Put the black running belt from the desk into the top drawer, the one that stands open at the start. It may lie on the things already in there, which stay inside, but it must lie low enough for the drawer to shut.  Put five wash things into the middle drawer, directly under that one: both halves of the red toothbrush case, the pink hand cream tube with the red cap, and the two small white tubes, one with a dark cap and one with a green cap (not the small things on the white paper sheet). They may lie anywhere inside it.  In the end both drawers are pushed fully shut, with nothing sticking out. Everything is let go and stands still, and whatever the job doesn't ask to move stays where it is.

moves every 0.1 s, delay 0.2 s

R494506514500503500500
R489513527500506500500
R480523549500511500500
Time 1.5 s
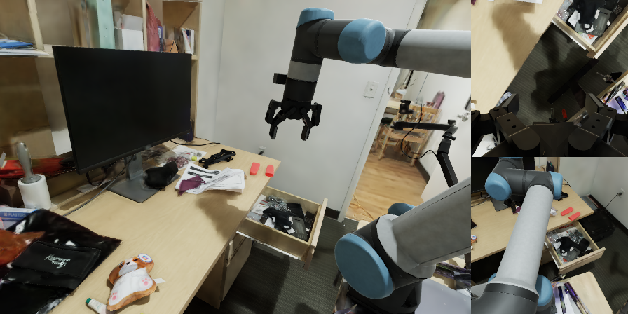C524 R540552402499600501598500521085

R473532568500514500500
R467538581499517500500
R464543590499519500500
R462545594499520500500
R462547596499521500500
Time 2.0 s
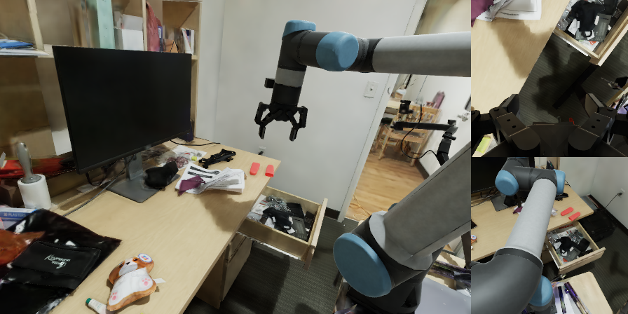C524 R533560419499600501600501509085

R461547597499521500500
R461548597500521500500
R461548597500521500500
R461548597500521500500
R461548597499521500500
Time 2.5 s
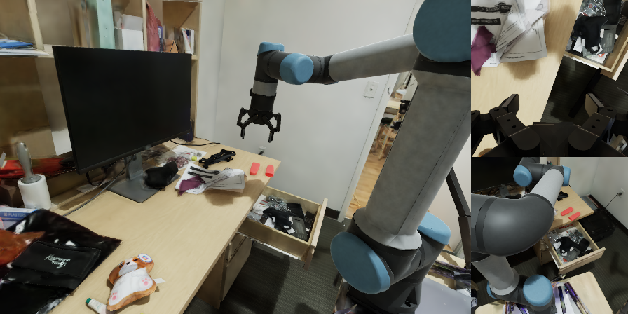C524 R522572445499600501599501489085

R461548597499521500500
R461549597499521500500
R461549597499520500500
R461549597499520500500
R461549597499520499500
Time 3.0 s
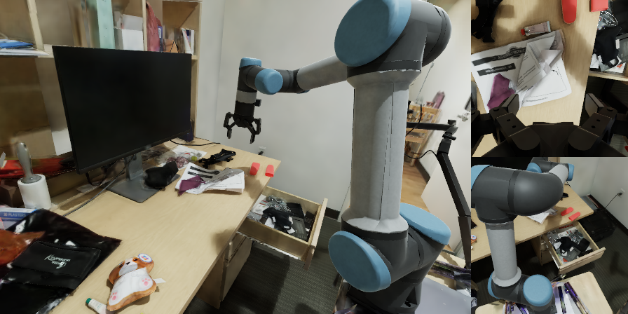C524 R510585474499600501595501468085

R461549597499521499500
R462550596499521499500
R462550595499521500500
R463550594499521500500
R468544582499518500500
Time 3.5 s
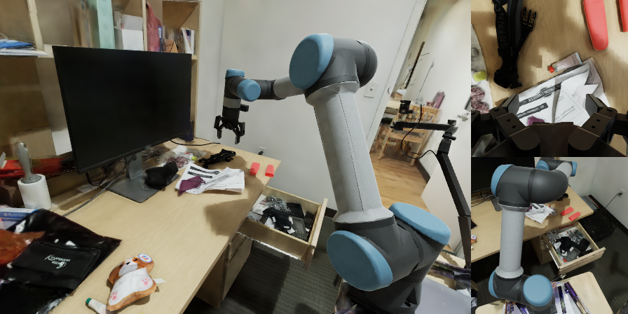C524 R498598504500600501586500449085

R473539570499516500500
R482528548499511500500
R489520529499507500500
R495513515499504500500
R498508507
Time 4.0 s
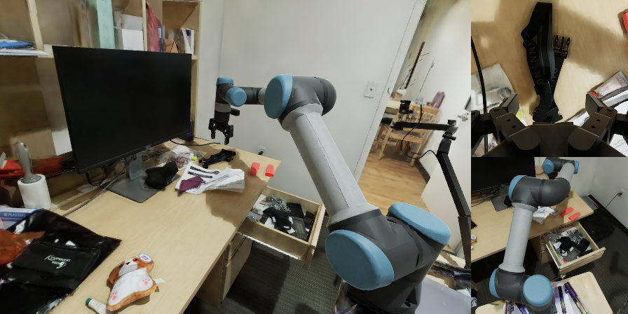C524 R488610527500600500576501435085

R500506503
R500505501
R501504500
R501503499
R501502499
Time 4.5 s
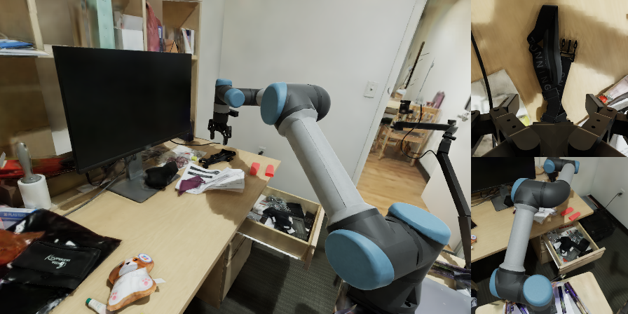C524 R487612530499600500574500433085

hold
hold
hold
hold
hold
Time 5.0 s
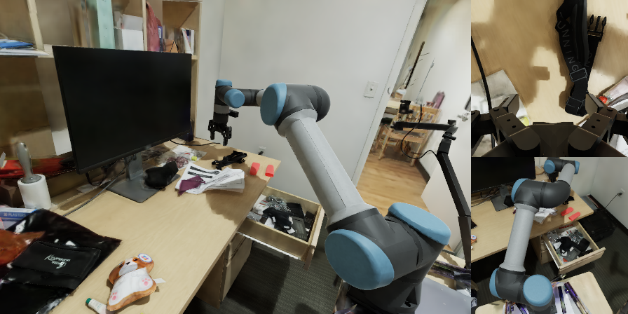C524 R487612530500600500574500433085

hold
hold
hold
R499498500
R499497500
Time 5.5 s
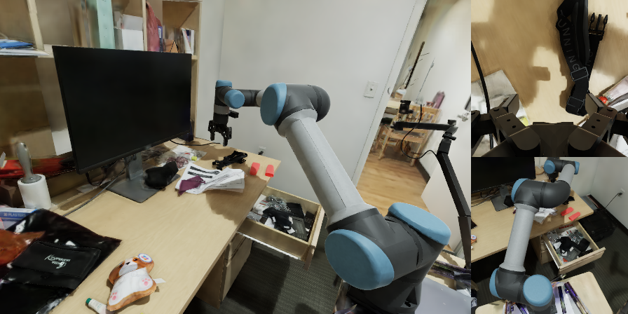C524 R488613530500600499574500433085

R499497500
R515500499
R530504498
R546516496500501500500
R556528496
R549539496
R539547497
R526546497
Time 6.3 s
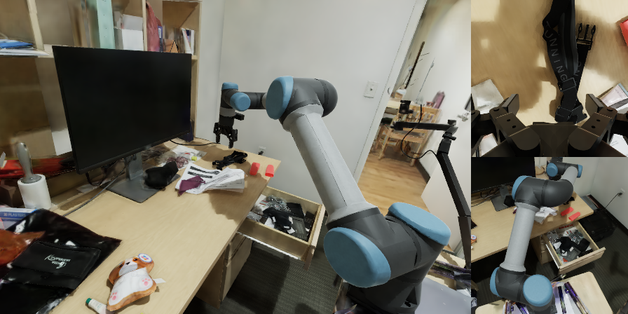C524 R496616529500600500574500432085

R515543498
R509536499
R505531499
R503526499
R502521499
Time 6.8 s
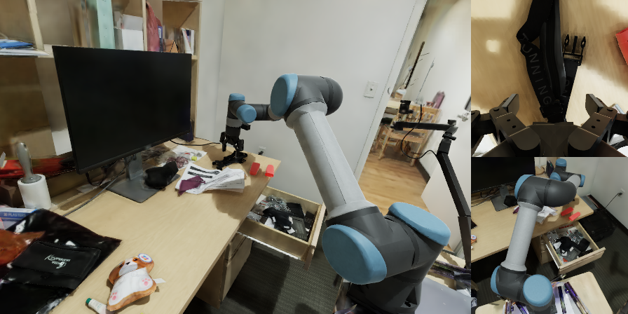C524 R504627529499600500573501432085

R502517499
R501514499
R501512499
R501510499
R502509499
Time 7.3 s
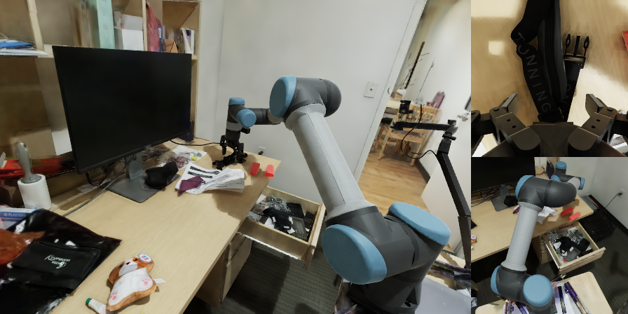C524 R504631529499600500573501432085

R501508499
R501507499499501499460
R501505499500501499460
R501503499500501499460
hold
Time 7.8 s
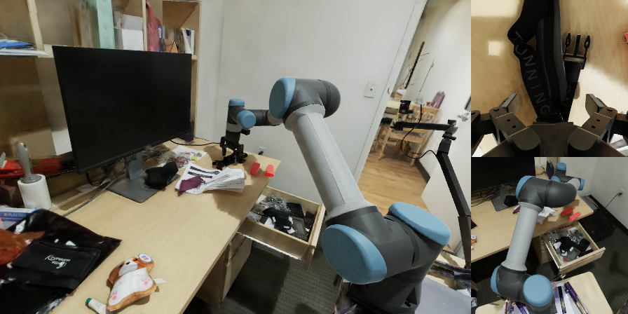C524 R504633529500600500573500432085

R500499500500500500460
R499499499500500500460
R499499499500500500460
R499499499500500500460
R499499499500500500460
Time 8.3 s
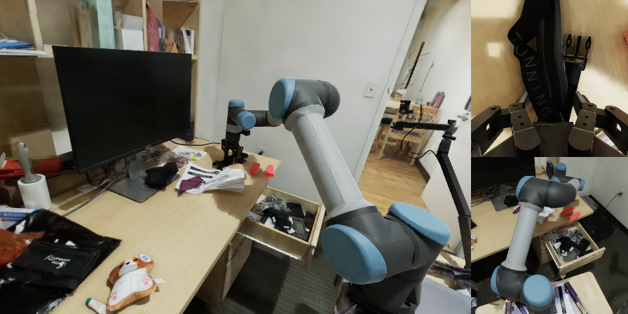C524 R505634529500600500573500431054

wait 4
R500486500
R500472500
R500453501
R500437502
R499433504
R499433504
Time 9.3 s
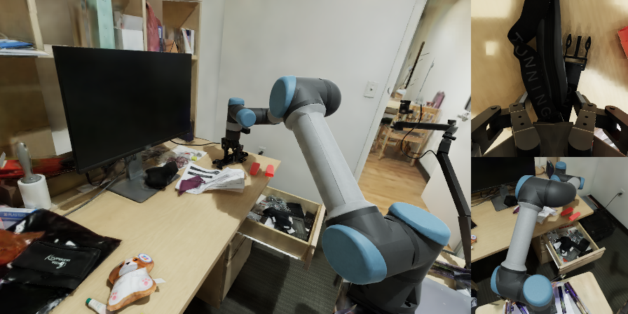C524 R505630528501600499573498431053

R499445504
R499456504
R499469505
R499478505
R499484505
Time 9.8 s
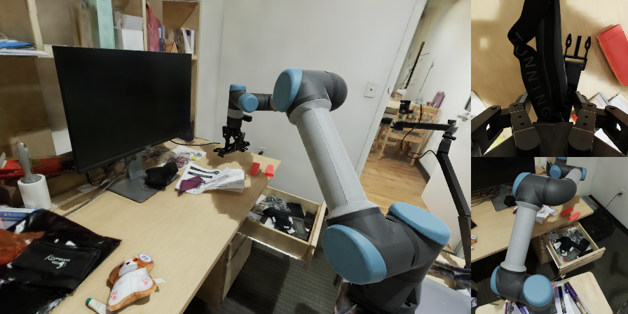C524 R505614527501600498573498431053

R499488505
R499490505
R499491504
R499493504
R500496502
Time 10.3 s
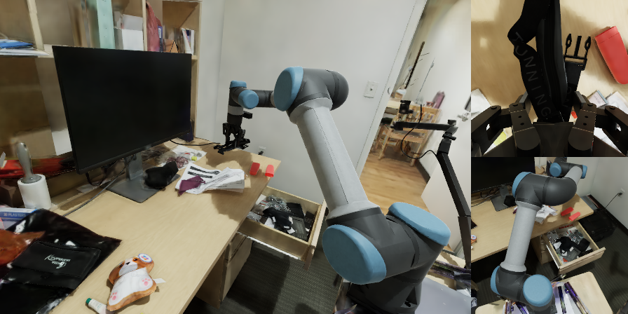C524 R505611528501600499573499431053

hold
hold
R501502500
R501503500
R501503500
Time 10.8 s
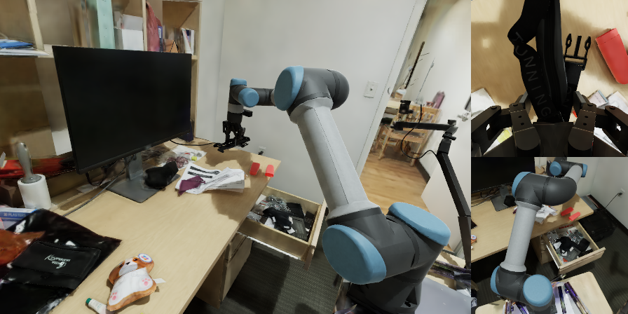C524 R504609529500600500573500431053

R501503500
R500503499
R500503499
R500503499
R500503499
R512502490499498500490
R525502482499497500490
R546501467500495500490
R563498455500493500490
R576497445500492500490
R585497439500491500460
R589497435500491500460
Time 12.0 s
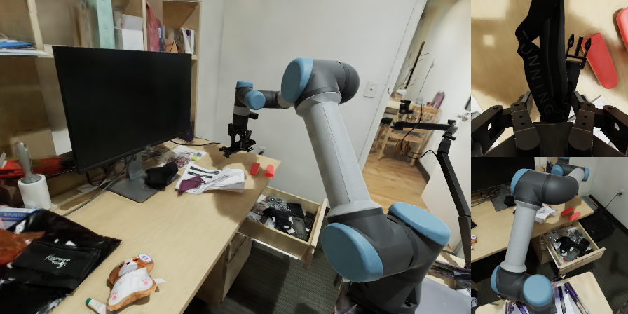C524 R514610523500600499575499434048

R591497434500491500465
R500500500500500500481
R500500500500500500490
R483500512500502500495
R487500508
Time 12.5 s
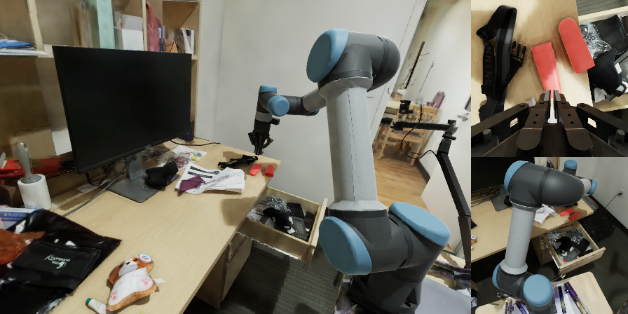C524 R536610507500600499580499440003

R493500504
R496500502
R498500501
R498500501
hold
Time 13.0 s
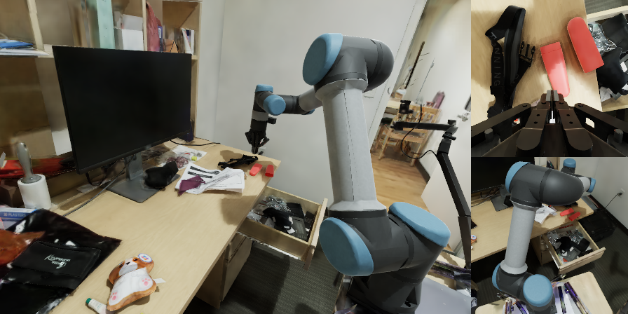C524 R532610510500600499579499439001

hold
hold
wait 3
R489501509500505500540
R477502518500510500540
R458504532500519500540
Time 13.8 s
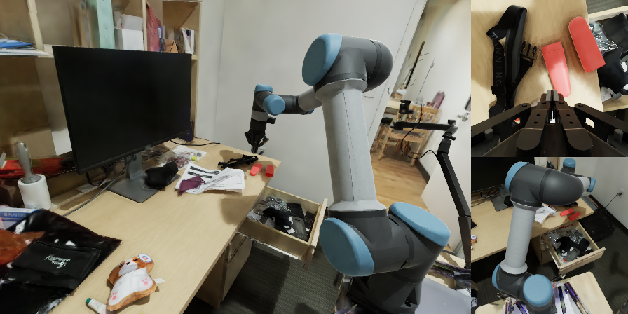C524 R532610510500600499579499439001

R443506544501525500540
R441507545501526500540
R444506542501525500540
R460505530500518500540
R474503519500512500540
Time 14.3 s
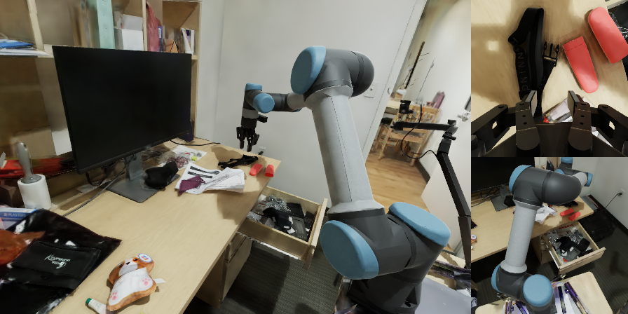C524 R520611520500600500566500425041

R486502510500507500531
R493501505500503500516
R497501502500501500505
hold
hold
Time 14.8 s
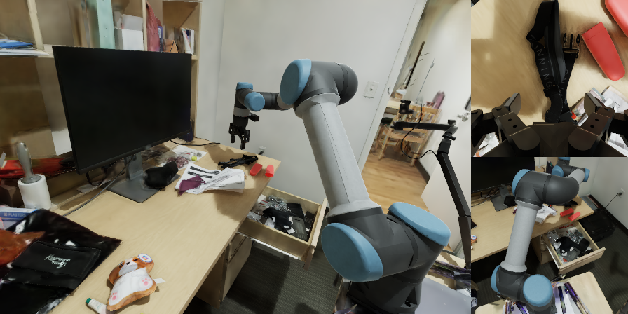C524 R511612526500600500556500417083

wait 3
R503515499
R505530497500498500500
R507543496
R509552495500497500500
R508551495
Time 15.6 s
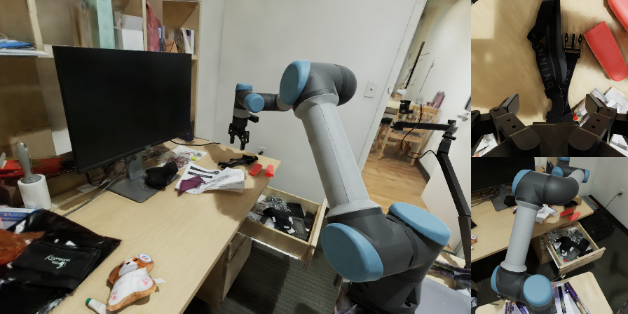C524 R511614526500600500557500418085

R506547496
R505539497
R504532497
R503524498
R503518498
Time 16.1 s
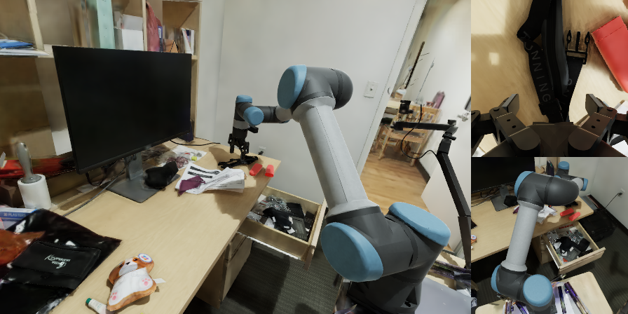C524 R513627525500600501558501419085

R503513498
R503510498
R503508498
R503506498
R503505498
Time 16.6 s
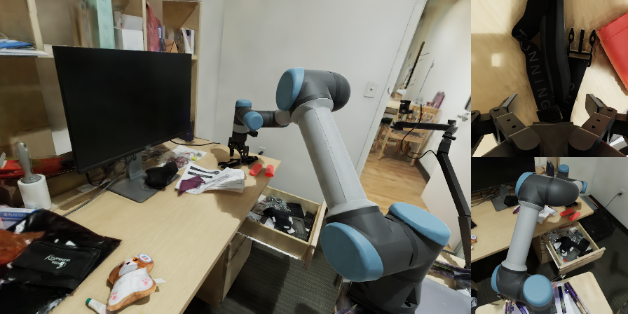C524 R513632525500600501559501419085

R502504498
R502503498499500500460
R501502499499500500460
R500500499500500500460
hold
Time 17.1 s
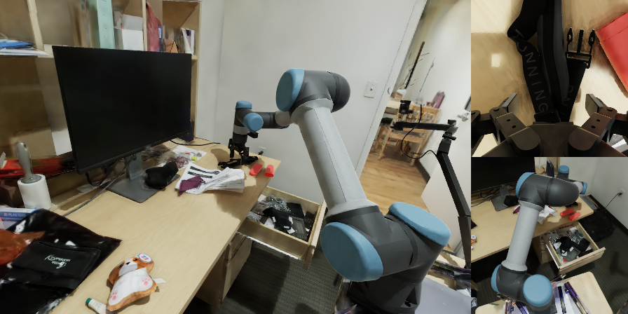C524 R513633525500600500558500419085

R500499500500500500460
R499499500500500500460
R499498500500500500460
R499498500500500500460
hold
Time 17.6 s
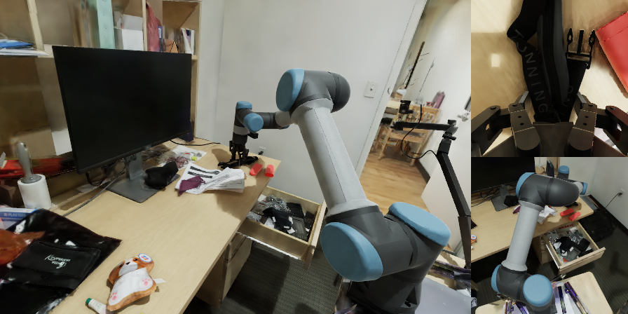C524 R514634524500600500558500419054

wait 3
R499485500
R499472500
R499453500
R499435502
R498430503
R498431504
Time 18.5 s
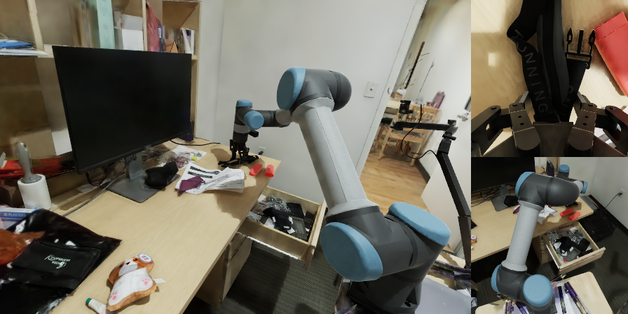C524 R514630524500600498558499419054

R498442504
R498453504
R498466504
R498475504
R498482504
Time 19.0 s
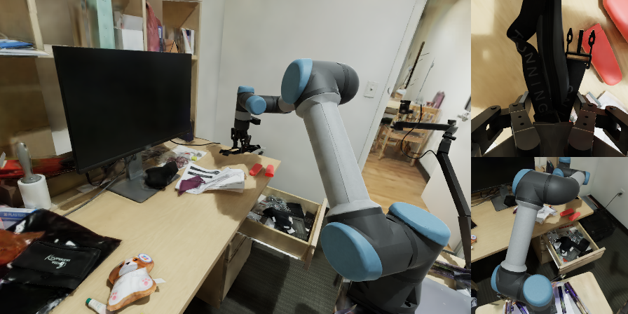C524 R514615523500600498558498419054

R498485504
R498488504
R498492503
R499496502
hold
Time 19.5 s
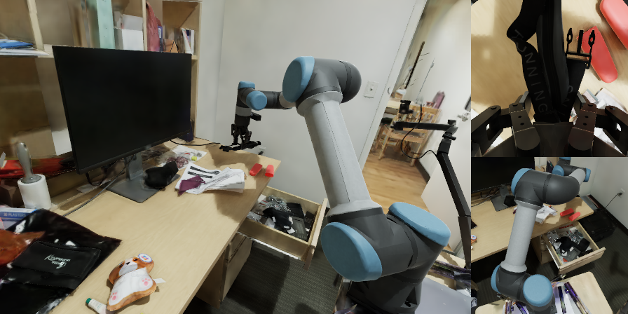C524 R514610524500600499558499419054

hold
R500503499
R500503499
R500503499
R500503499
R500503499
R500503499
R500503499
R500503499
R513503490500497500490
R525503481500495500490
R547501465500491500490
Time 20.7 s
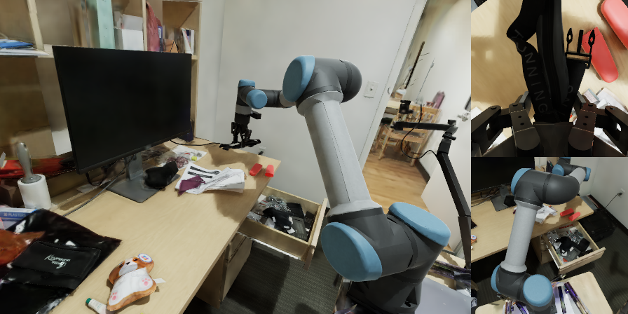C524 R513609525500600500559500419054

R564498453500488500490
R578496443500486500490
R586496437500484500490
R591496433500483500490
R593496431500483500490
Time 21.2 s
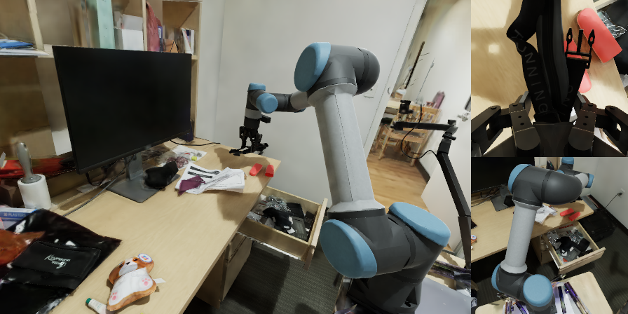C524 R527610514500600500566500425054

R593496430501483500490
R593496430501483500490
R593497430501483500490
R593499430501483500490
R589511433500484500490
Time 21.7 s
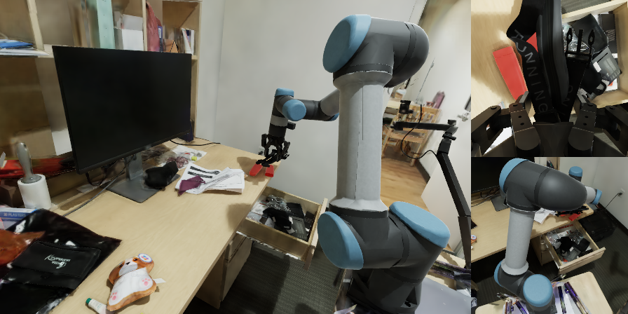C524 R554609494500600499578500438053

R585524436500484500490
R570545448500487500490
R556562458500489500490
R537576471501493500490
R523585481500496500490
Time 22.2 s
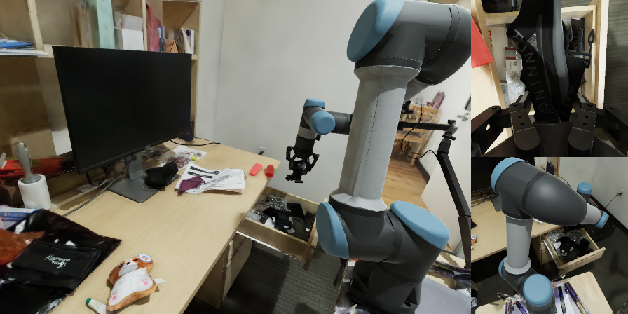C524 R580615475500600499587500451053

R513591489
R507594493
R504595495
R503596496
R502586497
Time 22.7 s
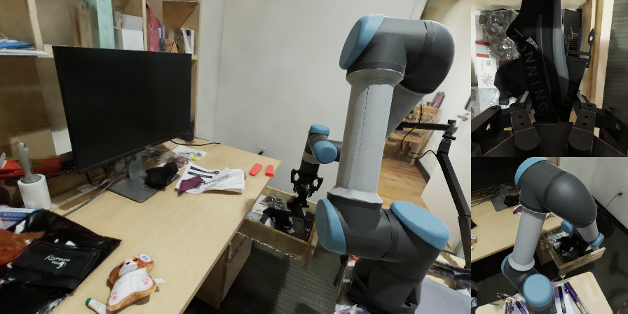C524 R587640470500600500590500456053

R501577497
R501562498
R501549500
R501533501501500500519
R502520502501500500519
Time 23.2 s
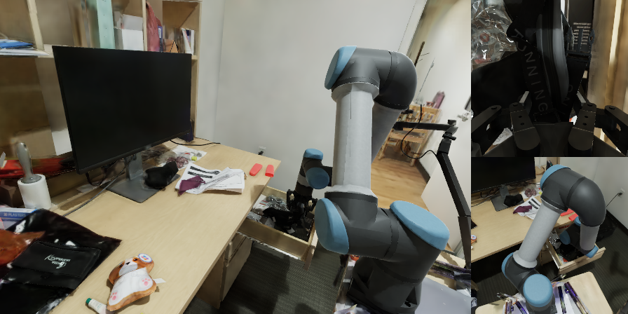C524 R587664469500600499590500456053

R502511503501500500519
R502505503501500500519
R502502503501500500515
R501501503
R501500503
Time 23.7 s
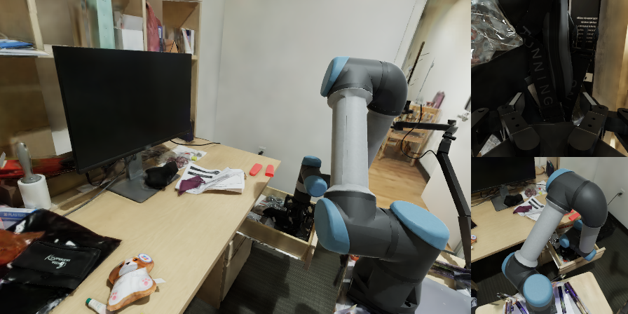C524 R587671469500600499590500456072

R501500503
R501500502
hold
hold
hold
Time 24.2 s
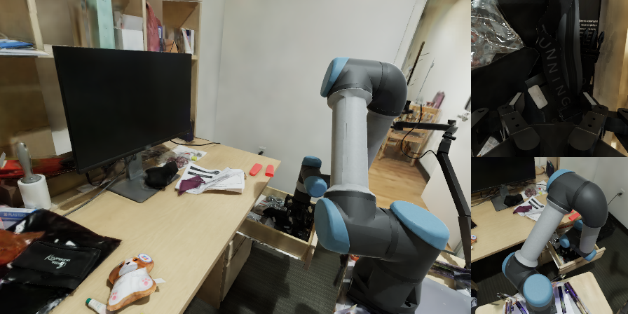C524 R588671469500600500590500456072

hold
R500489499
R501478498
R507460495500500502500
R514445492501500503500
R516443489502500504500
R517445488502500504500
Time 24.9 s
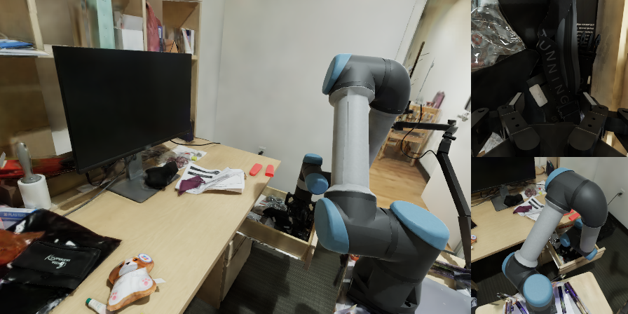C524 R588667470499600500590501456072

R513460490501500503500
R508474492
R504485493
R502492495
R501496495
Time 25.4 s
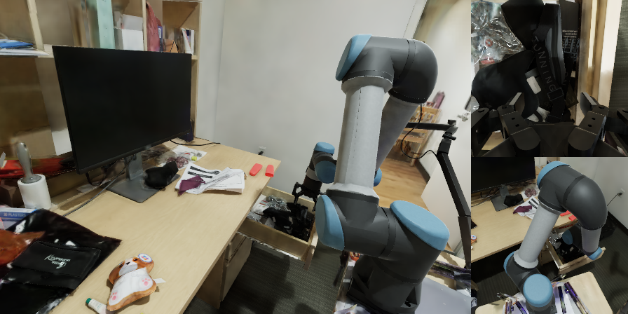C524 R593653468496600502590505456072

R500498496
R499500497
hold
hold
hold
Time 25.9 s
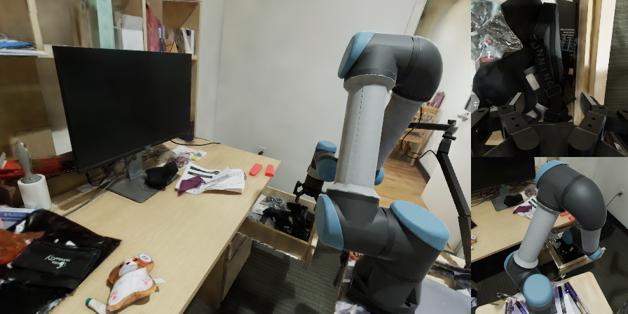C524 R593651467495600502589505456072

hold
hold
R514500497498499504460
R529500492496499507460
R551499485493498512460
R568498479491498516490
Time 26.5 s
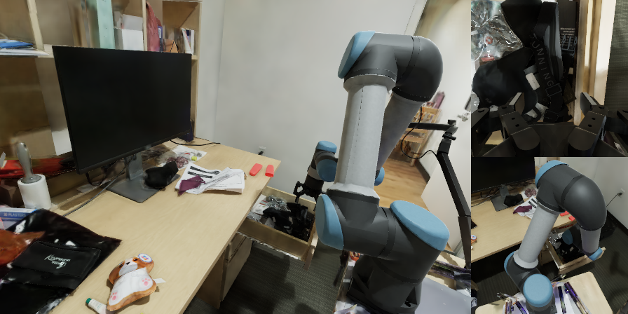C524 R595651466494600501590506456072

R580498475489497519460
R587499473488497522460
R576515478489497524468
R563531484489496525469
R542549491490496524481
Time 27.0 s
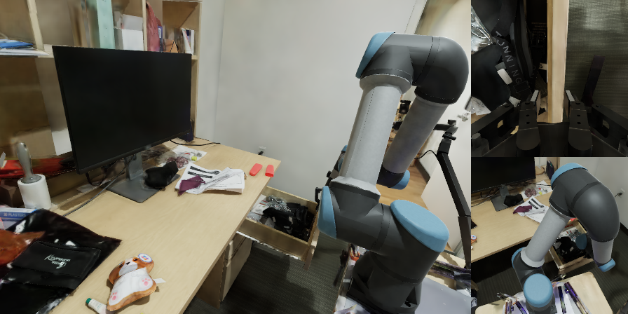C524 R616652459476597489589517457019

R524562497491495523500
R508562503493496520500
R496559508494496518500
R488543511496497513500
R484528512498498509499
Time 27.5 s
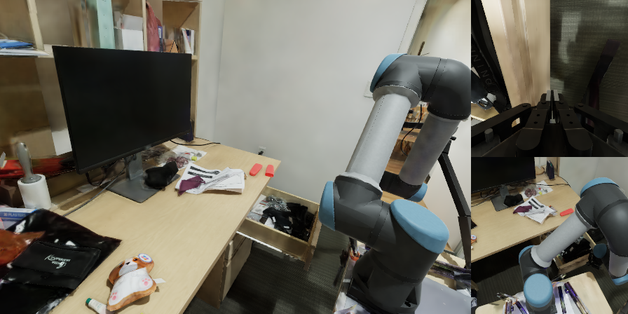C524 R624666457457588479585532459001

R481516513499499506499
R480508513500500504499
R479504514
R478502514501500502499
R472501517502500504499
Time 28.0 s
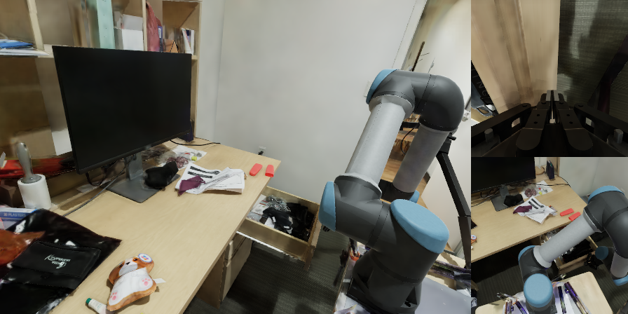C524 R619674460449583476583539459001

R466501520503500505499
R456501525504500508499
R447502530505499511499
R437502535506499514499
R429502539506499517499
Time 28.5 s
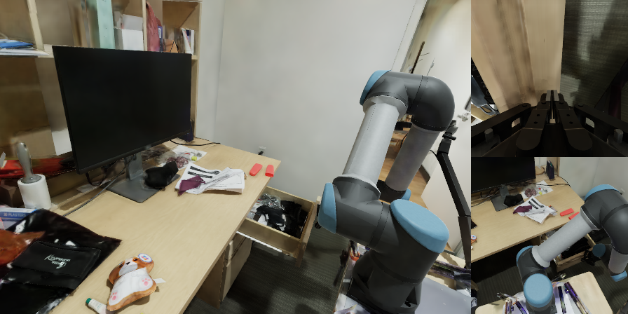C524 R610675464445581477581543460001

R424502542507499519499
R421503543508498520499
R419504544510498524499
R418504544512498528499
R418505544513498531499
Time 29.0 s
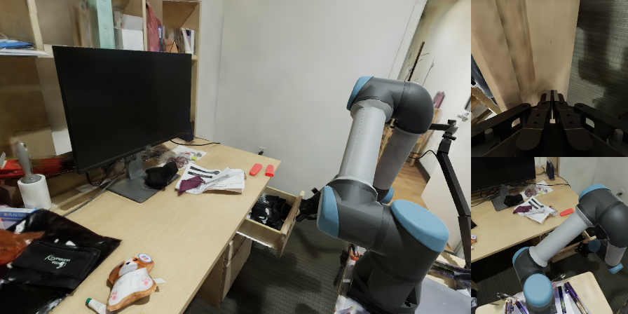C524 R589675475432571481572559464001

R418505544514498533499
R423505542514498531499
R427505540513498529499
R438504534511499523499
R448503529508500517499
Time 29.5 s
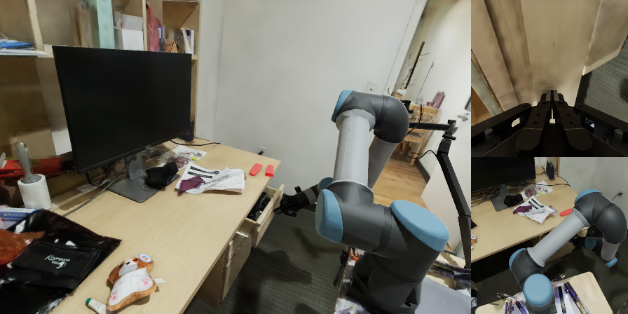C524 R564677487414549487551582475001

R456502525506500512499
R461501522504500508499
R472501517503500505499
R482500512502500503499
R490500508
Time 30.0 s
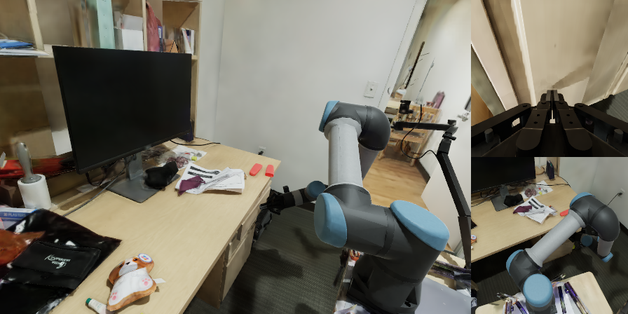C524 R549678495407534490536592482001

R495500506
R498500504
R499500504
R500500503
R501500502
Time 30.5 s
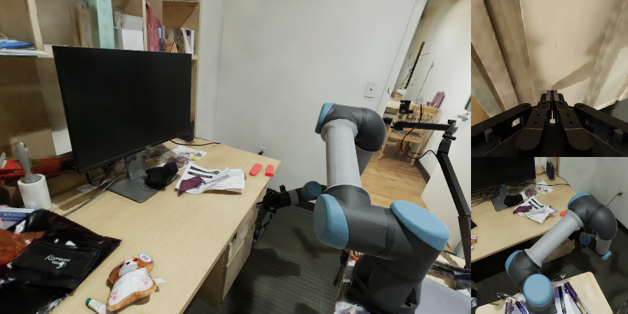C524 R545678497406533490534593483001

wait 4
R498502501
R495503503
R492504504
R489505505
R488505505
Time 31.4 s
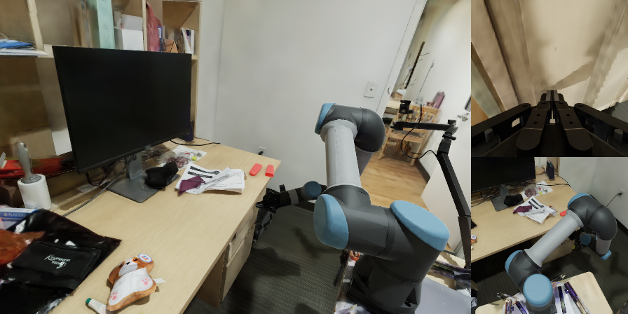C524 R544678498406532491534593483001

R487505505
R489504504
R491503503
R492502503
R493501502
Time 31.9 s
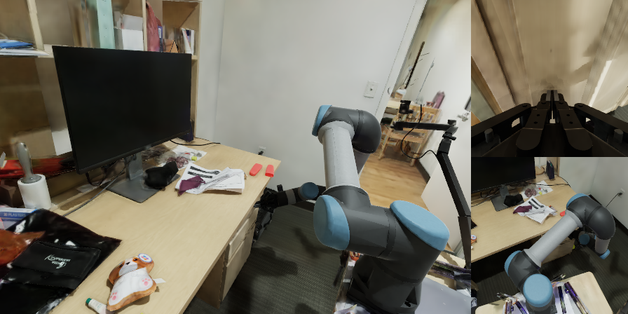C524 R541679500406533491534593483001

R494501501
R496501501
R497501500
R498501500
R498500499
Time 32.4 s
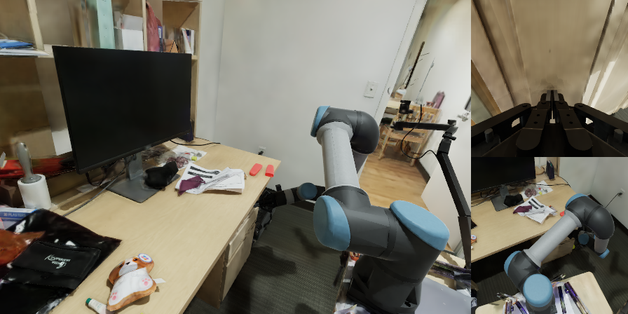C524 R540680500406533491534593483001

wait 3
R505506492502497506540
R511511484505493511540
R510521477508488519540
R509521478508488521540
R506526475510485526540
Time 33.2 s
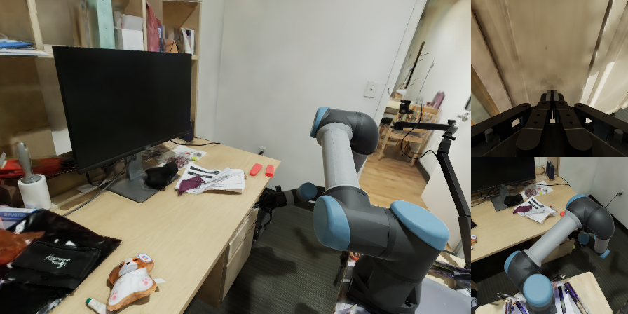C524 R541681499405529489531594486008

R503521479509487524540
R497525480512486529534
R492527482514485534534
R486523489513488531521
R481517496512492527506
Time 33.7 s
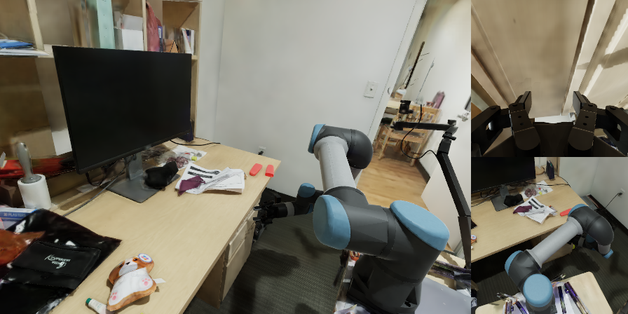C524 R542690492403505474505600500069

R484510499508495519500
R488504500505498512500
R493501500503499507500
R497500500501500503500
hold
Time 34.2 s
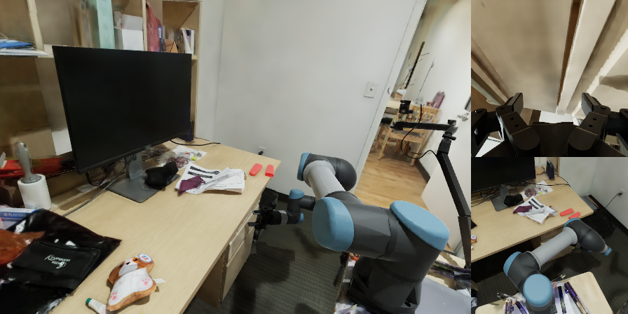C524 R537694491406487467483598508075

hold
hold
hold
hold
R498500502
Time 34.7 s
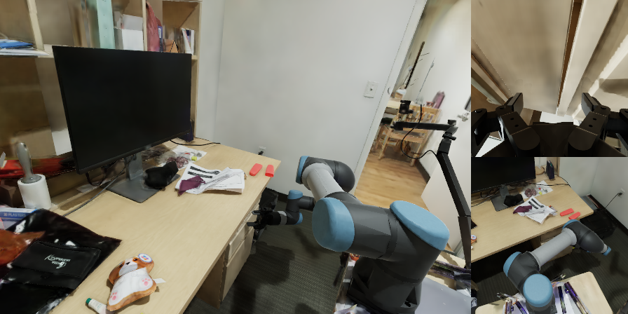C524 R537694491407485467481598509075

R495499503
R492499504
R490500505
R492500504
R494500503
R496498502
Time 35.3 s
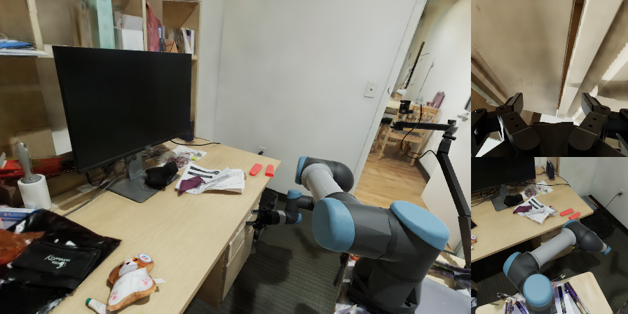C524 R535694492407485467481598509075

R498497501
R499495500
R499494501
R499494501
R499494501
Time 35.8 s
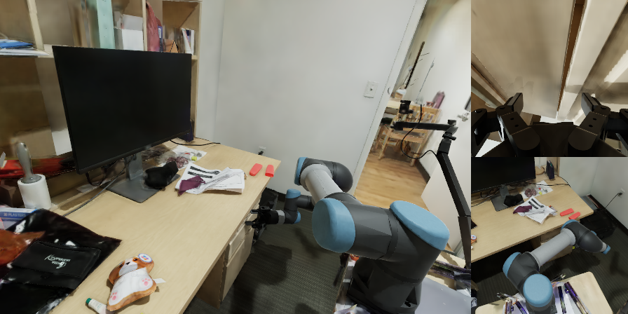C524 R534694492407485467481598509075

R499495501
R499496501
R500496501
R500496501
R500496501
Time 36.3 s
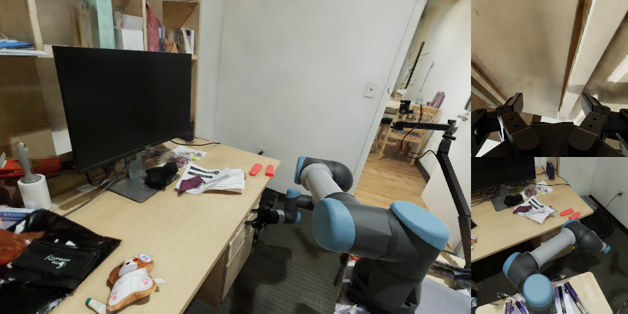C524 R534693492407485467481598509075

R500497501
R500497501
R500498501
R500498501
R500498501
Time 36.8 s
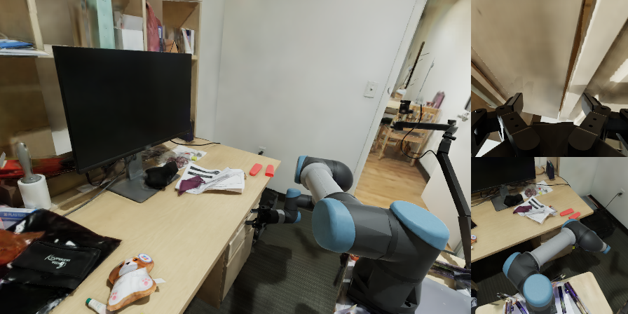C524 R534693492407485467482598509075

R500498501
R500498501
R500498501
R500498501
R500498501
R500498501
R502498500
R504498500
R509498497
R513498495
R523498490
R531498486
R543498480
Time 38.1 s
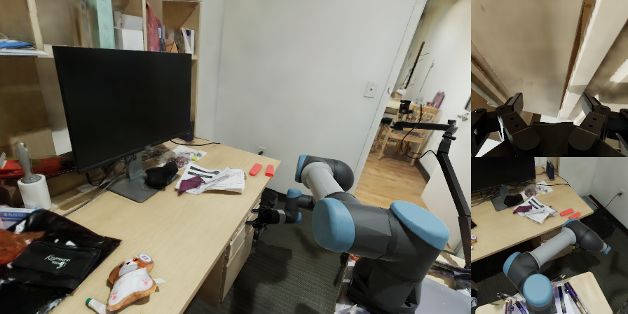C524 R535693491406486468482598509075

R553498475
R564498469
R573498465
R578498462
R581498460
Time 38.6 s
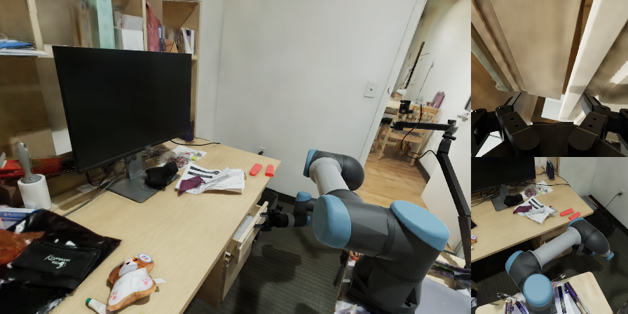C524 R548693485406486468482598509075

R583498459
R584498459
R579498461
R573498464
R564498468
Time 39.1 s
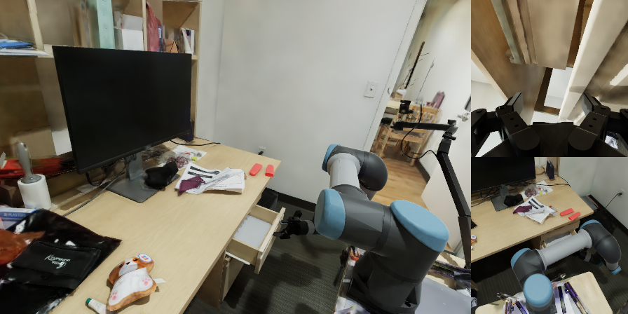C524 R574693472407486468482598509075

R557498471
R547501477
R538503481
R533504483
R530505485
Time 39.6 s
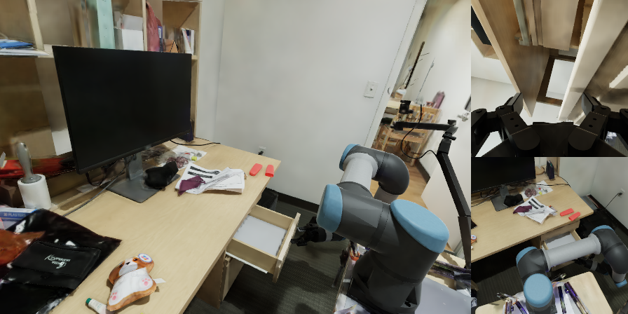C524 R590693465407486467482598510075

R522505488
R515504491
R508504493
R504504495
R501504496
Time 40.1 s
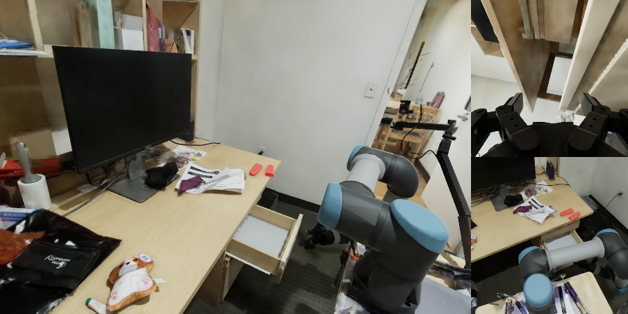C524 R598693461407486467482598510075

R499503497
R498502499
R498501500
hold
hold
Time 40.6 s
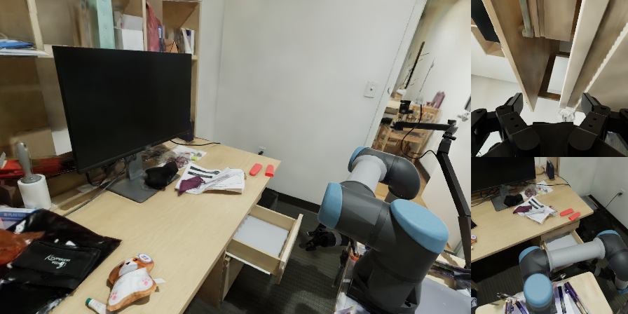C524 R599694460407485467481598509075

R499499502
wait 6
R501484498500498499500
R500468496500495498500
R489450500497494492500
R479437505494494486500
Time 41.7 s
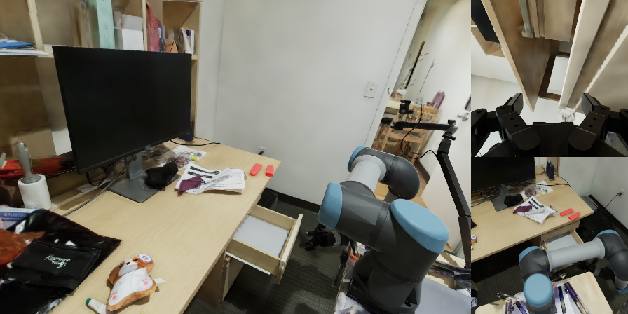C524 R599693460407485467482598509075

R460438519489497476500
R445443532484501467500
R440449538483506458500
R440453541484511452500
R451456535488516447479
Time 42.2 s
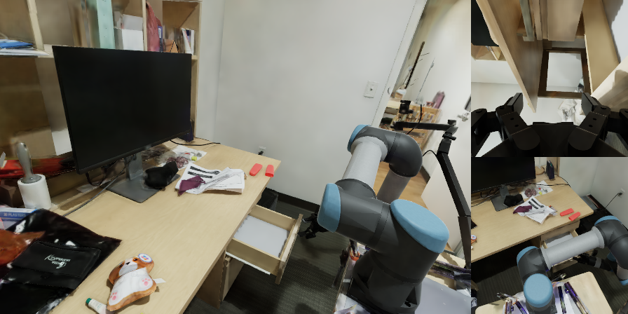C524 R591677464407500463500600501075

R461457530492519445479
R473459523496521444479
R482459518499522443490
R489460513502523443494
R495460510504523442500
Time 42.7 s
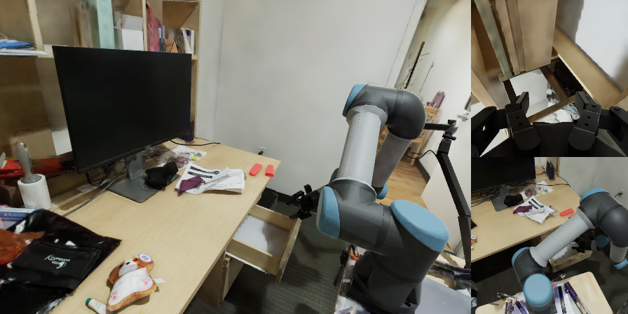C524 R577665475415546474551585485057

R498458509505523442500
R501455509506523442500
R503445511506522442500
R504434513507522442500
R502419518506516454500
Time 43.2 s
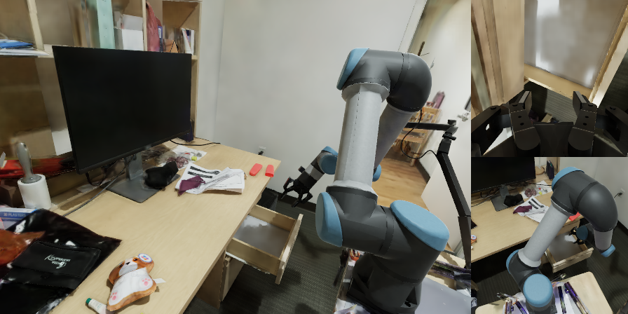C524 R575653478454588490586542472054

R499406522505511465500
R480410534504506478500
R461418544503502488500
R439440552502500494500
R423459557501499497500
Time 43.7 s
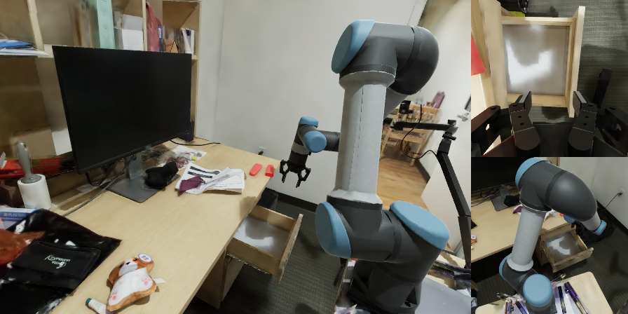C524 R575631484496600498591503460054

R413476559
R407488559500498499500
R416495552
R426499545
R448501531
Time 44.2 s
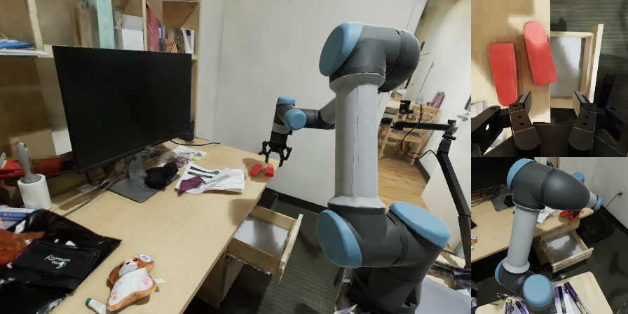C524 R553618501500600500592500461054

R467502520
R482502511
R492503506
R497503503
R499503502
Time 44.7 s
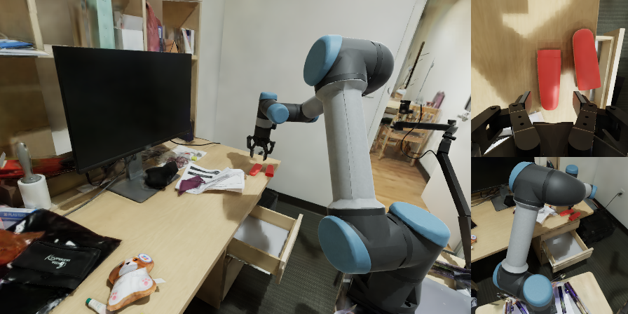C524 R537617510500600500592500462054

R500503501
hold
hold
hold
hold
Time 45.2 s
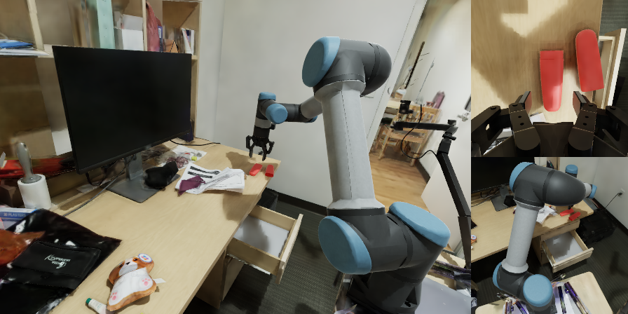C524 R537618510500600500592500461054

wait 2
R500509501
R500519503
R500527504
R500532504
R501535503
R501536501
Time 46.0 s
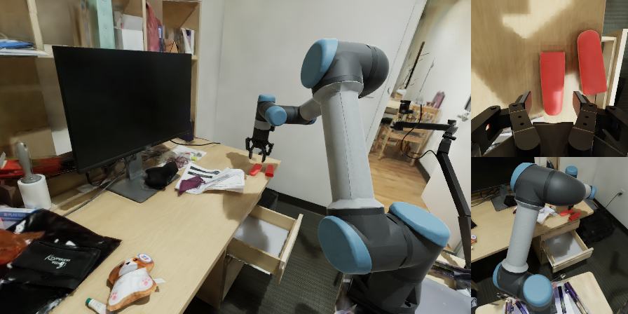C524 R537621511500600500592500461054

R501532499
R502528498
R502522497
R502517497
R502513497
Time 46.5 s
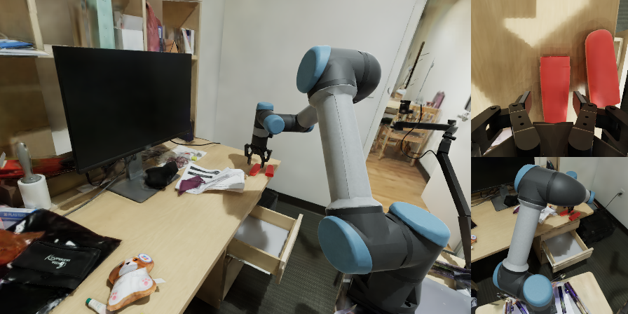C524 R536630512500600500592500461054

R501510497
R501507497
R501506497
R501505497
R501504497
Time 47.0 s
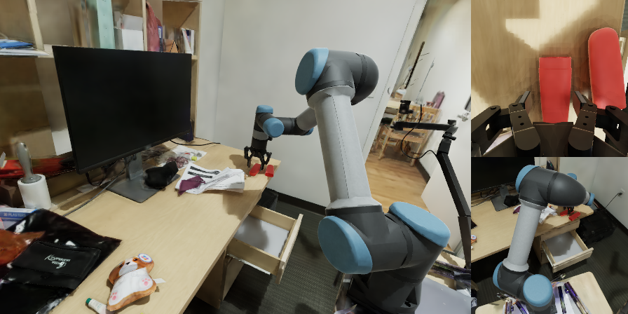C524 R536633512500600500592500461054

R501504497499499500460
R501502498500499500460
R501501499500499500460
hold
R500500500500500500461
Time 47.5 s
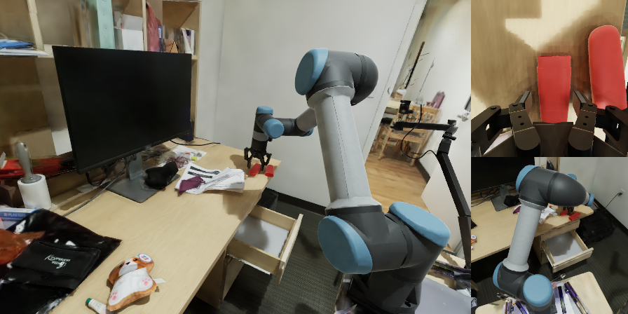C524 R537634512500600500592500462039

R500499500500500500463
R500499500500500500463
R500499500500500500463
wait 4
R500486500
R500473500
R500462500
R500454502
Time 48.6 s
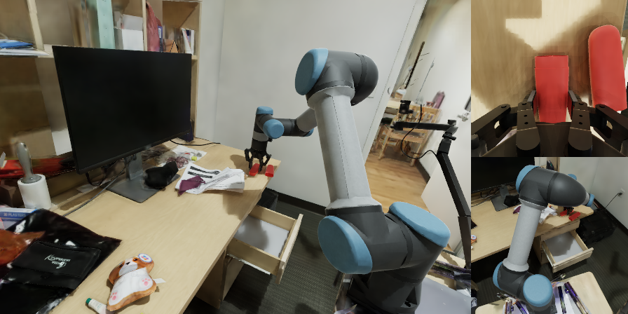C524 R537634511500600500593500462038

R500456503
R499462505
R499471505
R499478505
R499484505
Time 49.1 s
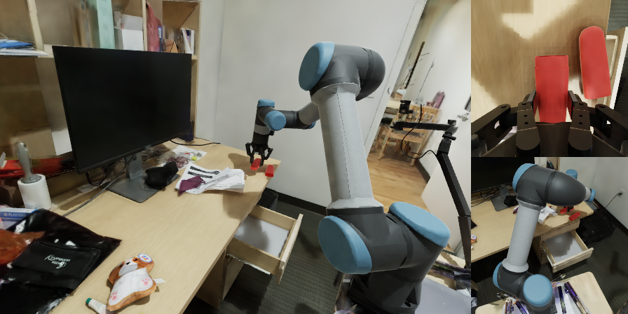C524 R537625510500600498593499462038

R499487505
R499488506
R499489506
R499490505
R499492504
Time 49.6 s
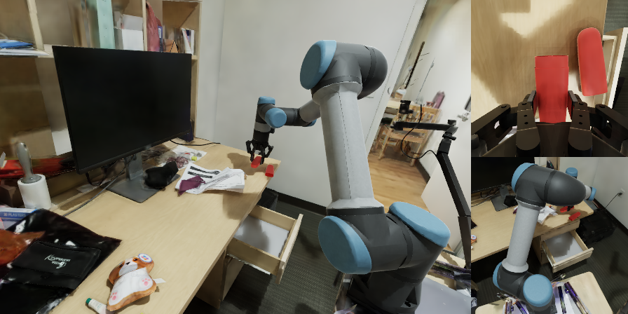C524 R537622510500600498593499462038

R499495502
R499498501
hold
R500502499
R500503499
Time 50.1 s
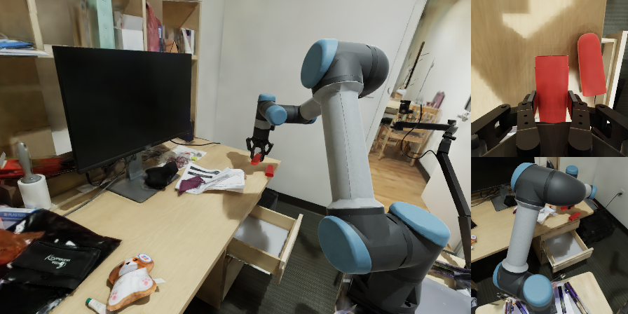C524 R537619512500600500593500462038

R500503499
R500503499
R500503499
R500503499
R500503499
R500503499
R514501493
R528500487499502500490
R552497477
R572493469500504500490
R587491463500504500490
R597491459501504500490
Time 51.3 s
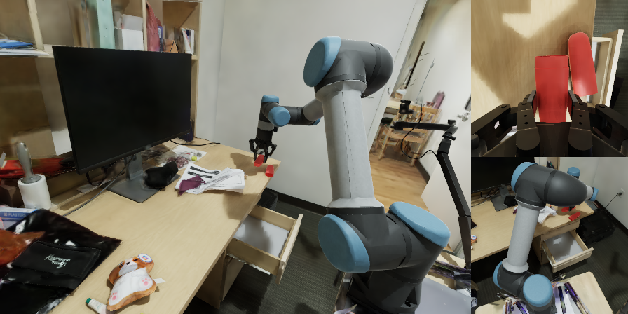C524 R543620509500600499592500461038

R597508460501504501490
R594524463501504501490
R576550474501503501490
R558571484
R538587494501501502490
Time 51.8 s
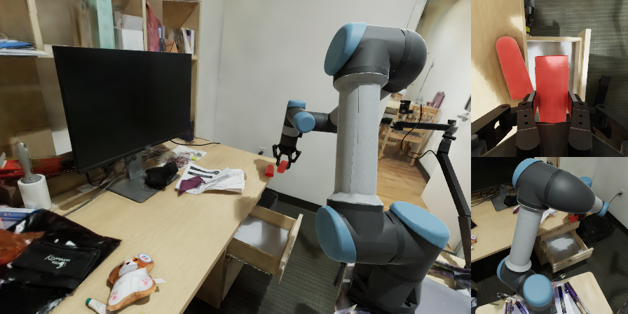C524 R570622499500600500591500457038

R524599501
R514605504501501502490
R509608506501500503490
R504608506501500503490
R501607506501500504490
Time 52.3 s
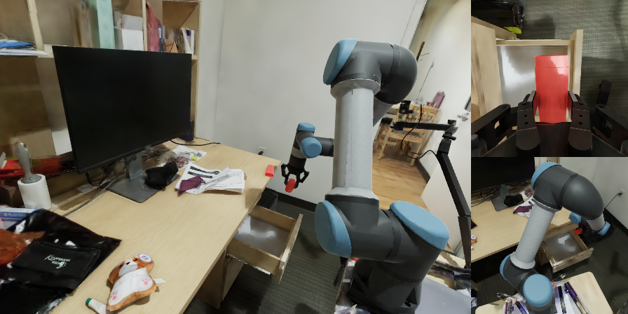C524 R582647498498600501590502456038

R497605507502500505490
R495604507503500506490
R492602507504500507490
R490601507504500507490
R487596508503500506490
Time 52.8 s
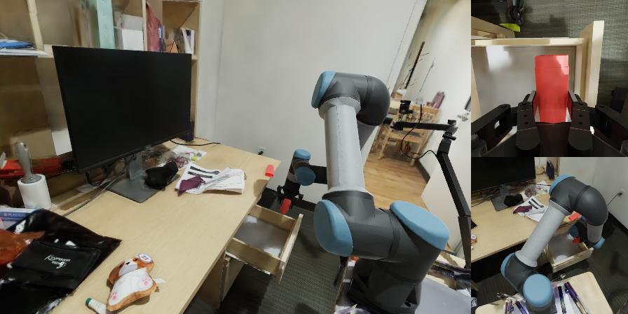C524 R581682499493600503590507456038

R483591510503500505490
R482581511502500503490
R480572511
R484558509
R488546507
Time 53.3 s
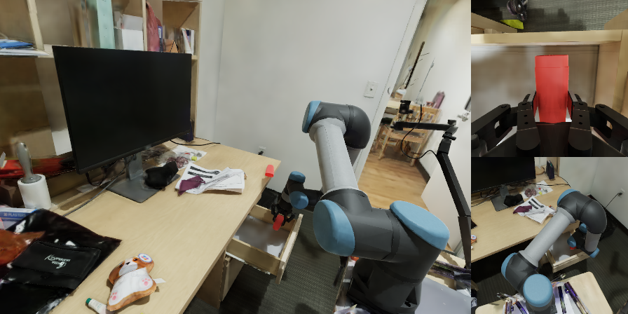C524 R577707501488599505589513456038

R492532505500500500520
R495521504500500500520
R497512503500500500520
R498506503500500500520
R499503503501500500515
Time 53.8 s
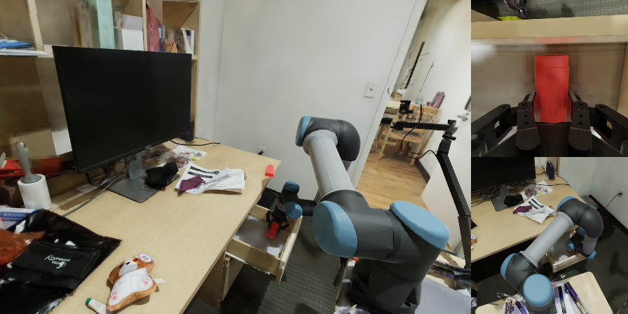C524 R574720503488599505589514456040

R499501502
hold
hold
hold
hold
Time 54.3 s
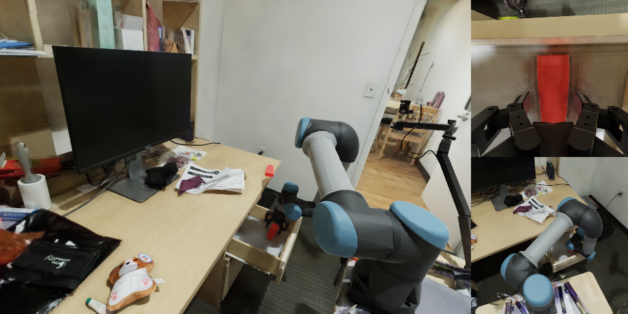C524 R574722503488599506589514456057

R505485498
R509472496
R516449492
R521431490499500499500
R522415488498500497500
R522404488497500495500
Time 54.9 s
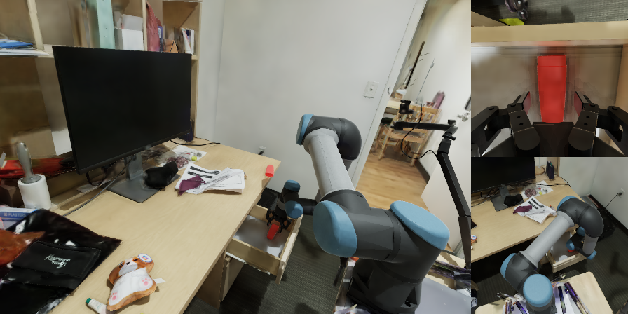C524 R575716503488599507589514456057

R520397488496500493500
R518393489495499492500
R514391490496498493500
R511390491496496493500
R507389492497495495500
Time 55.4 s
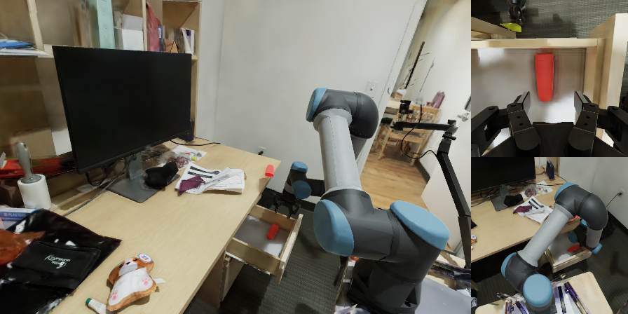C524 R582685501493600503590507456057

R504389493498493496500
R502389493498493497500
R501389494499492498500
R497390495499491498500
R494390496499491498500
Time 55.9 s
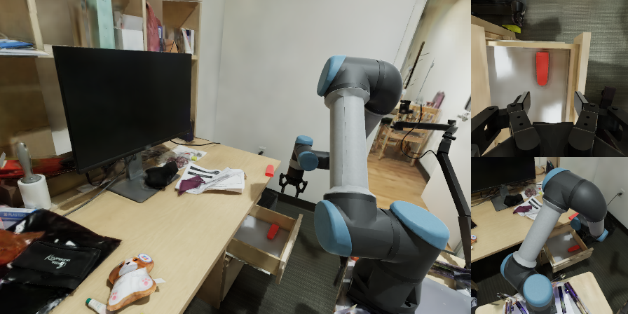C524 R583653500498600501592502462057

R477401505499490498500
R460411515499489498500
R440435525500488499500
R426456533500488499500
R427474533500490500500
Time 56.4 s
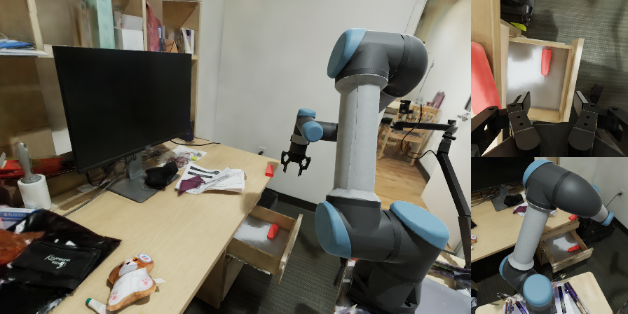C524 R577624502500600499596500471057

R433486530500491500500
R452494521500494500500
R469497513500496500500
R483499507
R492499503
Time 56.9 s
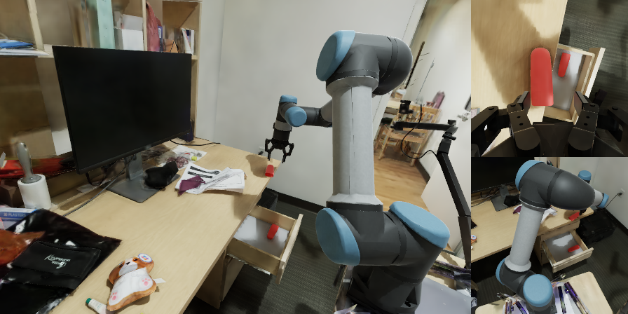C524 R559618510500600500598500480057

R497500501
hold
hold
hold
hold
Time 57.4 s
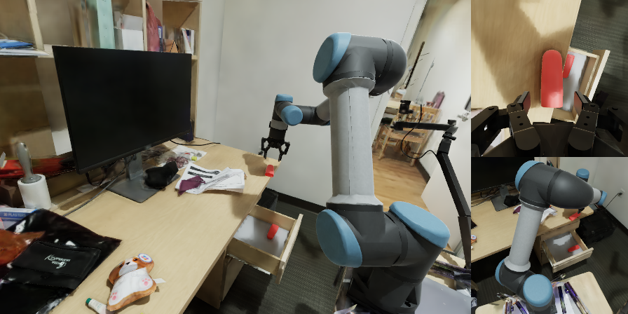C524 R555618512500600500598500481057

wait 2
R501510501
R501520503
R501528504
R501533505
R501536503
R501536501
R501532500
R501528499
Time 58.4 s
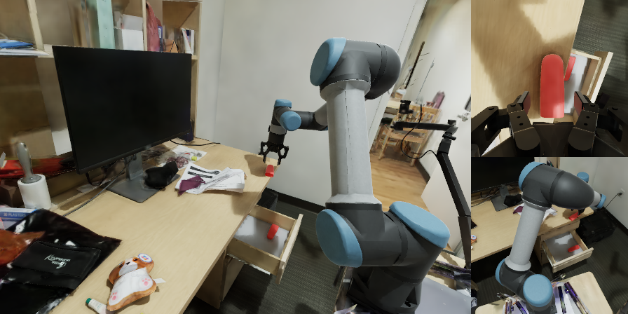C524 R556625513500600500598500481057

R500522498
R500517498
R500513497
R500510497
R500508497
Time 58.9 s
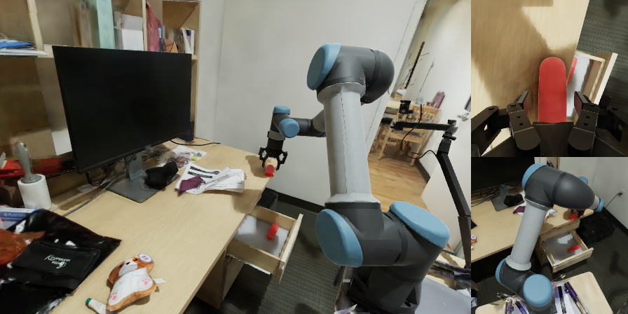C524 R556632514500600500598500481057

R500506497
R500505497
R500504497
R500503498499499500460
R500502498499499500460
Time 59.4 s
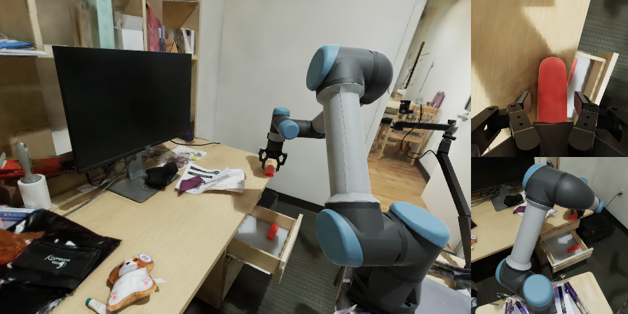C524 R556633514500600500598500481057

R500501499500499500460
hold
R500500500500500500460
R500499500500500500463
R500499500500500500463
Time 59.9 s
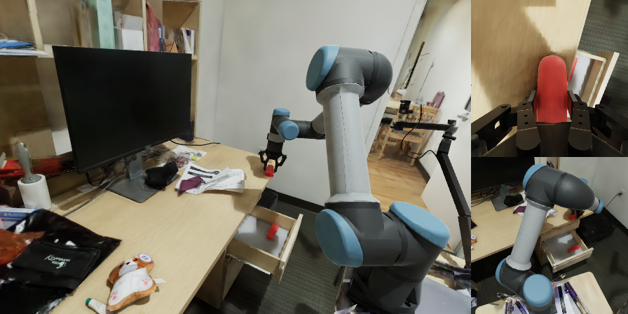C524 R556634513500600500598500482037

R500499500500500500463
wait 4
R500487500
R500475500
R500458500
R500443501
R500439503
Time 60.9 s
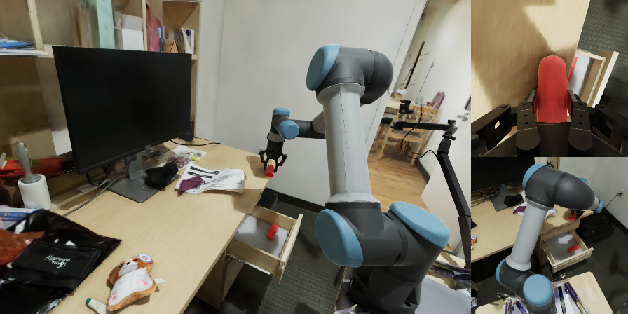C524 R556633512500600499598500482037

R500439504
R500449505
R500458505
R500470505
R500478505
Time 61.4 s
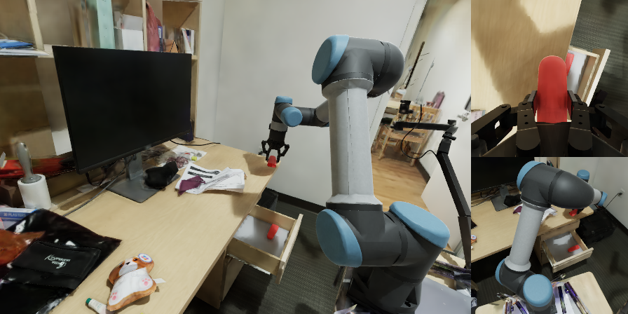C524 R556618512500600498598500482037

R500484505
R500487506
R500488506
R500490505
R500492504
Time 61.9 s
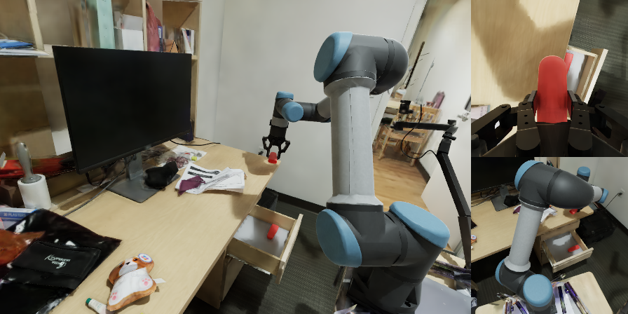C524 R556615512500600498598500482037

R500496502
hold
hold
R500502499
R500502499
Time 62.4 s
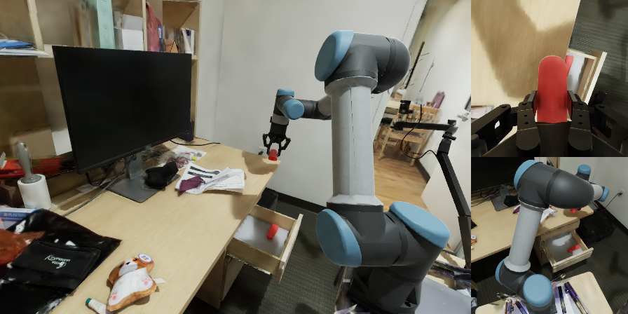C524 R556612513500600500598500482037

R500502499
R500502499
R500502499
R500502499
R500502499
R500502499
R504503484499503500490
R507504469499505500490
R514505444500510500490
R519506423500513500490
R523508407500516500490
R526510397500517500490
R525524397500517500490
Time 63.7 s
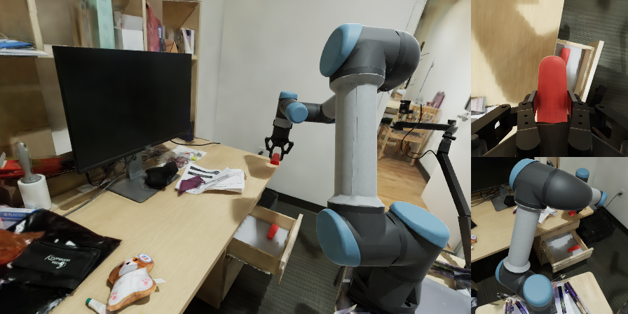C524 R559613502500600500597500475037

R522538401500516500490
R516560418501513501490
R510577434501510501490
R504591453501506502490
R500600466501503502490
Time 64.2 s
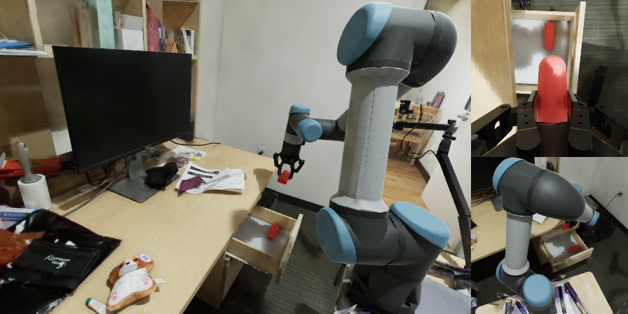C524 R565623474500600500592500460037

R497606476
R495609481501501502490
R493609486501500503490
R492609489501500504490
R491608492502500505490
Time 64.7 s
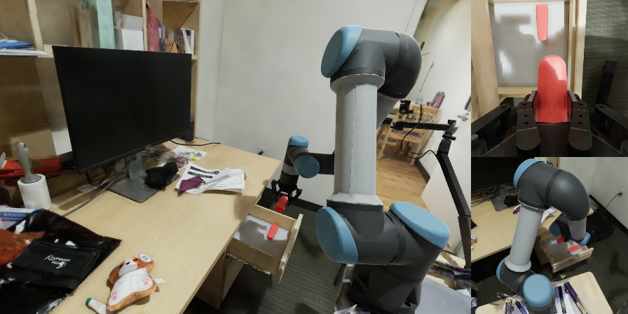C524 R566655464497600502590503456037

R490607496502500506490
R489606500503500507490
R488604503503500507490
R485599506503500506490
R482594508503500505490
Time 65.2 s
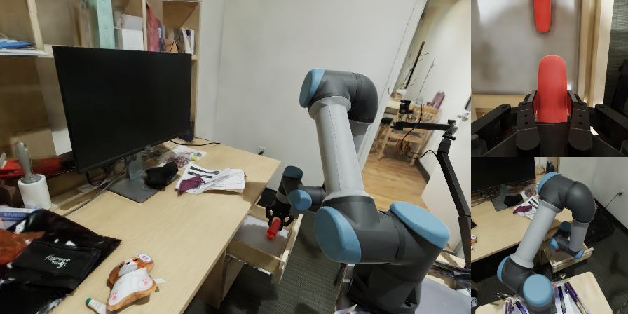C524 R563684463492600503589508456037

R481584509502500503490
R479575510
R483561508
R487549506
R491535504500500500517
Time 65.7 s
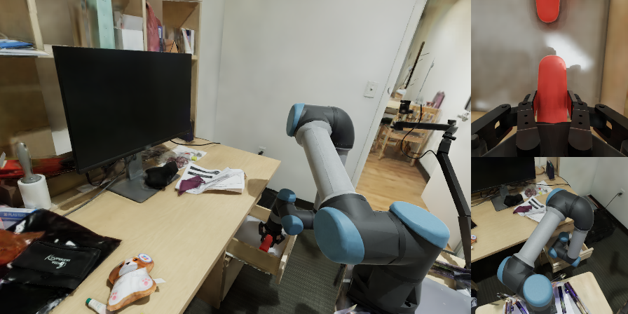C524 R558710465488599506589513456037

R494523503500500500517
R496514502500500500517
R498508501500499500517
R499505501500499500512
R499503501
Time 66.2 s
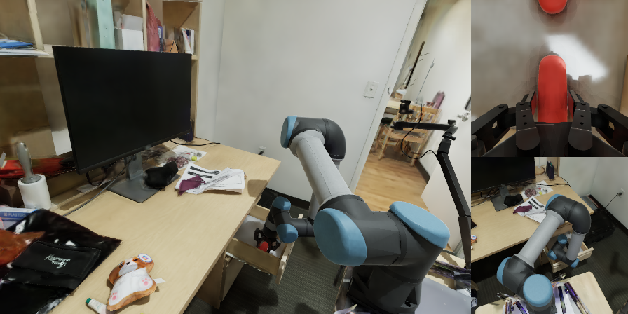C524 R556720466488599506589514456048

R499502501
hold
hold
hold
hold
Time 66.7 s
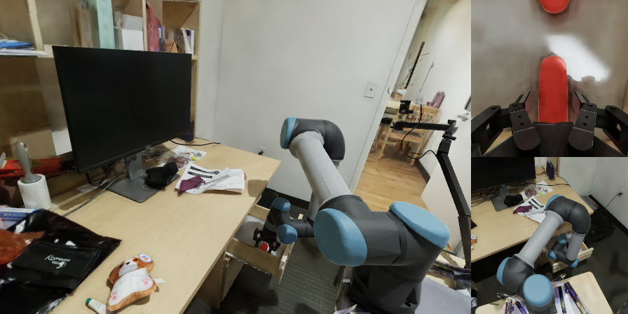C524 R555721466488599506589514457054

hold
R505485497
R510470495
R515447491
R520429487500501499500
R518413481498501497500
R516404476497501495500
R510398469497499493480
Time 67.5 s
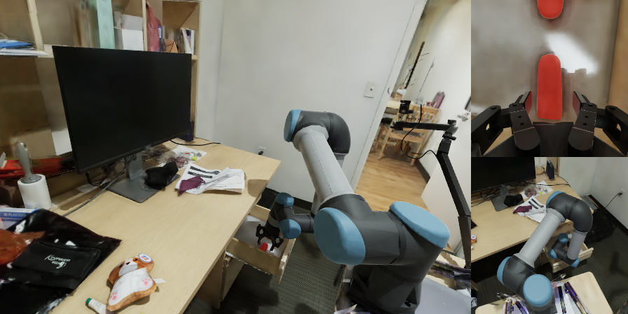C524 R558709464488599506589513457054

R505395464496498492480
R498395458497495492480
R493395453497492493490
R487397448498488495495
R483399445499486496500
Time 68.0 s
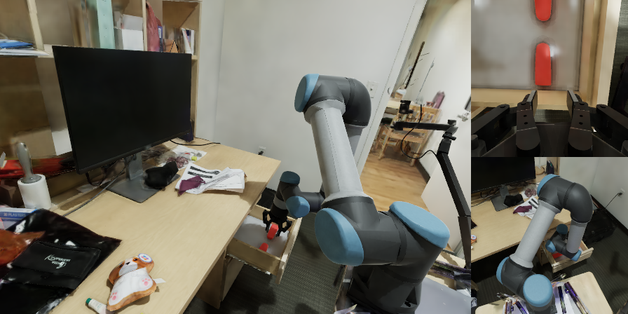C524 R560682456494600502590506458036

R480400443499484497500
R478401441500483498500
R476403440500482498500
R475404439500481499500
R469409436500480499500
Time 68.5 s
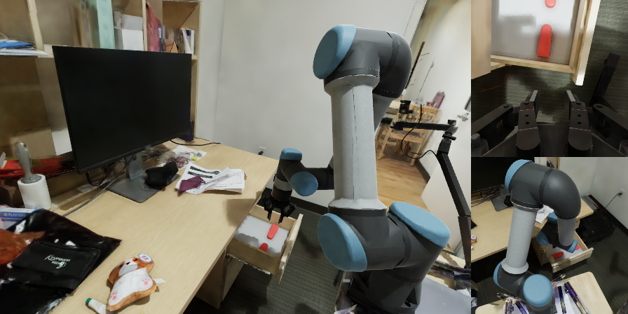C524 R555651442498600500596502471034

R463414433500478499500
R453425429500476499500
R445434426500475498500
R435449425500473499500
R427460425500472499500
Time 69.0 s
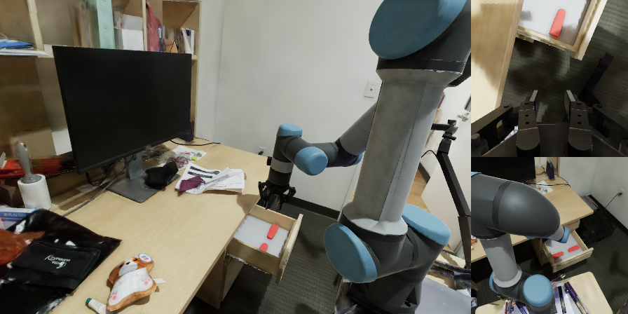C524 R544625423499600500600501493034

R420471426500471500500
R416480427500471500500
R413485428501471500500
R411489428501471500500
R410491428501471500500
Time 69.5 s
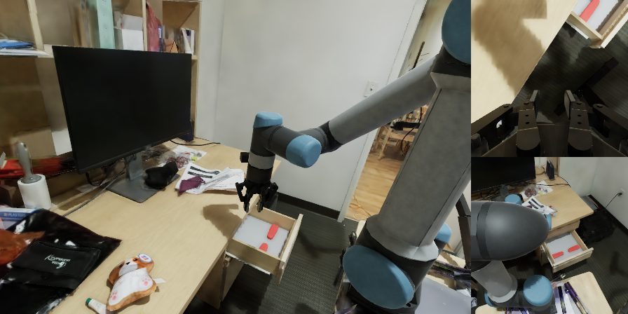C524 R522614401500600499598500522034

R410492428500471500500
R410493428500471500500
R410493427500471500500
R410493427500471500500
R410493427500471500500
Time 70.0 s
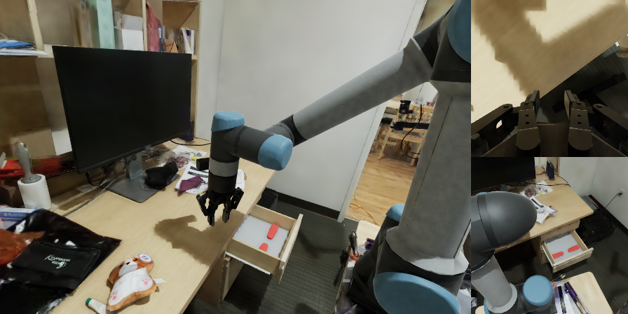C524 R495611380500600499586500550034

R410494427500471501500
R410494427500471501500
R410495428500471501500
R410496428500471500500
R413507430500473500500
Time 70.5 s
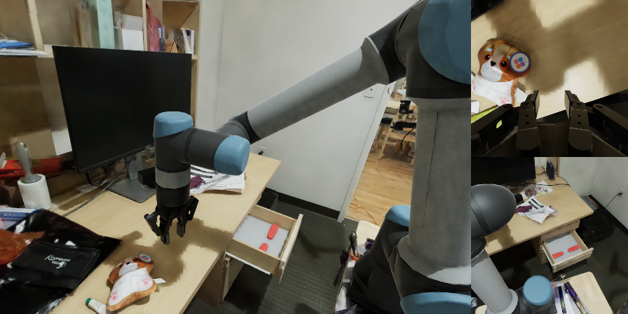C524 R468609358500600499567500574034

R415517433500475500500
R428525443500481500500
R440529453500485500500
R459523468500490500500
R475516480500494500500
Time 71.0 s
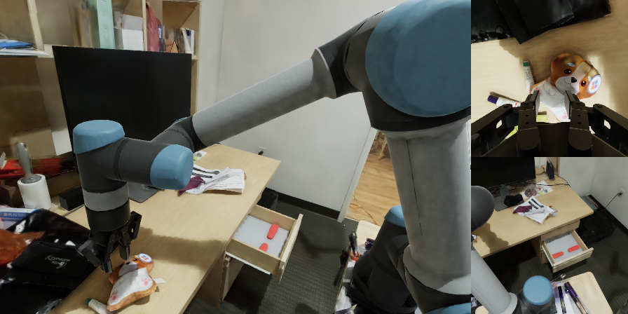C524 R443612338500600499545500589034

R486509489500497500500
R493504495
R497502498
R498501499
hold
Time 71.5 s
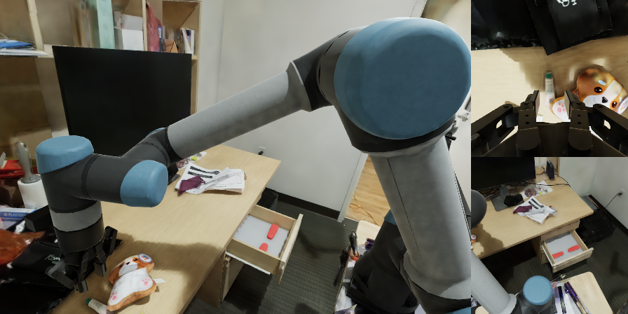C524 R435616332501600499539500592034

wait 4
R500510499500499500500
R500522498500498500500
R500531496500497500500
R500537496500496500500
R502539496500497500500
R502539497
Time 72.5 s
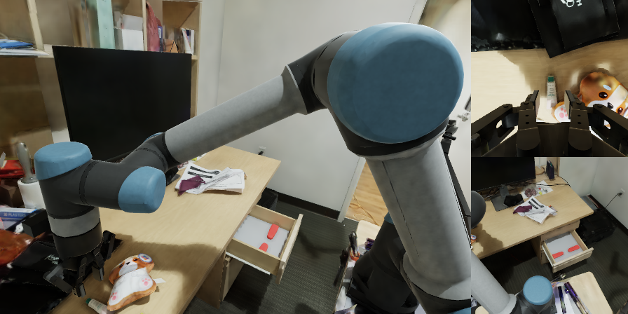C524 R434620331500600500538500593034

R503534498
R504529499
R504523499
R504518499
R504514499
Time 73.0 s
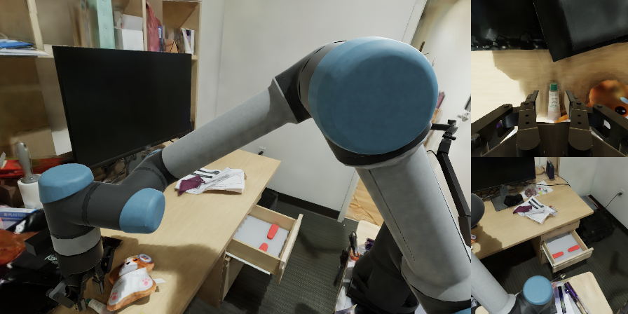C524 R433629331499600500536501593034

R504510500
R504508500
R504506500
R504505500
R505504500
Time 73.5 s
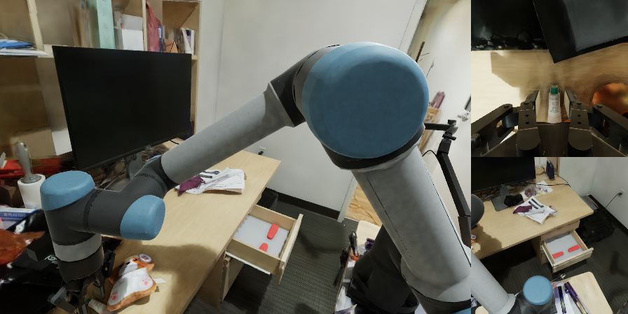C524 R433632331499600500536501593034

R504504500
R503503500
R502502500
hold
hold
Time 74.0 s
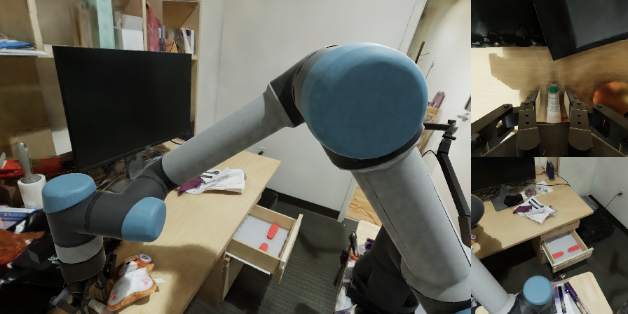C524 R434634330500600499536500593034

hold
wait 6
R499499500500500500466
R499499500500500500466
R499499500500500500466
hold
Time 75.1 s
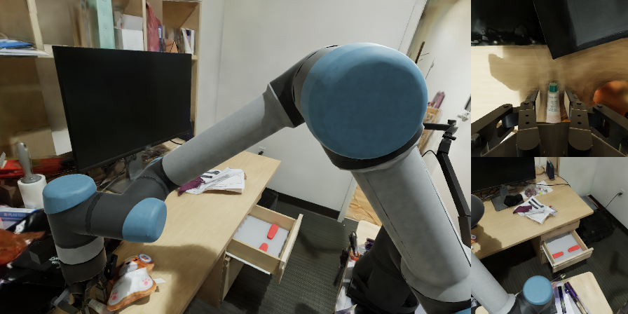C524 R434634330500600499536500593034

R499499500500500500481
R499499500500500500486
R499499500500500500486
R500499500500500500486
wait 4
R494492494
R487485489
R487467489
R489451491
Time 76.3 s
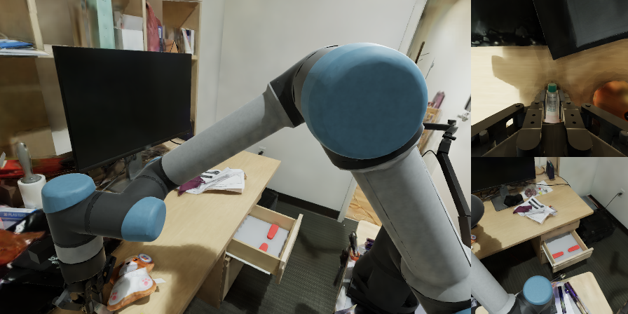C524 R434633330501600499536500593014

R494446494
R496444497
R498453498
R498463499
R499474499
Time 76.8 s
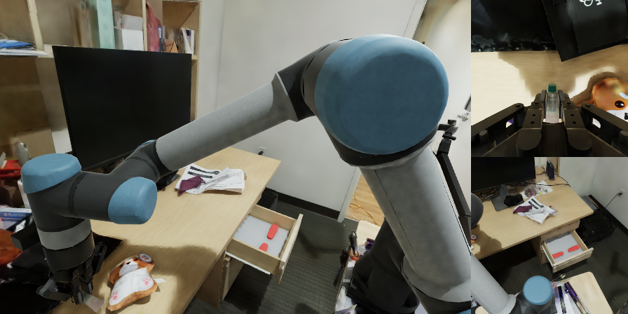C524 R431620328501600499536500593014

R499483499
R499489499
R499492499
R499494499
R499495499
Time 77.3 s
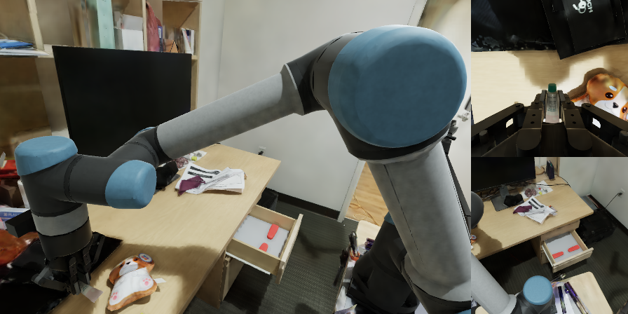C524 R431615328501600499536500593014

R499496499
R499498500
hold
hold
hold
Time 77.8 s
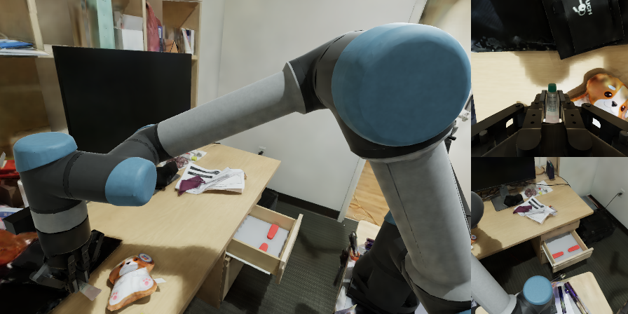C524 R431614328500600499536500593014

hold
R510501513500503500490
R519500526500506500490
R536499548500511500490
R550499565500516500490
R560499579500519500490
R567499587500522499490
R571499591500523499490
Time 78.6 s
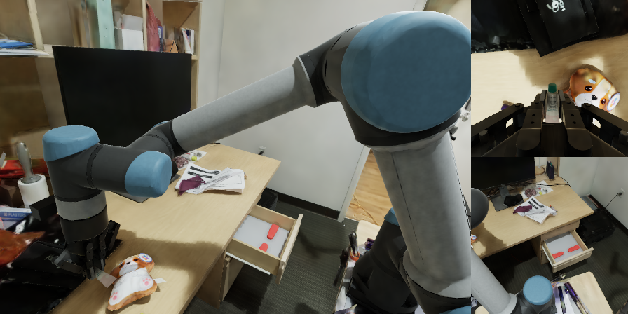C524 R437612337500600500543501590014

R573499593500523499490
R574499594500523499490
R575499594500523499490
R575499594500523499490
R575500594500523499490
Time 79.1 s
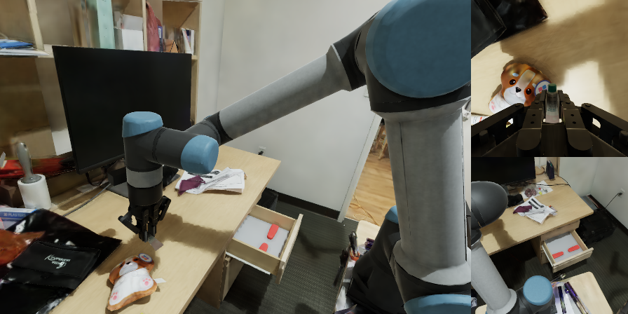C524 R456611365500600500562501578014

R575500594500524499490
R575500593500524500490
R575500593500524500490
R575500593500523500490
R575500593499523499490
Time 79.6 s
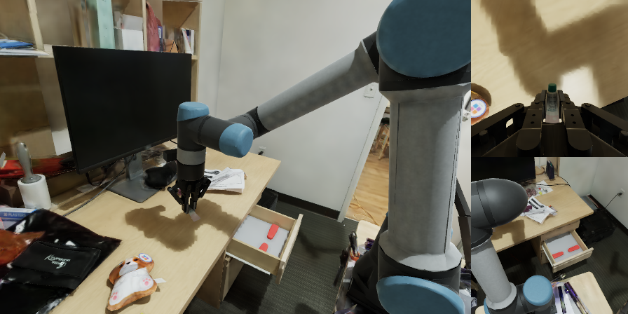C524 R477610393500600500579500561014

R575501592499523499490
R575501592499523499490
R575502591499523499490
R575502591499523499490
R575502591499523499490
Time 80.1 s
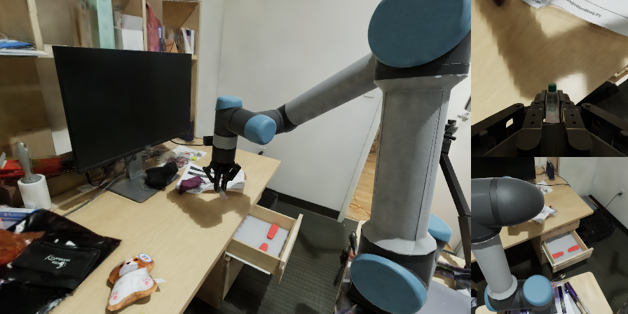C524 R498609422499600500592501540014

R577502589499524499490
R578503588500525500490
R587506576500530500490
R595509564500534500490
R603515542500539500490
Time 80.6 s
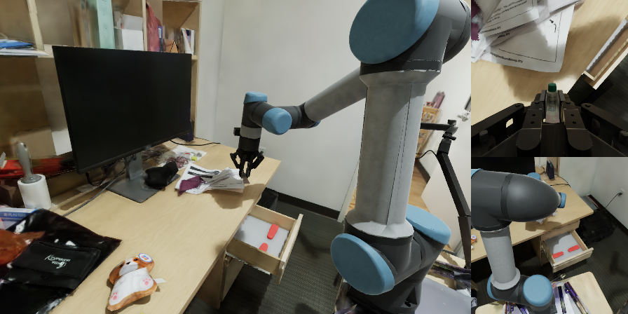C524 R523608452500600500599500514014

R609521522499543500490
R603539506499541500490
R595556497499539500490
R572577495499529501490
R552593495500521501490
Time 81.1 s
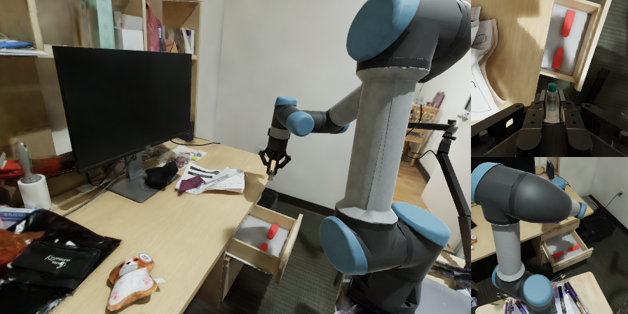C524 R550613463499600501597501477014

R533605496500513501490
R520612497500507502490
R510615498500504503490
R503616499500502504490
R495615500502501507490
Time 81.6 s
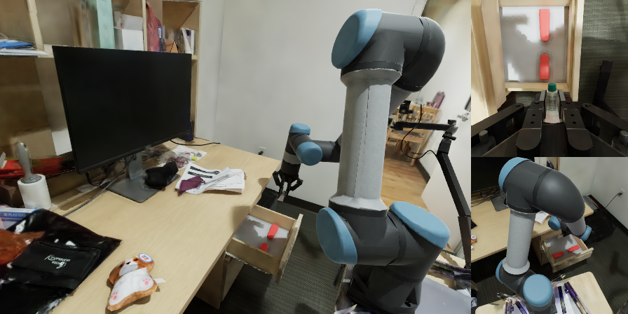C524 R565639464498600502590502457014

R489614502503500510490
R482610506506500514490
R476607509507500517490
R472604510508500518490
R469602511509500519490
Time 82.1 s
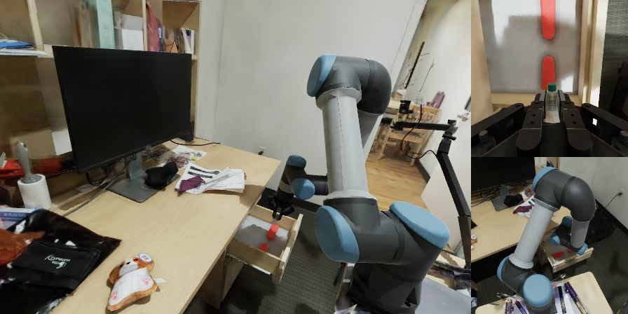C524 R562675467488599506589513456014

R466596512508500516490
R464591513506500513490
R465581512504500509490
R466573512502500506490
R473559508501500503490
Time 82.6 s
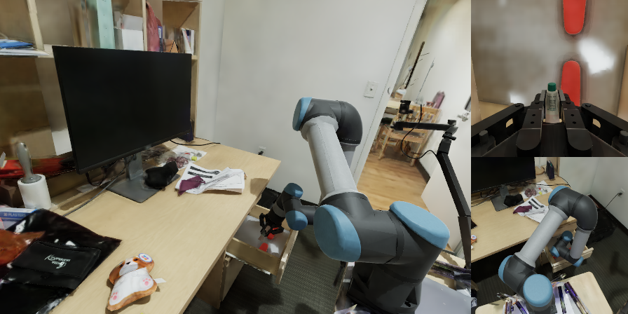C524 R553701471473595514586530458014

R479549506
R486535502499500501517
R492524500499500500517
R496515498499500500517
R498510496499500500517
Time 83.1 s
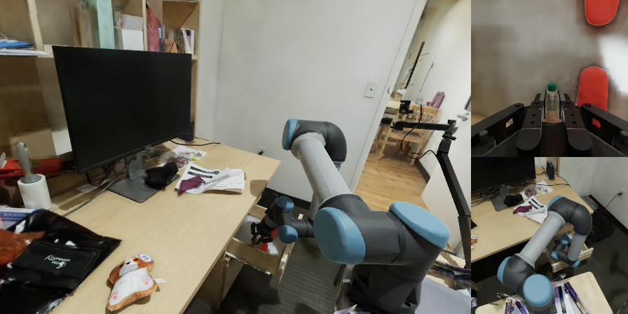C524 R546717475469594516584535459014

R499507496499500500510
R500505495
R500504496
R500503497
R500501498
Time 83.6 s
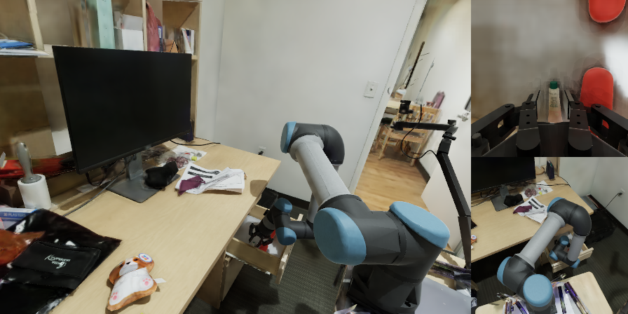C524 R545720475469594515584534459031

hold
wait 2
R507486497
R514473493
R524452487500500498500
R532434482499500497500
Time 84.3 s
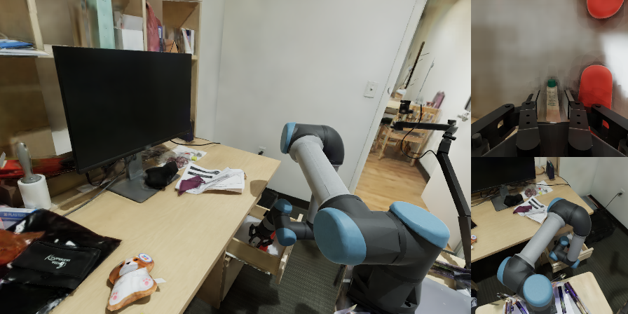C524 R545720474469594514584534458031

R536420474496500491500
R538411467494500486500
R536406460491500481500
R533403454490500478500
R523401450490501479509
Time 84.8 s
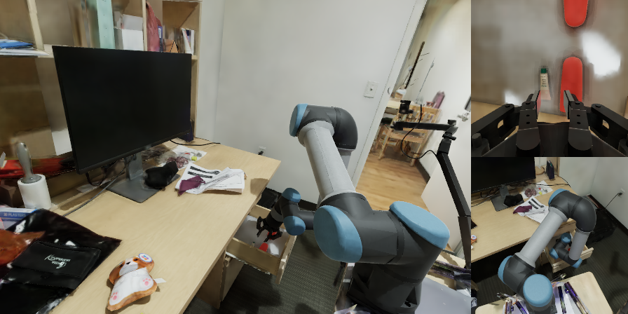C524 R554702468475596512586528458031

R515400446491502482509
R502400443493503487509
R492400441495504491509
R485401440497504494500
R480401439498505496500
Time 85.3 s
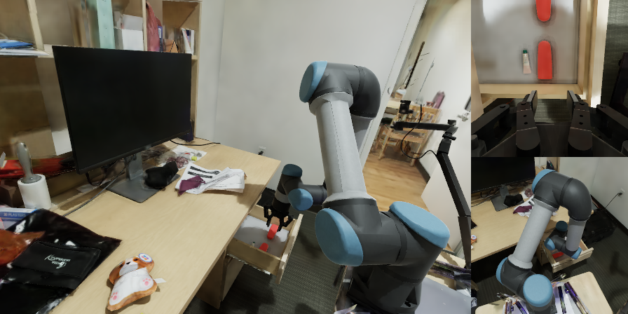C524 R560672454494600502589507455040

R478402438499505497500
R476403438499505498500
R472407435500505498500
R468411432500505498500
R461420427500506499500
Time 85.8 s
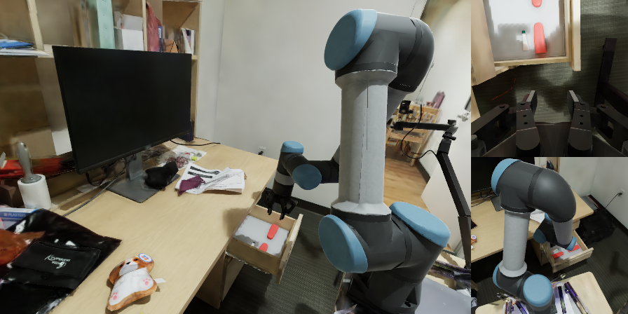C524 R553643437498600500587502450040

R454428422500506499500
R446442418500507499500
R440453415500507499500
R434466415500507499500
R429475415500508500500
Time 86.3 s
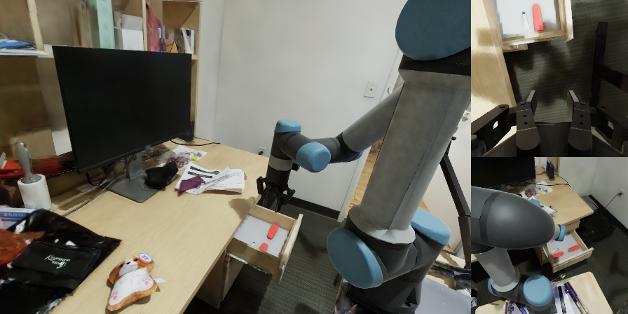C524 R540620416500600500584500445040

R426483416500508500500
R424487416501508500500
R422490415501508500500
R422491415501507500500
R421492415500507500500
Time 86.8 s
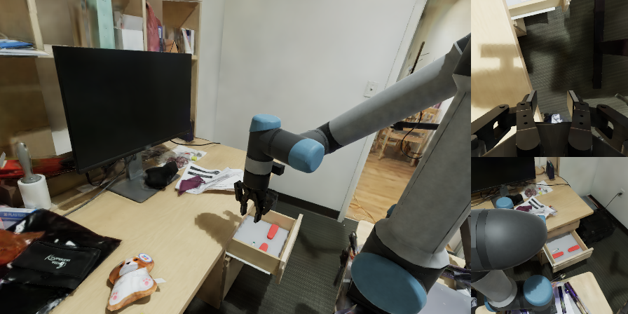C524 R519613390500600499579499439040

R421492415500507501500
R421493415500508501500
R421493414500508501500
R421493414500508500500
R421493414500508500500
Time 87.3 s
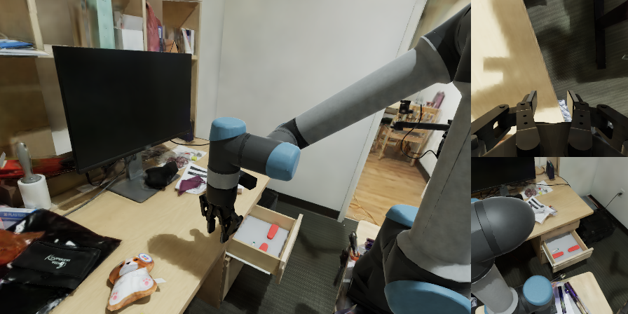C524 R496611365500600500574499433040

R421493414500508500500
R421493414500508500500
R421495414500507500500
R420496414500507500500
R422509420500507500500
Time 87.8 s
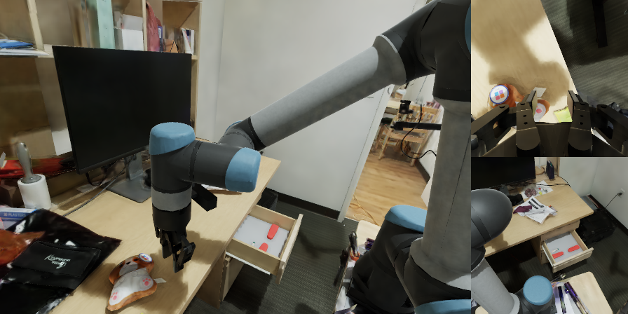C524 R472609340500600500568499427040

R423521425500506501500
R434529438500505501500
R444533450500504501500
R461526467
R475517480
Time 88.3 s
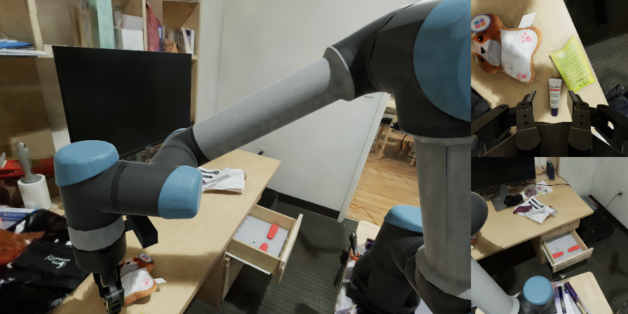C524 R448613315500600500563499422040

R486509489
R492504495
R495501498
R497500499
R498500499
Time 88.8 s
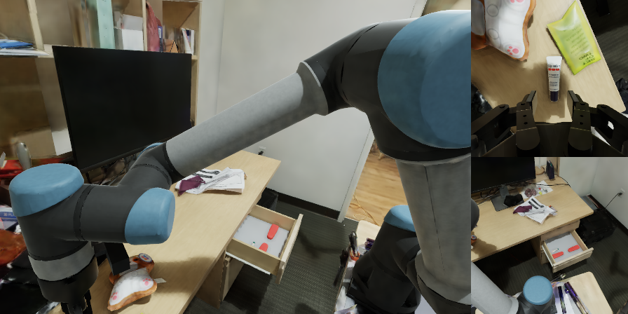C524 R443618311500600500562499421040

R499499500
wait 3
R501509500
R502519499500501500500
R503527498
R505533498500502499500
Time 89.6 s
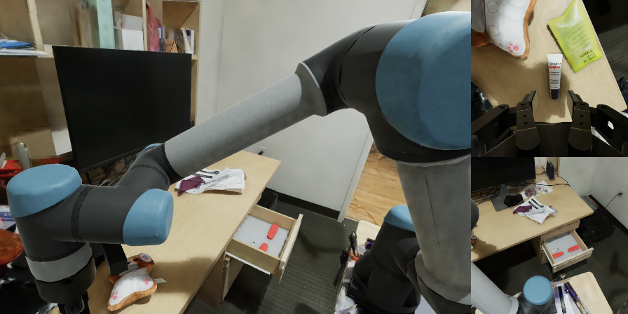C524 R441618310499600499561500421040

R506536498
R506537498
R505533499
R505529499
R505523500
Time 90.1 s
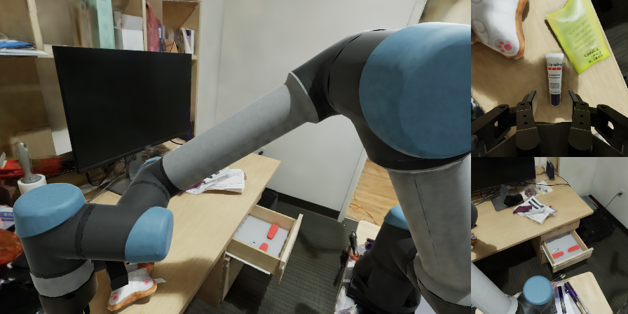C524 R441627310499600499560500420040

R505518500
R505514500
R505511500
R505509500
R505507500
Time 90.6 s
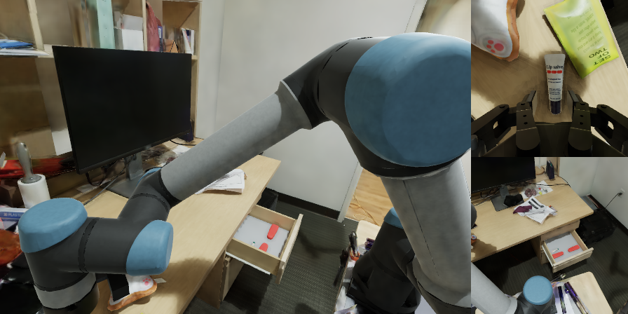C524 R441631310499600499560500420040

R505506500
R505505500
R504503500
R502502500
hold
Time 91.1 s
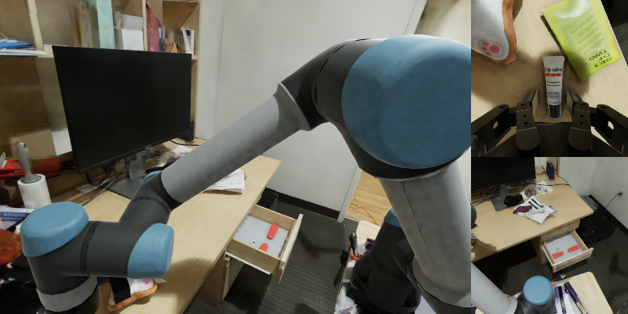C524 R442633310500600499560500420040

hold
hold
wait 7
R499499500500500500460
R499499500500500500460
R499499500500500500460
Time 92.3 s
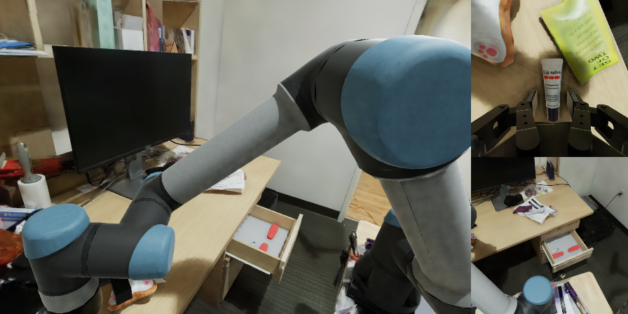C524 R443634310500600500560499420040

hold
R499499500500500500475
R500499500500500500484
R500500500500500500484
R500500500500500500484
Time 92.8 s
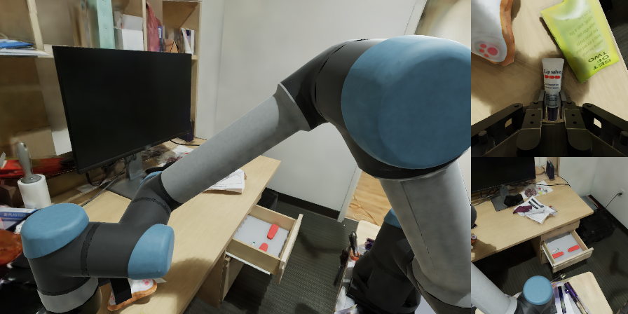C524 R443634310501600500560499420016

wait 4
R500490500
R500480500
R500466500
R499453500
R499451500
R499452500
R499460500
R499468500
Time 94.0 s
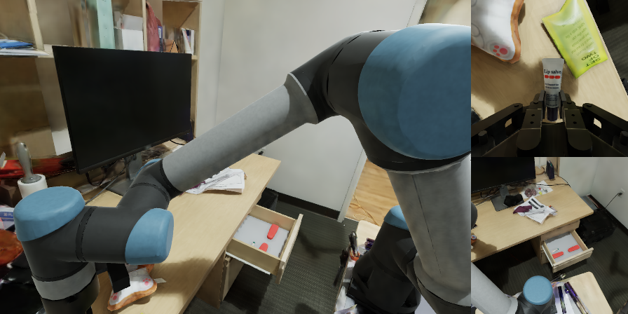C524 R443625310501600500560499420016

R499477500
R499484500
R499489500
R499492500
R500494500
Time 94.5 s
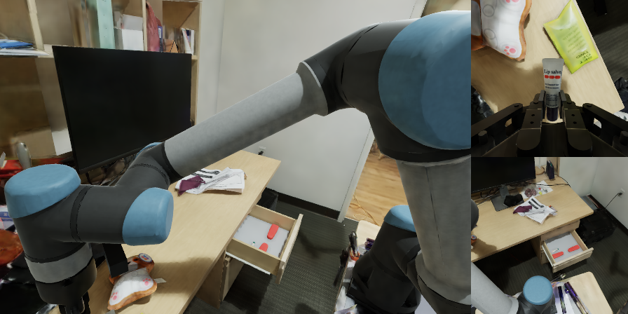C524 R443617310501600500560499420016

R500497500
hold
hold
hold
R500502500
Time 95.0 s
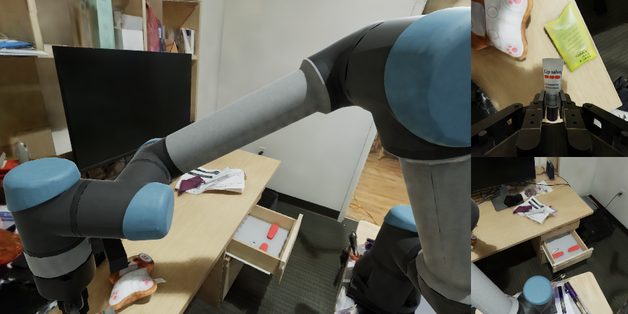C524 R443615310500600500560499420016

R501502500
R501502500
R501502500
R501502500
R501502500
R509502514500499500490
R517501528
R531499552500497500490
R541496572500496500490
R550494586500495500490
R555493595500494500490
R558492600500494500490
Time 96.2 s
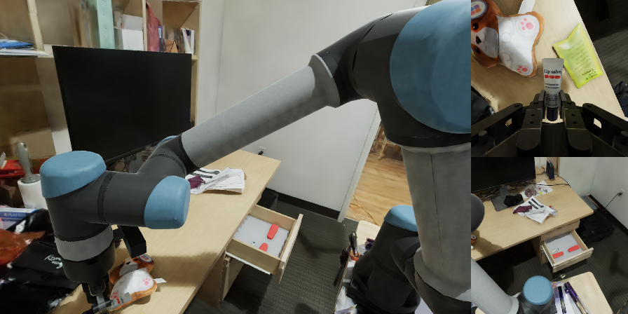C524 R450615322500600500562499422016

R560492602500494500490
R560493603500494501490
R561493603500494501490
R561493603500494501490
R561493603500494500490
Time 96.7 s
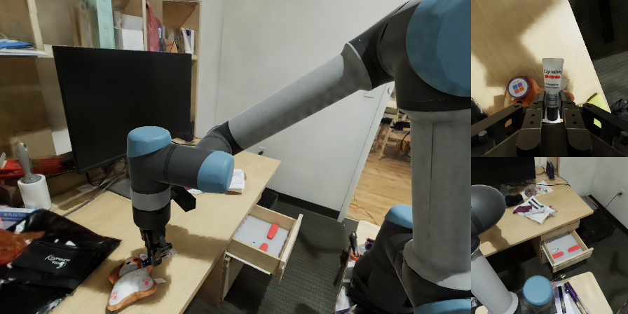C524 R467613353500600499567499426016

R561493603500494500490
R561493603500494500490
R561493603500494500490
R561493603500494500490
R562494603500494500490
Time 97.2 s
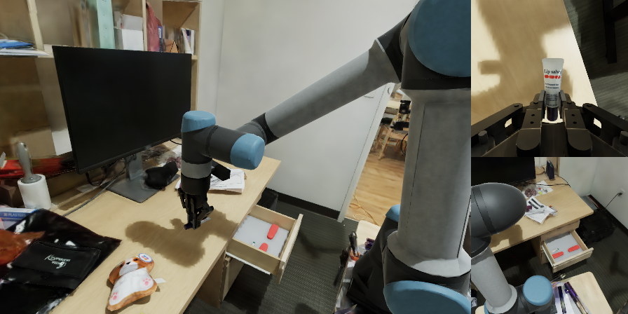C524 R483612381500600499571499430016

R562495603501494500490
R563496603501494500490
R563497603500494500490
R563497603500494500490
R563497603500494500490
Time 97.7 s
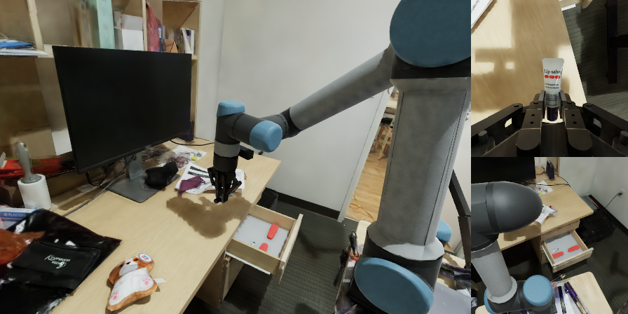C524 R500610412500600499576500434016

R562497604500494500490
R562497604500494500490
R565498602500493500490
R568499600500493500490
R576502593500493500490
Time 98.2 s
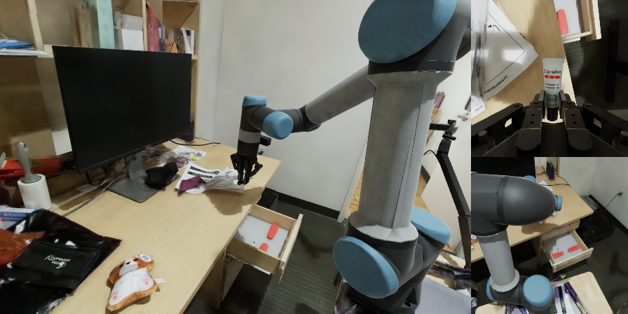C524 R519610442500600499580500439016

R583504587501493500490
R592506578501492500490
R598508571501492500490
R602511566500491500490
R604514562500491500490
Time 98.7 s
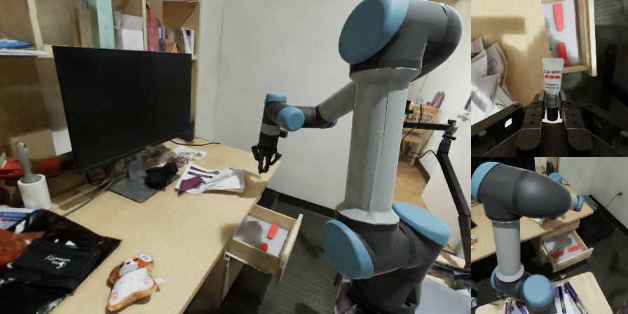C524 R544611471500600499584500446016

R598529557500492500490
R592543553501493501490
R572565543501495501490
R555583534501496501490
R536597525502497502490
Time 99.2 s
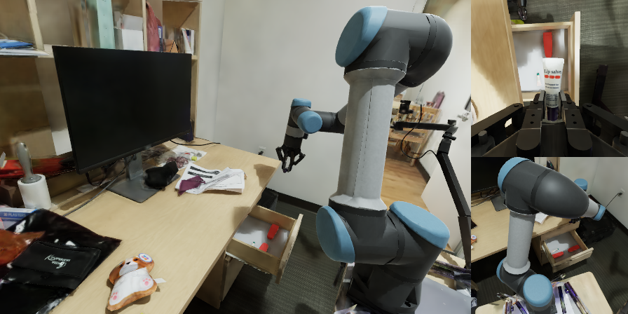C524 R573619487499600499589500454016

R522606517
R511611512502499503490
R505614508502500504490
R496613508503500507490
R490612509504500509490
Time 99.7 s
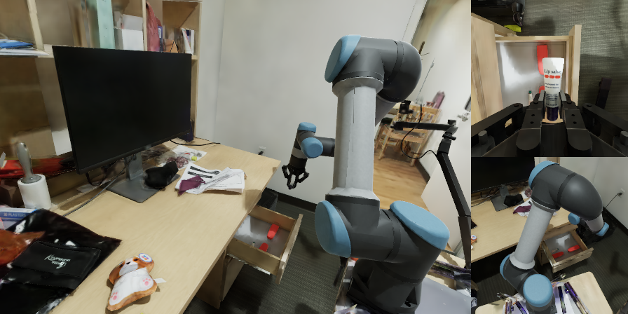C524 R581645494498600501590503456016

R482608512506500513490
R476606515508500516490
R472603516509500519490
R469601518510500520490
R466595519509500517490
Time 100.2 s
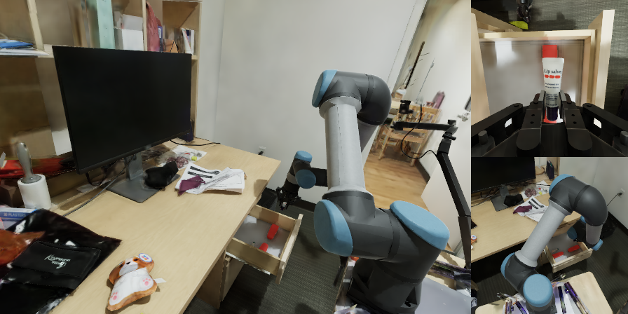C524 R577678497487599506589514456016

R465590519507500514490
R465580519505500509490
R466572518503500506490
R472558515502500503490
R478547512
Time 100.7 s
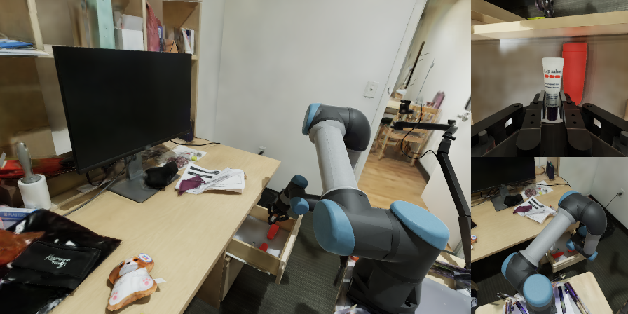C524 R567706502471595514585532458016

R486533508501500501515
R491522506500500500515
R495513504500500500515
R498507503500500500515
R499504502500500500509
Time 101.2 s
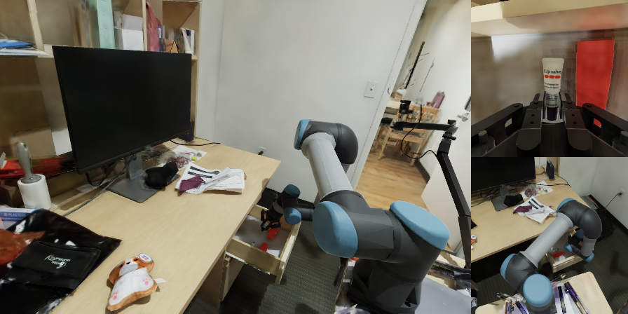C524 R561719505469594515584534459019

R500503502
R500502502
R500502501
hold
hold
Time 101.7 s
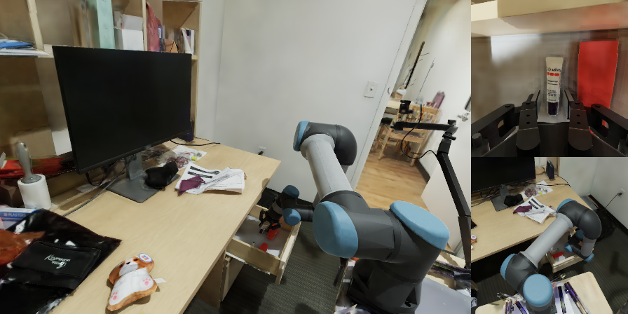C524 R561720505469594515584534459031

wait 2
R507486496
R514473493
R525452487500500499540
R533434483499500497540
R539420478496500491540
R542411474493500486540
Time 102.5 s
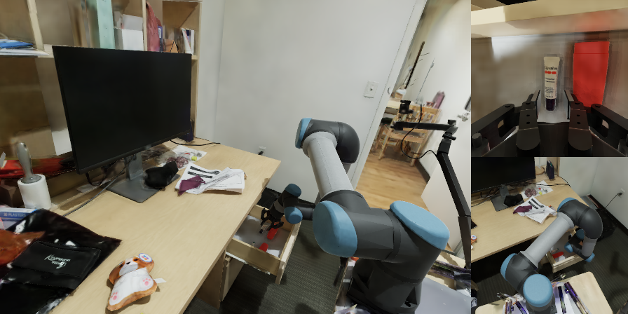C524 R563716504469594514585534459031

R542404471491500481540
R540399469489500478524
R533395469490498479514
R525392470491497481514
R515390472494495486500
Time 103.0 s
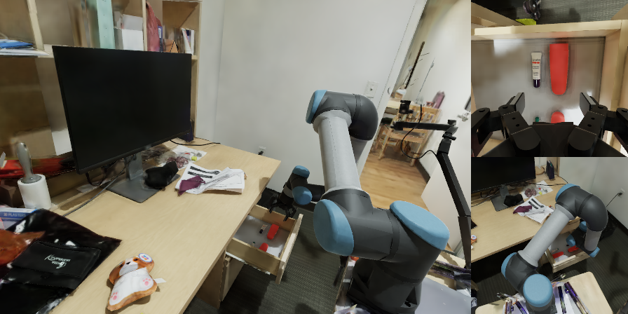C524 R576687497486599506589516457084

R506389474496494491500
R499388476498493494500
R495388477499493496500
R492388478499492497500
R490389478499492498500
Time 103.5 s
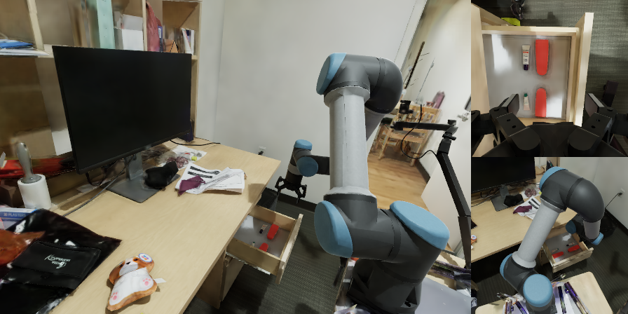C524 R579658491497600501592503460085

R475396484499492498500
R460403489499491499500
R438426501500492499500
R421446511500493499500
R408466520501494499500
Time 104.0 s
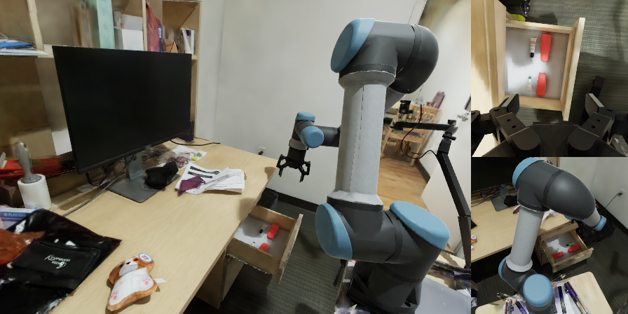C524 R572624486499600499595500469085

R400480526501494500500
R396490529501495500500
R394496530500495500500
R394499530500495500500
R394500530500495500500
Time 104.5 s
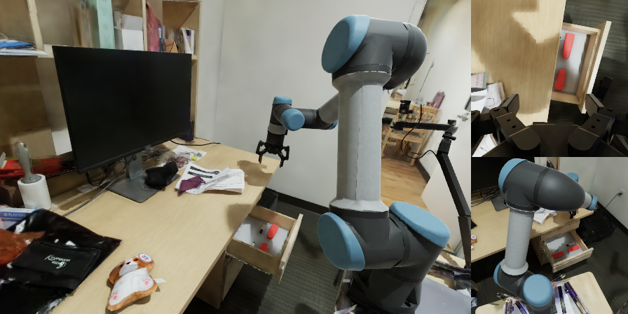C524 R547617492500600500597500474085

R407501526500496500500
R420501523500496500500
R444501515
R465500510
R481500505
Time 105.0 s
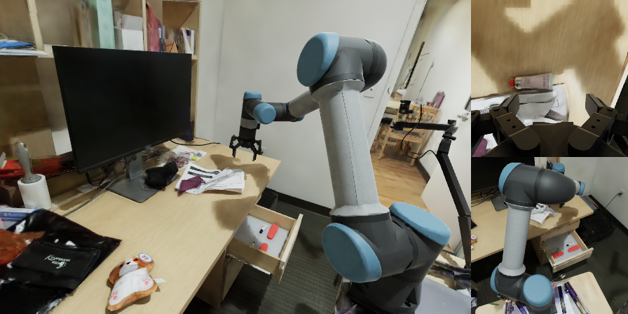C524 R518617500500600500598500479085

R491499502
R496499501
hold
hold
hold
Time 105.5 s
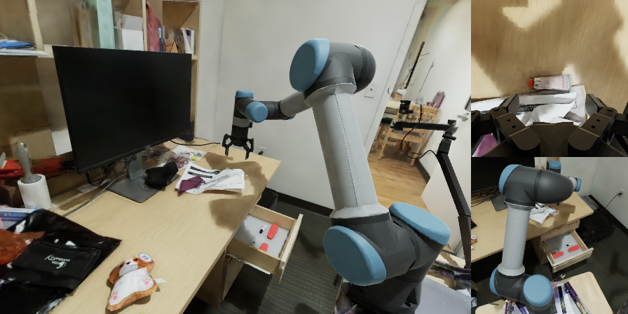C524 R511617502500600499598500480085

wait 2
R500510502
R500519504500498500500
R499527505
R499532506500497500500
R500531505
R500530504
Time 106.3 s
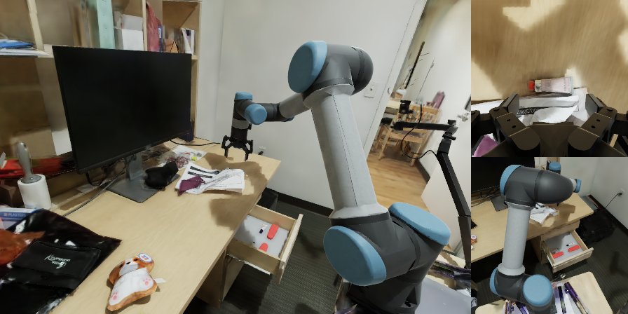C524 R511620503500600499598500481085

R501527502
R501525501
R502524500
R502524499
R502523498
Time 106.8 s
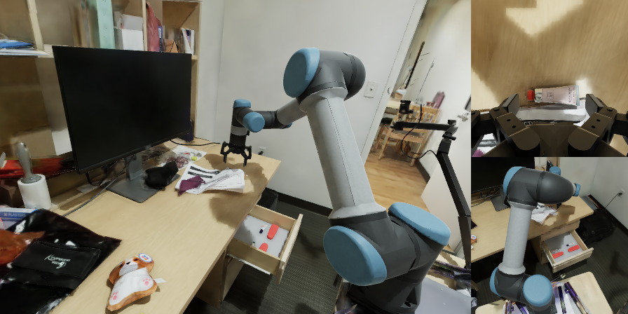C524 R510628504500600500599500483085

R503522498
R503519498
R503517497
R503513497
R503510497
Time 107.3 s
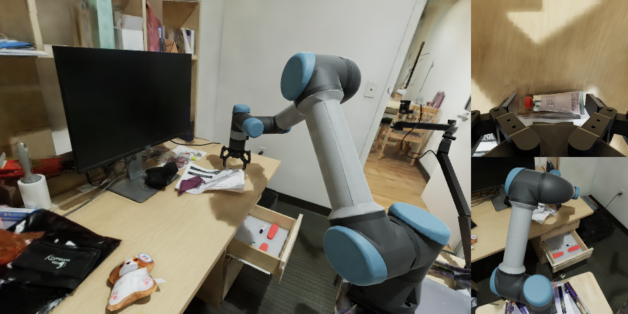C524 R510634505500600500599500483085

R503508497
R503506497
R502505498
R502503498
hold
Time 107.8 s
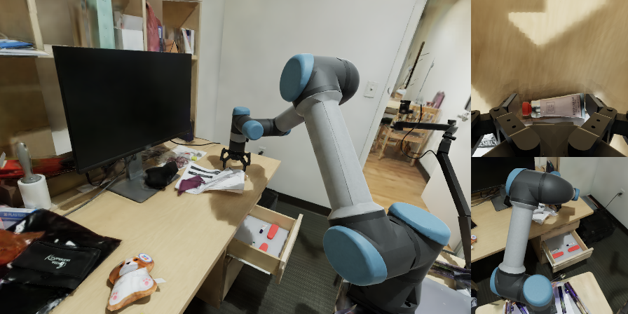C524 R510636504500600500599500483085

hold
hold
hold
R499498501
R499498501
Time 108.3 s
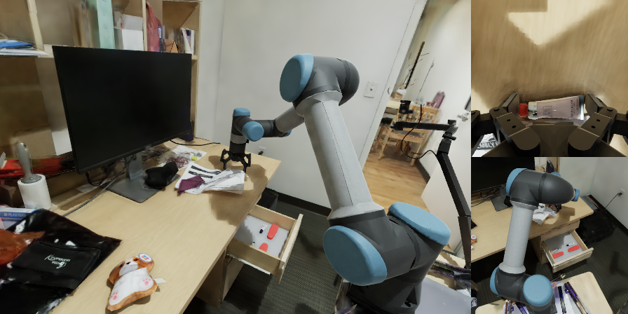C524 R511637503500600499599500483085

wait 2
R499498501
R499498501
R499498501501500500479
R499498501501500500479
R499498501501500500479
R499498501
R499499501500500500487
R500499501500500500487
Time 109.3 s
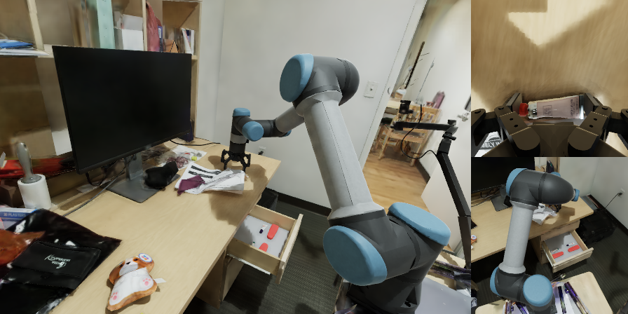C524 R511637504500600499599500483077

R500499501500500500487
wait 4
R501491503
R501482506
R501468506
R501456505
R501454503
R501456502
R501464501
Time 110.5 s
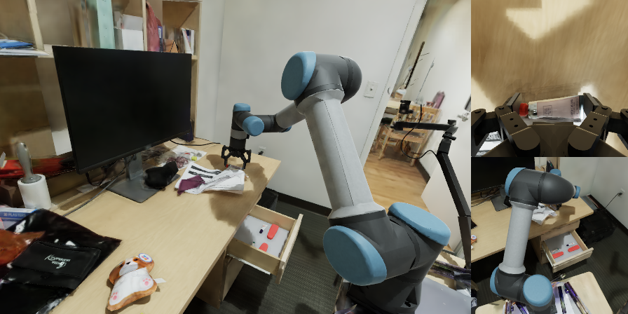C524 R511630505500600499599500483077

R501471501
R501480501
R501487501
R501493501
R501496501
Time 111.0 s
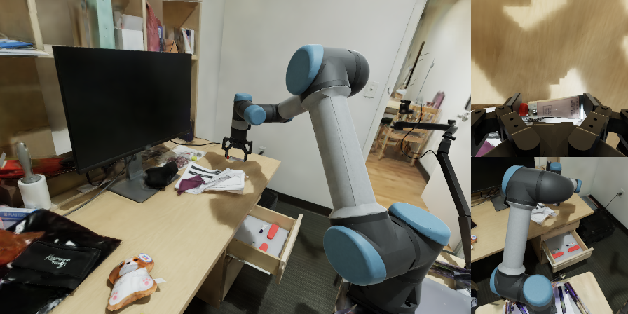C524 R511620505500600499599500483077

R501498501
hold
hold
hold
hold
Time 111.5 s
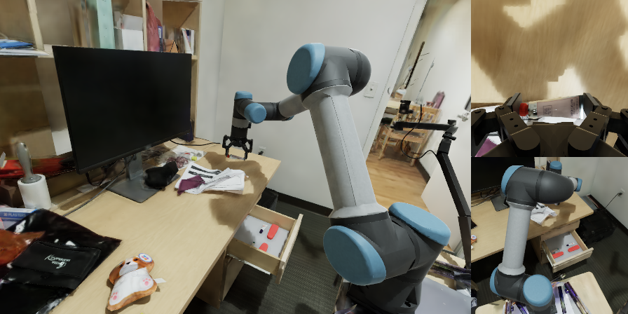C524 R511619505500600500599500483077

hold
R513500493500502500490
R527498486500504500490
R551496474500507500490
R570494464500509500490
R585493456499511500490
R594492450499512500490
R599492447499513500490
R601492445499514500490
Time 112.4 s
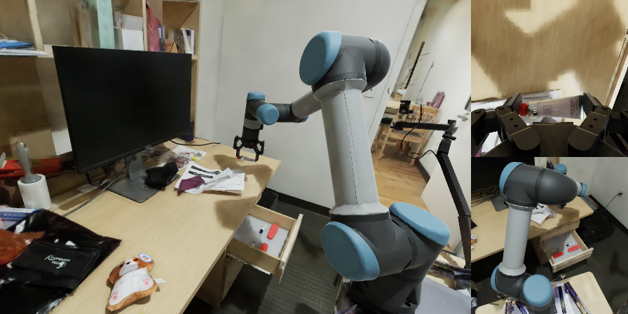C524 R529616498500600500597500475077

R601499446499514500490
R600506446500514500490
R588531455500512501490
R577553463500510501490
R555577476500507502490
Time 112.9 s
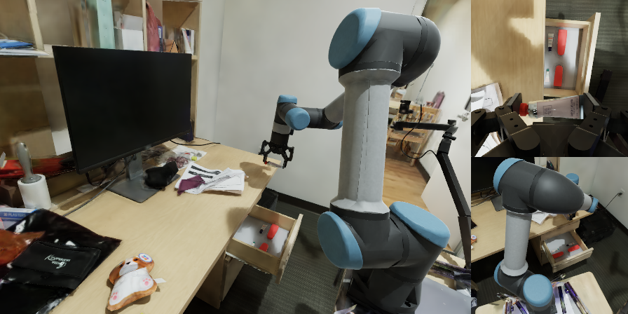C524 R556614485500600500593500463077

R537593487500504502490
R523604495
R514610499
R507612501499500502490
R503613502
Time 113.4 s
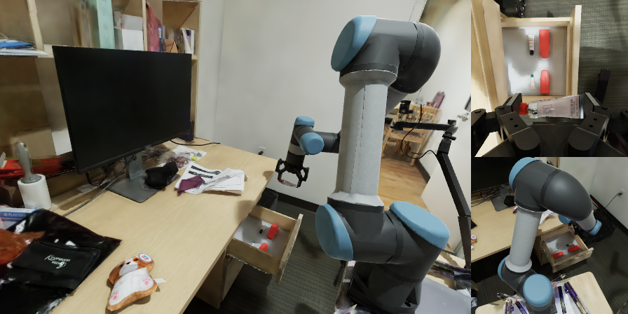C524 R573638480498600502590502456077

R497612502500500503490
R493611504500500503490
R488609505501500504490
R485607506501500504490
R482605506501500505490
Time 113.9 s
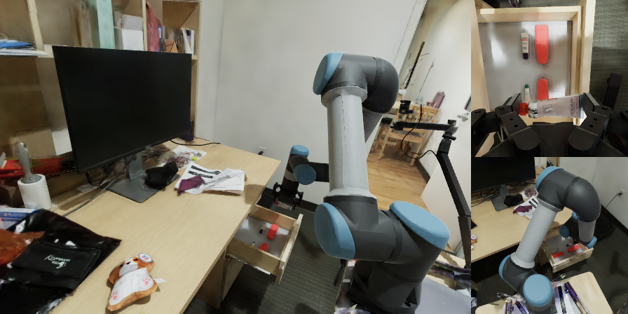C524 R574667482496600502590504456077

R480604506501500505490
R477599506501500504490
R475595506501500503490
R476585506
R477577505
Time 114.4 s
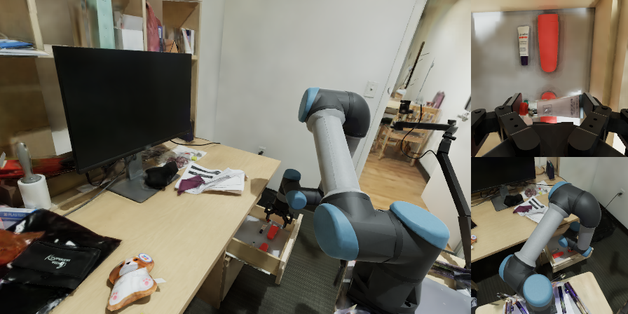C524 R569698485492600504589509456077

R482563503
R487552500
R491537498499500501514
R494526497499500500509
R496517496499500500509
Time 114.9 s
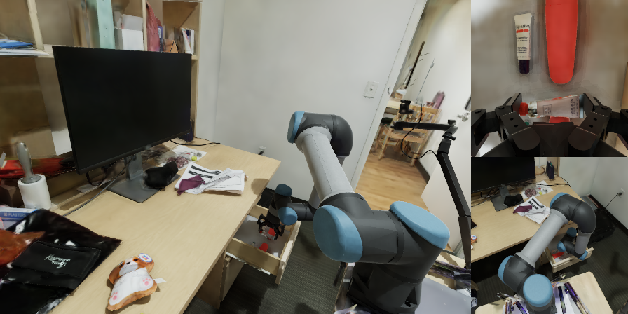C524 R563718488491599505589510456077

R497511496499500500509
R498507496
R499505496
R499505495
R499504495
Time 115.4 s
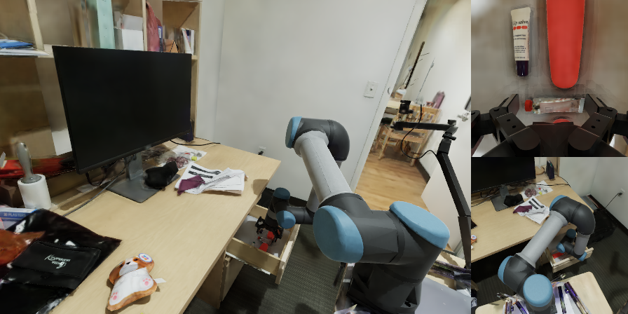C524 R562722488491599505589511456085

R499503496
R499502498
hold
hold
hold
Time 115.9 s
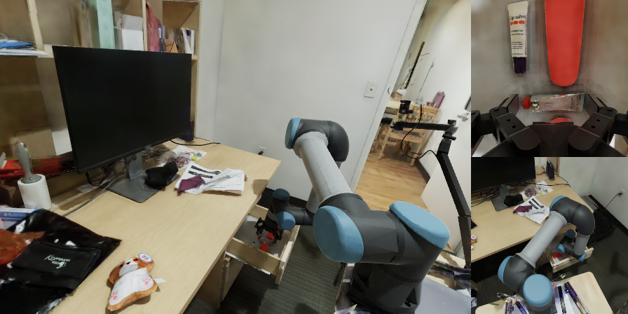C524 R562724487491599504589510456085

hold
R505484499
R509470497
R517448494499500501460
R525430492498500502460
R535420494494499506460
R544414496491498509490
R555417496488497513460
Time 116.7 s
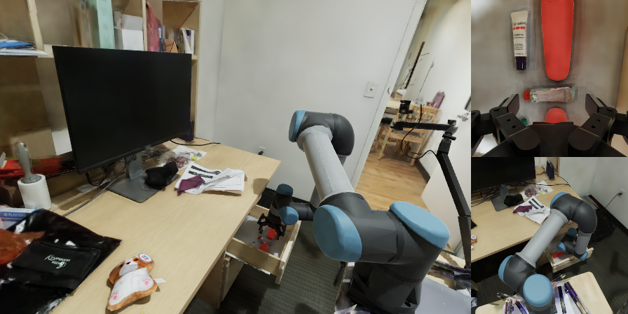C524 R565714486490599504589511456077

R563420496486497517460
R574438489486496520460
R583453482486495523460
R589474476488495526469
R592489471489494528484
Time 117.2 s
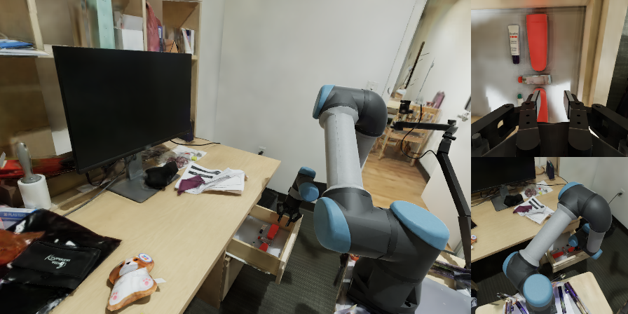C524 R582691485477597491589517457024

R577515475493494530494
R562536481496494532495
R539556489500495531500
R521570495503495531500
R503567502504496526500
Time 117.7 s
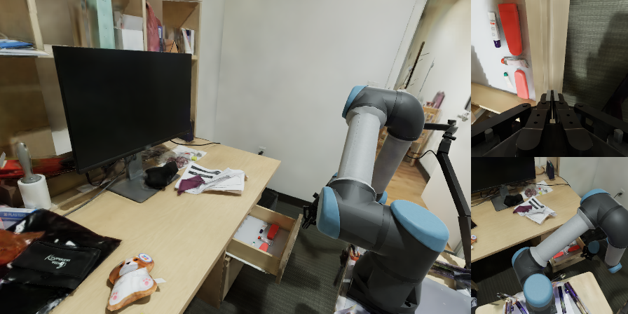C524 R605691478451585478583538460001

R490560507504497522499
R482543510503498515499
R478527511502499510499
R477515511501500506499
R477508511501500504499
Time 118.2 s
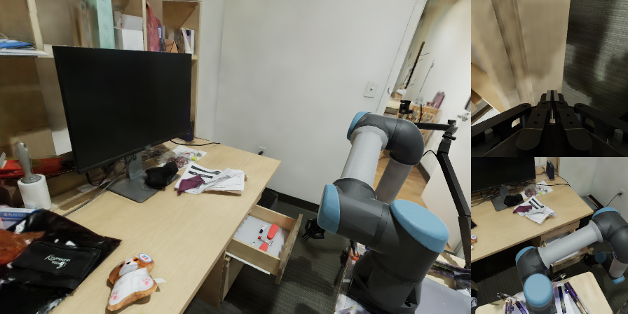C524 R607709479432570478572559465001

R475504512
R473502513501500502499
R466501517502500503499
R460501520502500504499
R448501525503500506499
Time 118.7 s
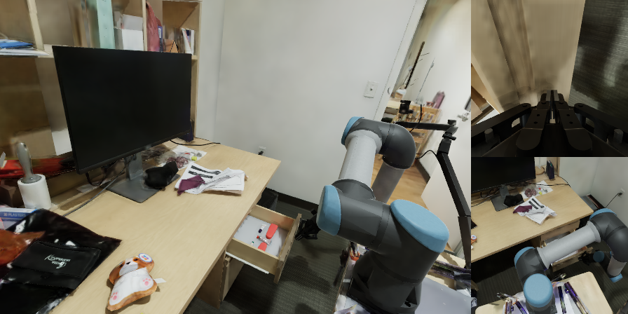C524 R599712482429567479570563465001

R439501530504500507499
R431501534504500508499
R426501537504500508499
R423501538504500509499
R422501539505500509499
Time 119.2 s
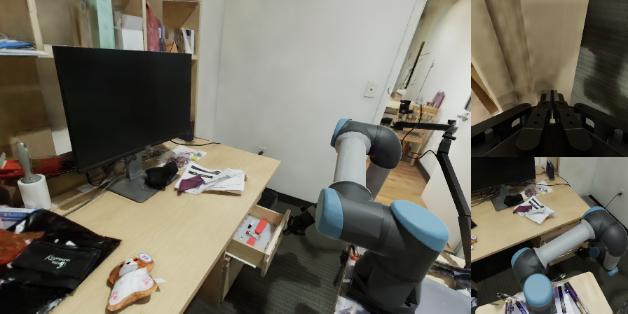C524 R584712490425563481566568467001

R424501538505500508499
R427501537504500508499
R438501531503500506499
R447500526502500504499
R458500521
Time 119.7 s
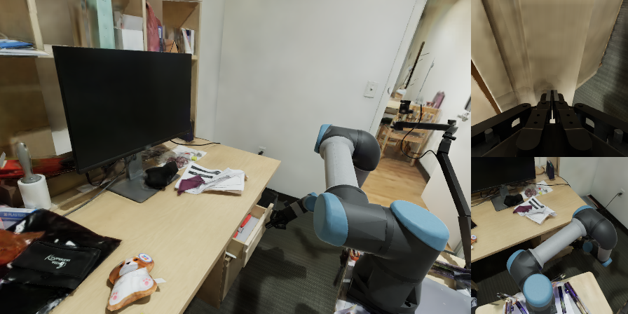C524 R561713501420557484560575470001

R465500518
R472500514
R478500511
R483500509
R487500507
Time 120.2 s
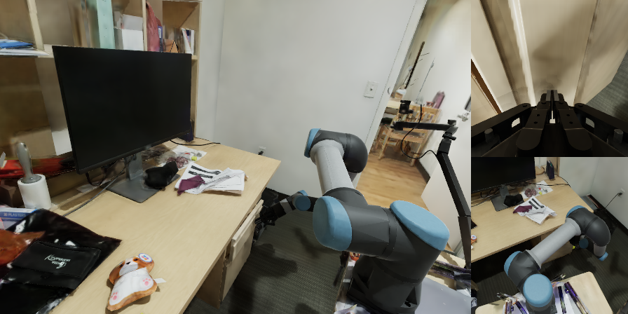C524 R549713507418555484558576471001

R490500505
R493500504
R495500503
R497500502
R498500501
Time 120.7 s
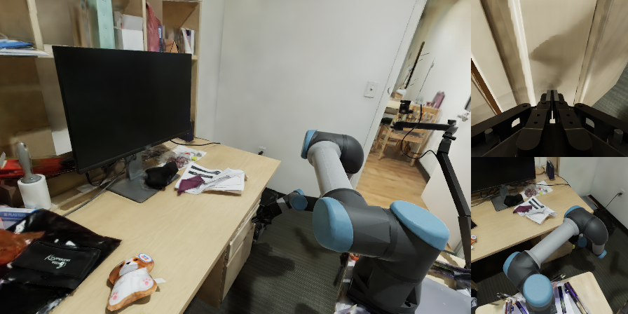C524 R545713509418555484558576471001

hold
hold
R508499497501500500540
R517498492501500500540
R531494485501500500540
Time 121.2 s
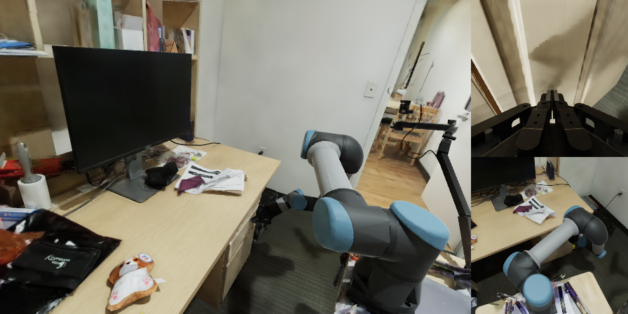C524 R544713509418555484558576471001

R542489480500500500540
R545486478500500500540
R544485479500500500540
R533488484500500500540
R522491489500500500540
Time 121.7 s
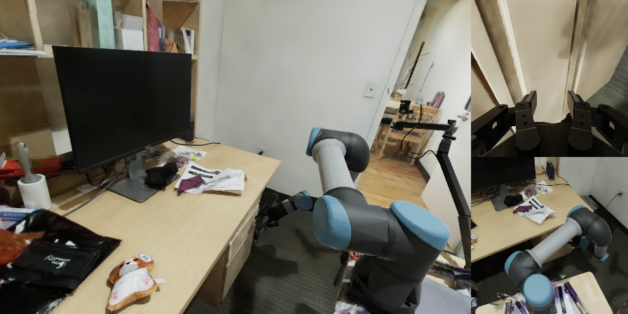C524 R553712505418555484557577471041

R513494494500500500531
R507495497500500500516
R504497498500500500505
R501498500
hold
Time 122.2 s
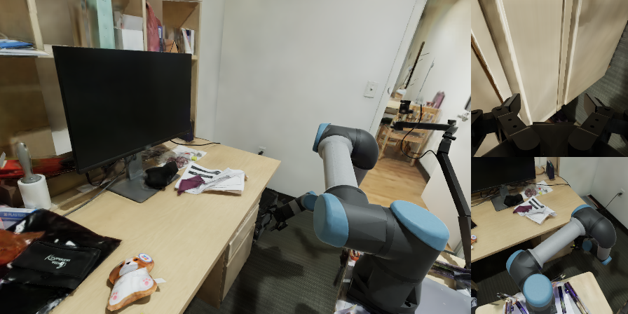C524 R560709502418555484557577471083

R498500501
R498501501
R498501501
R498501501
R498501501
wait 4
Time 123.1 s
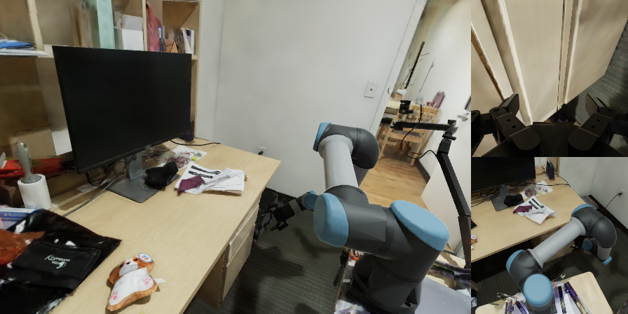C524 R560709502418555484557577471085

hold
hold
hold
hold
hold
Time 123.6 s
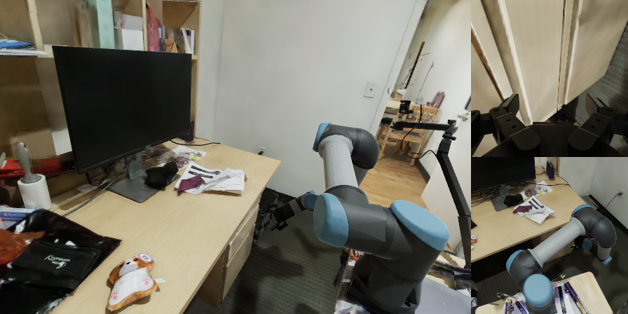C524 R560709502418555484557577471085

hold
hold
hold
hold
hold
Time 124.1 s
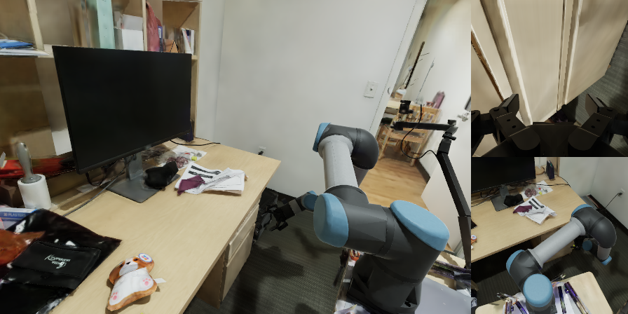C524 R560709502418555484557577471085

hold
hold
hold
hold
hold
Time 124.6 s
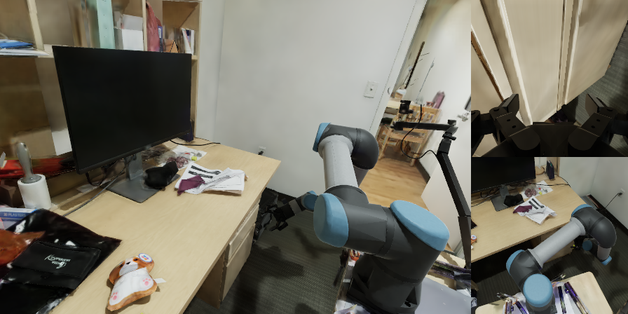C524 R560709502418555484557577471085

done
